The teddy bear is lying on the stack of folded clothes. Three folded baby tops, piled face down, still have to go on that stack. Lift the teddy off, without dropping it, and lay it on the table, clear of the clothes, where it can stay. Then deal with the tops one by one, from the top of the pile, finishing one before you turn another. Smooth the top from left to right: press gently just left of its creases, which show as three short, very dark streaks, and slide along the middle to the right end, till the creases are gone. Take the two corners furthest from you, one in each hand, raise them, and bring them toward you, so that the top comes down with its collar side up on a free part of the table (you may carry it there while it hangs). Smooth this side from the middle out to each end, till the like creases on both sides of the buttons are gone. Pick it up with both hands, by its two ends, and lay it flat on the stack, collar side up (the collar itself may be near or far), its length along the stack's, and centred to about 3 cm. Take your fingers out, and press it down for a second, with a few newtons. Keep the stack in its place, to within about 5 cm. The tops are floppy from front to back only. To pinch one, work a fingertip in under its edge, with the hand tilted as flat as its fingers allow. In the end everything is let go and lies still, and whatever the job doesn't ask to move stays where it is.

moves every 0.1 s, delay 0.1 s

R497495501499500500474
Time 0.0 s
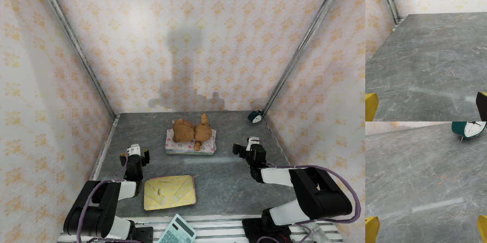C548 R591688364514547587598503482093 L433684353467536587594515529093

R493489503499500500474
R483473507497500500487
R475453514498500500500
R470434519498502500500
R471433517495504500500
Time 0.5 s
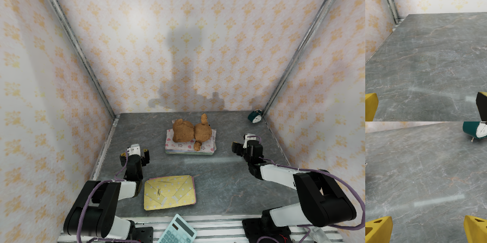C548 R584681367510550586599503486068 L433684353467536587594515529093

R470446512490505499500
R470457508487505499500
R470474506485505498500
R470491507484506497500
R472504506483506496500
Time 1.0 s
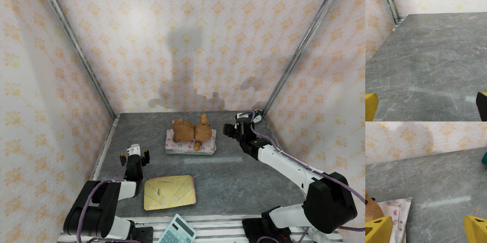C548 R567656376507554584599505488068 L433684353467536587594515529093

R472507507484506496500
R471502509487505497500
R469498511489505498500
R480499506492505498500
R480500506492505497500
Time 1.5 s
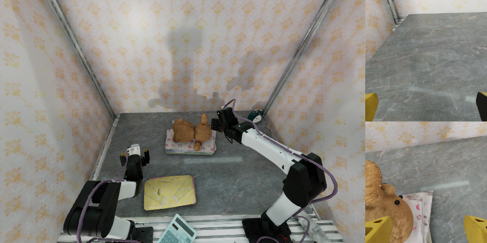C548 R550656382507567574599502488068 L433684353467536587594515529093

R478500507491505496500
R470497513491504497500
R477499507492504497500
R483502502492504496500
R488503501492504495500
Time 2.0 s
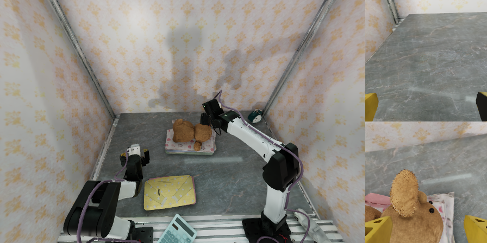C548 R538655387508573568599501487068 L433684353467536587594515529093

R487502503493504496500
R488503502493504496500
R492505499494503495500
R494504498494503495500
R499505496495503495500
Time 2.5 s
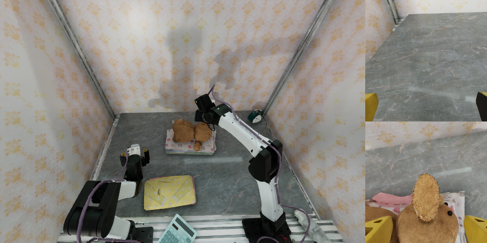C548 R532654390508577564599500486068 L433684353467536587594515529093

R498504497496503496500
R498505497496503496500
R496503499497502496500
R494504499497502496500
R497505497497502496500
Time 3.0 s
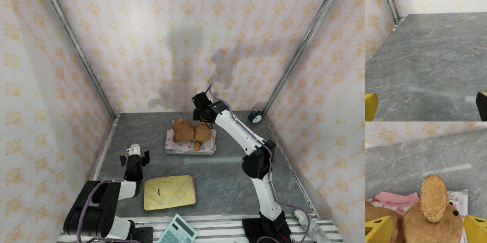C548 R529653391509578562599500486068 L433684353467536587594515529093

R499505496497502496500
R502506495497502495500
R502504496498502496500
R502504497499502496500
R502504497499502496500
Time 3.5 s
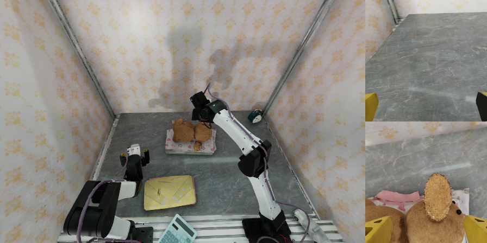C548 R528654391510579560599499486068 L433684353467536587594515529093

R502503498499502497500
R502502499
R503501500
R503500500
hold
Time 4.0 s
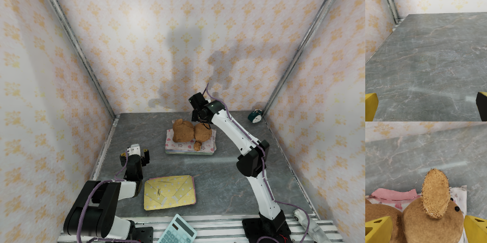C548 R529655390513580559599496484068 L433684353467536587594515529093

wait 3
R501502503
R502505505
R504511510
R506516515
R504516516
R505515518
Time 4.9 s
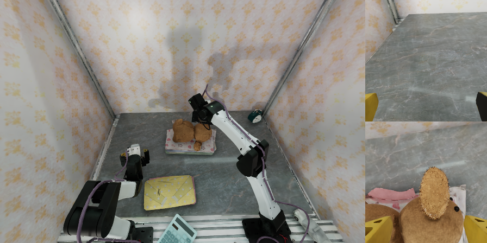C548 R529657391514580558598495483068 L433684353467536587594515529093

R504515518
R502516517501499501500
R501514516
R501514514
R501510512
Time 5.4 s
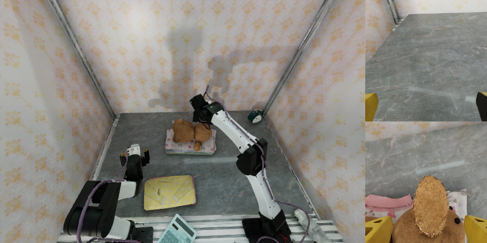C548 R531661394515580559598495482068 L433684353467536587594515529093

R501510512
R501510513
R501511513
R500511511
R500510509
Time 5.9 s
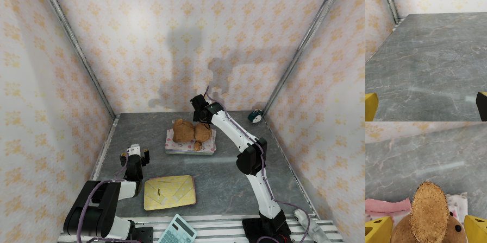C548 R532662396515579559598495481068 L433684353467536587594515529093

R499508508500497501460
R498507507500497501460
R499507507500497501460
R499507506500498501470
R499506504500498501473
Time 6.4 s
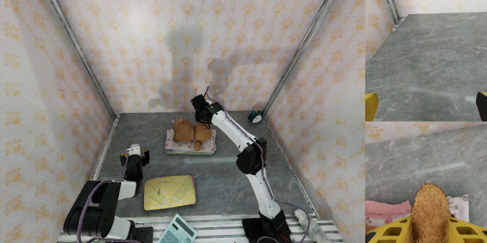C548 R532663397515579560598495482027 L433684353467536587594515529093

R498505503500498501473
R498504501499499501473
R496502498
R496502497
R497502497
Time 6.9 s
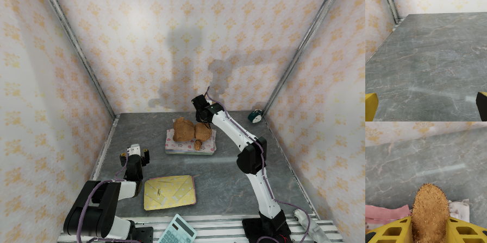C548 R532664399515578561598495482027 L433684353467536587594515529093

R497502497
R498502497
R499501498
R500501498
R500501498
R499501497
R500501497
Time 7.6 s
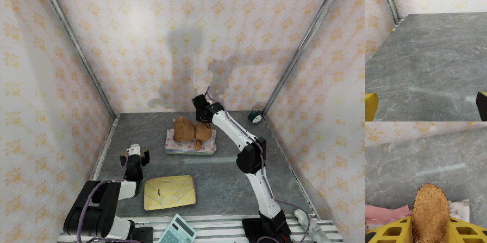C548 R533664399514579560598495483027 L433684353467536587594515529093

R500501497
R500501497
R500501498
R500501498
R500501498
R500497498
R500492498
R501480499500498500490
R503470499500496500490
R517459501502494500490
R532449504505494499490
R546453505506501498490
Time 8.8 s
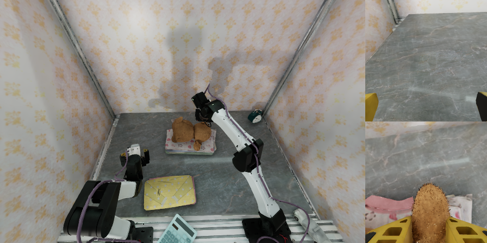C548 R532663397509584554599496489027 L433684353467536587594515529093

R557448507508509498490
R559443506511514499490
R543443503513511499490
R543445504514512499490
R548448504515513498490
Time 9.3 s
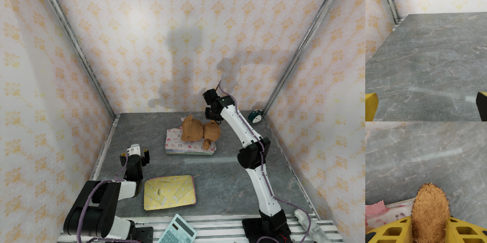C548 R547662398515587547598493480027 L433684353467536587594515529093

R556450507515515498490
R549450510517513498490
R552450514518513498490
R552453515519512498490
R556455514519512497490
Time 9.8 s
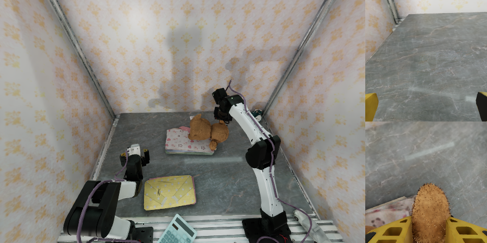C548 R560662397520588543595492471027 L433684353467536587594515529093

R550454514518511496490
R552455515518510496490
R552456515518510495490
R555457514517510495490
R550455513517508494490
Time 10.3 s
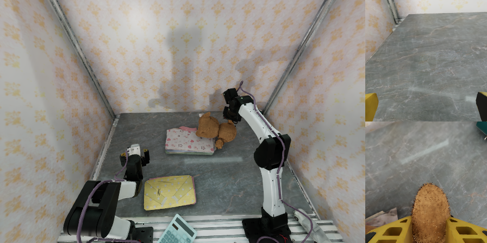C548 R574664399524588542592494461027 L433684353467536587594515529093

R552456513517508494490
R552456512517508493490
R554453513517508493490
R549452512517507493490
R552454512516507493490
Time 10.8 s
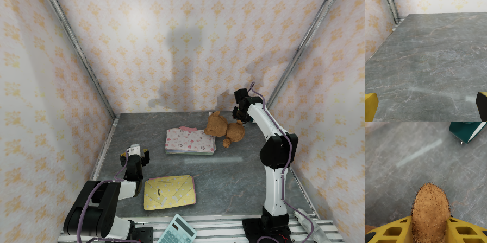C548 R589666401528588539587494452027 L433684353467536587594515529093

R552456512516507492490
R555458512516508492490
R547459512515507492490
R548464512514507492490
R548468513514506492490
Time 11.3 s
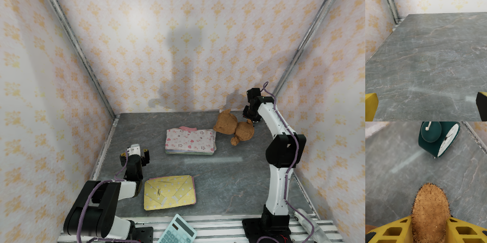C548 R605666402532587538582494444027 L433684353467536587594515529093

R551472514514507492490
R554481515513507492490
R552489515512507492490
R546495515511505492490
R538499516510504492490
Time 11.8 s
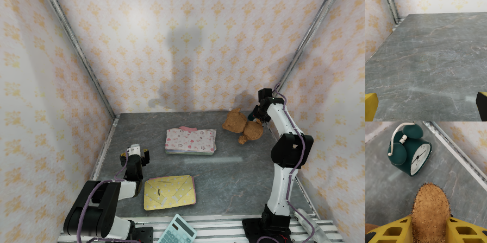C548 R620667402536585537577495436027 L433684353467536587594515529093

R531498517510503493490
R527494517510502493490
R525490517511502493490
R522487515510502492490
R521489513509502492490
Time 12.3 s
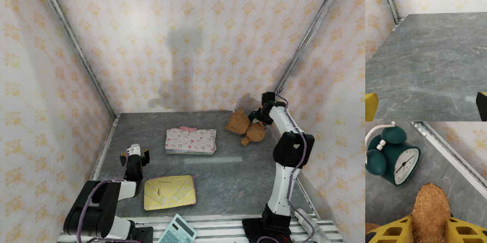C548 R626673404537585537575496434027 L433684353467536587594515529093

R521492513509502492490
R521494513508502492490
R520496511508502492490
R518495510507502493490
R517496509507502493490
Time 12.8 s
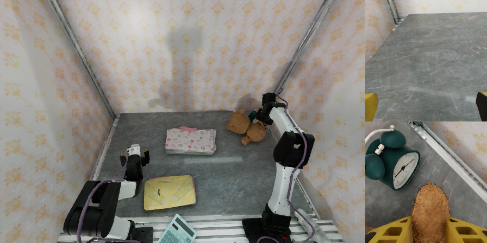C548 R628674405538584539575496434027 L433684353467536587594515529093

R515497507506502494490
R514496507506502494490
R513495506505502494490
R511494505504502495490
R511493504504502495490
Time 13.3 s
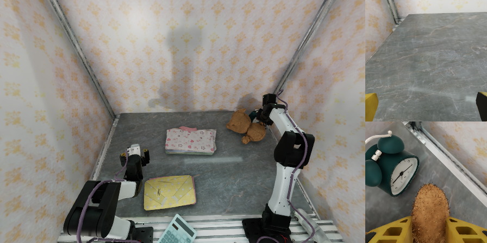C548 R629675406539583541575497434027 L433684353467536587594515529093

R510494504504502495490
R510494504504502495490
R510493504504502495490
R509492503503502496490
R507492502503501496490
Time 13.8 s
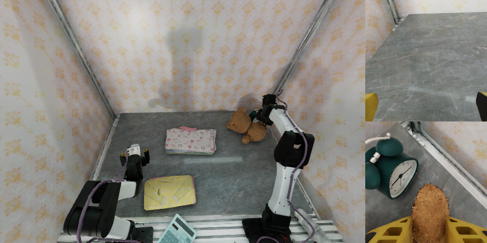C548 R630676406541582541574497433027 L433684353467536587594515529093

R506492502502501497490
R506492502502501497490
R505491501
R504491501
R504492501
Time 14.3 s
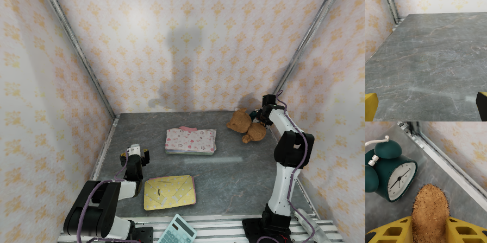C548 R631676407542581542574496433027 L433684353467536587594515529093

R503492501
R502493501
R501493501
R501493501
R501494501
R501494501
R500494501
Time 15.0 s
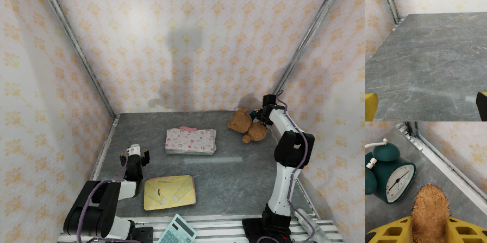C548 R632676407543580542574495433027 L433684353467536587594515529093

R500494501
R499495501
R498497501
R497498501
R497498500
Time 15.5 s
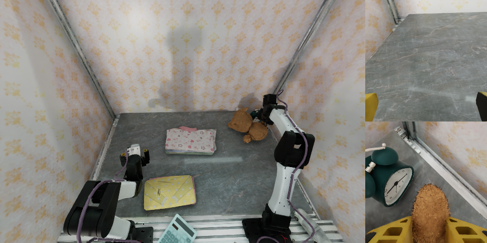C548 R632675407545579542573494432027 L433684353467536587594515529093

R497498500
R497498500
R497498500
R497499500
R497499500
R497499500
R498499500
R498499500
R498499500
R498499500
R498499500
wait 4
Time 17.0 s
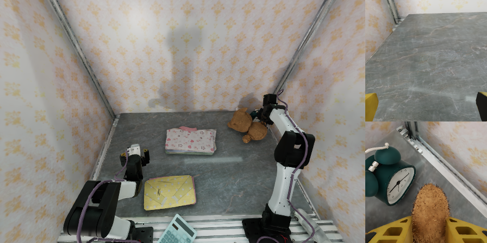C548 R632675407543579542574496433027 L433684353467536587594515529093

R500500499500500500536
R500500499500501500536
R500500499500501500529
R501504499
R501508499
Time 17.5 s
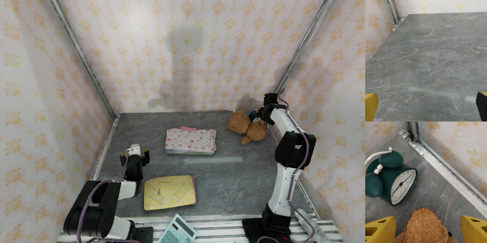C548 R632672407543579544574497433061 L433684353467536587594515529093

R501508499
R501508499
R499504497 L500500499500500500460
R497500495 L500500499499500499460
R490491488 L501499496498501498460
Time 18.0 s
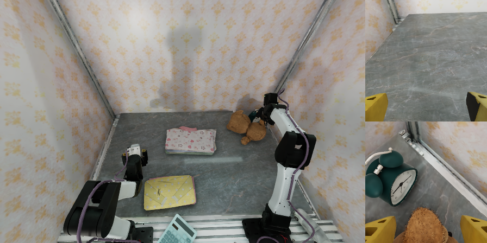C548 R632672407543579544574497432061 L433684353467536587594515529054

R484482480498500500500 L502499494496502496460
R474476473497498501460 L503496493496503495460
R466474470497497502460 L503496492495503493476
R466480471496497502460 L503499492495503493494
R465494469494496503477 L503500492494503493500
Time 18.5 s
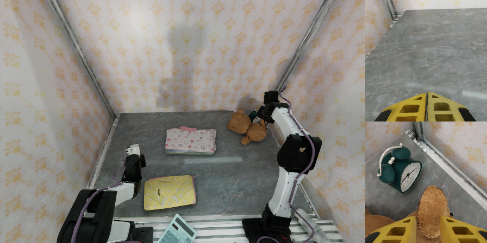C548 R624662401541579547575500434009 L434683350471542586596513526000

R463505468492495505491 L503499492494503493500
R460511467491494506500 L503498492494503492500
R456510469492493507500 L504496493494503492500
R454508470493493508500 L504495494494503492500
R454508470493492508500 L504495494494503492500
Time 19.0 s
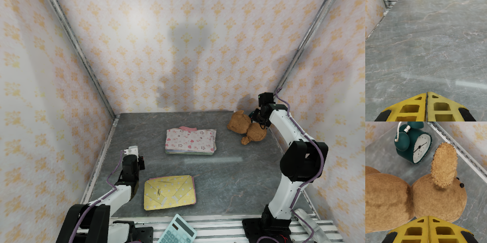C548 R610661390533583545579501439000 L435684346477550583597509522000

R466508476494494506500 L503496496496502493500
R466510475494494506500 L504496495496502493500
R464511473493494507500 L504496495495503493500
R458511469493493508500 L504492495496503493500
R466508475494494506500 L503490497498502494500
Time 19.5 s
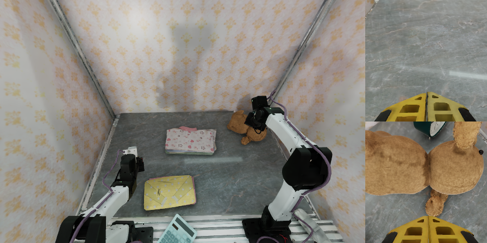C548 R598661383525586545583504445000 L436684343482557580598505519000

R466508474494494506500 L504492496497502493500
R465509473493494506500 L504494495496502493500
R459512468492493507500 L503492494496503492500
R467511474492494506500 L503491496497502494500
R468510473492495506500 L503491496497503493500
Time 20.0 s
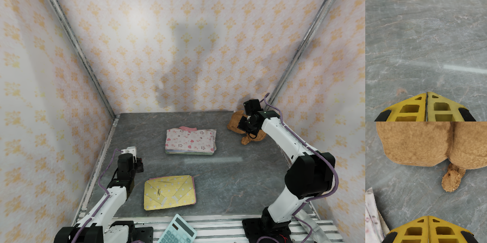C548 R583661375514589544587510452000 L437683340488562577599500516000

R467510471492495506500 L505492495496503493500
R460512466492493507500 L504492494496503492500
R468510471492494506500 L505491495497502494500
R469510472493494506500 L504492495497502493500
R468510471492495505500 L505492494496503493500
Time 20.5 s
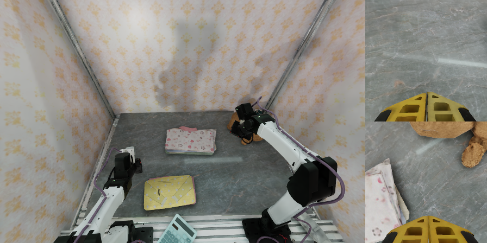C548 R572661368506590542589514457000 L438683338493567574599495514000

R460512466491493506500 L505491493496503492500
R468510472492494505500 L504490496497503494500
R471510471492495505500 L505491495497503493500
R470511470492495505500 L505491494496503493500
R463512465492493506500 L505491492496503493500
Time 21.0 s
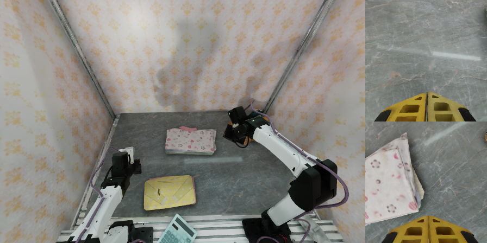C548 R559662360497592540591519463000 L439682335499572569599490512000

R470511470492494504500 L505490494498503494500
R472510471492495504500 L505491494497503494500
R471510471492495505500 L505492493496504493500
R464511467492493505500 L505491492495504492500
R472511471492494504500 L505491494497504494500
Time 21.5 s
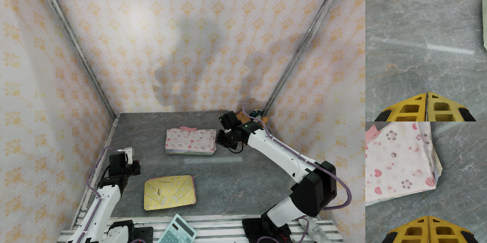C548 R546663351488593536592524470000 L440681333505575566598483511000

R472511472493495504500 L507493491496505494500
R471512472493495505500 L508494489495506493500
R464513469493493505500 L507493488494506492500
R471510476494495505500 L506492491496505493500
R470510478495495505500 L508494490495506493500
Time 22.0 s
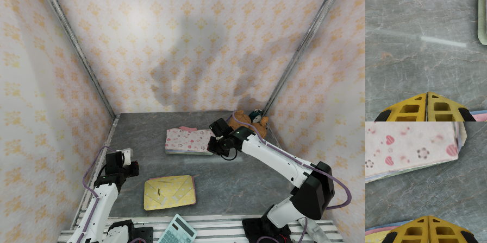C548 R534664342480594529593528476000 L441681330512579560597477510000

R468513478495495506500 L509496487494507492500
R461516474495493506500 L509497485492508490500
R469515479496495505500 L508497488494507492500
R468515481495495505500 L509499487493507491500
R466518480495495505500 L511500485492508490500
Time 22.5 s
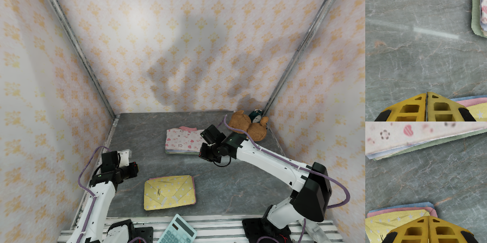C548 R524665335472593526593533481000 L442680326520581555595471508000

R460521476494493506500 L510500484490508489500
R467522480494494504500 L509499487492507491500
R468525481493495503500 L511499485492507490500
R466526480494494503500 L511499483492507490500
R459527475494493504500 L511499482491508488500
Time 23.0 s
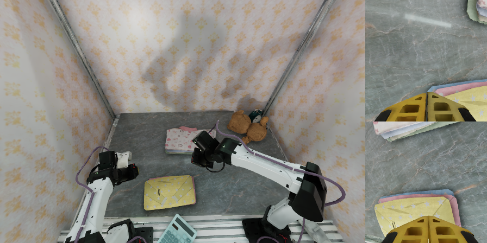C548 R512667327464591521591540486000 L443682322531584545592463507000

R467524479494494503500 L510498486492507490500
R467524480494494503500 L511497485492507489500
R466524480494494504500 L512497483492507489500
R459525475494493505500 L512497481491507487500
R466522479494494504500 L511497484492506489500
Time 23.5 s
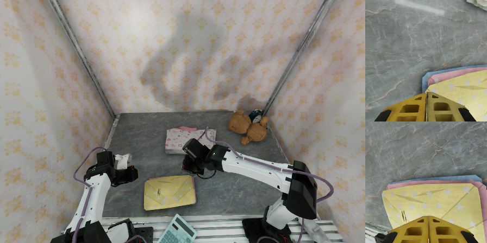C548 R500670319457589515589545492000 L445683318540585535589455506000

R466521480494494504500 L512497483492507488500
R463520480495494504500 L512496482492507488500
R456521476495492505500 L512496480490507486500
R462516480496493505500 L512495483492506488500
R461513481496493506500 L512495483492506487500
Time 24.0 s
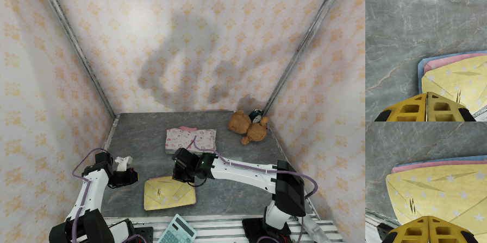C548 R489676311452588508588548496000 L446684314549584525586449506000

R460511482496494507500 L513494482491506487500
R457513480496493507500 L512494481490505486500
R463514480496493506500 L512493483492504488500
R469514483496494505500 L512493484493504488500
R472512486497495504500 L512492485493504489500
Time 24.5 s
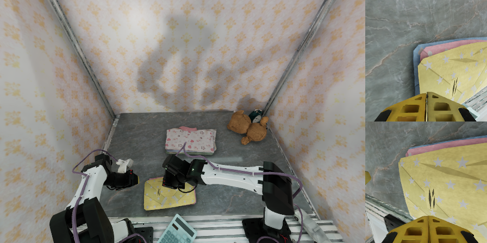C548 R479678305446584502584554499000 L447685310555581517582443506000

R473511488497495504500 L511493486493503489500
R475512487497495503500 L510492488494502489500
R479512488497496502500 L510491489495502490500
R481512489497496502500 L510491490495501490500
R485512491498496502500 L510490491495501491500
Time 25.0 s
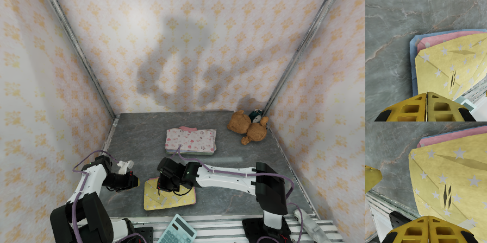C548 R473678302444583500583556500000 L448685308559580512580440506000

R485512492498496501500 L509490491495501491500
R485513491498496501500 L509491491495501491500
R484514489498496501500 L509491490495501490500
R486514489497496501500 L509491490495500491500
R488513491498496501500 L509491491495500491500
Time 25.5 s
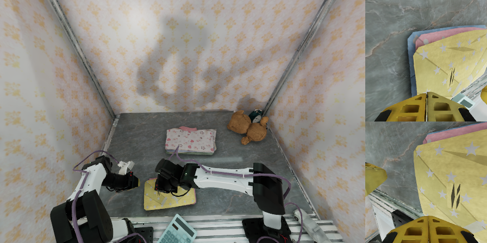C548 R471679300442582499582558501000 L448685307561579510579439506000

R489512494498497501500 L509491492495500492500
R490511495498497500500 L509491492496500492500
R491512494498497500500 L509490493496500492500
R491513494498497500500 L508491493496500493500
R494512494498497499500 L506493494496500494500
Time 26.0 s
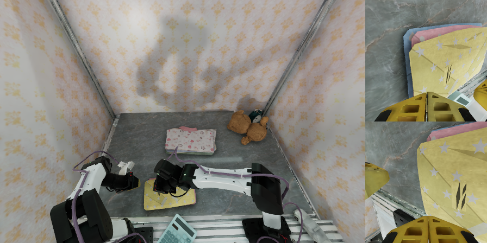C548 R469679300441581498581559501000 L449684306563577509577436506000

R496507496 L504496495497499496500
R497500498 L502498496
R498497500 L501499498
R499498500
hold
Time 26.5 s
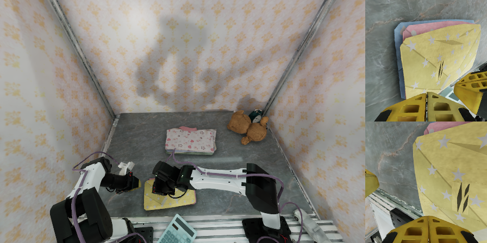C548 R468682299442581495581558502000 L451683305567574507574433508000

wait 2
R501502500 L504504499
R500504499 L508507498
R500509498501500501500 L517514497
R500515496 L525521496501499500500
R502517497 L520516500
R505524497 L515518504503497500500
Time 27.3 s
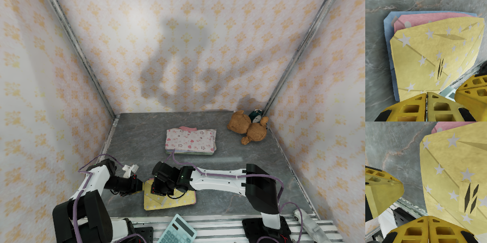C548 R466681298440580496579561503000 L456686302568573504573432509000

R505528498499501498500 L510519508504497501500
R506527499 L510518505503498501500
R506528499 L506517506503498501500
R506525499 L502515508503498501500
R506524499 L502516506503498501500
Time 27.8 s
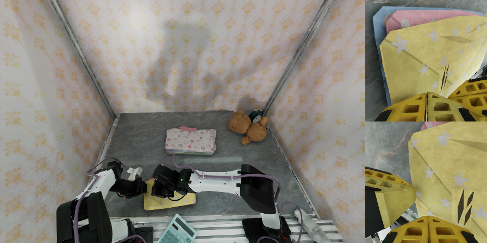C548 R466687298439579496579561503000 L459692302568573506573432509000

R507521499 L502514504
R507520498 L502513503
R507520498 L502513503
R507521498 L503514502
R507522498 L503514501
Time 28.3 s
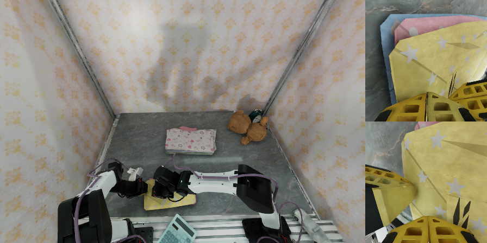C548 R466690298439579496579562504000 L459694303568573508572432508000

R508521498499501497500 L501516500
R508520498 L500517499
R509518498499501497500 L500517499499501503500
R510518498499501496500 L499517498499501504500
R510519498498501496500 L498517497498501504500
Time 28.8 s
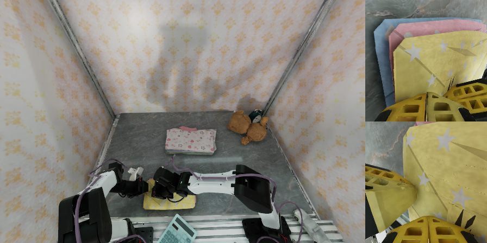C548 R465692298437578496578563504000 L460694304570570510570429508000

R511519498498501495500 L498517497498501505500
R511519498498501495500 L497517497498501505500
R511518498498501495500 L497517496498501506500
R511518498498501494500 L497517496498501506500
R512518498498501494500 L497517496498501506500
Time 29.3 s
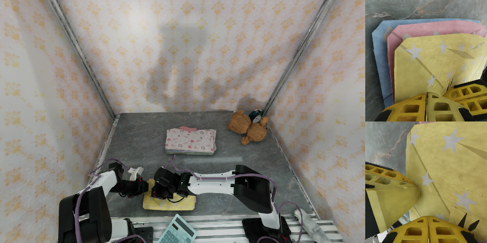C548 R465692298436576496576565504000 L461695304571570510569428508000

R512517498498501493500 L497517496498501506500
R512518498498501493500 L497517496498501506500
R513518498498501493500 L497517496498501506500
R513518498498501493500 L497517496498501506500
R512517498498501493500 L497517496498501506500
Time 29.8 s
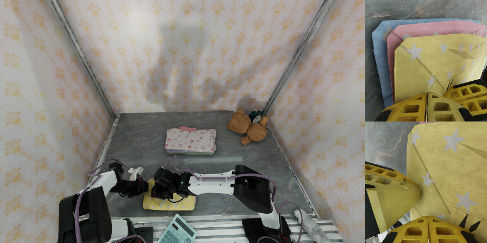C548 R465692298435576496576565505000 L461694304571570510569428508000

R500500500500500500500 L500500500500500500500
hold
hold
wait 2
R500505500 L499497502
R500509500 L498493504
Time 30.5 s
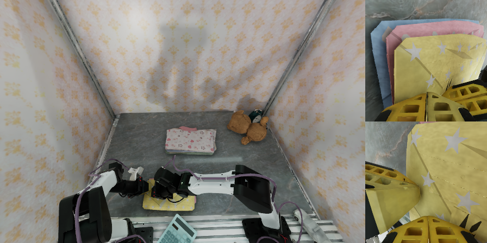C548 R465692298435576496576565505000 L461694305571569510569428508000

R503510500 L497494504
R506512500 L498496503
R510512499
R515512499499500497500
R522513499499500495500 L499500502
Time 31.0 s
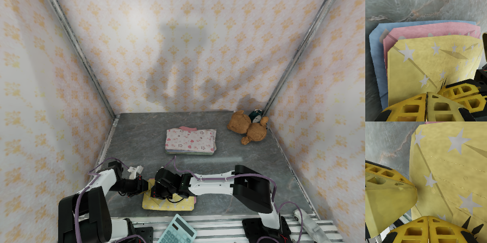C548 R464692298432573497573568506000 L461693305572569509569428509000

R527513498498499494500 L498500502
R533512498498499493500 L498500502
R538513495497498492500 L499501501
R542513495497498492500
R544513495498497492500
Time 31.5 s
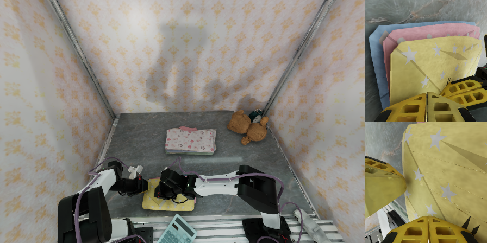C548 R470691298429571497571571506000 L460692305572569510569428508000

R546513495498497492500
R547513495498496491500
R548512495498496491500
R549512495498497491500
R551512495498497492500
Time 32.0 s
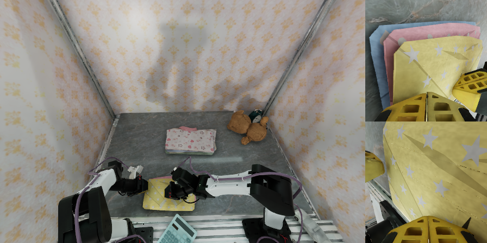C548 R483692297430571495571570508000 L460692305571569510569428508000

R551512496498497492500
R551512496497497492500
R551512496497497492500
R551512496497498491500
R551512496498498491500
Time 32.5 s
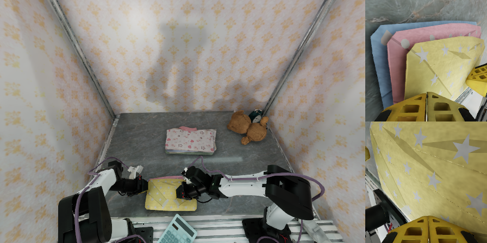C548 R496691297430571491570571510000 L460693305571570510569428508000

R550510496498499491500 L500499501
R549507495497499490500 L500498501
R546499495497499490500 L502488501
R542490495498499491500 L503477500
R532478502498498502532 L501466503500506495534
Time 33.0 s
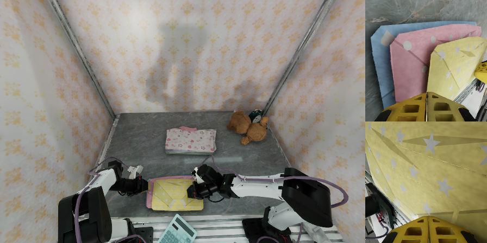C548 R509692297433573490573568509000 L460692306571570510569428508000

R522467509498498513532 L499459505500512489534
R513471517499498519521 L490471506498517485522
R509482517499497519500 L485485502496517482500
R501483516502495520500 L484492497497515483500
R497488514504495517500 L492494495499511486500
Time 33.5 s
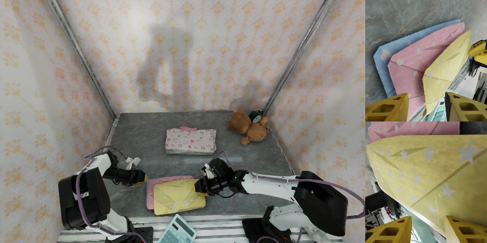C548 R518689301426566487567574501031 L454685312578563498563422498034

R496494511506496512500 L499494495500508491500
R496495509507497509500 L503495494499504493500
R495496508507497507500 L503497495498502495500
R497498507506498505500 L502499496497500496500
R498499506505499504500 L502500496497499496500
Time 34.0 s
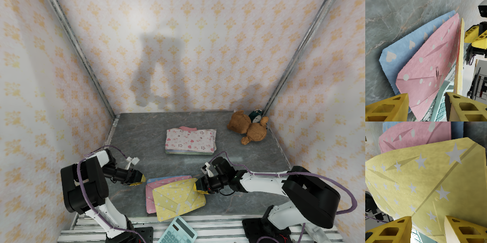C548 R518690303420558484558581503031 L452687312582557492557418490034

R500502505505500502500 L502502496496499497500
R500504505504500501500 L502504496497499497500
R501504505503500500500 L502503497497499497500
R502505504 L502503497497499497500
R503506503 L502503496497499497500
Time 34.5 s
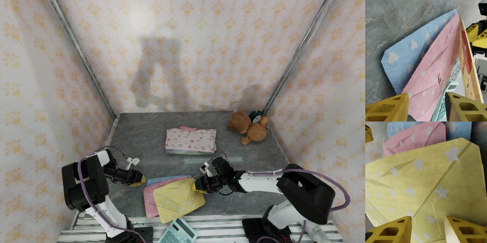C548 R517690304418555484555583505031 L452688312582557491556418491034

R504506503503501498500 L502502496498498498500
R505506503502501498500 L502501496498498498500
R505506503502501497500 L503500495497498497500
R505506503502501497500 L503499495497498497500
R505507503502502497500 L503498495497498497500
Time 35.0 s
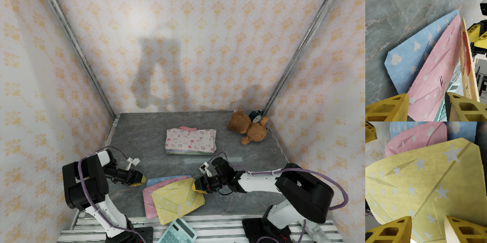C548 R517690304418554484554584506031 L452689312582557492556418490034

R505507503502502497500 L503498495497498497500
R505507503502502497500 L502498496497498497500
R505506504501502496500 L502498498498499498500
R506507504501502496500 L502497499
R506506503501502496500 L502497499
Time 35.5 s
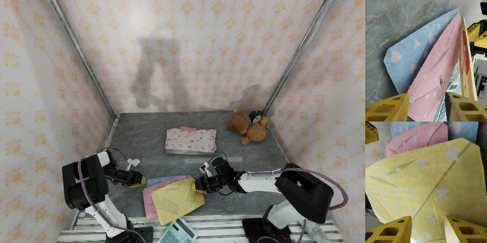C548 R517690304417554485554584506031 L452690311582556492555417491034

R505506503501502496500 L502498499
R505506503501501496500 L502498498
R505506503501501496500 L501498498
R505506503501502496500 L501498499
R504505503500502497500
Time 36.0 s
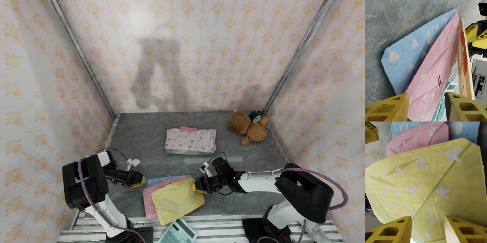C548 R517690304417554485553584508031 L453689311583555492554416493034

R504505503500502497500
R504505503500502497500
R504505503500502497500
R504505503500502497500
R504505503500502497500
R504505503500502497500
R504505503500502497500
R504505503500502497500
R504505503500502497500 L500494498500498499518
R504505503500502497500 L500488495500497498518
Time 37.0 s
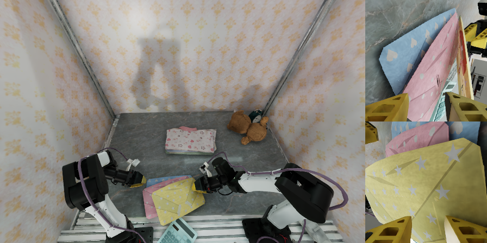C548 R517690304417554485553584508031 L453689311583554491554416493042

R504505503500502497500 L502475486499492495510
R504505503500502497500 L503464479499488493500
R504505503500502497500 L508462472499485491500
R504505503500502497500 L512468472499484490500
R504505503500502497500 L514477474498486490500
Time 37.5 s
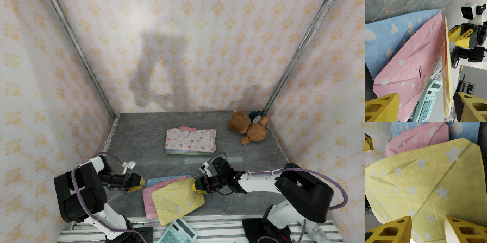C548 R517690304417554485553584508031 L454681304588548501548412501052

R504505503500502497500 L512484479499488491500
R504505503500502497500 L510488484500490493500
R504505503500502497500 L508491487501491494500
R504505503500502497500 L507492489501492496500
R504505503500502497500 L506493491501493497500
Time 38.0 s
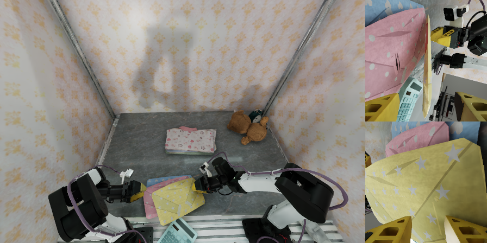C548 R517690304417554485553584508031 L459676296592538512537408510052

R504505503500502497500 L505494492502495498500
R504505503500502497500 L505495492501495498500
R504505503500502497500 L505495491501495498500
R504505503500502497500 L505495491501495498500
R504505503500502497500 L504496494501497499500
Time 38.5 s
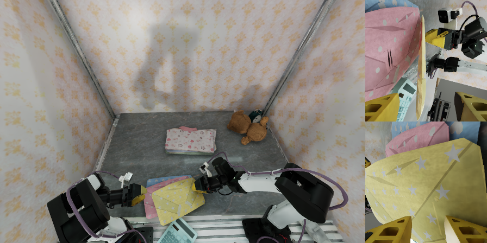C548 R517690304417554485553584508031 L461675293592534519532406513052

R504505503500502497500 L503497496
R504505503500502497500 L502497497
R504505503500502497500 L502498497
R504505503500502497500 L502498497
R504505503500502497500 L502498497
R504505503500502497500 L501498498
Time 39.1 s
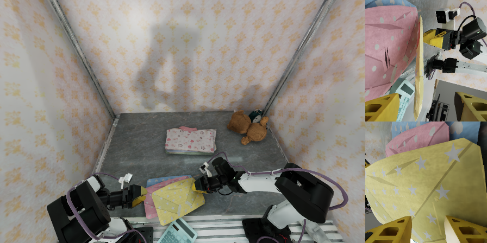C548 R517690304417554485553584508031 L462674293592534520532406513052

R504505503500502497500 L500498498
R504505503500502497500
R504505503500502497500
R504505503500502497500 L501499498
R504505503500502497500 L501499499
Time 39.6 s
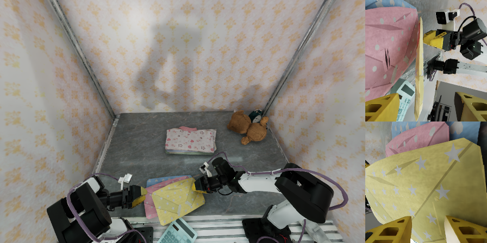C548 R517690304417554485553584508031 L461674293592534521532406512052

R504505503500502497500 L501499499
R504505503500502497500 L501499499
R504505503500502497500 L501499499
R504505503500502497500 L501499499
R504505503500502497500 L501499499
R504505503500502497500 L504500499
R504505503500502497500 L507502499
R504505503500502497500 L514507500498500500500
R504505503500502497500 L518511502
R504505503500502497500 L514513506500499502500
R504505503500502497500 L509516511503497504500
R504505503500502497500 L506516514504496505500
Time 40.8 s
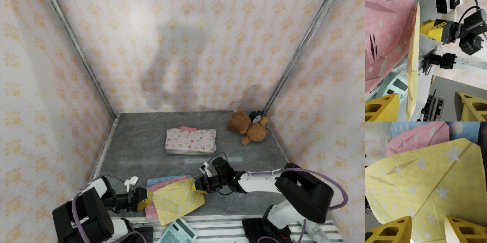C548 R517690304417554485553584508031 L468674289593532515530406517052

R504505503500502497500 L505516514505497505500
R504505503500502497500 L503515515506497504500
R504505503499502497500 L502514516506497504500
R504505503500502497500 L501512516507497504500
R504505503500502497500 L501511516508497504500
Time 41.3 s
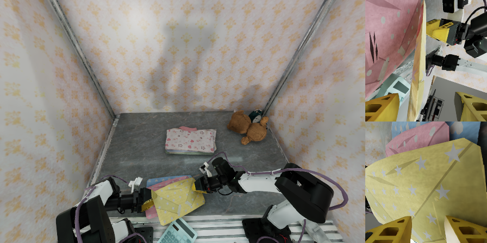C548 R517690304417554485553584508031 L472677289593535514531407521052

R504505503500502497500 L502511516508497503500
R504505503499502497500 L501510516508497502500
R504505503499502497500 L499508516508498502488
R504505503499502497500 L497506517509498502488
R504505503500502497500 L497505516510498502494
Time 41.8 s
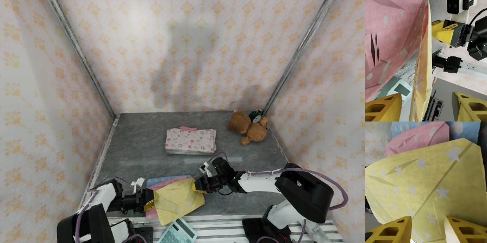C548 R517690304417554485553584508031 L474679289592536515532408522044

R504505503500502497500 L497505515510498502500
R504505503499502497500 L497505515510499502500
R504505503499502497500 L497504513509499503500
R504505503500502497500 L497504512508499503467
R504505503500502497500 L496503510507499502467
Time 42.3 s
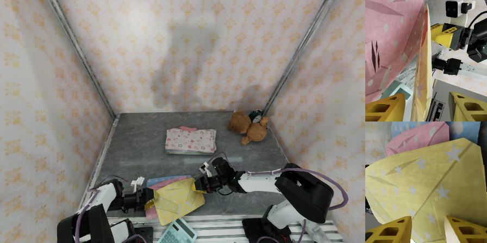C548 R517690304417554485553584508031 L474680291592536517532408521032

R504505503499502497500 L497503507506500502484
R504505502499502497500 L498502505504500501500
R504505502499502497500 L498502505504500501500
R503504502499502497500 L498502504503500501500
R503504501499502497500 L498501503
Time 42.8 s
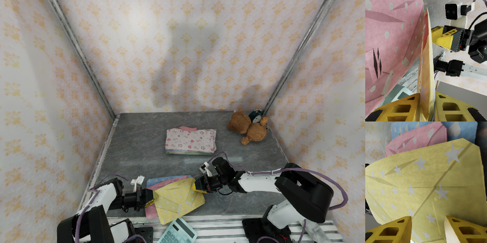C548 R517690304417554485554584508031 L474680292591536518533407517011

R503504501499502497500 L499501503
R503504501499502497500 L499500502
R503504501499502497500
R503504501499502497500
R503504501499502497500
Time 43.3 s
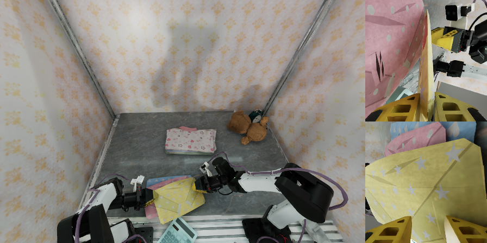C548 R517691304417554485554584508031 L473681293591537518534407516011

R502504501499501497500
R503504501499502497500
R503504501499502497500
R503504501
R503504501
R503504501
R502504501
R503501501
R503498501
R505491502500501497500 L499500502500501500500
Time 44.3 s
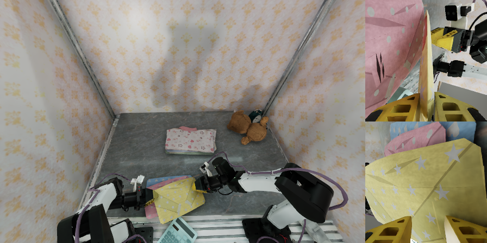C548 R517691304418555485554584508031 L473681293591537518534407515011

R507484504500500496500 L499500504500502499500
R511481509501496493500 L497502511500507498500
R511476515503492493500 L496504517501511498500
R510476520506488493500 L496507522502516497500
R509479520507484494500 L497510522503519497500
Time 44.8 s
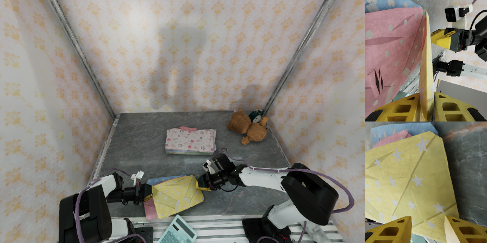C548 R523690309428567484568573506031 L470682301593534513533406511011

R508490514505484495500 L499512516502519497500
R508498509504485496500 L499513509500518498500
R503495503504489500500 L501509498499514499500
R497490505504491504500 L502508492498512500500
R492486509505494507500 L502507489496511501500
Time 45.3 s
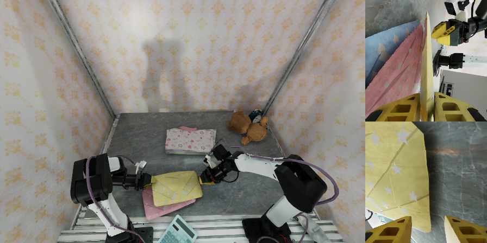C548 R529694312440576476575564516031 L468686311596529502529404501011

R487488512506496508500 L503506487495510502500
R485491511506497509500 L503506486494509502500
R483491511505498510500 L503505484493508502500
R482489511506498510500 L503505484492507502500
R482489511506498511500 L503505483492507502500
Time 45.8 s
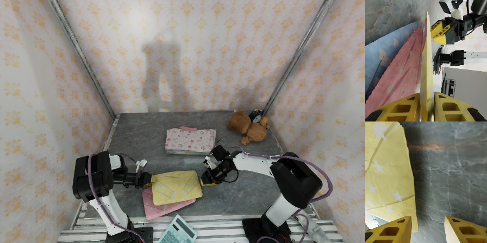C548 R530697312444578473577561517031 L468686312596528500528404497011

R481489511507498511500 L503505483492507502500
R481491511507498512500 L502505484492506502500
R482492511506498512500 L502504486494505502500
R482494512506499512500 L501504489496504503500
R482493511507499512500 L500504491497504502500
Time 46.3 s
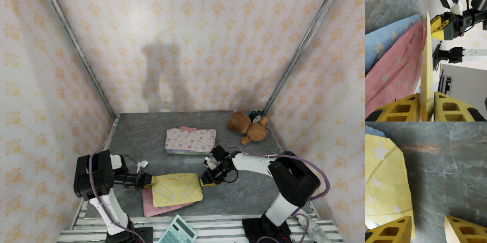C548 R530698312444578472577561517031 L469686310596528496528404501011

R482493510507498511500 L500504493498503502500
R483494511507499510500 L499504495
R483494511507498510500 L499504497
R483494511507498510500 L499503498
R483494511507498510500 L499503499
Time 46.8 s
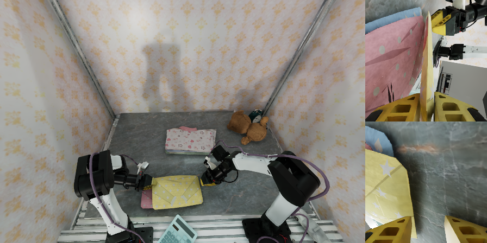C548 R530698312443577472576562516031 L469686308596528493529404503011

R482494511507498510500 L499503500
R482493511507498510500 L499503500
R483494511507498510500 L499502501
R483493511507499510500 L499502501
R482494511507498510500 L499502501
R483494511507498510500 L499502501
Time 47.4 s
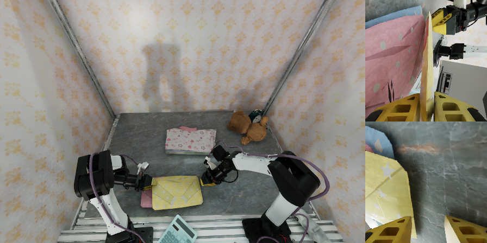C548 R530698312443577472576562516031 L469687308596529492529404503011

R483494511507498510500 L499502501
R482493511507498510500 L499502501
R483494511507498510500
R483494511507498510500
R483494511507498510500
R500500500500500500500 L500500500500500500500
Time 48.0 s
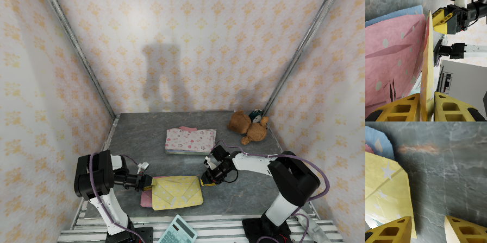C548 R530698312443577472576562516031 L469687308595529492529404503011

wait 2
R497499500
R495497500502499502500
R492494500503498503500
R487495500505496504500
R481495500507495506500
R476495500509493507500
R470496499511491508500
R467496498511491509500
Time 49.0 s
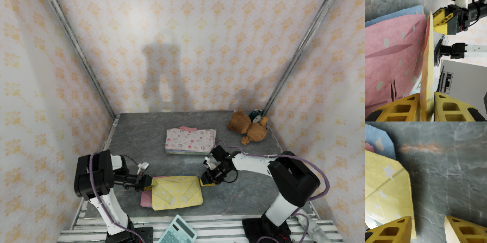C548 R529698312444578472576562519031 L469687308595529492530404503011

R467496500511491511500
R468495501510492511500
R500500500500500500500
R500500500500500500500
hold
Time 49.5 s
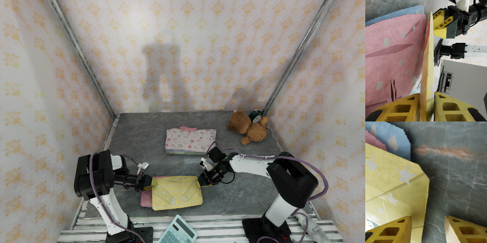C548 R526698311444579474574562526031 L469687308595529492530405503011

hold
R498495500500504503500
R497491501501507505500
R494489501500507508510
R490486502498506510510
R485486503497505510514
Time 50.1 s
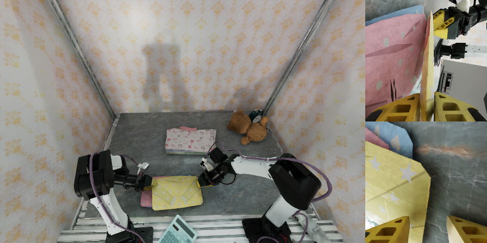C548 R526697310441577476573563525038 L469687308595529492530405503011

R482487504498504511509
R479488504499503511505
R477490503500502510500
R474490503501501511500
R470488501501500512500
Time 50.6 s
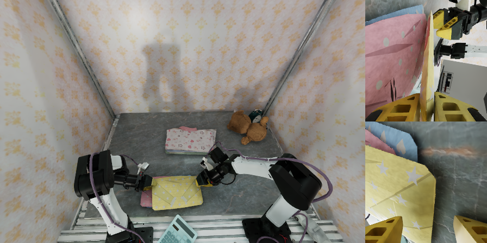C548 R524696311438574475573566517049 L469687308595529492530405503011

R473484501500499517495
R476480501498499522495
R480475502497498527489
R481471502495498532492
R483467502495497534489
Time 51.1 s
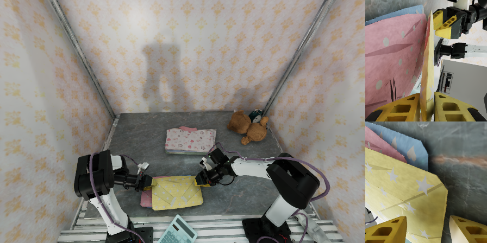C548 R522696311431568475567573515038 L469687308595529492530405503011

R485464502496497534493
R487464502498496530493
R489463503500495527500
R489464502500494523500
R488464502501494521500 L500500500500500500505
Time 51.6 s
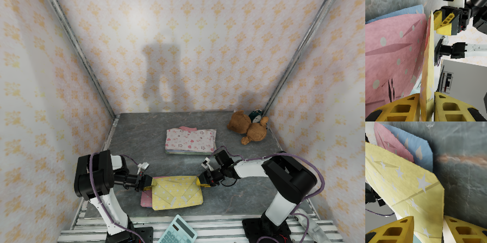C548 R523695312418551473552585506027 L469687308595529492530405503011

R487465502502494519500
R487465502503494518500
R487466502504494518500
R487466502504494518500
R487466502504494518493
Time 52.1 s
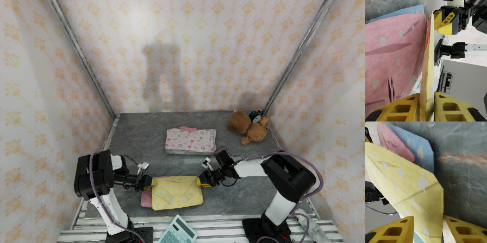C548 R523695312418550473551586505027 L469687308595529491530405503011

R487467502505494517493
R486468502506494517500
R486469502507494516500
R487470501507493516500
R488471500507493515500
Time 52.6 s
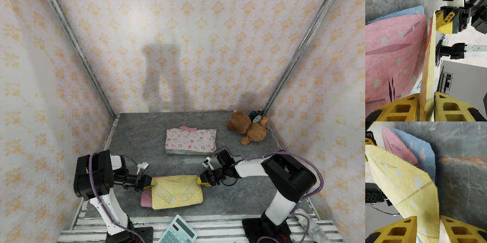C548 R524694313416548473549587502021 L469687308595529492529405503011

R488472500507493514486
R488472500507493514486
R487472499507493514493 L503500500
R486473499507493514495 L503500500
R486473499507493514495 L503500500
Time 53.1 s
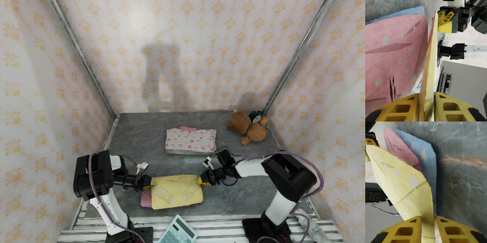C548 R524693313416547473548587501012 L468687308595529493530405504012

R486473499508493514500 L503500500
R486473499508493513490 L503500500
R487473499508493513490 L503500500
R487473499508493513490 L504500500
R487473499508493513490 L504500500
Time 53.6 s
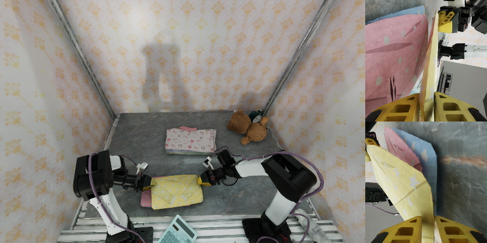C548 R524693313416546473548588501012 L468687308595529493530405504012

R487473499507493513490 L504500500
R486474499507493513490 L504500500
R486474499508493513490 L504500500
R486474499508493513504 L504500500
R486474499508493513500 L504500500
R487474499508493513500 L504500500
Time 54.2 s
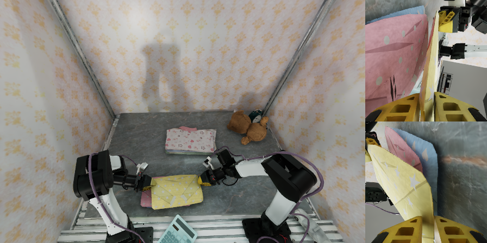C548 R524693313415546473548588501011 L468687308595530492530405504012

R487474499508493513490 L504500500
R486474499508493513490 L504500500
R486474499508493513504 L504499500
R500500500500500500500 L504500500
L504499500
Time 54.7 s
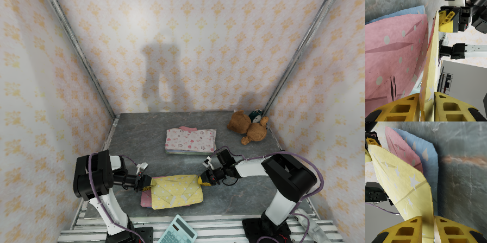C548 R524693313415546473548588501011 L468687308595530492530405504012

L504499500
L504499501
R494493499500500501514 L504495501502501496500
R488487499 L504491501503502492500
R484480499502498506500 L504487501504502489500
R483476501504497511492 L503481503504500487500
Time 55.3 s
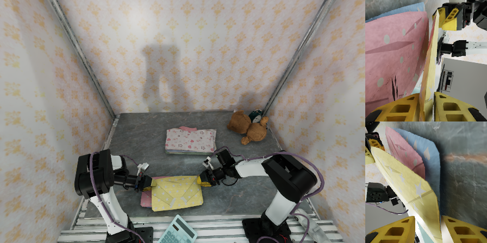C548 R523692312415545472548588498025 L469688307595528490528404501012

R485477502505497511492 L503480504503498489500
R487476502506496513500 L503480506503497490500
R488475502506496515500 L504481506501496490500
R489473502507496516500 L505482506500496490500
R489476502507496514500 L505483506498495491500
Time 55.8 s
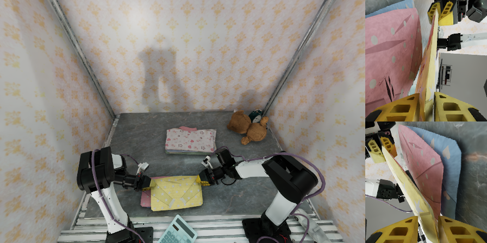C548 R522688312412538471540591496019 L468687307597522487522403494012

R489476504508496513500 L505484506498495493500
R490477504509496513500 L505485507498494494500
R490478503509496513500 L505488507498494495500
R492479502508496513500 L504490507498495495500
R493480501507496512500 L504491507498495496500
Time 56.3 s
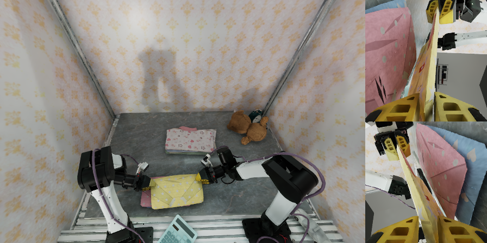C548 R520683313408527471529596499018 L469684306597518487518402494012

R494486500506496510500 L504493507498495497500
R495491499505497507500 L503495507499495497500
R497497498503498504500 L501496506499496498500
R498501498 L500497505500496499500
R498504497501499501490 L500498505500497499500
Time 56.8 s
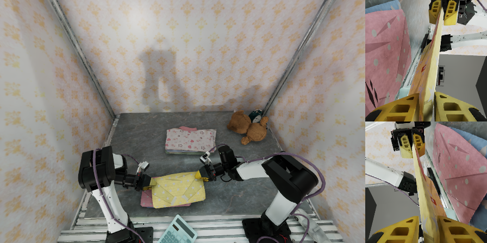C548 R519678314407521470521598504018 L470683307598516488515401496012

R498505497501499500490 L500499505500497499500
R498505498500500500493 L500500505501497499500
R498506497499500498494 L500500505
R498506497498500498494 L500500504
R498506497498500498495 L500500504
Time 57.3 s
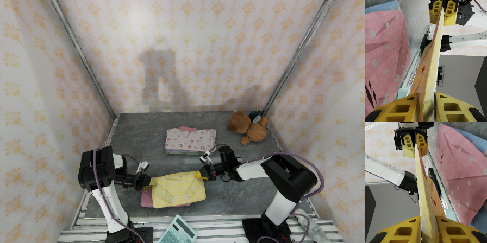C548 R520678314407520470518598506013 L470683307598515488515401496012

R498506497498500498490 L500500504
R498506497498500498490 L500500504
R498507497498500497490 L500500504
R498507497498500497490 L500500504
R498507497498500497490 L500500504
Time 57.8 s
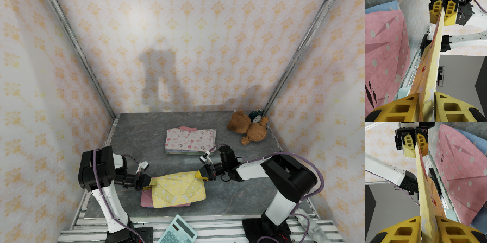C548 R520678314407519470518598507013 L470683307598515488515401496012

R498507497497500497490 L500500504
R498507497497500497490 L500500504
R498507497498500497490 L500500504
R498507497498500497490 L500499504
R499507497498500497490 L500499504
R499507498498500497490 L500499504
R499507497497500497490 L500499504
R499507498497500497490 L500499504
R499505498499500497490 L500498504502497501500
R499504498500500497490 L501496504503498501500
R500499498505500498490 L502491504507498503500
R501495499509500498490 L503486505512498505500
R502488500515500498490 L505478505518498508500
R503482500520501498490 L507473506521499510500
R506481501522502497490 L510472507523499509490
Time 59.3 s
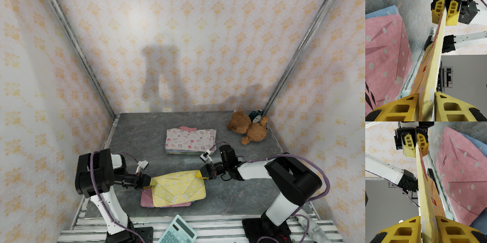C548 R520675314406521471515597519013 L470680307597522491520403485013

R508483502523503496490 L512473508525500508490
R511486504523504494490 L515475511525502505490
R514487506523506492490 L518476513525503504490
R518488509524508491490 L522477517526505501490
R521488512525510490490 L525475520528507499490
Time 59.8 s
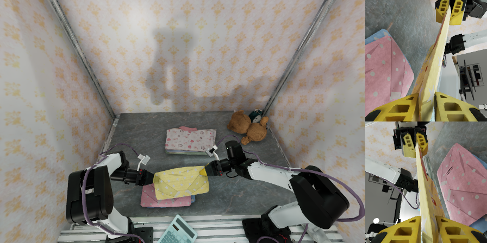C548 R525666314405525479513587547013 L474670309595531498527414457013

R525490515526511490490 L529475524529509497490
R528492518526512490490 L533475525529511495490
R532495520526512490490 L537476525529513494490
R536498522526512490490 L540477525529514493490
R539502525525512489490 L544480526528515492490
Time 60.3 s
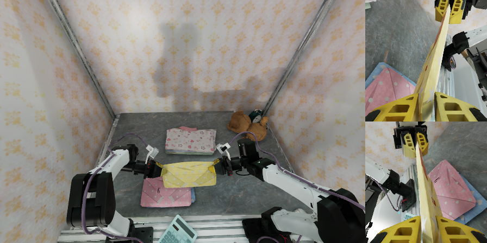C548 R534660317405530496519569570013 L484666318595530495519430431013

R542505527523512489490 L547483526528517490490
R532507522517511490490 L536483518521513491490
R533506522517511490490 L538482517522514490504
R537504523519511490490 L541480516524515488500
R533504521517510491490 L536479513521514489500
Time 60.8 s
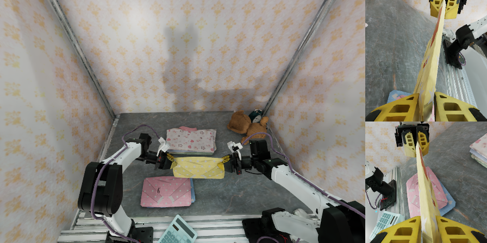C548 R545660322406531510526552582013 L495666328595530487506446416013

R535505521518510490490 L539479513522515488500
R539504523519511490490 L542479513523515488500
R533504520515510490490 L537479509519513489500
R536505520516510490490 L539480509520514489500
R540506523518510489490 L542482509521515489500
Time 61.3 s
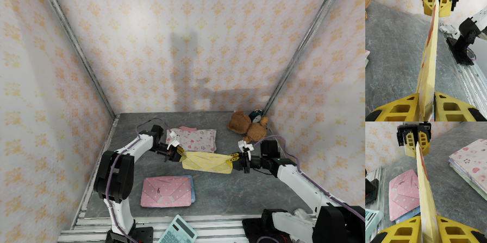C548 R556661326407530522532534588013 L507666337594529480491466407012

R535507521514510490490 L538482506518513490500
R537510520514509490490 L540485504518513491500
R541510521516510489490 L543487504519513492500
R538509520513510489490 L539486503517512492500
R540510520514510489490 L542489503518513493500
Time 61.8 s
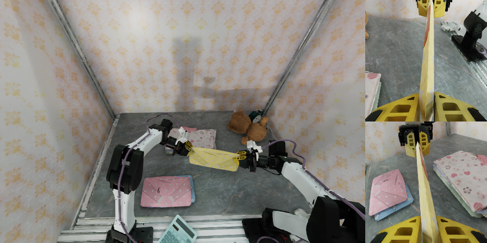C548 R566662331409526533538517591013 L518666346592530476480484403011

R544510521515510488490 L545491503520514493500
R550516520516511486490 L551496504522516494500
R550521516514511485490 L550502498521516495500
R545528507510510483490 L545511487518516496500
R542533501506509482490 L540516479515516497500
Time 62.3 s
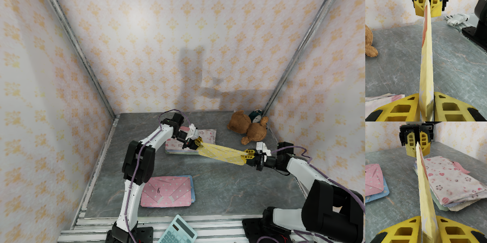C548 R577666336413522543544498590013 L529668354591531473470504405011

R536538491501508480490 L534520469511516498500
R532543484497508479490 L529524461509516498500
R525546475492508477490 L522525450505516499500
R520549469488508476490 L516524443501515499500
R517548466485508473490 L512521438499515498500
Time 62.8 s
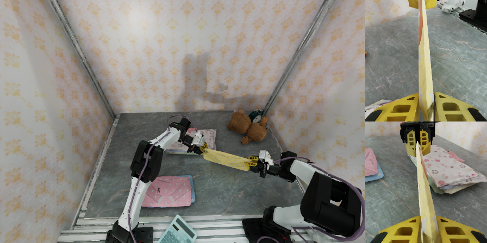C548 R581675328417528548547492588013 L535681349587536466460510409012

R517547465484508470490 L511516437499515498500
R519542470485508471490 L512505442501514496500
R521547472482509470490 L513510443501513499500
R524547479482509472490 L516510449501512499500
R527545485484509472490 L519506455502512499500
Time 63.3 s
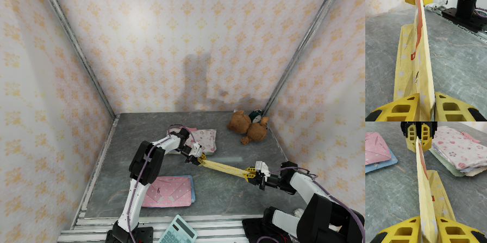C548 R578679317421539547548494587013 L532687338586533460456506410012

R529542491485508474522 L520504461503512500523
R529539494486508476522 L520503463502511500523
R525531495489508482516 L517502469502509500514
R515518494491507491500 L502500495502502499500
R510512493493506496500 L493498512503497499500
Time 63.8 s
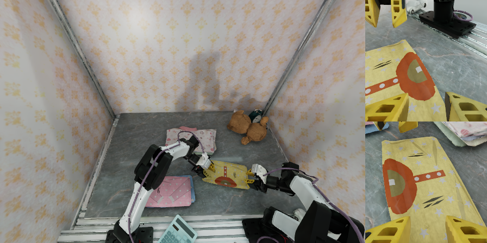C548 R584687316433558546549488586033 L541689323579533448444506418034

R507510492493505498500 L493497514504497499500
R515507490495504499500 L491497510503498499500
R521503489497502500500 L491497505503499499500
R522501488497500501500 L491497501
R515497490499496501500 L492497499
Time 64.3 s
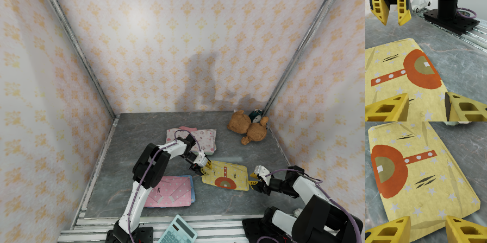C548 R591690315439563548556492582033 L537689327581532451446508416034

R508491493501494500500 L490494499
R504490493501494501500 L489492500
R502489494500495502500 L488490501
R501489494499496503500 L489489502
R500490495499497503500 L491488502
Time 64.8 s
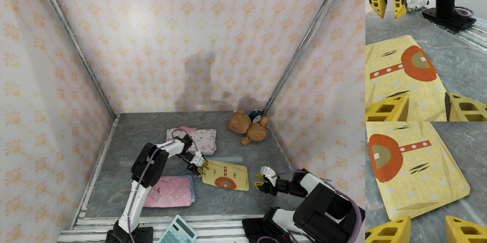C548 R596690314440564548555489583033 L533689327581532451447507416034

R500490495499497504500 L493487503
R500490495498498504500 L493486503
R500490495498498504500 L495486503
R498491495498498504500 L497488503
R496492496498498504500 L499489502
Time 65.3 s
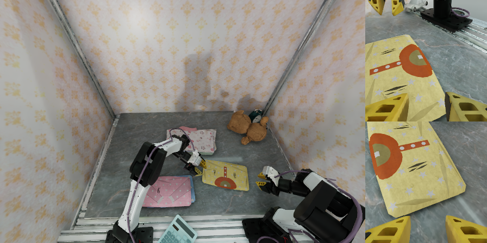C548 R598688314440564548554488583033 L530688327581532451446507416034

R495493496498498504500 L500490502
R495493496498498504500 L501491502
R495493496498498504500 L501491503
R495493497498498504500 L501492503
R496494497498498504500 L500493502
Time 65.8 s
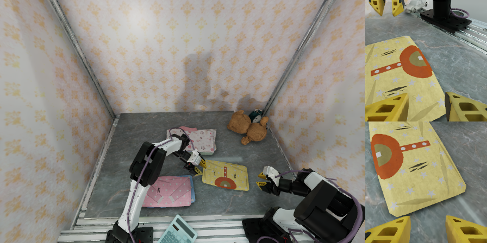C548 R598688313439564547553489584033 L530687328581532451446508416034

R496496497499499503500 L500495500
R496498497 L499496500
R497499498 L500497501
hold
hold
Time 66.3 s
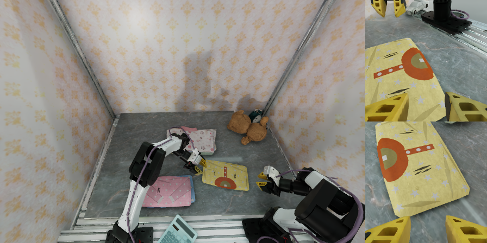C548 R597687313437563545552492585033 L530685328581532451446509416034

hold
hold
R496491503494505502466 L504492504495495504466
R491482506487510504466 L508483507490489508466
R493483505473524514488 L508484507472483518487
R496488504461537524500 L506491504455478527500
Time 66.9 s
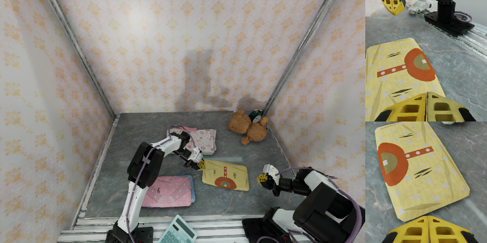C548 R596684313438564545556497583000 L531682329582534454451502413000

R500497502451547532500 L505504501440476534500
R500499501447551535500 L503511499433475537500
R495502504458538525500 L507514498447477530500
R490504507470525516500 L512517498463480523500
R484508511479514507500 L518519499476480519500
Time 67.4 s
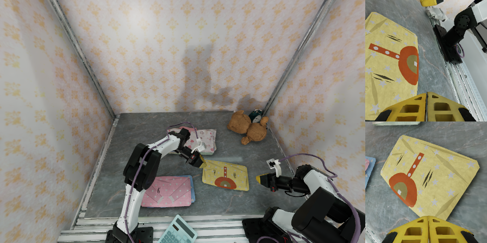C548 R591680313435566538576556531000 L530680329583535457490433427000

R483511515485510501500 L525514502484480516500
R483515517487508498500 L530511504489480514500
R485516519489508497500 L532511507491479514500
R486516522490508497500 L530514509492478514500
R486516523491508496500 L529515509492477514500
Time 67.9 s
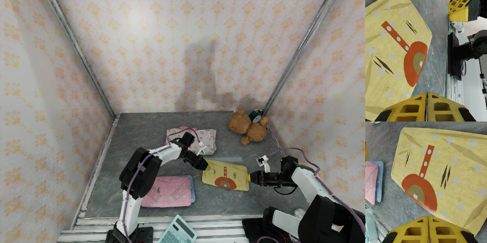C548 R580683315434571526575564516000 L537685327583546468522421443000

R485515524492508496500 L528515508492477514500
R485516525492508496500 L528513508493477514500
R484517525492508496500 L528513508493477513500
R484517526492508497500 L527512509494477513500
R488518525494508497500 L525513510494476513500
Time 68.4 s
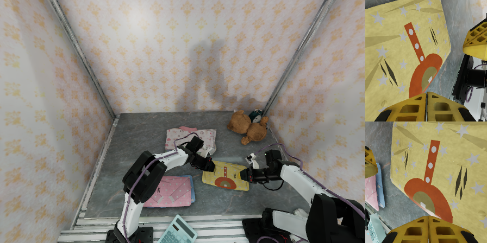C548 R572686317435575515576565504000 L544690327578559479548422460000

R492518524495508497500 L523514512495476513500
R494518524496507497500 L521518511494476513500
R494518522496506497500 L519523510493476514500
R494516522497505497500 L516527508492478514500
R495513523499504497500 L513532506492480514500
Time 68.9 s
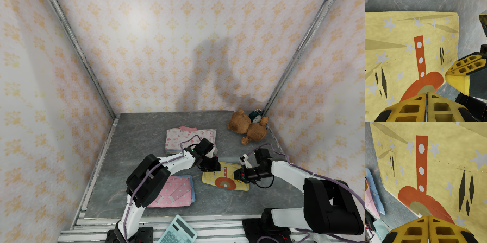C548 R567694318436577504576564487000 L552690328570571494569430483000

R499515525504504493500 L508538506495484514500
R503518526507503490500 L504541508499488512500
R508519523509503490500 L500540508502492509500
R512520520508502491500 L497539508503494506500
R516518517508502492500 L495532507502496504500
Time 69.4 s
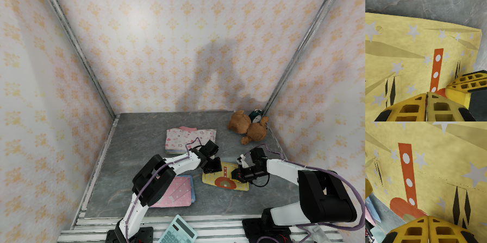C548 R566697320438579503577561484000 L552696330562578499578438494000

R519518515507501492500 L492529505501497503500
R524518513507501491500 L488527504
R530517511507500490500 L484524505
R534516508506500490500 L481519507501499500500
R535515504504499490500 L481511508502501498500
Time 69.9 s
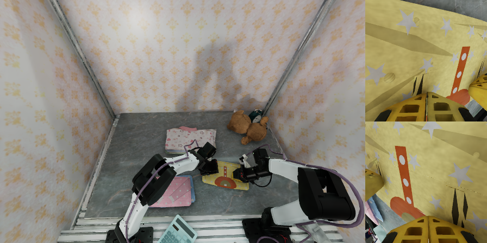C548 R569697321435576506574565483000 L547701329559580498580440498000

R535514503504498491500 L477510507502502498500
R536513502503497491500 L474509506501502499500
R536511502503497491500 L475507505
R535509501503496492500 L475505503501502499500
R535506498502496492500 L475499500500503498500
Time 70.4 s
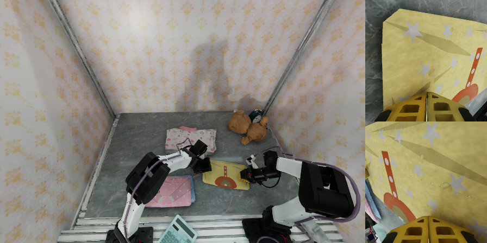C548 R579697321434575509573566482000 L537701332560580498580440498000

R532503496502495493500 L476494500500503497500
R523503496501495494500 L485494499501503496500
R518497497501488499514 L490491499501503493514
R517493498501482503514 L491490499501504491514
R513494500502482504532 L495495501501503490532
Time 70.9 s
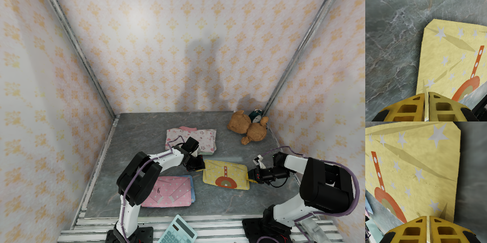C548 R588696321435576508575565486008 L529698333562579497579438499008

R505496496502483504522 L500500503501503490522
R498502492500487503511 L506505501502503491511
R498507494499492502500 L509508500503504493500
R500509497499495500500 L508511501503503494500
R501510499500497499500 L507513502503503495500
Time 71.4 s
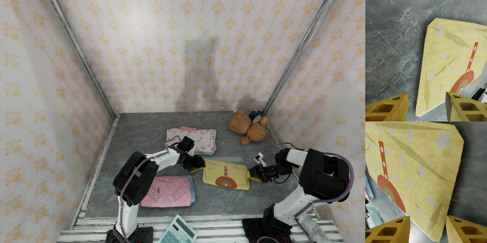C548 R590695320430572500572570497034 L528696333567574495574433500035

R501511499500497499500 L506517501503502496500
R502511500 L505517500502502497500
R502510500 L504517500502502497500
R502509501 L504516500502502497500
R502508501 L504516500501502498500
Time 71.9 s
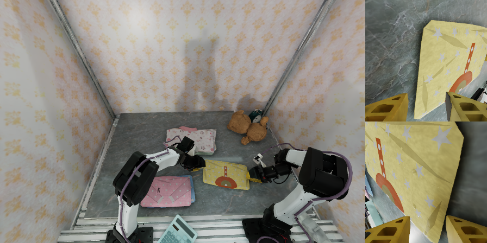C548 R590696320430571498571570498034 L528696334568573497573432498035

R502508501 L504516500501502498500
R502508501 L504515500501502498500
R502508501 L504514500
R503506501501499498500 L503510500
R502505501 L504503502
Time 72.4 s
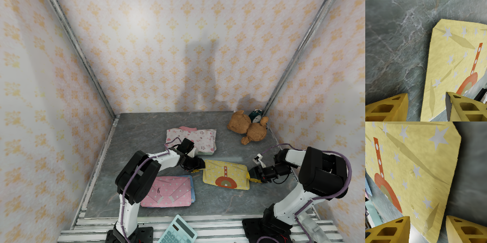C548 R590697320430571498571570498034 L528701333568573495573432498035

R502505501 L503498502
R502505501
R502505501
R502505501
R502505501
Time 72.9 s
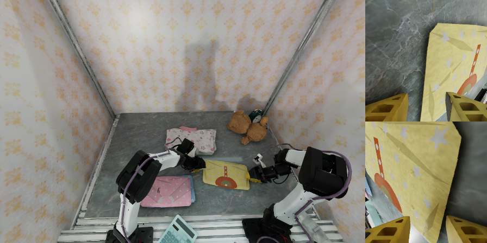C548 R590697320430571498571570498034 L529700334569572496572431496035

R502505501
R502505501
R502505501
R502505501
R500501502503498497500 L502502498
R498497503504497496500 L505503497501501500500
R496497504505495496500 L508503496501502499500
R494497506507493495500 L511502496502503498500
R492497507508493495500 L514501494503503498500
R492497508508493495500 L515500493503504498500
R492496508508494496500 L515501493503504498500
R493496507507494497500 L513501494503503498500
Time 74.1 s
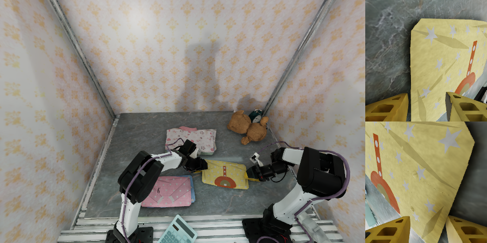C548 R588697321432574496573568506034 L532700333570571496571429493035

R493493508501500502500 L512495496503497498500
R492489509496505507500 L514488496504492497500
R492489509496506507500 L513489497504492497500
R490485507495505514500 L515485496505494491500
R487480504496504521500 L515480497505498483500
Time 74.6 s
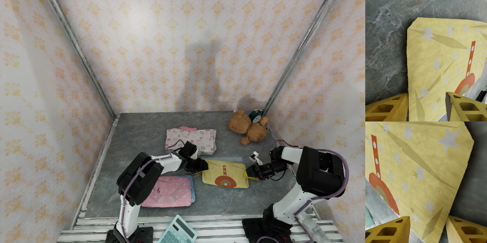C548 R589697323433574495574567506034 L533700333571570502570429495035

R486476503497504528500 L516477497503500477500
R485474502499503531500 L517475497500502474500
R486475501500503530495 L516475498498503474495
R486476500500502528495 L515475499498504475495
R489478499499502522493 L510478502500503480493
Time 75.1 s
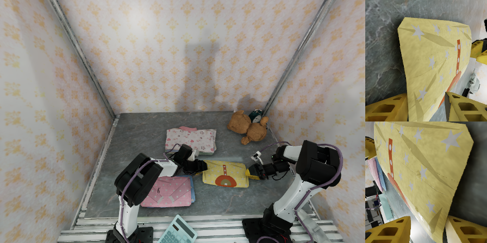C548 R589695323418557494557582503032 L534699331583555503555417495032

R494480498499502516500 L505479505501502485500
R496481499498503511500 L503481507502501490500
R496482500498504508500 L503483508502500493500
R496484501497504507500 L503487507502499495500
R496485502496504507500 L502489507501499496500
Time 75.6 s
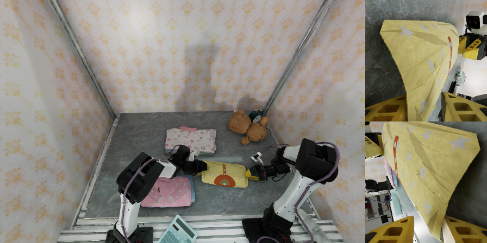C548 R588694323413548494548588506026 L535696330589545500545411494027

R496485501496504507500 L502489507501499496500
R496485502496504507500 L502489506501499496500
R496487501496503506494 L502490506502499496494
R496490500496502504494 L503492504502499497494
R497493499497501503500 L502494502
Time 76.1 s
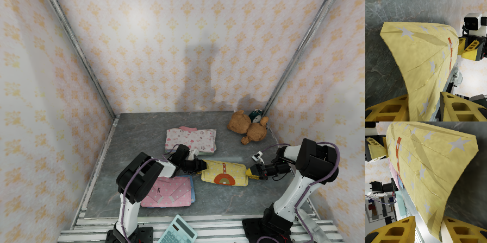C548 R588691323411544496544590503021 L535694332590543501543410494021

R498496498 L502496501
R499499499 L501498500
hold
R500502500500499499486 L500499500500500500486
R501502500500499499486 L500499500500500500486
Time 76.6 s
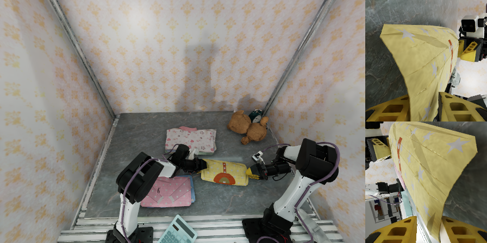C548 R588690323410543496543591501017 L535694332591541502541409494020

R500501499500500499494 L500500499500500501489
L499502500500499502489
L499502500500499502490
L499502500
L499502500
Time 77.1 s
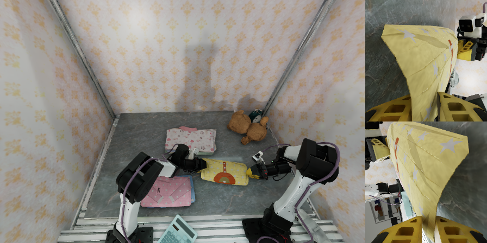C548 R588690323410542496542591500011 L535693333591540502540409494019

L499502500
L499502500
L499502500
L499502500
hold
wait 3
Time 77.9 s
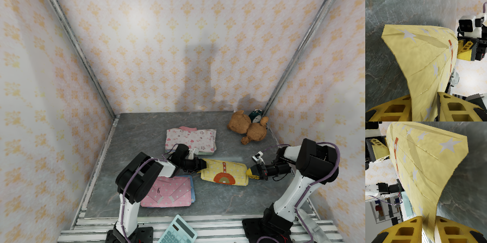C548 R588690323409542496542591500011 L535693332591541501541409494019

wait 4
R500497502501499499504 L499498502499499500490
R499493504 L498495503
R495485509 L494486508497499499490
R491477514501499501500 L490478514495499498490
R483468526 L482470524494499497490
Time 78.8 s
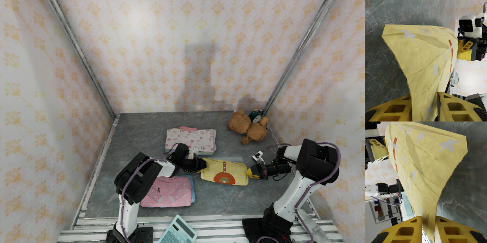C548 R587689323410543496543590499011 L535691333591541502541409494019

R476463534501499503500 L477465531494499496490
R472467538501498504500 L472469534494499495490
R470472537501499505500 L471474533494500495490
R472478533500499506500 L473480530494500495490
R471483533499499506500 L472484530494500495490
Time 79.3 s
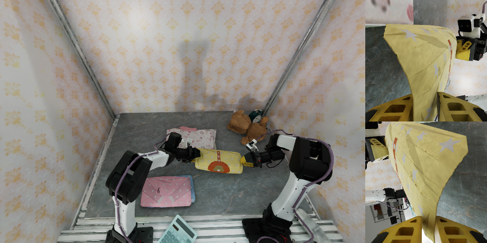C548 R579678336410543494543590502011 L526681344592539503539408496018

R470488536499499505500 L471489533495500494490
R470493536499499505500 L471493534496500494490
R469500538499499505500 L470500536496500493490
R469504539499499504500 L470504536496500492490
R469505540499499504500 L470505536496500492490
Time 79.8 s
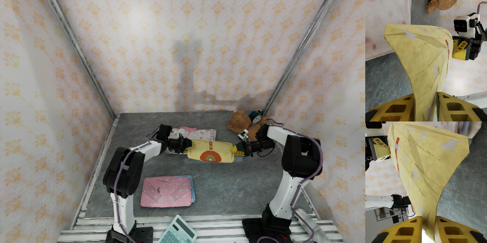C548 R569673348409542493542591502011 L516676356594535504535406497017

R468504542500499504500 L469504538497500492490
R467504543500499504500 L468503539498500492490
R468505541500499504500 L469503537498500492490
R467508540500498504500 L468506535498500492490
R466510540500498504500 L467508535498500493490
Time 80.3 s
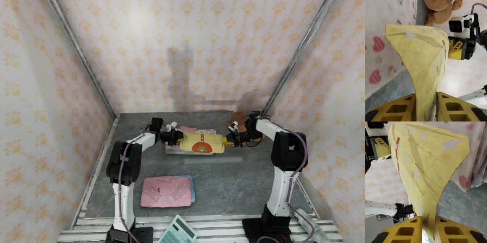C548 R558672362410542492542591502011 L506675369596529505529404498016

R468511537500498504500 L470509532498500493490
R469516536500498504500 L470513531498500495490
R469520535500498503500 L469517530498500497490
R473526531 L472524525497500501490
R476531524500498501500 L476529518497500504490
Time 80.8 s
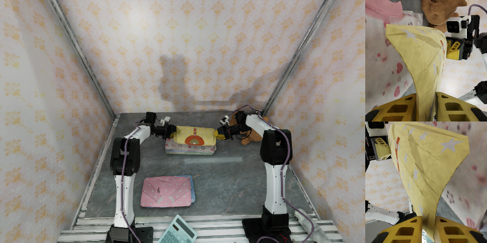C548 R548675377410542491542591502011 L495678383596528507528404498015

R484533514500498499500 L482532509496500506490
R489533511 L486534505496500508490
R493529509503499498500 L490531502497499508490
R494527509504499497500 L491531502497499507490
R495525508504499497514 L491531502497498506490
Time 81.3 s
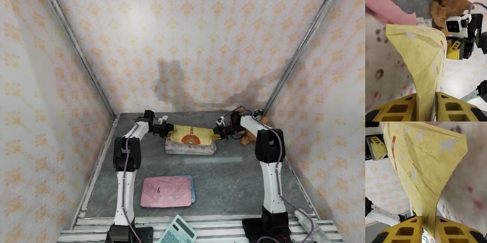C548 R545679378409541489541591499011 L492680385595531505532405498015

R497523508504499497513 L491530503497498506490
R498520508503499499508 L492528503497498505490
R499517508 L493525503497499503490
R499515508502500502500 L493524504498499502490
R499510508503500503500 L494522504
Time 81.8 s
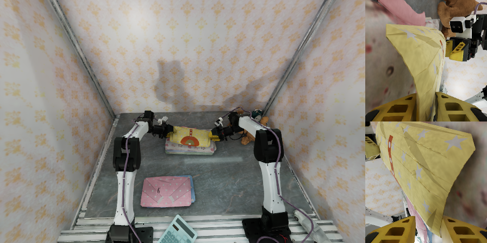C548 R544685378412545488546589501024 L491684385593537506537407500015

R505503506503500502500 L496518503
R511501505503500500500 L497514501
R518501503503499497500 L498512500
R525501502504499494500 L498510500
R526500502504500488500 L498509500499499502514
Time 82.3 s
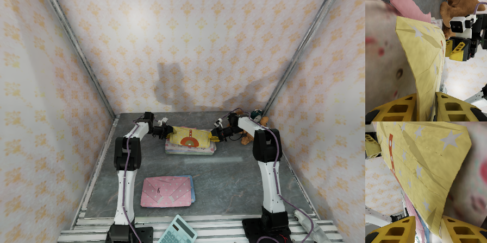C548 R544685378412545487545589502024 L491686385594535505535406500015

R526500503503501483500 L498508500499499502510
R523499502502502480500 L493505500499499503507
R517497499501501479500 L491497499
R511494496500500481500 L485497500499500503500
R510493496500501482500 L482496501498500505500
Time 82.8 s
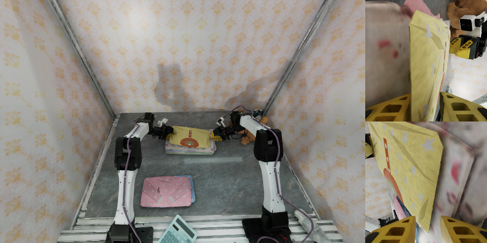C548 R549687380419557490557582505023 L490689386592539505540408499024

R508491495500501484500 L479496501497499506500
R506489494500500486500 L478496501497498505500
R505489494500500488500 L479495500497497503500
R505484494500500488500 L480490500497497509500
R504480494500500486500 L482486501496497515500
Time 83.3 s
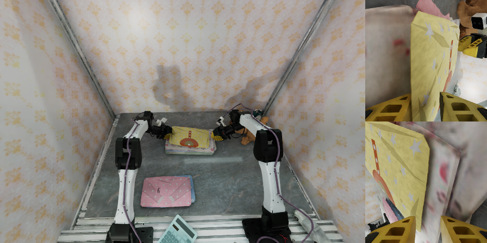C548 R549688381424565490565576506023 L486690386587549504549413499023

R505480494500500487500 L484486501497497512500
R504480493500500490500 L490484498497498505500
R504482492500501493500 L497481496497499497500
R504481492500501495500 L500479496497499495500
R503481493500500495500 L502479497498499493500
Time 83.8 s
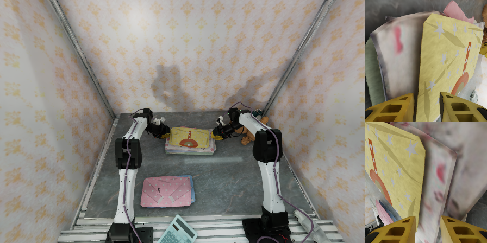C548 R550688381429570490570571506023 L481692387577564505564423501023

R502482492500500496500 L503478499499499492500
R502485493500500496500 L503478500499499492500
R500489495 L505478501500499492500
R500496496 L507479501501500492500
R500503498 L508484500501500493500
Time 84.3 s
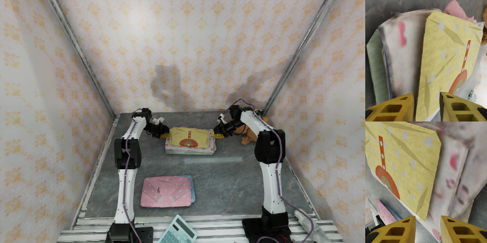C548 R550682380432573492573568507023 L480690386578563504563422503023

R501505499 L506486500501500494500
R500505500 L505489501501500496500
R500504500 L503491501
R500504501 L502493501
R500504501 L501494501
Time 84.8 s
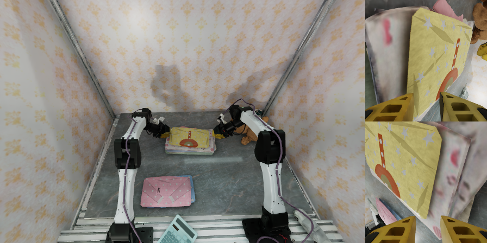C548 R550682379433573491573568506023 L482688386581558503558419504023

R500504501 L500495501
R500504501 L500495501
R500504501 L500495501
R500504501 L500495501
R500504500 L500497501
R500504501
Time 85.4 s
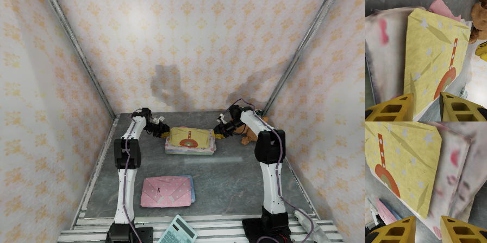C548 R550682379433573491573568506023 L482687386581558504558419504023

R500504501
R500504500
R500503500
R497502501500500501476 L498499500500500504477
R494501501500501501476 L496498500500500507477
R484498503500502500493 L497494501500499513492
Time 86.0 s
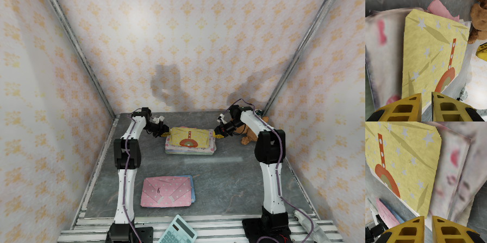C548 R550682379433573491573568506000 L481685386581559505559419503000

R475496504 L497495500498498518500
R463494506501501499500 L512499497496498518500
R456493509503501498500 L528504493495497515500
R459493513504502497500 L534513490493497512500
R462498514504502497500 L536517491493497510500
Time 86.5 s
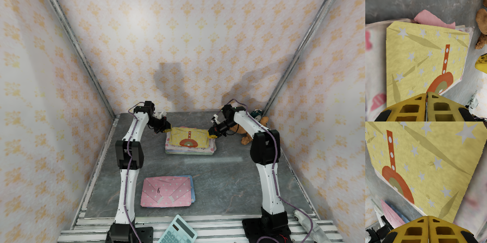C548 R537681378434574488574567504000 L488681386571570505570429503000

R468502515504503496500 L530515499497496508500
R473505515504503497500 L523515503499495506500
R482510513504503497500 L514521505500495505500
R489512513505502498500 L507524505500496504500
R494511513505502499500 L503521506501497504500
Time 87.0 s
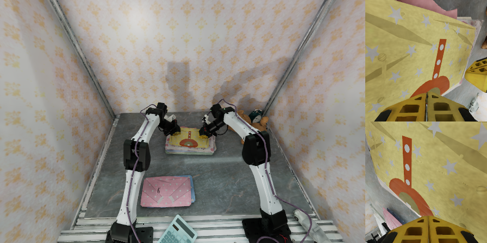C548 R526684379436576488576565502000 L498685384568574503573432508000

R497512512505502500500 L501519506502498503500
R498513509504501500500 L501518505502498503500
R499514507504500499500 L500519503501499503500
R499512507504500499500 L500517503502499503500
R499510507504500499500 L501513504502499503500
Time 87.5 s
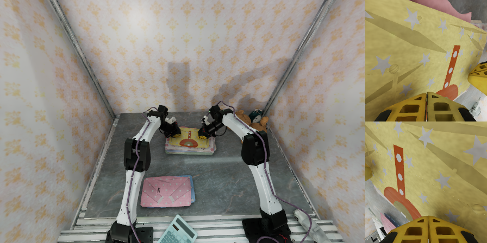C548 R526687380436576489576565502000 L498689385567574504573433509000

R499512506504500499500 L501515502502499503500
R499513506504500500500 L501515503502500503500
R499511506503500500500 L500514502501500503500
R499511505503500499500 L501511502501500503500
R500510505503500498500 L501511502501500503500
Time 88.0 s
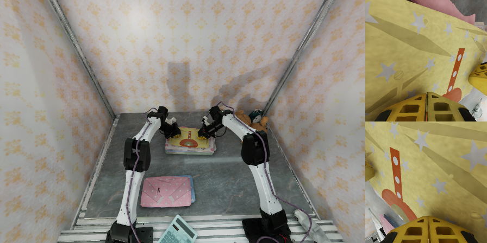C548 R526688380435575490576565502000 L498691385567574505573433509000

R500510505503500498500 L501511502501500503500
R500510505503500498500 L501511502501500503500
R500510505503500498500 L501511502501500503500
R499510505503500498500 L501511501
R500510505503500498500 L500510500
R500510504503500498500 L499510499
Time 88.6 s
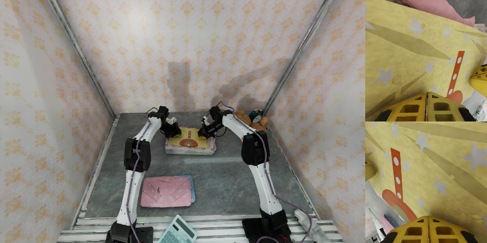C548 R526688380435575490575566502000 L499691386566575506574434507000

R500510504503500498500 L498509498
R500509504502500498500 L499508498
R501509503502500497500 L499507499
R501509503502501497500 L498507499
R501509503502501497500 L499507498
R501509503502501497500 L499507499
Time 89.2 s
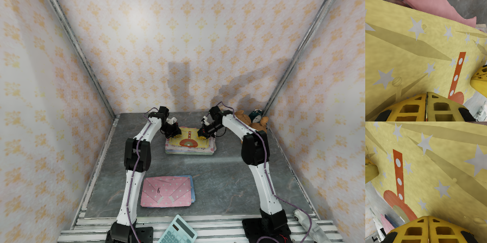C548 R525688381434574490574567503000 L499692386566575507575434507000

R502509503502500497500 L499507499
R502509503502500497500 L499506498
R502509503502500496500 L499506499
R502509503502500496500 L499506499
R502509503502500496500 L499506499
R502509503502500496500 L499506498
R502509503502501496500 L499506498
R502509503502500496500 L499506499
R502504503502500496500 L499502499
R502500503502500496500 L499497499
R500487501502501496500 L498485497
R499475499502501496500 L497472495
R491467489501501497500 L491464486
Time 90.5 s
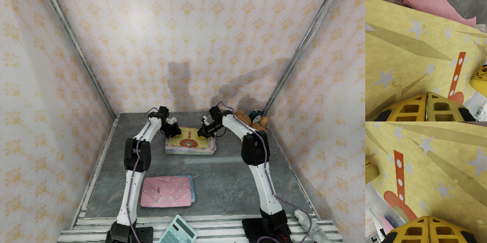C548 R525688381434575491575566504000 L498691386566575506575434508000

R483459478 L487458477
R476458467500502500500 L481460468501501499500
R471458461 L479458467504502498500
R468457464505503502500 L477460471507503497500
R477458483508503504500 L482466486509502496500
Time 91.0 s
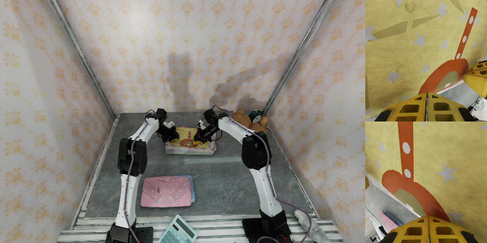C548 R518687369440579486580560500000 L494687373563577500577437513000

R478459487509505504500 L483471486509503496500
R477461487508505505500 L483473483508503495500
R475463479507505504500 L480473474507503495500
R475461483508503505500 L484469483509503495500
R473459482508503506500 L485468483510503494500
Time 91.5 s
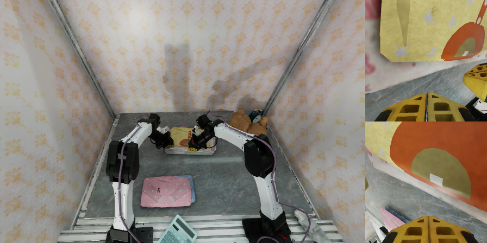C548 R509686357442580488581558498000 L486686362563578498578438512000

R474459482508504506500 L486469482510504494500
R472461477507505506500 L483472473507504494500
R475461483507504506500 L487472481507503494500
R474461483507504506500 L487472480507503494500
R474461483508505506500 L486474476507504493500
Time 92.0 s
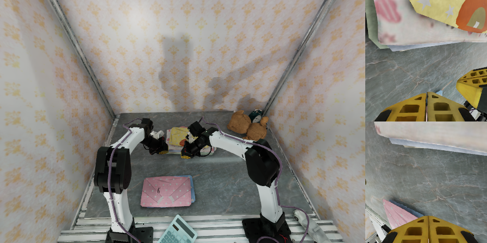C548 R499684345442581490582558498000 L479684351563578500578438509000

R472463477507505506500 L483475470506504493500
R475462482507504506500 L487475479506503494500
R474461483507504507500 L488476479506503494500
R474463484507505507500 L487478473505504494500
R472465478506506507500 L483480465504503494500
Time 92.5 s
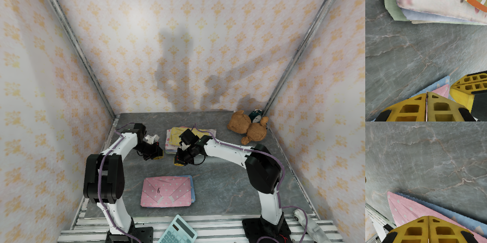C548 R491684334444582492583556497000 L473683343563577500577437506000

R475464482506504507500 L487479473503503494500
R474464482506505508500 L488479473503503494500
R473464483506506508500 L488481470503504494500
R470465479506506508500 L485483462502503494500
R474463482506504508500 L489481470502503494500
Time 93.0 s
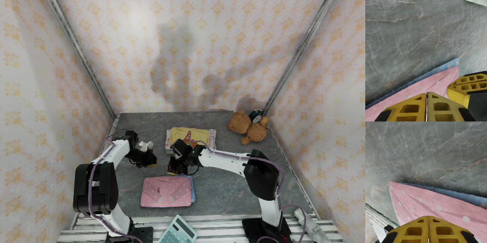C548 R482685322445583494583555496000 L466683332564577500577436504000

R473465482506504508500 L489482471503503494500
R473467483505506507500 L488485469503504494500
R469469479505506507500 L485487461501503494500
R474469485504505508500 L491484471501503494500
R473474489504505508500 L493489474502504494500
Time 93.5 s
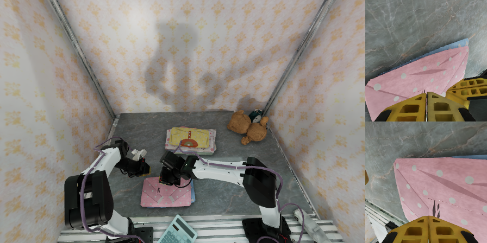C548 R474685309446584496584554496000 L459684320565576500576435503000

R474479495504505508500 L494493476502504495500
R474483495504505508500 L493497474501502495500
R476484496504503507500 L495493479502502496500
R478487498503503507500 L497494485502502496500
R481487502503503507500 L498495488502502497500
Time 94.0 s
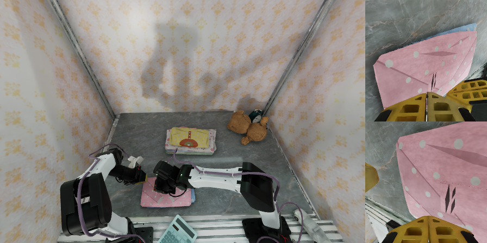C548 R469687302445584498583555494000 L456687313567575499575433501000

R482487504503503507500 L498497489501501497500
R483486504503502507500 L498497492
R484487503503502507500 L497497495
R486486503503502507500 L497496497503501498500
R487487503503502506500 L498498497
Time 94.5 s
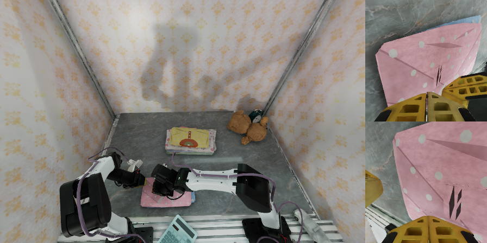C548 R466690301444583500583556493000 L455689309568574498574432500000

R488490502503501506500 L498499497
R490492502502501505500 L498499497
R491492502502501504500 L498496499
R492490503502501504500 L499495500
R493488503502501504500 L499494500
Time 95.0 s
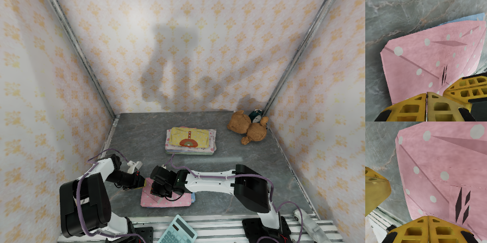C548 R465691301443582500582557493000 L455691309567574498574433498000

R493487504502501504500 L500494499
R493486504502501504500 L500493499
R493486504502501504500 L500493499
R493487503502501504500 L501494499
R494487503502500504500 L502494499
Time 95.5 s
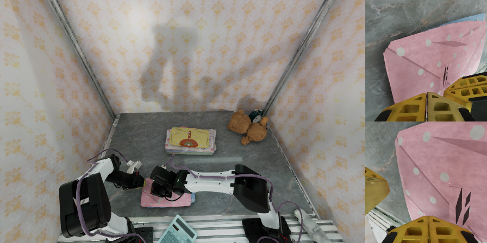C548 R464691301443582501582557493000 L454691309567574499574433497000

R494488502501500504500 L502494500
R495489502501500503500 L501495502
R496490501 L501496503
R497491501 L501497503
R498492501 L501498502
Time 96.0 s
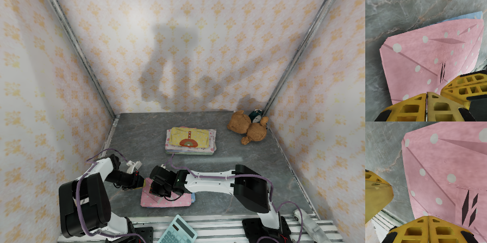C548 R463690301441581502581559493000 L454690308568573498573432498000

R499493501
R499494500
R500495500
R500495500
R500495500
R500495500
R500496500
R500496500
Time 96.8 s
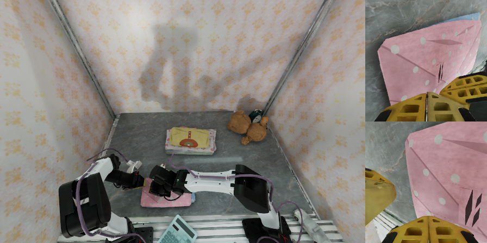C548 R463689301441580502580559493000 L455690308569573499573431498000

R500497500
hold
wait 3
R502506500 L504505499
R504512499 L508510498
R504517499 L509516497
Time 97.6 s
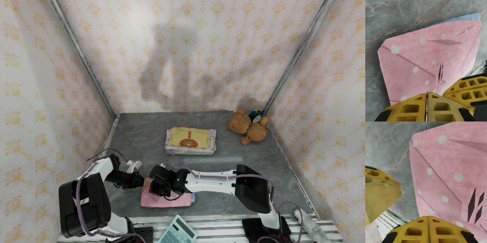C548 R463688301440580502579560494000 L455690309569573499573431498000

R505523499 L510520496
R506527499 L508521497
R505529499 L506521499
R505530499 L505521499
R506533499499500497500 L504521498
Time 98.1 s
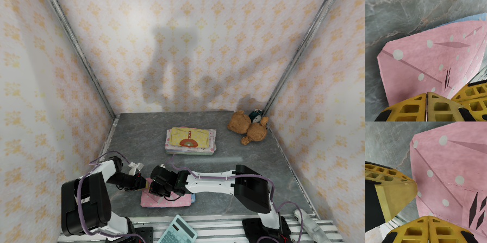C548 R462689302437578503577563494000 L456695308568573500573432498000

R507535498498500496500 L504519498
R508536498498500495500 L504517498
R509534498498500494500 L503514497
R511534498498500494500 L501513497
R515535497497499493500 L500513496
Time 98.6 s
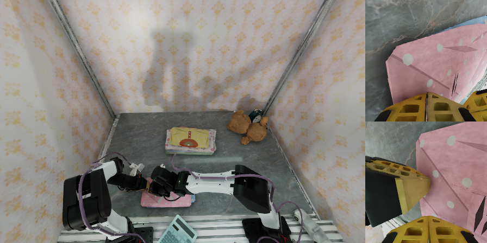C548 R462689302435576504576565495000 L457697309570572500572430498000

R518534497497499493500 L500513496
R521531498498498494500 L500513495
R523527499498497496500 L500513495499501502500
R525521499499496497500 L500513495499501502500
R525513500499494499500 L500513495499501503500
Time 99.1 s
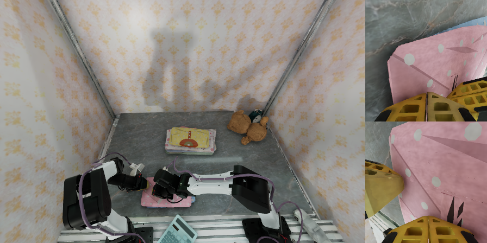C548 R466695301438579503578562494000 L457698309570571501571430498000

R530513500499494498500 L499513495498501503500
R532514500499493498500 L499513495498501503500
R535514499499492498500 L498513495498501503500
R536514499499492499500 L498513495498501503500
R538513498499491499500 L498513495498501503500
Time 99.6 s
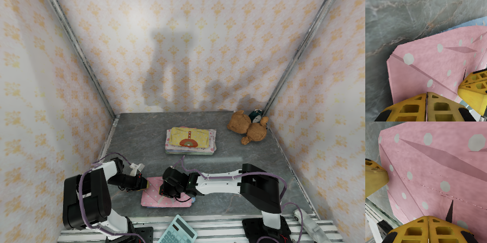C548 R476694301437578500578563498000 L457698309571571501571429498000

R539513498499491499500 L498513495498501503500
R540513497499490499500 L498513495498501504500
R541513497499490499500 L498513495498501504500
R541513496498490499500 L498513495499501504500
R541513495498490499500 L498513495499501504500
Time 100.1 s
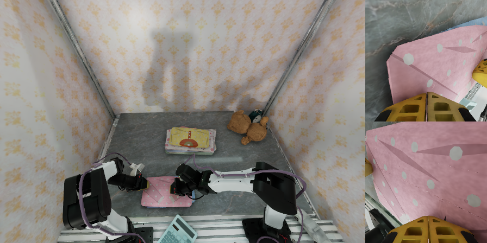C548 R488694302437577497577563502000 L457698309571571501571429499000

R540513494498489500500 L498513495499501504500
R539514492498489500500 L498513495499502504500
R537511492498489500500 L498512495499502504500
R536509492498490499500 L497511495499502504500
R535500491498490499500 L498501495499502504500
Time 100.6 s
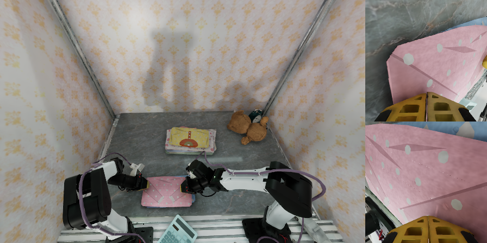C548 R502693304435576493575565509000 L457698309571571501571429499000

R535493488497490498500 L500490495499502504500
R529486492494491505532 L495475498498504496534
R523484497492492513532 L489460501498507488534
R520499501490493515520 L479467506498508485522
R515511500491492515500 L475481504498506486500
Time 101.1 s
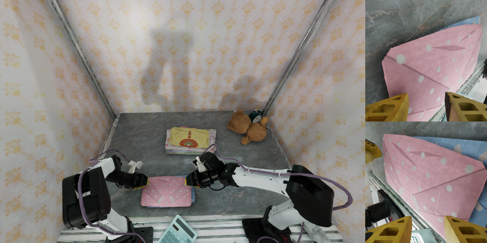C548 R509684308428569493568572511031 L454693311573569499569427496034

R509513500493492515500 L481490497497506487500
R504513497495492511500 L491489494498505490500
R503520494495492507500 L497492496499505493500
R504524492496493504500 L500495497499504495500
R506528493495494502500 L500498498498502496500
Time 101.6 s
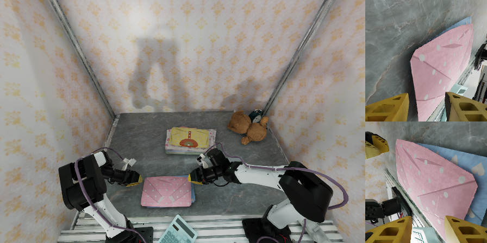C548 R511684312419558489557582510031 L447693313579561496561421493034

R507529492495495500500 L500500498498501497500
R506526491496495500500 L500501498498501497500
R506524489496495500500 L500501499
R507525489496495500500 L500503499
R507526488495495500500 L499504500
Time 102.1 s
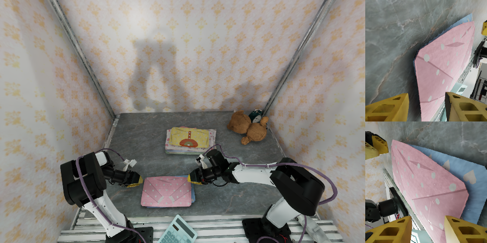C548 R511688313419557488556582511031 L447695313580559493559419494034

R508526488495496500500 L499504500
R508525488495496500500 L500503499
R507521489495496500500
R507519489495496500500 L501499498
R507518489494496499500 L501498497
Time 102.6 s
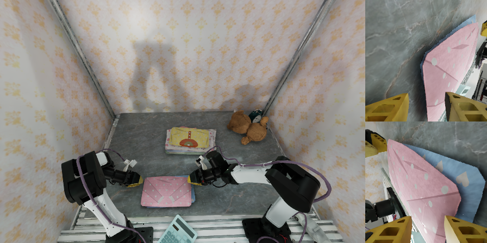C548 R511691313418557488555582511031 L447697314580560494559420493034

R508518488494496499500 L501498496
R508519488494496499500 L501498496
R508519488494496499500 L501497497
R507516490495497499500 L501497497
R505508493497497500500 L502497497
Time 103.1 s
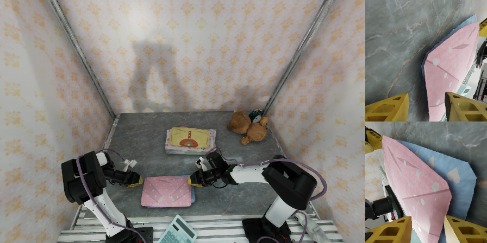C548 R513694312419557485556582509031 L446697314580559494559420492034

R501501497 L502497497
R501501498 L501497498
R500502499 L501498499
hold
hold
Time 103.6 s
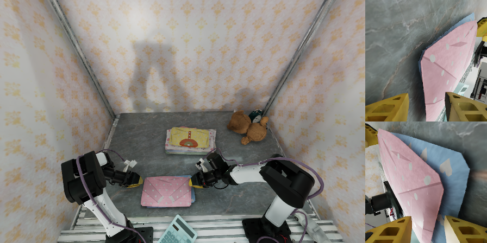C548 R513695310419556482555583510031 L447696313581558493558419494034

hold
hold
L503500500500501500506
L505500500500502500506
L509500500500504500500
L512500499500505500500
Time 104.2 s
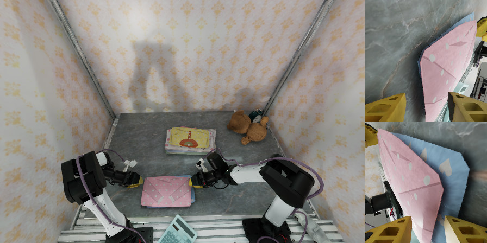C548 R513695310419556482555583510031 L447696313581558492558419494039

L517500498500508500500
L519499498500509500500
L520497497500510500493
L519494497500509500493
R501500500500501499491 L519494496500509500493
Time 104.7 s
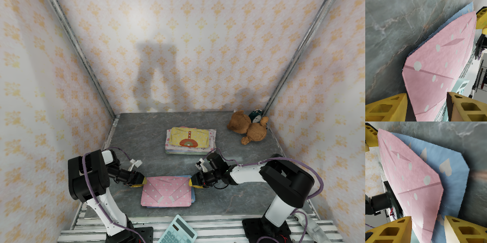C548 R513695310419556482555583510031 L453696312580558483557419488033

R501500500500501499491 L519494496501509500500
R500500500500501499491 L514494498501507500500
L510494499501504500500
L506494501
R500498501 L504495502
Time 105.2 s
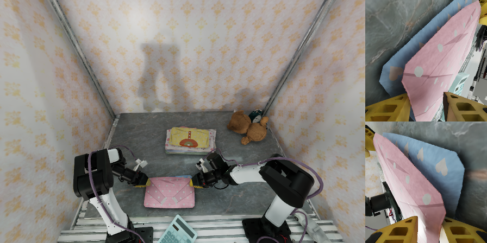C548 R514695310419556482556582509019 L457696311578558477556419484030

R500498501 L504495502
R500498501 L504495501
R500498501 L504495502
R500498501 L503495502
R500495501500500502500 L506495502501497498500
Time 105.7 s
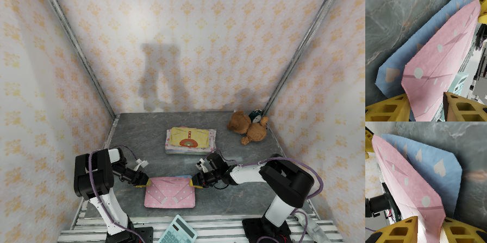C548 R514695311420557483556582509019 L458696311578558476555418484030

R500493500 L509495503500493496500
R501491500500499504500 L513496502499490493500
R500489499500498504500 L515498501499488492500
R499488499500498505500 L514498502499489492500
R496484500501498511500 L511495503498491487500
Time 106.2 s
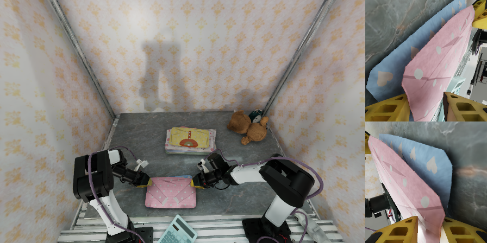C548 R515696311420557482557582506019 L460695311581556482554417487030

R496481502501498517500 L508492504497493482500
R495479501502498517500 L504493502497495481494
R494477501502497514500 L500495501496496483494
R494481500502497510500 L497497502499497489500
R496485499502497507500 L497498502500498493500
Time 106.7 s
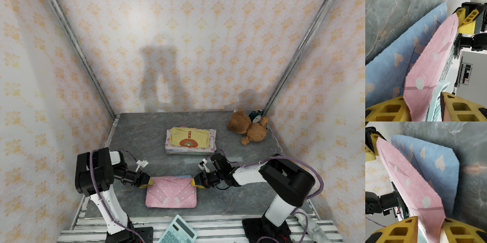C548 R515693311415549482549587505019 L462693311590540484540409492025

R497488499502497506500 L497500501500499496500
R497488499502497506500 L497502501499499497500
R497488499502497506500 L497504500499498498500
R497489498502497506488 L496505500499498498483
R498490499501497505488 L497505500499499498483
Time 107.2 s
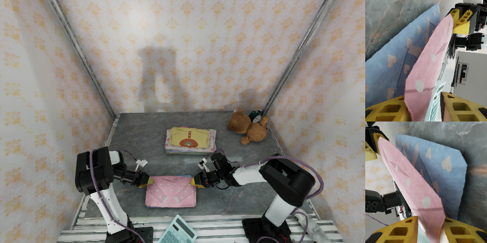C548 R515692311414547482547588505018 L462692311591538484537408491020

R499494499501498503491 L498503500499500499492
R499497499500499501492 L499503500500500500493
R499497499501499500492 L499502500500500501493
R499497499501500500492 L499502500501500501493
R500498500
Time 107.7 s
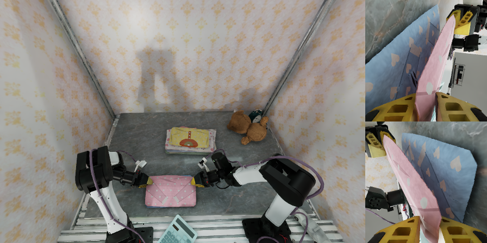C548 R515691311413545481544589506015 L462692311592536485535407493015

L499502500
L499502500
L499502500
L499502500
L499503500
L499502500
L499502500
L499502500
L499502500
L499502500
L499502500
L499502500
L499502500
R500497501501500500490 L499499501502501502490
R500494501503499501490 L500496502504501502490
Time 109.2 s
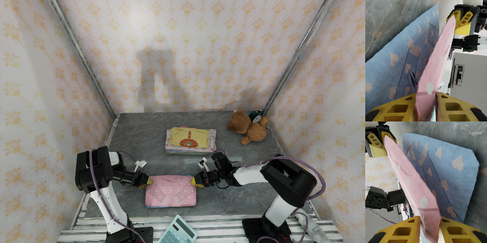C548 R515690311412545481544589507015 L462692311592535485535406493015

R500486502508499501490 L501488503509501502490
R501479503511498501490 L501481504513501501490
R501469504517497502490 L503471506519501501490
R502463505521496502490 L504465508523502501490
R504461506523494502490 L507463510527503500490
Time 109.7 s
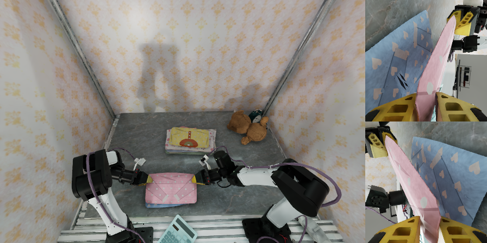C548 R516684312412545487543588518015 L463685312592538491536408482015

R506460507524493501490 L509462511528503498490
R510463506524493500490 L514466513529505496490
R514466505524492500490 L518467514529507495490
R519470506524493499490 L523469516530509493490
R522474507525493498490 L526470517530510492490
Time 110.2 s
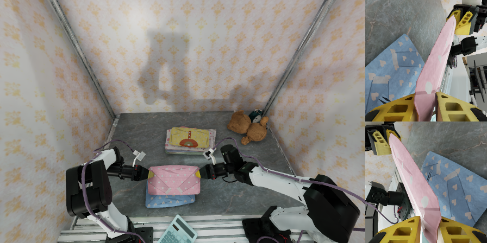C548 R521669315411546499540578548014 L468672317593536501532419451015

R526480509524495497490 L531473517530511491490
R529484510523496497490 L534475518530512490490
R533489512522497497490 L538478520529513490490
R536493513520497497490 L541481522528514489490
R538498513518498497490 L544486523526515489490
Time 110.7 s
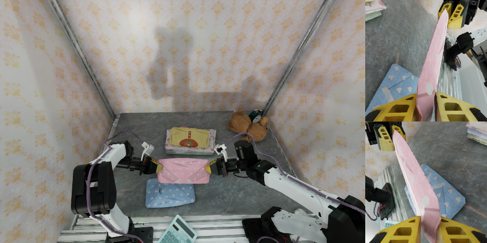C548 R532663319412546512541560569014 L479666323596529497518434427013

R539502512516499496490 L545491523523516489490
R527505507510498497490 L533494517517512491504
R527506506510498497490 L533494516517512491500
R530507507511499498490 L536494515518513491500
R524507504508499498490 L531493513515511491500
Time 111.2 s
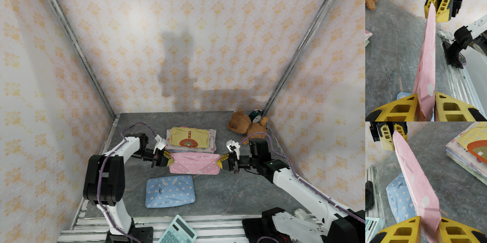C548 R545662326413543524543542580014 L492665331596526487501452412012

R527507505509499498490 L534493514515511490500
R530509506510499498490 L537494514515512490500
R525509504507498499490 L532493512512510490500
R527510505508498498490 L534494511513510490500
R530512507509498497490 L537495510514510490500
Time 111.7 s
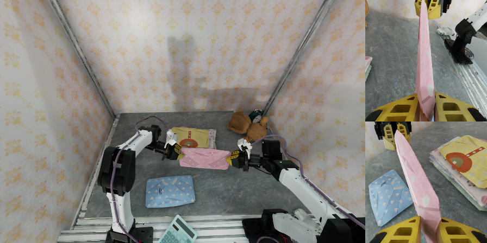C548 R557661330415539534546525585013 L504665338594525478486470406011

R526511507506499497490 L532495509512509491500
R529511509508500496490 L536496510513510492500
R532510512509500496490 L539496511514511492500
R527510510507500497490 L534495508512509492500
R530511511508500496490 L536498506512510492500
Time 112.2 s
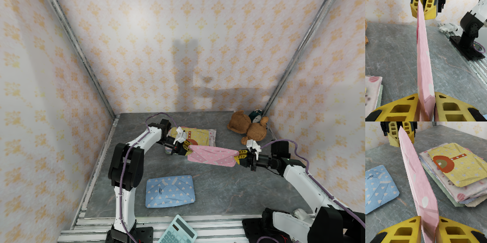C548 R569663334416536542547509588013 L516665346593527474476489404012

R533512511509500495490 L539499505513511492500
R528510511507501496490 L534498504510510493500
R530514508507501495490 L535503499511511493500
R532518505507501494490 L537507495511513493500
R534524500506501491490 L539515490511514494500
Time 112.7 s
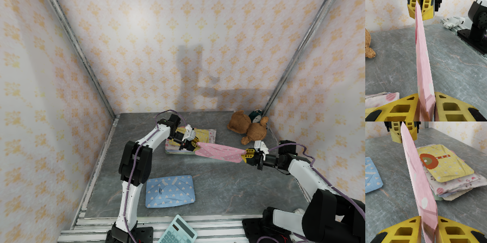C548 R579666337419533547549495587013 L527666352591530472469505405012

R533530494504501489490 L537522483509515494500
R524533484499500488490 L527527469505514495500
R519538478495500487490 L522530462502514496500
R511542470489500486504 L514534453498513498500
R506546463485501486500 L508536445494513499500
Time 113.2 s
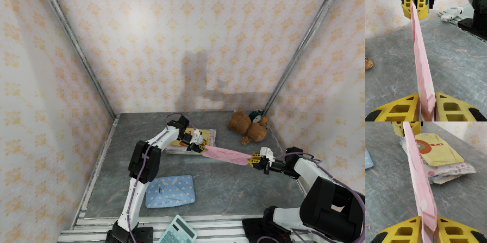C548 R587674332423539550549486586012 L535674349589531466460515410012

R505535472487501489490 L507526453494512499500
R504528473488503490490 L506519451494511498500
R503528472487504490504 L504518448494511499500
R502531469485505490500 L502521444492511499500
R504527473486506491500 L503514447493511500500
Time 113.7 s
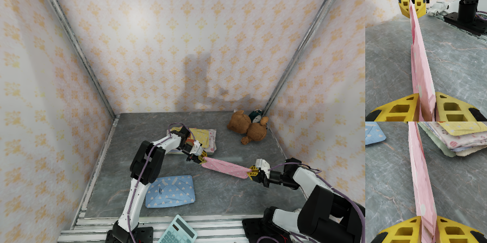C548 R585683320428554545548490587012 L534685339587529460455510411013

R506519483490506493500 L505506455495510499500
R507517488490506495500 L506505459495510499500
R509515493491505496522 L507504464496509499522
R509513497491505497522 L508503467496508499522
R505510497492504500514 L506500473496507499514
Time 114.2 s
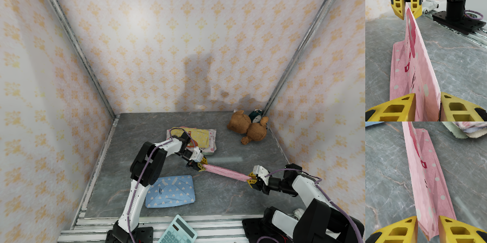C548 R586687315435562545549488586026 L534689331584529455451507413027

R500507494491503503500 L503496485497504498500
R497506493492502504500 L501494490498503497500
R497505492492502505500 L501494491497503498500
R507505490492502505500 L497494492497502498500
R515504488493501505500 L495494494497501498500
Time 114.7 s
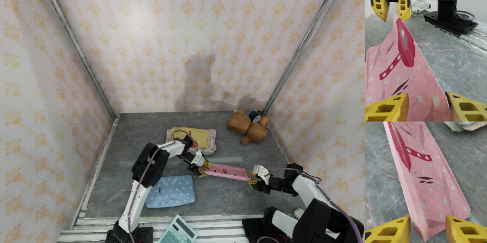C548 R588688315438564546551488585033 L535690327582529451447506415034

R518501488495499503500 L495495497498501497500
R512497491499496501500 L496495497498501497500
R506493492500494501500 L493493499498500498500
R501492491499495502500 L491491502
R500491492498496502500 L490490505
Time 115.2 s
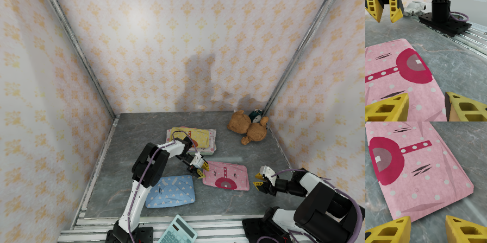C548 R596690314439564546555493583033 L533689324581529449445505416034

R499491493498496503500 L490489506
R499492493497496503500 L491489506
R500492494497497504500 L492490505
R499492493497497504500 L492491505
R497493493497497504500 L494492505
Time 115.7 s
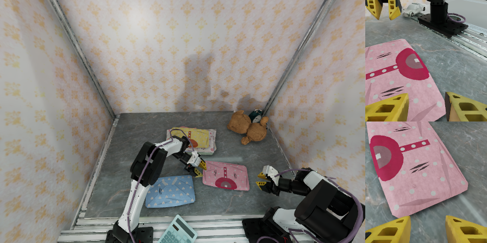C548 R598688313439565546554491584033 L530687325581528449446506416034

R495494493497497504500 L496494504
R494495494497498504500 L497497503
R495496494497498504500 L498498503
R495496495497498504500 L499498504
R495496495497498504500 L499498504
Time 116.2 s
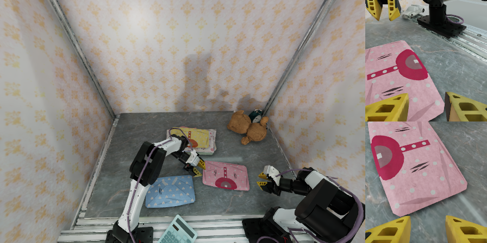C548 R599687313438565545553492584033 L529686326581528449445506417034

R495496495498498503500 L500499504
R495497496498499502500
R497498497
R499499498 L500503500
L500504499
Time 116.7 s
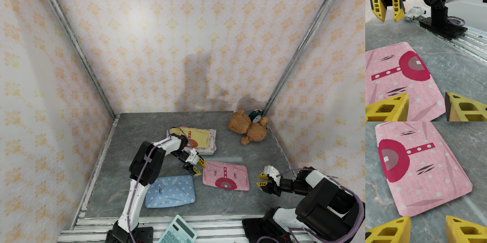C548 R598686312436564543552495585033 L528684327582527450446506416034

L500503500
hold
hold
hold
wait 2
R496491504494505502466 L504491503495495503466
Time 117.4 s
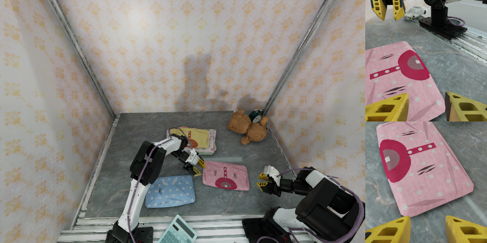C548 R597686312436564542552496585033 L528685326582527449446505416034

R492482506487509503466 L508482507490489507466
R493483506473524513487 L507483506472485518487
R493490502460537523500 L507479506458482526500
R495499498450549532500 L507480506447481532500
R496501498446553535500 L505485502439480535500
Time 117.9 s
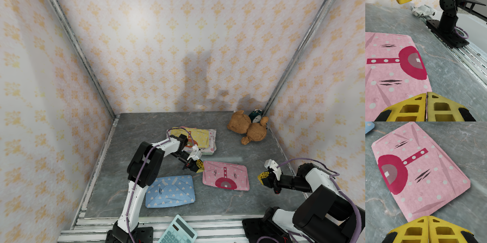C548 R596681313439567541568519570000 L529685327584527453461468413000

R491503502458540526500 L509488501454481528500
R486506505470525517500 L514491502470482521500
R480509509480514509500 L521493502484482517500
R479513513485509503500 L528493506492481516500
R479515515488507500500 L534495509497480516500
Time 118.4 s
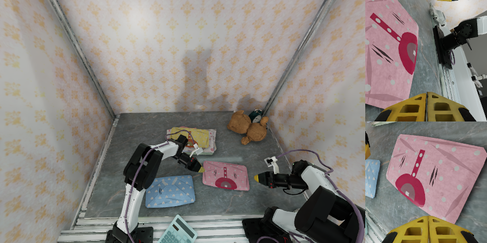C548 R588680313435570531576561523000 L530687325585531457501417444000

R481516518489507499500 L535497513499478516500
R482517520491508499500 L534498516500477515500
R482517521492508498500 L532497517500476515500
R482517521492507498500 L531495516500475515500
R482516523492507499500 L531494516501475515500
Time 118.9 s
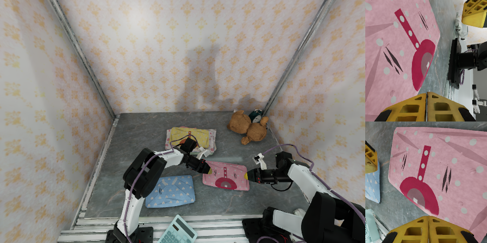C548 R578684317436574520577563512000 L541692325583547469532415458000

R482518523492507499500 L530493515501474515500
R481518524492507499500 L530492517501474514500
R485518522494507499500 L528490520502474513500
R488518521494506499500 L526491522503474513500
R491519519495506499500 L521497519501474514500
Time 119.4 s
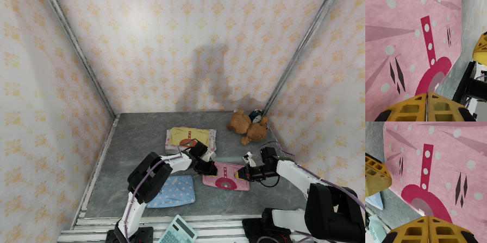C548 R571689319437577510577564499000 L548695324576562481557422474000

R491519518495504498500 L516505516499474516500
R492516519497504498500 L514508514499476515500
R492514519499503499500 L512512513499477515500
R497517519503503496500 L507516514502481512500
R501521519505502492500 L504517516506485510500
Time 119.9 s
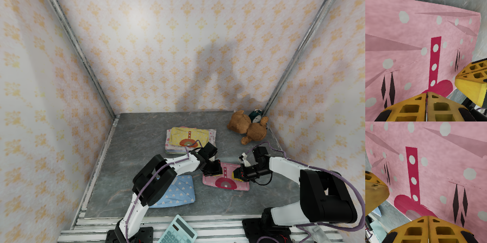C548 R568696321438578502578562488000 L553699326565576493576435496000

R505521516506502492500 L500515517508489507500
R508522513506501493500 L499513518510492504500
R512519510506501495500 L495511516509493502500
R516519509505501495500 L490511517509493502500
R520518507505500495500 L485511515508494503500
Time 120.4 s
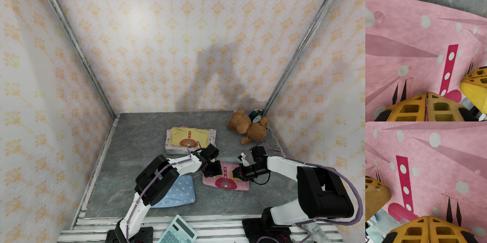C548 R568697322439579502579560487000 L553701326563578495578437498000

R526518505505500494500 L478511514507494503500
R530517503504499493500 L471510514506495504500
R531515501504498493500 L464510514505495505500
R532514500503497493500 L460509514504495506500
R534513500503497493500 L459509511504496506500
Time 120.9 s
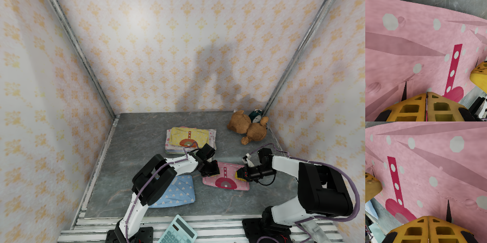C548 R574697322436577505575564486000 L549701327566575495575434498000

R533511498502497494500 L459506509504497506500
R532509497501496495500 L460504507503497506500
R530505496501495496500 L460499507504497505500
R528502495501495497500 L463493506504497504500
R519502494501495497500 L471493505505498504500
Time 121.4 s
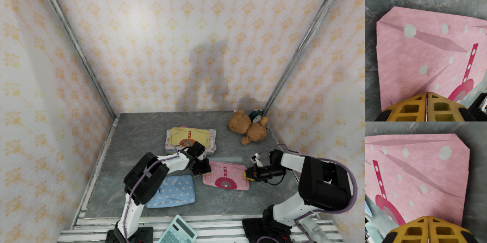C548 R586697323437577508576563486000 L538701330565576494576435500000

R513498493500491502514 L477488506505499500514
R511493494500487506514 L480482507506499496514
R508494496500487507532 L486484508507499493532
R501496495500488508522 L495486509508499492522
R494502492499491506511 L504487509509501492511
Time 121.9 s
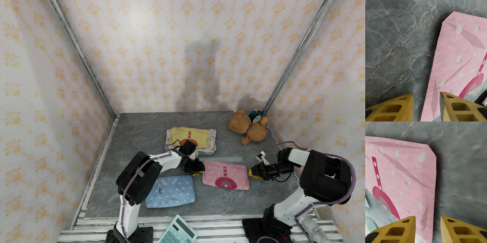C548 R594695323435576504576565494029 L528701330565576493576435505029

R493507493499494505500 L505492508509500494500
R495508495499497503500 L504495508509500495500
R496510497499498503500 L504497509509500496500
R496511497 L504499508509500497500
R496510497 L503499508509500497500
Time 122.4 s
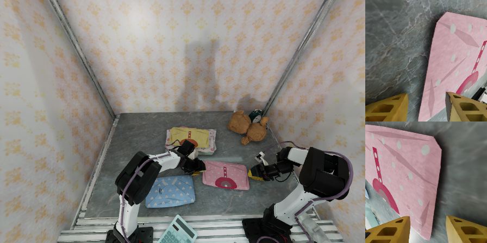C548 R593696322432574499574568498034 L528700330567573493574433504035

R496508498 L503499508509500497500
R497507499 L503499508508499497500
R497507499 L503499508508499498500
R497507499 L503499508508499498500
R497507499 L502499508508499498500
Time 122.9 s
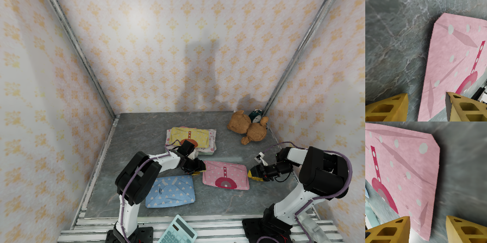C548 R593696322432573499573568498034 L529700330568573493573432503035

R497506499 L502500507507499499500
R497505500 L502500507507499499500
R498504500 L502500507506499500500
R498504500 L501500506505499500500
R499504500 L501500506504499501500
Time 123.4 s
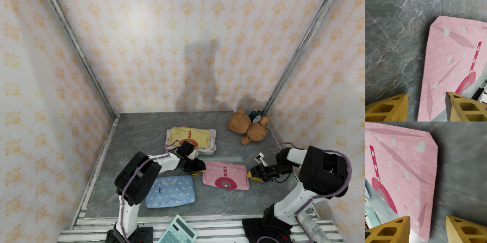C548 R593697322431572499572569497034 L529700331570571496571430501035

R499504500 L501500504503499501500
R499504500 L501499503
R499504500 L500499502
R499504500
R499504500
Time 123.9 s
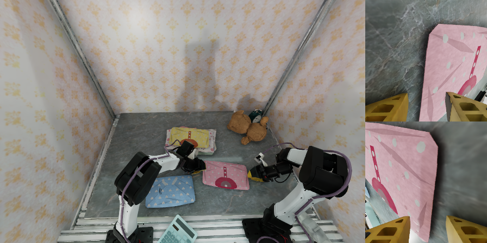C548 R593697322431572499572569497034 L529701332570572499572430500035

R499504500
R499504500
R496501500502498499500 L502500499500501500500
R493498501503497498500 L504501498
R489498502504494498500 L508501497501502499500
R485498502504492498500 L511501495502503499500
R484498503504491498500 L514501492502504498500
R485498504505491498500 L516501490502505498500
R487498504505492497500 L515501489501505497500
R489498505505493497500 L513501490500505497500
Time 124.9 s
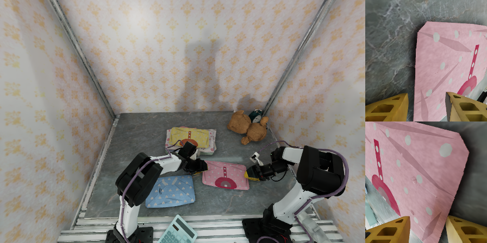C548 R588697322432573495573568506034 L532701331569572500572431496035

R491494506501502501500 L511495493501499496500
R490491507497509506500 L513489493502494495500
R489486507497509513500 L514485493504495488500
R487482507498507520500 L516481493504498481500
R487478505499505526500 L517478492501502475500
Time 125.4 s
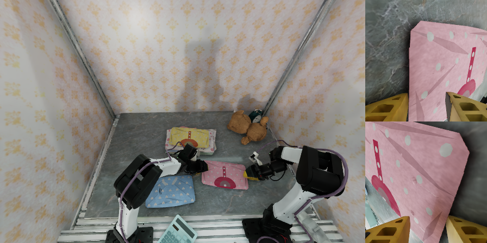C548 R588697322429571496571571502034 L532700332571569509570429496035

R487476504500503529500 L518476492498504471500
R488477503501502528494 L517476492496506471495
R488478501501501526494 L517476492496508471495
R492480499500500519493 L514479492497509477493
R497482497499500513500 L509480493498508482500
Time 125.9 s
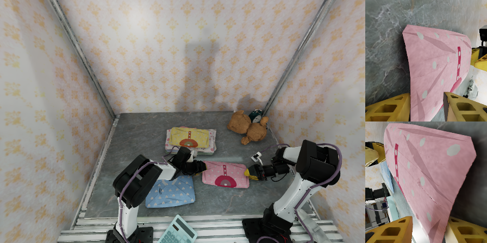C548 R587695323413550498550587502028 L533698332585552511552415497029

R499483498498501508500 L507482494498507487500
R499483500497501506500 L506484495498506490500
R498484500497501506500 L505486496498505492500
R498485501496501505500 L505489495498505493500
R497486500496502505500 L504489495498505493500
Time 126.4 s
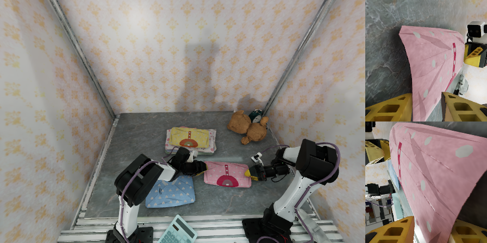C548 R587694323412547498547588505026 L534697331588547509548412495027

R498486500495502505500 L504489496498505493500
R497488499495502505494 L504491496498504494494
R498490499496501504494 L503494496498504496494
R498493498497501503500 L503496496498503497500
R498496498 L502498498
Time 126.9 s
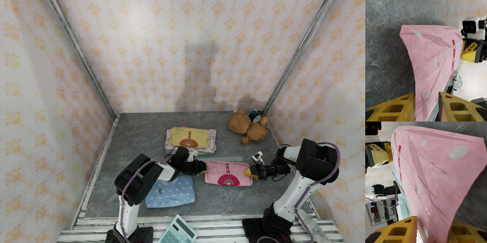C548 R587691323410543498543590501021 L535694330591542505542410495021

R499499498
hold
R500501499500499499486 L500499502501499501486
R500501499500499499486 L500499502501499501486
R500502499500499499489 L501498501501499500494
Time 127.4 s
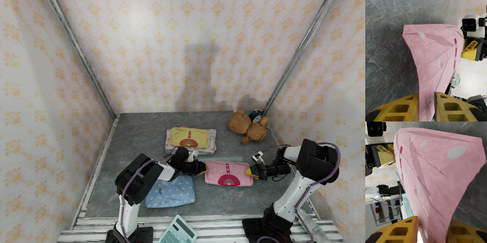C548 R587690323409542498542591499019 L535694330591542504542409496013

R501503500501499498489 L501498502
R501503500501499498489 L501498502
R501503500 L501498502
R501503500 L501498502
R501503500 L500499503
R501503500 L500498503
R501503500 L500499502
R501503500 L500499502501499500504
R501503500 L500499502
R501503500 L500498502501499500490
R501503500 L500498502
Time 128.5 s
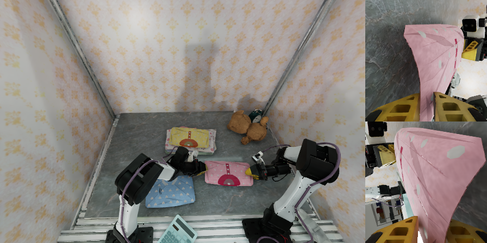C548 R587690323409542498542591499019 L535694330591542504542409496012

R501503500 L500498502501500500504
R501503500 L500499502
R501503500 L500498501
R501503500 L501498501
R501503500 L501498501
R500499501 L500495502
R499495502 L499491503500500499500
R497485506 L496481507499500498500
R493475510 L494472509497500497500
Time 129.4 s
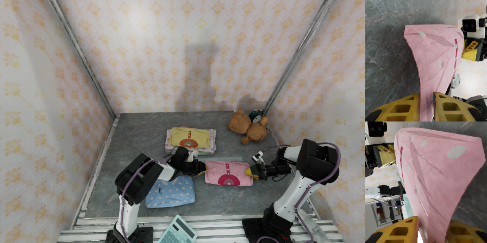C548 R587690323409542498542591499019 L535694330591542504542409496012

R486464518 L487461518496500497500
R481456525 L481452525496500496500
R476460531 L476455529495500496500
R473466531 L473462528495501497500
R475475525 L475471522494502497500
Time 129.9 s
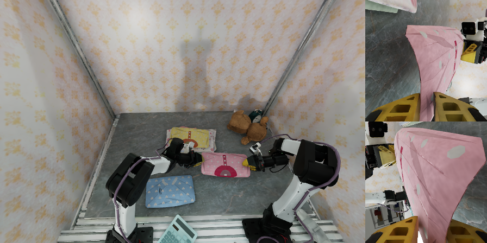C548 R580677334410543500543590500019 L528682341592539506539408497012

R474481526498498501490 L474477522495502497500
R472483527 L473480523496502497500
R472485529 L472482525497503496500
R470490530499498501490 L471487527496503496500
R470496530497498501490 L471494527495503495500
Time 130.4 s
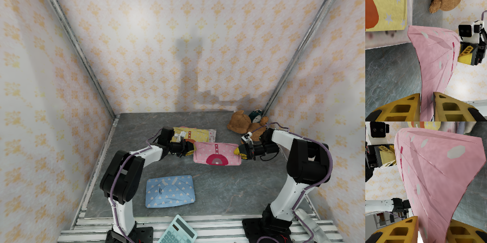C548 R570671344409541500541591502019 L518675352592537508538407498011

R471501529496498501490 L472501525494503495500
R469504529495498501490 L470504525494502495500
R468505530495498501490 L469504526494502494500
R468504530496498502490 L469502527495501494500
R467505531496498502490 L468502528495501494500
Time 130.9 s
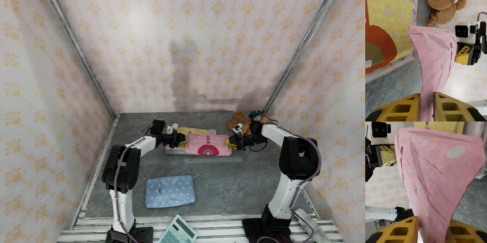C548 R560670358409541500541591503019 L508674365594534510534406498011

R466506530495498503490 L468503527495501493500
R468506528495498503490 L469504525494502493500
R467509527494498502490 L469506524494502493500
R467511527494498502490 L468508524494503492500
R471512522494498502490 L472508518494503492500
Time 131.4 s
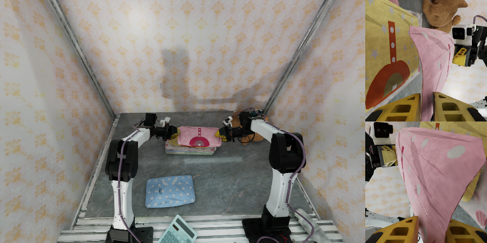C548 R549670371409540500540591504018 L497674379594531512531405497011

R473518518494498501490 L474514514494503494500
R475523515493498500490 L476518511493503495500
R480529512494498499490 L480523507493503499500
R484534507494498497490 L483528502493503502500
R489535499494498496490 L488529495492502504500
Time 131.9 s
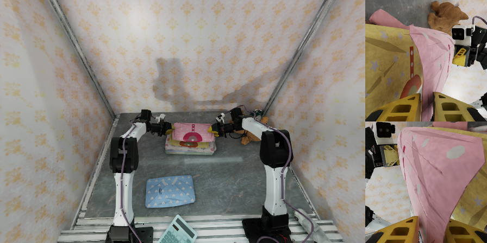C548 R541674381408539500539592503018 L489679388594531512531405497011

R493534496495498495490 L491529492493502505500
R494530495496498495490 L493525492493501505500
R496529495496498495490 L493523492494501504500
R496527495496498495514 L494521492493501503500
R496526494496498495507 L494520492493500502500
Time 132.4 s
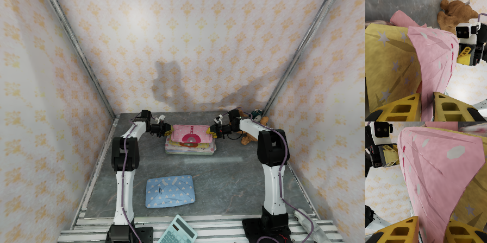C548 R540679381409541499541591501020 L487683388593536511537407497011

R497523494497498496500 L495518492492500501500
R498514494497498500500 L497516489491501498500
R497510493497497502500 L497515488491502497500
R496508493497497503500 L498514488491502496500
R497507494497497503500 L498513488491502496500
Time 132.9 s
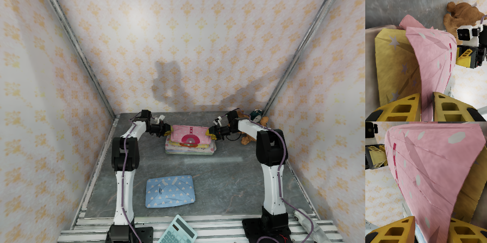C548 R540683381411546499546589500025 L486685389591540512541409497010

R502503494498498502500 L499508490493502496500
R509498495499498501500 L501502492495502496500
R518497495498499498500 L502499494497501497500
R525497495498500495500 L503497497
R523496498498501489500 L503497499499501498514
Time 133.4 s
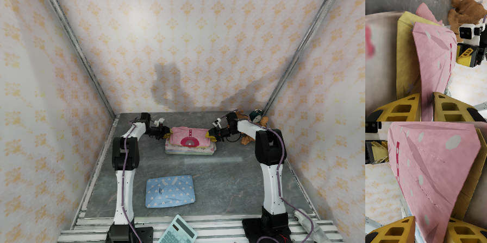C548 R540685379412546495546589502024 L485688387592539509539408503010

R520496501499501484500 L502497499500501499514
R513494502500501482500 L497498501500500501510
R510493502500501482500 L491500502
R507495499499501484500 L486501503500500506500
R504492499500501487500 L482502504500499508500
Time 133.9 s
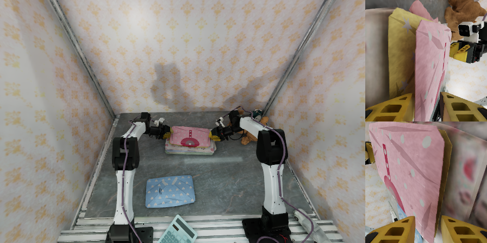C548 R545685379420559496559580501024 L485687386593537508537407502024

R503491500500501489500 L481504503499499510500
R504489501501501491500 L482507500498499511500
R504486503501502493500 L486510499498499510500
R504483502501502492500 L488510498497499517500
R503479502501502490500 L488507499496499524500
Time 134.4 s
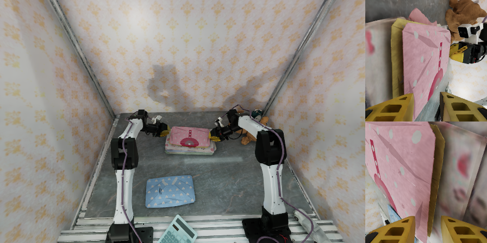C548 R545687379426567494567574501024 L481684387591541508541409501024

R502479503501502492500 L489506501497499522500
R502481502501502494500 L492508498497499516500
R504484500500503496500 L494516494495499511500
R504485501500503496500 L495517494495499509500
R504484502500503497500 L496515496496500508500
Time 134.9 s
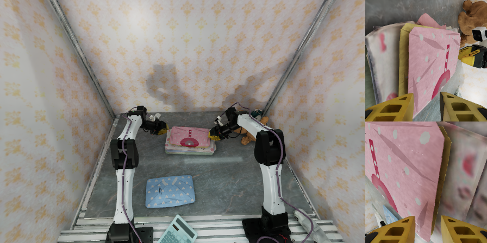C548 R545685379430571494571570502024 L478682389584553509553415502024

R503484502500503498500 L497514496497500507500
R502485502501502498500 L498512498498500506500
R502487501 L499507499500500504500
R501488501 L501505499
R500489501 L502503499
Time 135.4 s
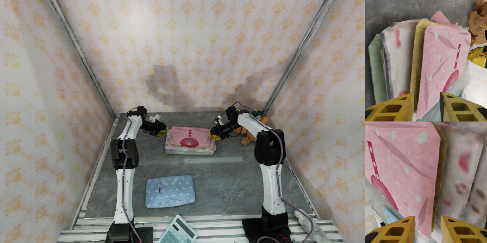C548 R545684379432573494574568499024 L476685387581558507558419506024

R500492501
R500496501 L501497501
L500497502
R500502500 L500497501
R500502500 L500496502
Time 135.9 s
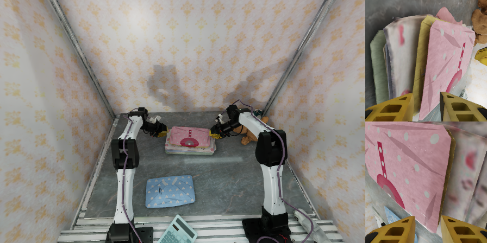C548 R545681379432573496573568500024 L477686387581559506559419506024

R500502500 L500496502
R500502500 L500495502
R500502500 L500495502
R500502500 L500496502
R500502500 L500496502
R500502500 L500496501
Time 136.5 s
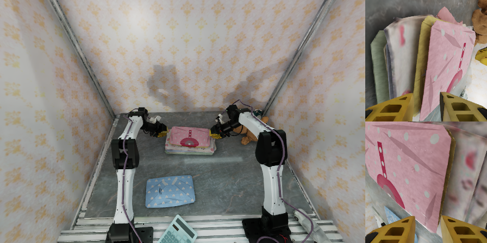C548 R545681379432573496573568500024 L477687387581559506559419506024

R500502500 L500496501
R500500501500500501475 L502493502500499503476
R501498503500500501475 L504491502500499506476
R498493505500500500492 L511486503499497512492
R496489507 L518483502497496517500
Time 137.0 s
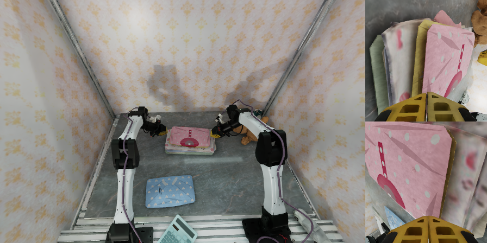C548 R545680380432573496573568501000 L477685388579560508560420503000

R482493507499501498500 L529486497495495516500
R469503504496501497500 L536491494494494514500
R464512501493501496500 L532502491491493511500
R462521501492501496500 L529504493493492509500
R469529503492503495500 L524502497496492507500
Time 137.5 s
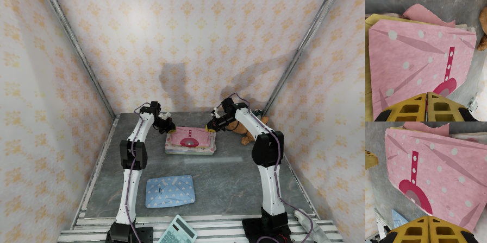C548 R534671382432573499573568508000 L493682387569572505572430506000

R476532504492504495500 L520501500499492506500
R485536505493504495500 L513501504501493504500
R492536506495504497500 L507501506503494503500
R497535506496503497500 L501500507503495502500
R499535507497503498500 L498500507503495502500
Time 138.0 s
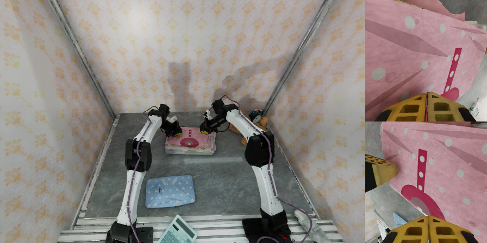C548 R527675381435576496576565503000 L500688385567574504574433511000

R499536506497502498500 L498498507503496502500
R499538505497502498500 L498501506503496502500
R499538505497501498500 L498504505502496502500
R499536505498501499500 L498504504501496502500
R499535505 L498507504501496503500
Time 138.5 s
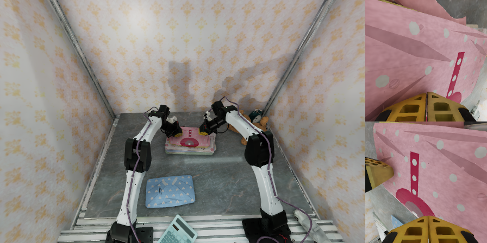C548 R527678382435576496576565502000 L500688386567574507573433510000

R499536504498502499500 L498510504501497503500
R499531505 L497510503500497503500
R499527505 L497509503500497503500
R499523506 L497510502499497503500
R499523505 L497509502499497503500
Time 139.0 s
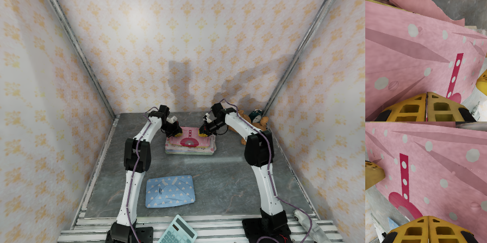C548 R527682382435576497576565502000 L500689386567573508573432509000

R499523504 L497509502499497503500
R499523504 L497509502499497503500
R500522503497501499500 L497509502499497503500
R500519501497500498500 L497509502499497503500
R500510500 L497508502500498503500
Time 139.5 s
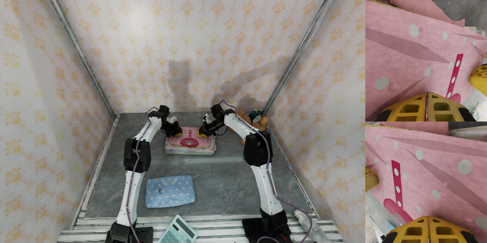C548 R527685383435576497576565501000 L500689386568573508573432511000

R500510500 L498508501500499503500
R501510500 L498508501500499503500
R501509499 L498508501500499503500
R501509498 L497508501500499503500
R501509498 L497508501500499503500
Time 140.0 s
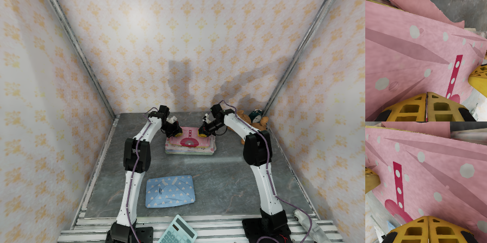C548 R526685383434575497575566501000 L500689386568573509572432511000

R501509498 L497508501500500503500
R501509498 L497508501500500503500
R501509498 L497508501499500504500
R501509498 L497508501499499503500
R501508498 L497507501499499503500
R501508498 L497508500499500503500
R501509498 L497507500499500503500
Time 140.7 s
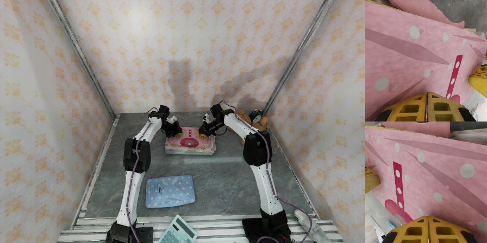C548 R526685383434575497575566501000 L500689386567573509572432511000

R501509498 L497507500499500503500
R501509498 L497507500
R501509498 L497507500
R501509498 L497507500
R501509498 L497507499
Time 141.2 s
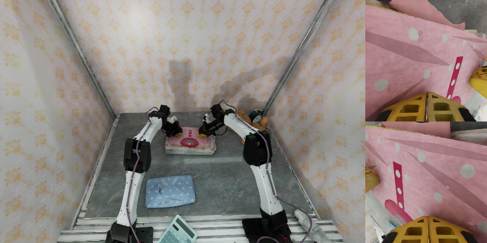C548 R526685383434575497575566501000 L500689387566575510574433511000

R501509498 L498507498
R501509498 L499507498
R501509498 L499506498
R501504498 L499502498
R501499498 L500497498
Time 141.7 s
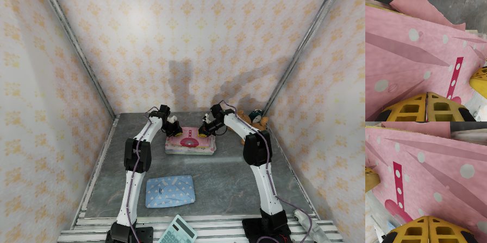C548 R526685383434575497575566501000 L500689387566575510574434511000

R500487496 L499485496
R500475493 L498473494
R493467482 L493465484
R486460471 L490457475
R478461461 L486457464501502496500
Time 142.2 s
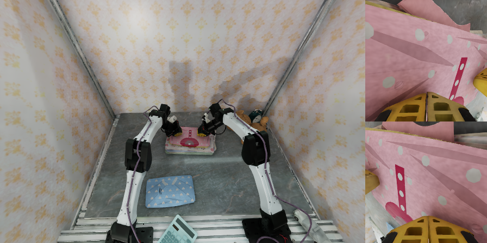C548 R525685383437577496577563500000 L499688386562578509577437512000

R474460456 L483457459502502495500
R471460458504500502500 L482456462505502493500
R479459478507501504500 L490456478508501492500
R481457484509502505500 L492455482510502491500
R480458483510503505500 L492454481512502490500
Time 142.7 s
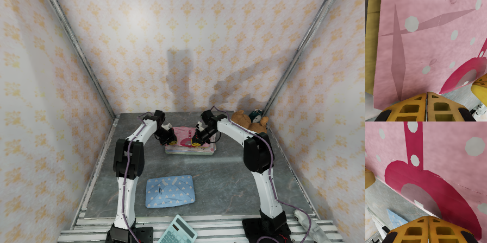C548 R515684365441580488580560497000 L491688370559581501579442518000

R478459474509503504500 L489453473511502490500
R478457479509501505500 L493453480511502490500
R475455481510501506500 L494452483512502489500
R477458481509502506500 L494454479512503489500
R477461475508503505500 L491457470511503489500
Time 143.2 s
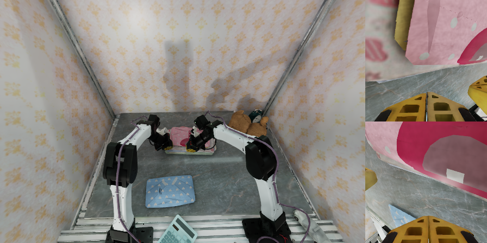C548 R507684354442581489581558497000 L484687358559581501580442517000

R479460480508502506500 L495456479511502489500
R477459480508502507500 L496456480512502488500
R477460480509502507500 L496459477512503488500
R475461474508502506500 L493462469510503488500
R478460480508502507500 L497461477510502488500
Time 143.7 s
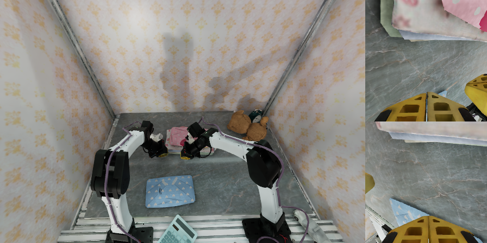C548 R498684341444582489583556498000 L477686346558581501580442516000

R477461480508502507500 L498462478510502487500
R478464481508503507500 L497466473510503487500
R475466476507503507500 L494469467509503487500
R479464480507502508500 L498468476509502488500
R478464481507502508500 L499469477510502488500
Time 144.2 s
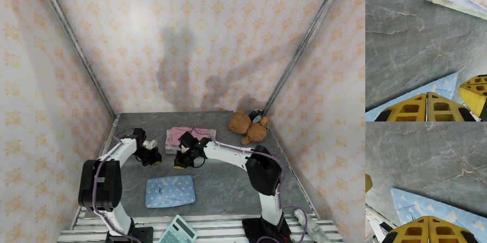C548 R490685330445583489583555499000 L472686337559581501580442514000

R477465482507503508500 L499473472509503487500
R473467477507503508500 L495477465508502487500
R477466481507502509500 L499474474508502488500
R477467480506502509500 L499475473508502488500
R477469482506503509500 L499477471508503488500
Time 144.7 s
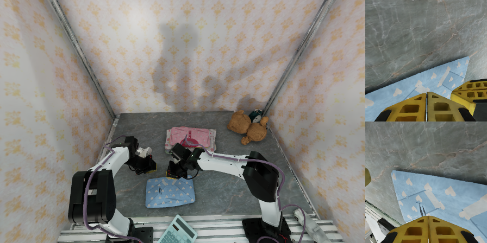C548 R482687317446583490584554500000 L466687327560580502579440512000

R473470479506504509500 L495481463507502488500
R478470484506502508500 L501479473507502488500
R479476486505502508500 L503483476507502489500
R482482491505503507500 L505486479508502489500
R482487492504504507500 L503489478507500489500
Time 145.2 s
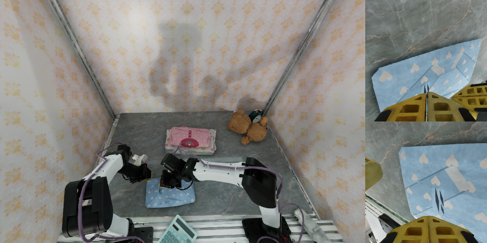C548 R475687307444583492583556501000 L461690316561579501579440510000

R485489492503502506500 L505486484508500489500
R488494494503502505500 L507486490508500489500
R491496499503502505500 L509487494509500490500
R492496501503502505500 L509488495508499490500
R492494500503501505500 L509488498509498490500
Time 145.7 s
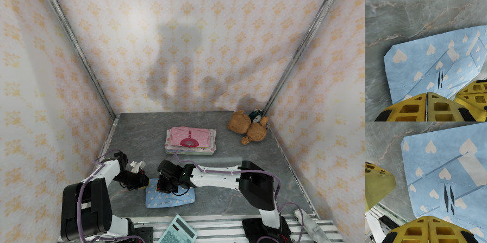C548 R471690303443582494582557501000 L459694309562578498578438510000

R491492500503501505500 L508487502509498491500
R492489501503501505500 L508486504510498491500
R492490501503501505500 L509487504509498491500
R493491501502501505500 L508489503509498491500
R494491501502501505500 L509489503508498491500
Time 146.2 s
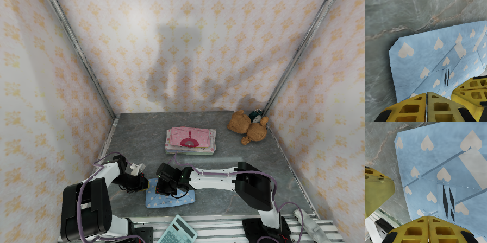C548 R470693302443582494582557501000 L458696307562578499578438508000

R495489502502501505500 L509487504508497491500
R495486503503500505500 L510485505507497491500
R494484504503500505500 L510485505507497491500
R495484504503500505500 L510484505507497491500
R495484503502500504500 L510484505507497491500
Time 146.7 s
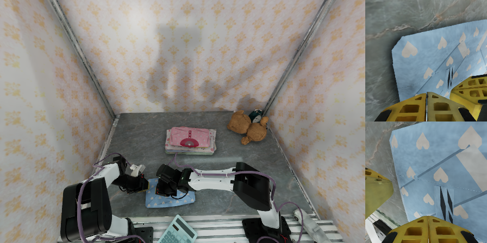C548 R470695301443582494582557500000 L458697307562578499578438508000

R496485503502500504500 L509484505507497491500
R496486502502500504500 L508484506506498492500
R497486502502500503500 L507488505505499493500
R497487502502500503500 L506492503502499495500
R498488501 L504495502501500497500
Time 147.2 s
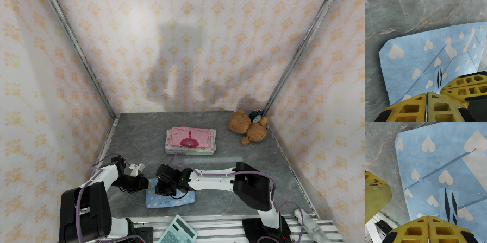C548 R469694302442581495581558500000 L460694308567574505574433506000

R498488501 L502497501
R499489500
R499492500
R500497500
hold
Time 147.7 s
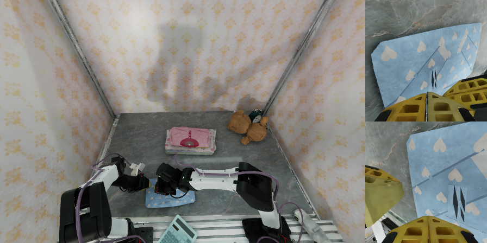C548 R469691302440580496580560501000 L460693308569573506572431505000

R501503500
R501503500
R500503499
R500503499
R501503499
R500503500
R501503500
R501502500
R499508499 L497505500
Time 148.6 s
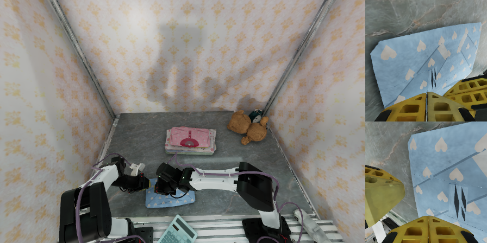C548 R469691302440580496580560501000 L460693308569573505572431506000

R498513498500501499500 L495511499
R498519498 L498516498
R499524499 L499522498
R500528500 L500525497
R501531501498502498500 L501526497
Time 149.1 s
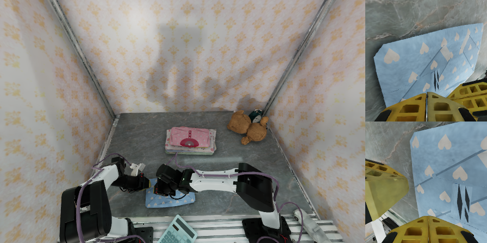C548 R468692301438578497578562502000 L460696308569573505572431505000

R501531501498501497500 L501524498
R501529501498501497500 L500523499
R501524501498501497500 L500521498
R501521501498501498500 L500519497
R508520501498500498500 L498516497
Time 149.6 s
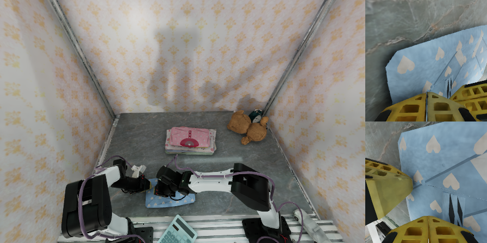C548 R467696301438578498578562502000 L460700309569573506572431504000

R515519501498500497500 L497514496
R517518501497499497500 L497514496
R517513502497498497500 L498514496
R522513501497497496500 L498514496
R526514502497497495500 L498514496
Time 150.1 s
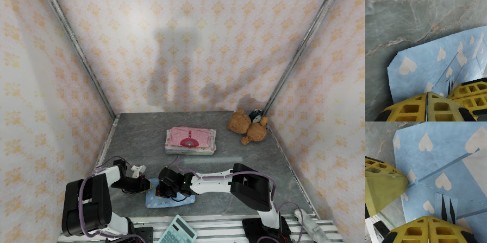C548 R469698301436577498577564504000 L460700309569572506572431505000

R530514502496497495500 L498514496
R531514502496497495500 L498514495
R533514502496496496500 L498514495499502502500
R534513502497496496500 L498514494499502502500
R537513502497495496500 L498514494499502503500
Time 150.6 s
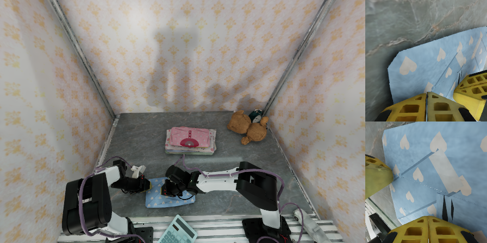C548 R478698302435576494576565507000 L460700309571571507570429506000

R539513502497495495500 L498514495498502503500
R541513502497494496500 L498514495498502503500
R542512503497494496500 L497514495499501504500
R543512503497494496500 L497514495499502504500
R544512502497494496500 L497514495499502504500
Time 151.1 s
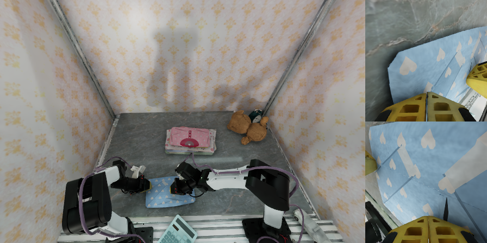C548 R490698303435575490574566512000 L460700309571570507570429506000

R545512502497493496500 L497514495499502504500
R546512502497493496500 L497514495499502504500
R545512501496493496500 L497514495499502504500
R544512499496494495500 L497514495499502504500
R543509497495494495500 L497513496499502504500
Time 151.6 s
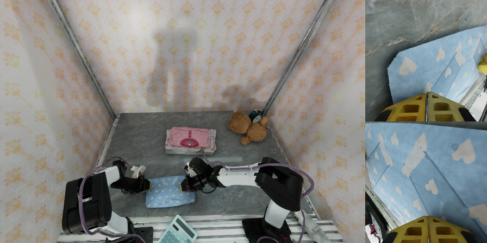C548 R502697306434574486572567517000 L460700309571570507570429506000

R542507496495494495500 L497512496499502504500
R540499495495495495500 L498503496499502504500
R538490493494495495500 L498493496499502504500
R526479495493495498535 L500478497499510503535
R515470500492496502535 L502464499500518502535
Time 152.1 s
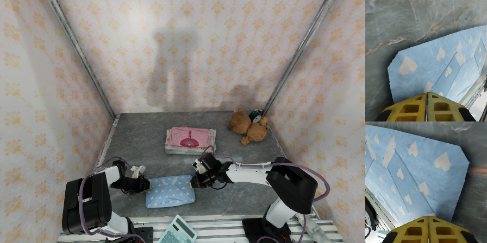C548 R514696309437576486573565521006 L460700308570571506571429505006

R507479509492496502522 L490471505500517501523
R503487515492497502500 L481487501498512500500
R503496515492497502500 L477502494493507499500
R504505506491497500500 L481506490493504499500
R505514499490497499500 L489508493495504500500
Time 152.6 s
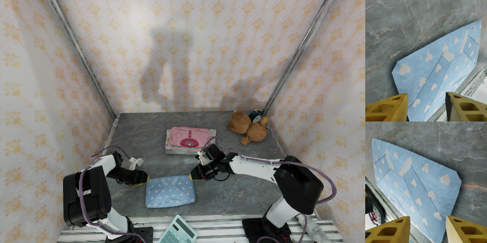C548 R516689317435574487571567523034 L454693314570572499572431493035

R504516495491497499500 L495510495497503500500
R503516497491498500500 L497513496496502500500
R502514498492499501500 L497513498497501500500
R501509499493499502500 L497511499
R500508498494499502500 L497511500
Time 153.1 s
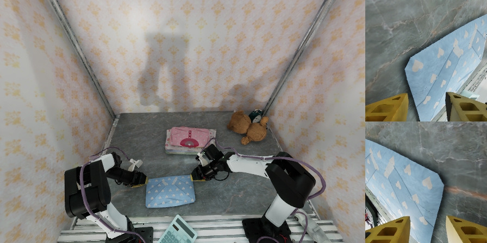C548 R517694317437576483573565522034 L453696313570571494571430493035

R500510498494499502500 L497512499
R500512497494499502500 L497512498
R501513496493499502500 L498513497
R501513496493499502500 L498513496
R502511495493499502500 L499511495
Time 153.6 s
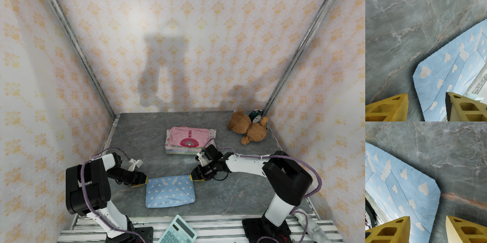C548 R517696318437576484572565522034 L452698314570572495571430492035

R502509495493499502500 L499509494
R502507494493499502500 L499508493
R502507494493499502500 L499507493497500500500
R502507494493499501500 L499507493497500500500
R503507494493499501500 L499507493497500500500
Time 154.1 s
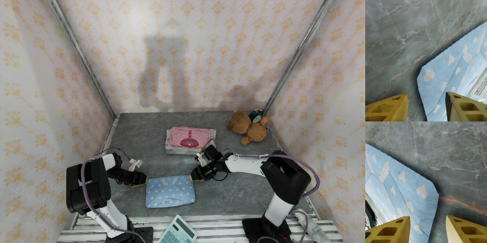C548 R516697318436575483572566522034 L452699314569572496571430491035

R503506495494499501500 L500506494497500500500
R502504495495500500500 L500503496
R502504495496500499500 L500502497
R502504495497500498500 L500502497
R502504496 L500502497
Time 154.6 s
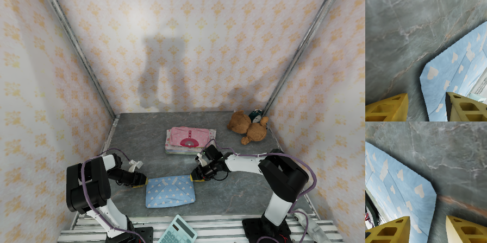C548 R517697318434573480570569520034 L452700313570572495571430493035

R502504496 L500502497
R503504497 L500502497
R503504498 L500502497
R502504499 L500502497
R502504498 L500502497
R502503499 L500502497
R502503499 L500502497
R502503499 L500502497
R502503499 L500502497
R502503499 L500502497
R502503499 L500502497
R502503499 L500502497
R502503499 L500502497
R500501498500500499500 L503500497500501500500
R497498498501499500500 L505497497500503501500
R493498497503498501500 L509497497501505501500
R490498497504497502500 L513497497502507501500
R486498496505496503500 L516497497502509501500
R483498494505495504500 L518497498503510501500
R481498494506495504500 L516497500504509501500
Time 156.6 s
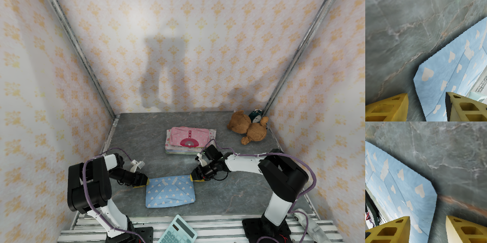C548 R516697317434572479569569521034 L455700312569572491571430488035

R482498495506495504500 L513497502505507501500
R486497499503498503500 L510495504503501500500
R487495500500501501500 L509493505501496498500
R486494501498502501500 L510491505499492497500
R485492501497503500500 L510490506498489495500
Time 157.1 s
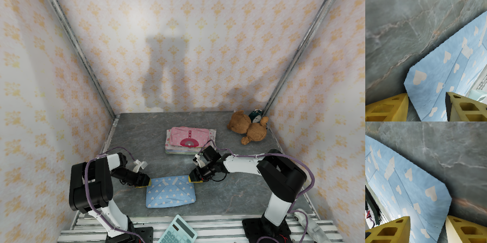C548 R514697316434572478569570520034 L456700312568572490571431488035

R484487501496501507500 L512485506498491488500
R483483501496500515500 L513480506498493480500
R483480501496499522500 L514477506498495474500
R483476501496498528500 L515474505498496470500
R484477501498498529495 L514475504499498471495
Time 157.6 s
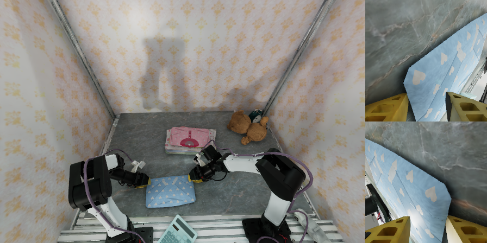C548 R514696317427564476563577511034 L456699313578562493562421496035

R485478501499497527495 L513477503500499473495
R488481501501497521494 L510479503501499480493
R493482503502497515500 L503481504502498487500
R495484504503498510495 L502483505502498492495
R495484504504499508500 L502483507501497494500
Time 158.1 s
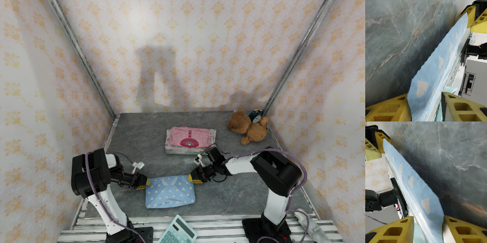C548 R513695316418549472549587507026 L458698311588547491546411495026

R495484504505499508500 L503484508500497494500
R494483505505499508500 L503484508500497495500
R494483506505499507500 L503484508499497495500
R494483506505499507500 L503484509499496495500
R494484506505499507500 L503486508499497495500
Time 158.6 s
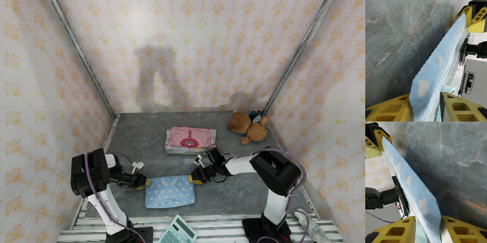C548 R513695316417548471548587507023 L458697312589545491545411494024

R495486506505500506500 L503490504499498496500
R496488505504500504500 L502494501
R498491504503500503500 L501497500
R499493502
R500494502502500501484 L500501500500500501483
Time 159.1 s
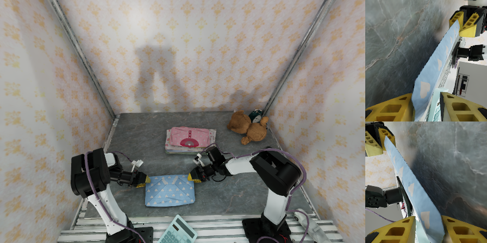C548 R512692317415544472543590509023 L458693313591541493541409496024

R500495501502500500484 L500501500501500501483
R500498501501500500490 L500501500501500501493
R499501500501500499490 L500502500500500501494
R500501500501500499491 L500502499500500501494
L500502500500500501494
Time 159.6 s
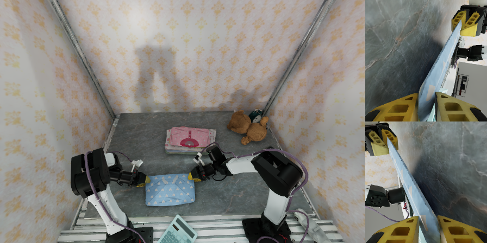C548 R512691317414543472542590510017 L458693313591541494540409496014

hold
hold
hold
L499502500
hold
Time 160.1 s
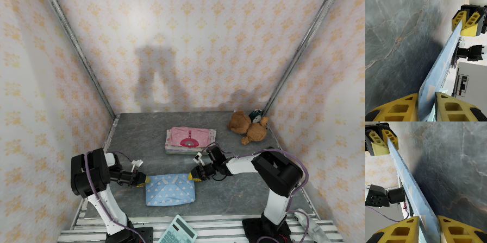C548 R512691317414543472542590511017 L458693313591541494540409496014

hold
hold
hold
hold
hold
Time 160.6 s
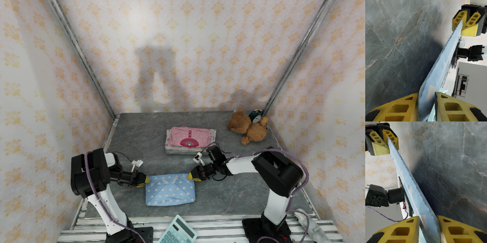C548 R512691317414543473542590511017 L458693313591541494541409496014

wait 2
R500499501501501499490 L499498500502500501490
R500497501502501500490 L500496500503500501490
R500490500506501502490 L500489500508501502490
R500484501511501503490 L500483500512501502490
R500476500516500506490 L500475500518501502490
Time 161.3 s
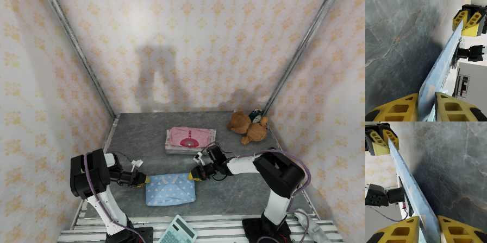C548 R512689317414544474541590514017 L459692313591542495541409494014

R499470500520500508490 L500469500523501503490
R499466501523499510490 L501467501526501503490
R499464502525498511490 L500465503528501502490
R499465505527497512490 L501467506529502502490
R499466506527496512490 L501470508529502501490
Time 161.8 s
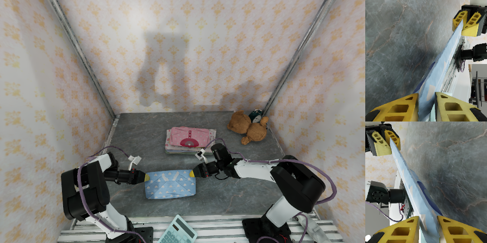C548 R513679317411543484535586536016 L460680314589546506545416471014

R501468508528495513490 L503472511529502501490
R502468509530494513490 L504473513530502501490
R503470512532493513490 L506475518531504501490
R505473514532492513490 L508478521532505500490
R507478516533492512490 L510483525532506500490
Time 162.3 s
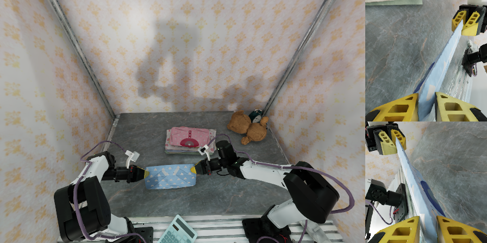C548 R514671321408538494527575560015 L461671317587545519548430447014

R508481518534491512490 L511485528533508500490
R509483521535491512490 L512486530534509501490
R509485522535490511490 L512488532535510501490
R509487524536490510490 L512489534535510502490
R508490526536490510490 L511491536536511502490
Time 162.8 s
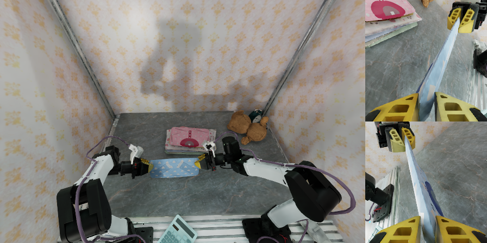C548 R519669328405531500518554582014 L465669326589538525543450425014

R508491526536491509490 L511493537536511502490
R508493525535491508490 L512495537536511502490
R508494524536492507490 L512495535536511503490
R508494524536492506490 L512495535536511503490
R508498518535491506490 L512499530536510503504
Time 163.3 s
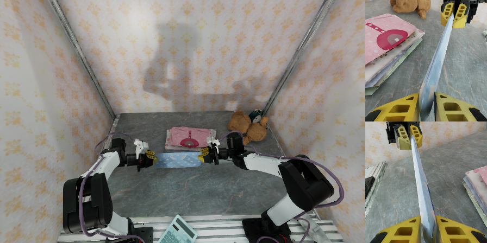C548 R525670339403525506511521597013 L470668338591532526533481408013

R508503513535490505490 L513504524535510503500
R507510502532489505504 L512511512533508502500
R506517493529488504500 L511519502530506501500
R504523480524487504500 L508524490525503500500
R503525470521486504500 L508524483523502501500
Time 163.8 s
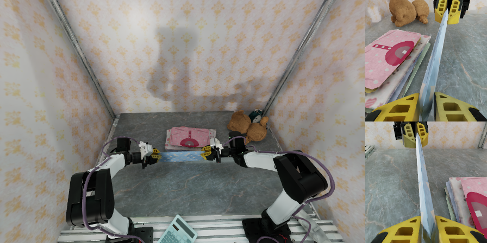C548 R528676342403524508506491599012 L474675341592527529528509404012

R501523463518486505500 L505519479521500501500
R499523460516486504500 L503517477519499502500
R498521459514486504500 L501513477519499502500
R497521459514485504500 L500511479518499502500
R496519461512485504500 L499508483517499502500
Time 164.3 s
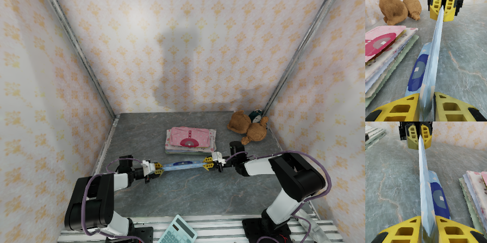C548 R531685332403524503498479598012 L476685328592523532528519406012

R495517463510485503500 L498506486516500501500
R495513468508487503500 L498501493514500501500
R495511472506488504500 L498499497513500501500
R495509475504489504523 L498497501511501501523
R495508477502490504523 L498496503509501500523
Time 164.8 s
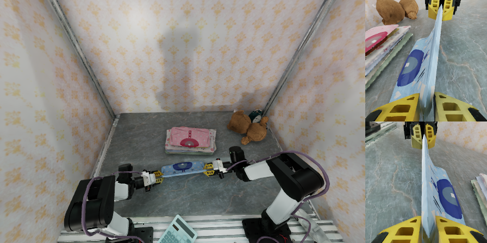C548 R531689326403525499491469595019 L476689321591522535529528408020

R496506481500491503514 L499496504507501500514
R499506485499493503500 L499496504507501500500
R499506486498493503500 L499497503506501500500
R499506486497494503500 L499498502505501500500
R505505487498495502500 L490498501504501500500
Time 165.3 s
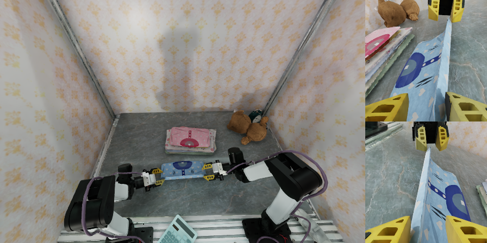C548 R530690324403524495487467594033 L476689322591521536529530409034

R509502490499496502500 L482499499503501500500
R512500494 L479498499
R511501496 L487498495501503499500
R513498498 L494498489499504498500
R513496498 L497498488497504497500
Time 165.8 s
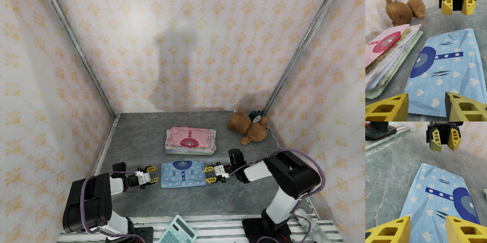C548 R532691321403522491484466593033 L469688325590521539529537412034

R513493499 L496494491497503497500
R512490500 L496492494498502498500
R510489501 L497492494497502497500
R510489503 L497492494497501497500
R510489504 L496492495497501497500
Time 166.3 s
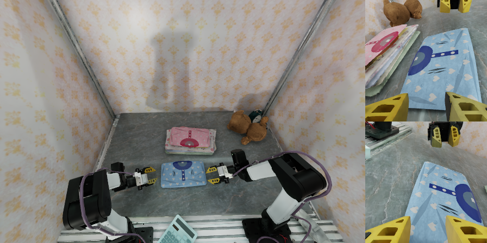C548 R536691320403522491483467593033 L466687323591521537527537411034

R507490503 L498493495497501497500
R505491501 L500494495497501497500
R503491501 L502495495497501497500
R503491502 L502495496497501497500
R502490503 L501495497497501497500
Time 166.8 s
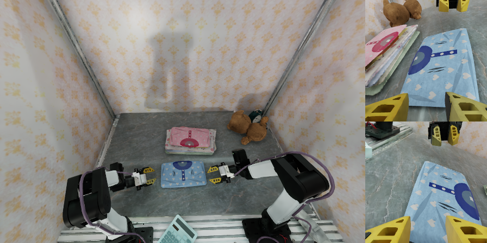C548 R538690320403523490483467593033 L466687323591521536527537411034

R502490504 L501495498497500497500
R502492504 L501496498497500497500
R501495502 L501497498498500498500
L501497498
hold
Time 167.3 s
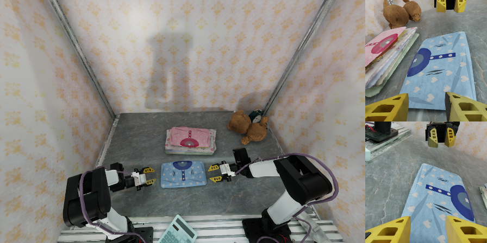C548 R538688321403522491484467593033 L466686322591520535527534410034

hold
hold
hold
hold
R496492503493505498466 L503491505493496500466
R492483506486509496466 L507482508486492500466
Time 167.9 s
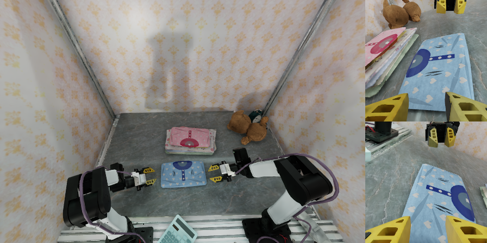C548 R538688321403521491484468593023 L466685322591520535528533410024

R493485506465514494487 L507484506466488492487
R495495504446517492500 L505495505446486484500
R497507503430519491500 L501508505430483477500
R498511502422520491500 L501512502423483475500
R498510502420520491500 L501512501422483474500
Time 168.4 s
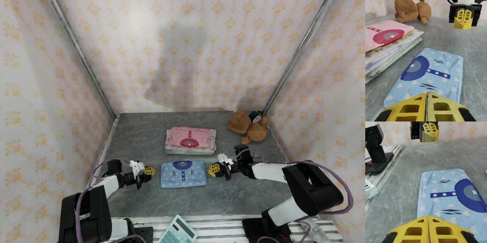C548 R537680321403523493497519598000 L467679323590521538542484411000

R498510502419520492500 L502512501421483473500
R492513504439519490500 L509515503438485484500
R485517506459516487500 L517518505456489496500
R477521509474515484500 L527521507469492506500
R474522515481516481500 L529520513477491513500
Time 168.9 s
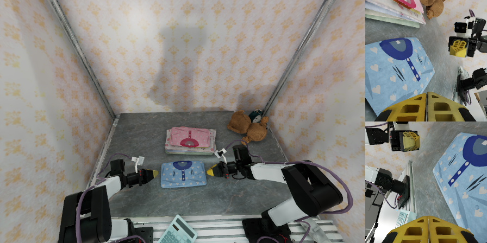C548 R533680319405530489521584551000 L473682321591528532539416461000

R472522522486518479500 L529520517481490516500
R471522526487519478500 L527521520483488518500
R473527524486520477500 L526520522484487519500
R475532522484520476500 L526517527486487519500
R478535520484520475500 L524517529487487519500
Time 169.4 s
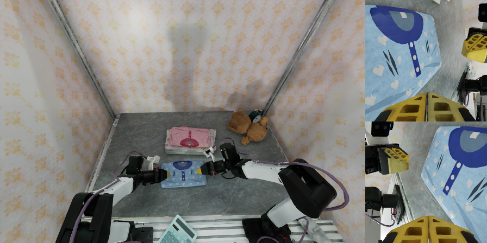C548 R520681322412547495542584535000 L486687321585548523552417483000

R480535519485520475500 L521522525485487519500
R485538516486520474500 L514528518483487519500
R490540513486519474500 L509531515483487519500
R495541510487518476500 L505530512485488518500
R498539509488516477500 L504528510487490517500
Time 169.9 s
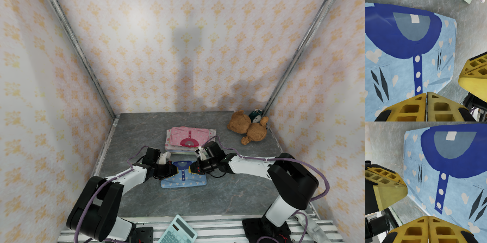C548 R510688325425567497566574512000 L495693326573567515567426504000

R502538509494514480500 L499526510494491516500
R505537511499511483500 L495527512499492515500
R507535511503509487500 L493525512503493513500
R507532512504507490500 L493523512505495510500
R507525510504505492500 L493516512506496507500
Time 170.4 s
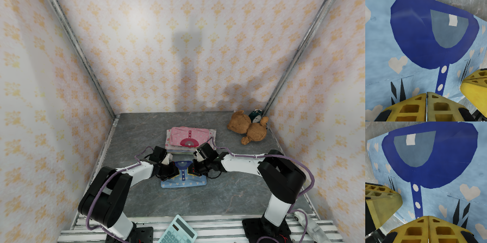C548 R509696327437578498578563499000 L496700326562577511576437516000

R507520509504504494500 L492513511506496506500
R511518508504503495500 L488513510505496506500
R515517508504503495500 L484513509505497506500
R520517506504503495500 L478513508505497506500
R525517506503502495500 L474513506504498506500
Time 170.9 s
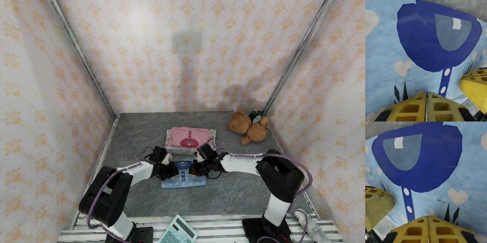C548 R510698327438579499579561498000 L494701327562578512576437516000

R532516505502502495500 L472513501503499506500
R534515503502501495500 L470512498502500506500
R536515501501500494500 L468511494501500505500
R537514499500500494500 L466510492500501505500
R536513497499499494500 L467509491500501504500
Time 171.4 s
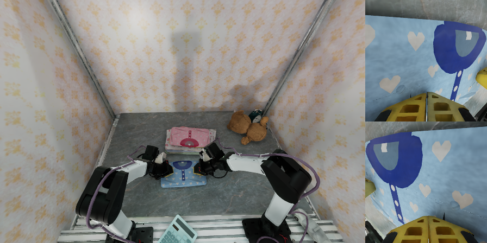C548 R518698329437578499578563497000 L486701329563576514575436517000

R536512495499498495500 L469507490499502504500
R534508494500498496500 L470503490500503503500
R533505494500498497500 L471500490501503503500
R524504493500498497500 L479500492501503503500
R520500495501497501514 L483495496503503501514
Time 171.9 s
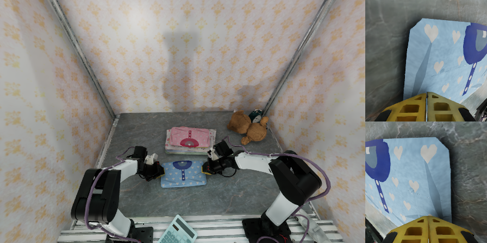C548 R530697330438578499578562495000 L475701327564576512574435519000

R517495497502497504514 L485489500505503497514
R513496499502498505532 L490488506506502495532
R506498500502498506522 L496489510507502495522
R501505498502497504511 L502495508507503497511
R501510497502497502500 L502501506506503499500
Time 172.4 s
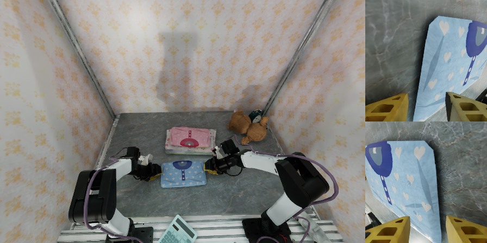C548 R534694330433574498574567495034 L471698325568573512570432519035

R501512500503498500500 L500505506505502500500
R501514502503498500500 L499509506505502501500
R501516503504499500500 L499512505504501501500
R501516503503499499500 L498511505504501502500
R502516502503499499500 L498510505504501502500
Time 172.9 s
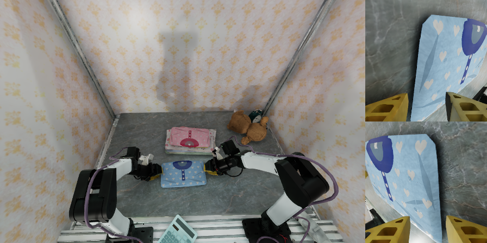C548 R534695329431573497573568496034 L471699326569571512569430517035

R502515503503499499500 L498509504504501502500
R502514503503499499500 L498509504504501502500
R502514503 L498509504503501502500
R502514502 L498509504503500502500
R502512502 L498508503503500502500
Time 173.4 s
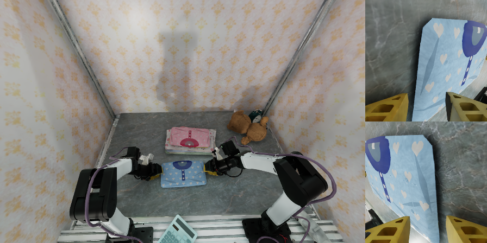C548 R534697329432573497573568496034 L471699326569571512569430516035

R501506502 L498505502
R501505502 L498504501
R502505501 L498503501
R502505500 L498503499
R502505500 L498502499
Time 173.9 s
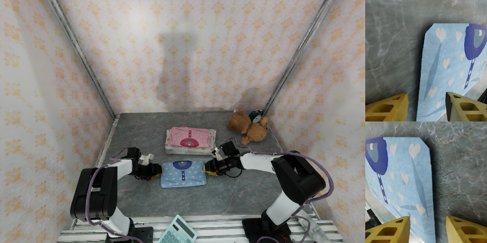C548 R534697330431572498572569499034 L471700327569571514570430514035

R502505500 L499502499
R502505500 L499502499
R502505500 L499502499
R502505500 L499502499
R502505500 L499502499
R502505500 L499502499
R502505500 L499502499
R499502499501500498500 L501499499500501501500
R496498499502499499500 L504496498501502501500
R493498499504498499500 L508496498502503500500
R490498500505497500500 L510496499503504500500
R486498499506496501500 L513497499503506500500
R484498497505495501500 L516497499504507500500
R485498496504495501500 L517496498504507499500
R486498495503496501500 L517496498503507499500
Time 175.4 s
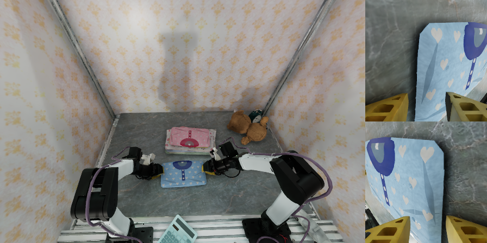C548 R531697330430571499571570505034 L473700327568572514572431510035

R488496497497501500500 L514493498503499496500
R489493498492506500500 L513489499503493494500
R488489498492505507500 L514485499506494487500
R486484497494503514500 L516481499506497480500
R486480497496501521500 L516478498504501474500
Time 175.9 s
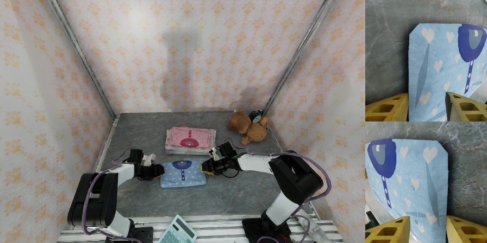C548 R530697330429571500571571501034 L474700327567571521571430509035

R486477496497499526500 L518475498503504470500
R486477495498497527495 L518476497503506469495
R487477495499496526495 L517476497503507469495
R489480495499495520493 L513478496502507475493
R494481496499496515500 L509480496502506481500
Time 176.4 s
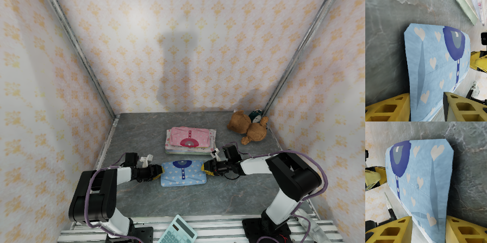C548 R530695330415552503552585498028 L475699328581553525552415509028

R494482497499496510495 L508481496503506486495
R494482497499496508500 L508480498504505488500
R494483498499497507500 L508481498503505489500
R494483499499497507500 L509482498502505489500
R494484499500497507500 L508483498502505489500
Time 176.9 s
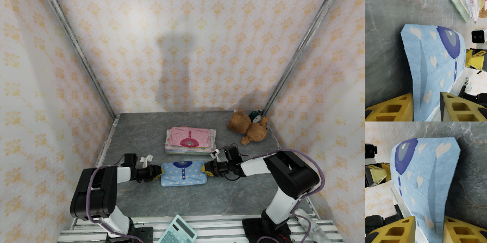C548 R530695329413549501549587498024 L475698327583550524550414506024

R494484499500497506500 L508483498502504489500
R495486500500498505500 L507484499502504490500
R496488501500499504500 L506485500502503492500
R497490502501499503500 L505488501502502494500
R497491503502499502500 L503491501501502496500
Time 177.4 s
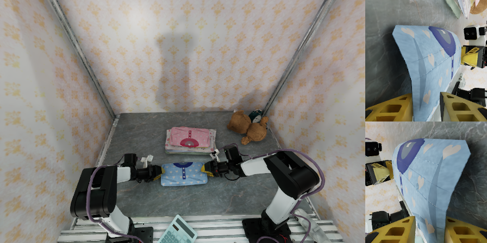C548 R529693328411546498546589496024 L476696327587544522544410505024

R498493504 L502494501
R498494505503500501483 L501497501501500499484
R499495504503500500483 L500500500500500500484
R500497503502501499489 L501501499500500500492
R501502502501502498490 L500502499500500501495
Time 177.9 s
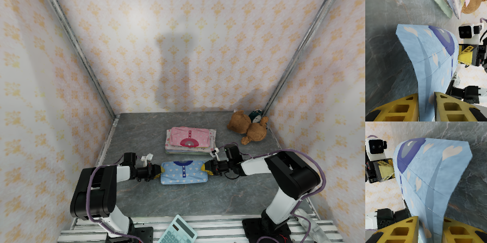C548 R529690329409542497542590498018 L476693327589540522541409503013

R501504502500502497490 L500502499500500502495
R501504502500502497490 L500502499500500502495
R501504502500502498490 L500502499
R501504502 L500502499
R501503502 L500502499
R501503501 L500502499
R501503501 L500502499
R501503501 L500502499
R501503501 L500502499
R501503501 L500502499
R501503501 L500502499
R501503501 L500502499
R501503501 L500502499
R501503501
R501502501
R501499502 L501498500500500500490
R501495502 L501494501
R502484505500501500490 L501484504498500497490
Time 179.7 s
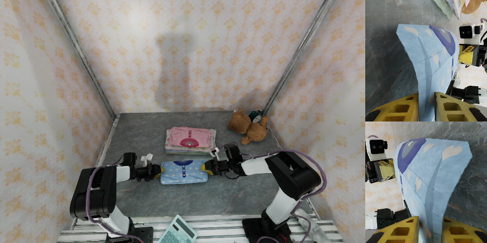C548 R529690329409542498542591499017 L476693327589541522541409503013

R502475506499501501490 L502475507497500495490
R504464514498502503490 L503464516497501493490
R505455521498502505490 L504455523496501491490
R506454529498502507490 L507454534495502490490
R508455534497501508490 L509456538493503490490
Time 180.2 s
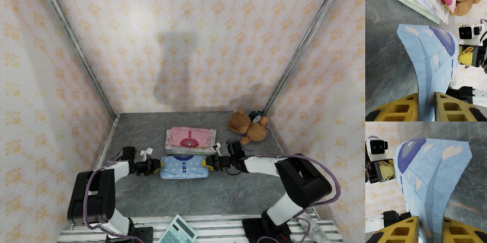C548 R529680334409542501542591501017 L477684333589539522540408500013

R509465536496501508490 L511466539492503490490
R510476535494500507490 L512478538490504489490
R510488530493499506490 L511489532488504490504
R509495531492499506490 L511494533489504490500
R510496532494499506490 L511494535491505490490
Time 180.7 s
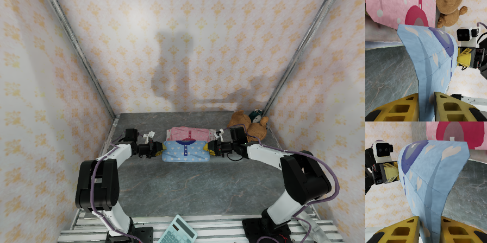C548 R531669349408539508539592500016 L479673351591537521538408497013

R509496532495499506490 L511493536492505489490
R510498534496499505490 L512494537493505489490
R510500534496498505490 L512495537493505489490
R510502531496498505490 L511496535493505489490
R510505531495498505490 L512499536493506490490
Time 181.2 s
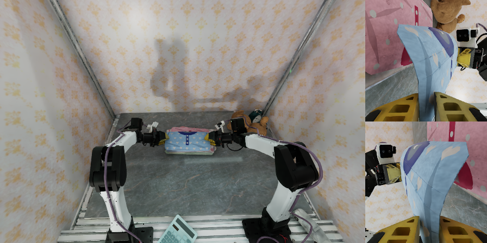C548 R534667366408538513538593498016 L482672370592536517537407497013

R510509531495498505490 L512501536492506490490
R509510526495497505490 L510502529492505490490
R507517521495497504490 L508508523492505491490
R507522517495497503490 L507513520492505493504
R507528513495497502490 L507519516493505495500
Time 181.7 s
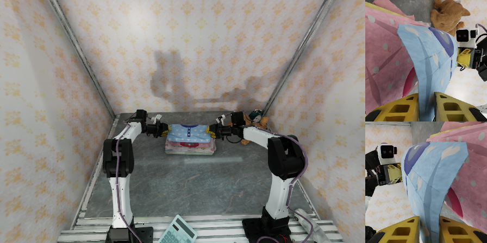C548 R536669378409538516538593496016 L484674383593535514536407497013

R506533507495496501490 L505524509493504497490
R504534500496495501490 L502525501493503499490
R503532498497495500490 L501524499495503500490
R503528497499495500490 L501519499497502500490
R504525498500495500490 L501516500
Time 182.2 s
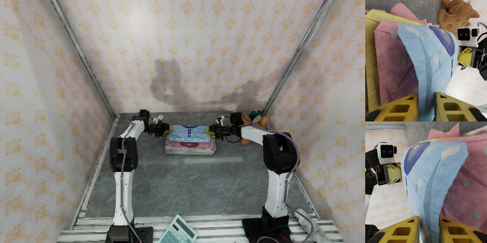C548 R537675381409539514538592491016 L485681386592537510537407502013

R504522498500495500514 L501513500
R504521498500496500509 L501513501
R503519497500496500506 L501512500
R501512494498494504500 L498508502498501497490
R500509492498493505500 L495507503497500496490
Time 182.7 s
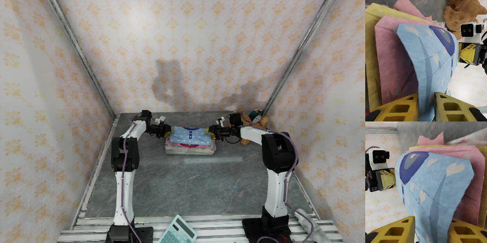C548 R538679383412544517543590492024 L487683385591540508541409500013

R499508492498493506500 L495506503498500496490
R499505491497493506500 L495505503498500496490
R504500491497494506500 L496501503499500496490
R510499491497495504500 L497498502499500496490
R517499490496496500500 L497497501499500497490
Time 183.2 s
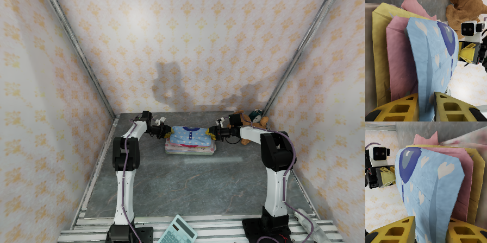C548 R540682383411543515543590494024 L487685385591540507540408502013

R521498490496496498500 L497495501500499497490
R515495491495496493500 L497495501500499498514
R509496490494497489500 L498496501500499498512
R501498490493497487500 L494498501500500500510
R499501489493498487500 L490500501500500502500
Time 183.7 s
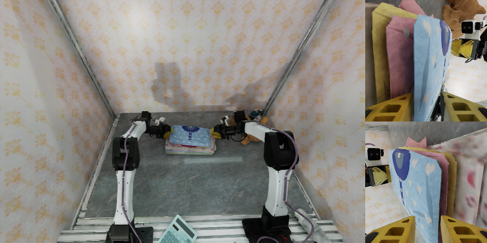C548 R547680383415551514551586493024 L486684385593537507537407502025

R497502489493498488500 L485500502500499506500
R494503488493498490500 L483504501499499508500
R493503489494499493500 L485508499498500510500
R493503490495499495500 L487512498497500512500
R494502492495499496500 L490515496497500511500
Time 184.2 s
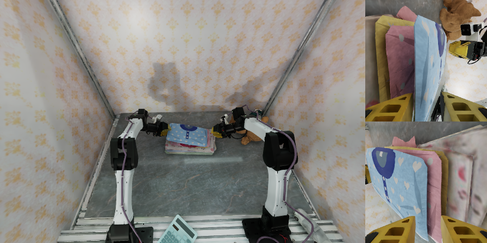C548 R548680383424563512563577491024 L482680387592538508539408500025

R493496493496499494500 L490512496496500517500
R492490494496499492500 L489508497496500524500
R492492494496498494500 L491506499497500522500
R492495492496498497500 L494510495496500516500
R494501491495499499500 L496518492494500511500
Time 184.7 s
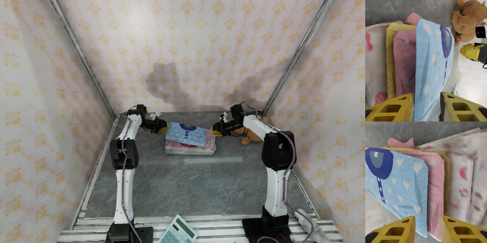C548 R547677384430570512570571491024 L478677388585552509552414500025

R495504490495499500500 L497520492495500509500
R494503492496499500500 L499518494496501508500
R493502493497499501500 L499517495497501507500
R494502494497499501500 L499514496497501506500
R495501495 L500511497498501505500
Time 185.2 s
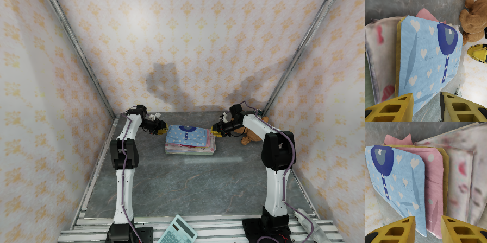C548 R546678382430571509571570490024 L477680387582556507556417504025

R497501497 L501507498499501503500
R499500498 L502501500
L502497501
L502497501
L501497501
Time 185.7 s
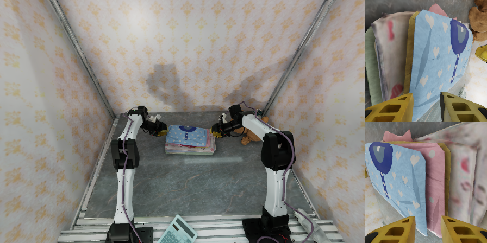C548 R546678382431571508571570489024 L477683386581559505559419505025

L501498501
L500497501
L500498501
L500498501
L500498501
L500498501
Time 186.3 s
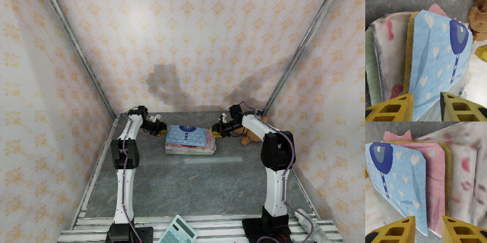C548 R546678381430571508570570488024 L477683386581559505559419505025

L500498501
L500498501
L492498503501498499500
L484498506501496499500
L480499508500493503488
L477500510499491506488
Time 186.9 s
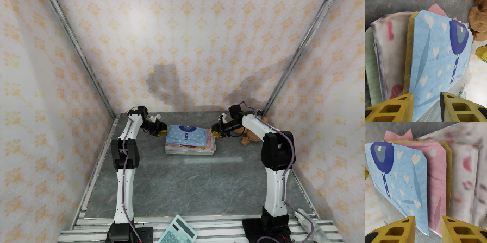C548 R546678381430571508570571488024 L477683386581559506559419505019

L481504512498490510481
L487506512498490512487
L491507510499492510500
L493506508500494507500
L494504505500495504500
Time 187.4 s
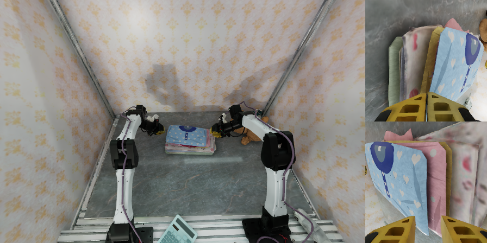C548 R546678381430571508570571488024 L473686390574566511565425510000

L496505502499496503500
L496504502500497502500
L497501502501497502500
L497501502501497502500
L497501502500497502500
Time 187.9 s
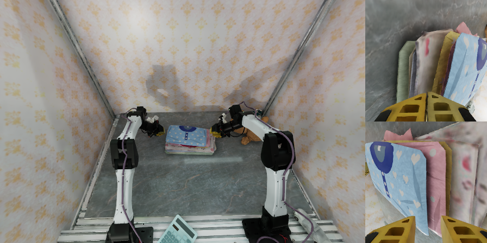C548 R546678381430571508570571488024 L472690389573567511566426512000

L497495503502497502500
L497493503502498502500
L497493502501498502500
L497490502501498501500
L497490502501497501500
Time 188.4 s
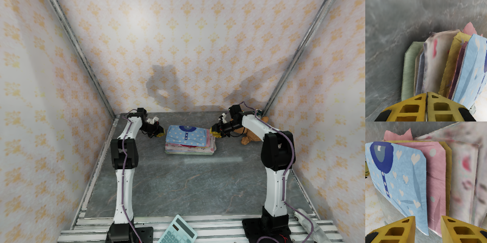C548 R546678381430571508570571488024 L472692389573567511566426513000

L497490502501497501500
L498491502
L498490502
L498490502
L499493501
L499498500
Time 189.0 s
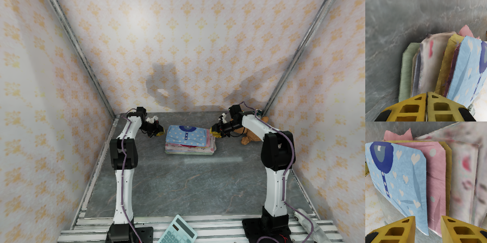C548 R546678381430571508570571488024 L472690390572568513566426513000

L499502500
L499504500
L500503500
L500503499
L500503499
L500503500
L500503499
L500503499
L500503500
L503503499499501500500
L506504498
L510504497499502500500
L514504496499503500500
L517504495499504500500
L518504495499504500500
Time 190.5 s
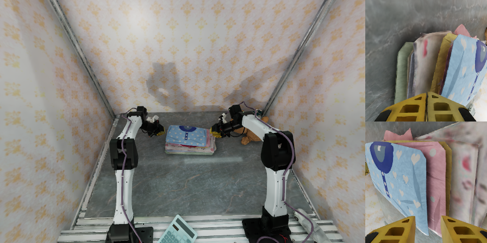C548 R546678381430571508570571488024 L473689390572568513567426512000

L516504495499504500500
L514504496499503500500
L513504496499503500500
L512504496499503500500
L511504496
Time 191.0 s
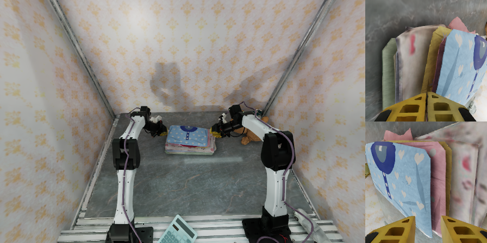C548 R546678381430571508570571488024 L478689389573568510567427510000

L510504497
L508504497
L506504498
L503504499
L500504499
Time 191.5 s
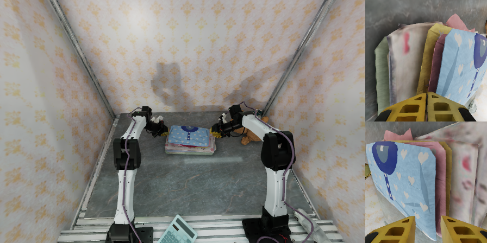C548 R546678381430571508570571488024 L479689388573568510567427509000

L498504500499500500500
L495504501
L495504501
L498504500
L498504501
L498505501
L498505500
L498505500
L498506500
L498507500
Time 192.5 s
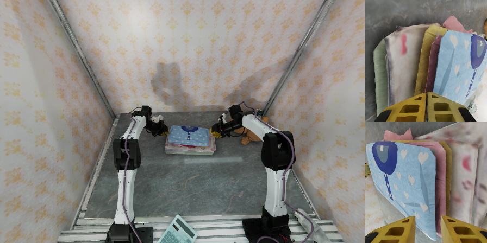C548 R546678381430571508570571488024 L479688389573568510567426508000

L498507499
L498506498
L499502499
hold
hold
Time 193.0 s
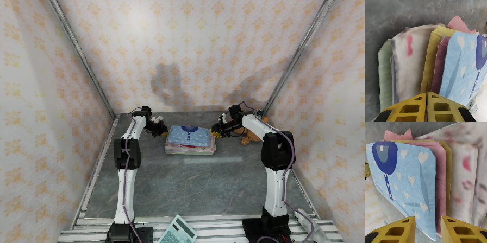C548 R546678381430571508570571488024 L479689389573568509567427509000

hold
L498490499
L496479499
R500496500500500500476 L496467500
R500492500500500500476 L497460500
R495490499500502498492 L504472495499500502500
R490488498500504497500 L510488489496500504500
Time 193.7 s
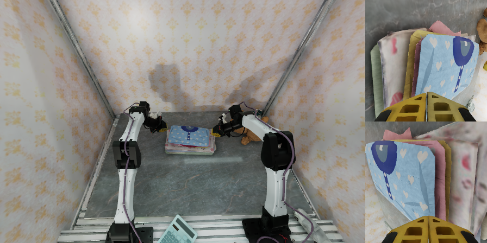C548 R546678381430571507570570487000 L477678391573568512568426505000

R475486500500504495500 L525500485494500506500
R463484501501504494500 L537497486495500508500
R461482504503504494500 L544488489498500507500
R461482511505504495500 L548482493502499506500
R467486518506505495500 L541482497504497504500
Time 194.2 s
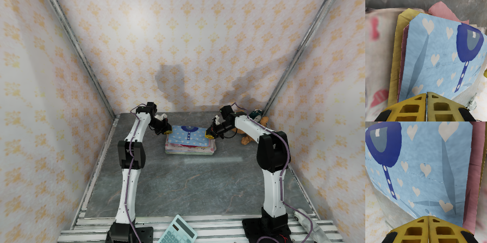C548 R533678377434575503574566484000 L489683385568574502573432511000

R472491521506505496500 L532482501505496503500
R480505518504505496500 L522484506507496502500
R488516515503504497500 L515488508507496501500
R494516514504504497500 L510490506507497501500
R497513515505503498500 L509493506506497501500
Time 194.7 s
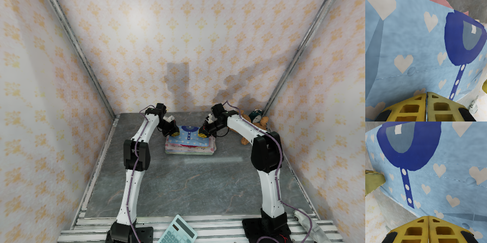C548 R525678378436576504575564483000 L496685384566575503574434512000

R497513512505503498500 L509496505506498501500
R497514511504502499500 L509499505505498501500
R497515510504502498500 L508501505505499502500
R497512511504502499500 L508502504504499502500
R497512510504502499500 L508505504504499502500
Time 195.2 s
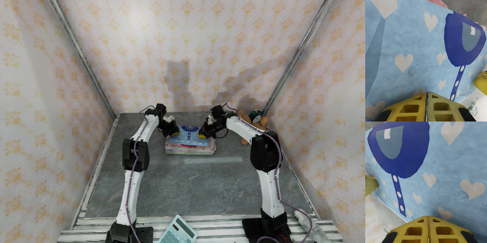C548 R525681379436577505575564483000 L496686385567574505573433511000

R497512510504502499500 L508508503503499502500
R497512509504502498500 L507508503503499502500
R498512508503502498500 L507508502502499503500
R498511508503502498500 L507507502502498503500
R498511507502502497500 L507507502502498503500
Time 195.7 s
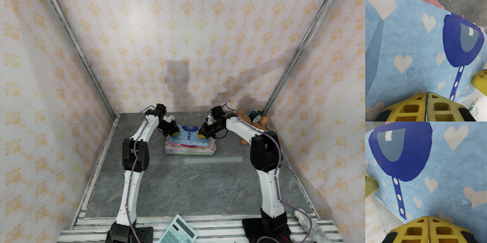C548 R525682380435576507574565484000 L496686385567574506573432510000

R499512507502502497500 L507508502502498503500
R499511507502502497500 L507507502501499503500
R499511506502502497500 L506507502501499503500
R499511505501502498500 L506507502501499503500
R500510503 L506507502501499503500
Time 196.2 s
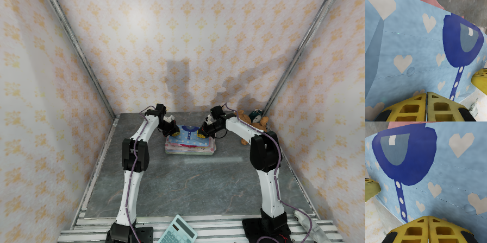C548 R524682381435575509574566485000 L496686385568573506573432511000

R501510501 L506507502501499503500
R502510499 L506507501501499503500
R503510498498500497500 L504507499
R503510498498500497500 L502507498
R503509498498500498500 L502507498
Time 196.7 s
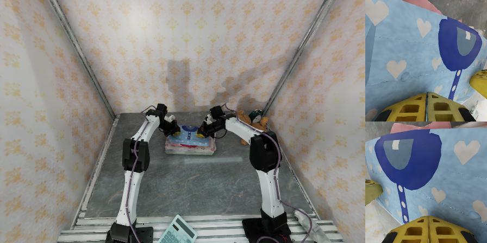C548 R523682382435575510574566485000 L497686386567574508573432510000

R503509498498500498500 L502507498
R503509498498500498500 L502507498
R503509498498500497500 L502506498
R503509498498500498500 L502507497
R503509498498500498500 L502507498
R503509498498500498500 L502507498
R503509498498500497500 L502506497
R503509498498500497500 L502507497
R503509498498500498500 L501507498
R503509498498500498500 L502506497
R503504498498500498500 L502502497
R503500498498500497500 L502497497
R505486498498500498500 L499483497
R507472498498500498500 L498469497
R518459499498500498540 L485458493499501501540
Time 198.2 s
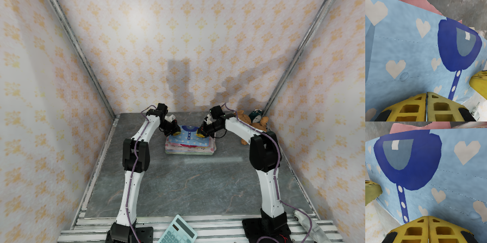C548 R524682382436576510575565484000 L498683386565576509575435510000

R529446499499500499540 L471452489498500500540
R534446497500499501540 L463461483496501499540
R537454495499499501540 L460469484497500499540
R532458494500498502540 L464473486498501498540
R522455493503496503526 L473471486500502497527
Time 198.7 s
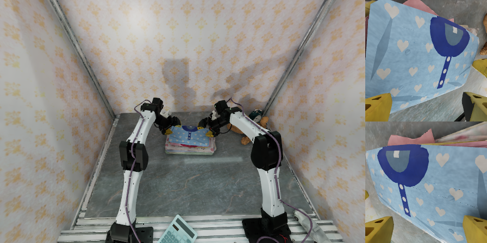C548 R533675384440580509577560479082 L489676385563577508576437513082

R515456493504496504511 L481466487502503496511
R512458493504496505500 L485463489503503496500
R509458494504496505500 L489462491504502495500
R509457496505497506500 L489462493505501495500
R509457496505497506500 L488467492503501495500
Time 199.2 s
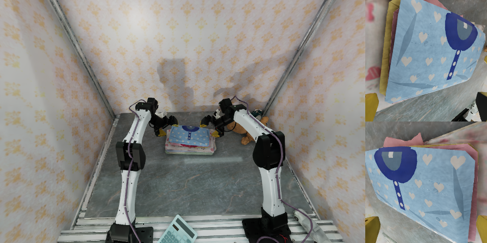C548 R537673384441581508578559480092 L485675383562578506577438512092

R510458496505497506500 L487465491503501495500
R510457496505497506500 L486463491504501495500
R508457497505497507500 L488462492505501495500
R505458496505497507500 L491462493505501495500
R503461495505497507500 L494462493505501494500
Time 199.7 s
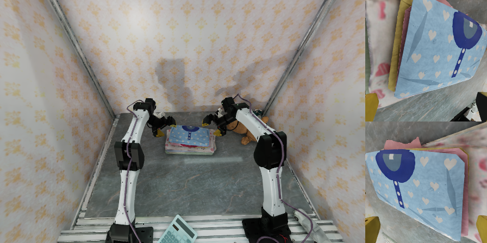C548 R540672385442581508579559480092 L482675382562579505578438514092

R501462494505497507500 L495461493505501494500
R501462494505497507500 L495461494506501494500
R501462494504497507500 L495461494505501494500
R500463495504497507500 L496464495505501495500
R499465496505497506500 L498473496504501496500
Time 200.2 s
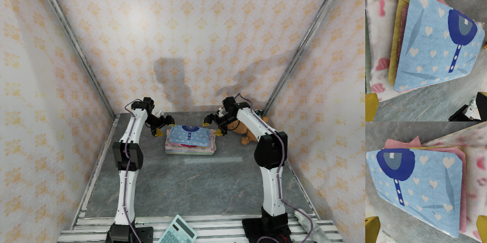C548 R541670384441580508578559480092 L480671382563577506576437512092

R497473496504498505500 L501487496502501497500
R497483496503499503500 L503498498
R498493499 L502506500
R499502500 L501510501
R500506501 L501510502
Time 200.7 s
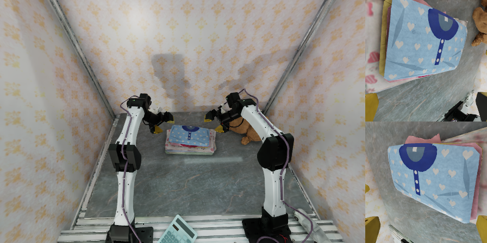C548 R541661383436576510575565485092 L480663380566575509574434509092

R500507500 L500509501
R500507500 L500507502
R500507500 L500506502
R500507500 L501506502
R500507500 L500506502
R500506500 L500506502
R500504501 L500506502
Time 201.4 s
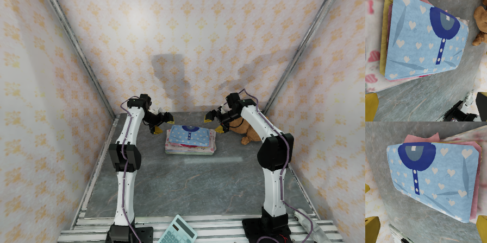C548 R541661383436577509575564484092 L480664380566575508574434510092

R501503502 L500506501
R501502502 L500504501
R500502502 L500502501
R500502502 L500502501
R500501503 L500502501
R501501503 L500502501
R500501502 L500502501
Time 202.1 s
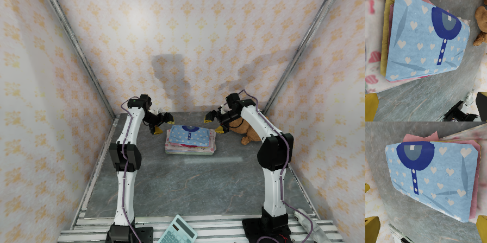C548 R541662383436577509575564484092 L480665380566575508574434510092

R500501502 L499502500
R500501502
R501501502
R501501502
R500501502
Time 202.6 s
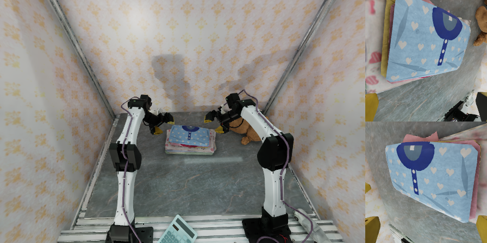C548 R541662383437577509575564484092 L480665380566575507574434510093

hold
hold
hold
hold
hold
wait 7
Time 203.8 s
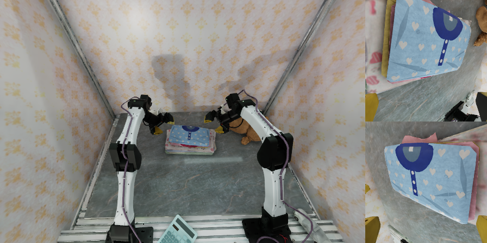C548 R541662383437577509575564484092 L480665380566575508574434510092

done
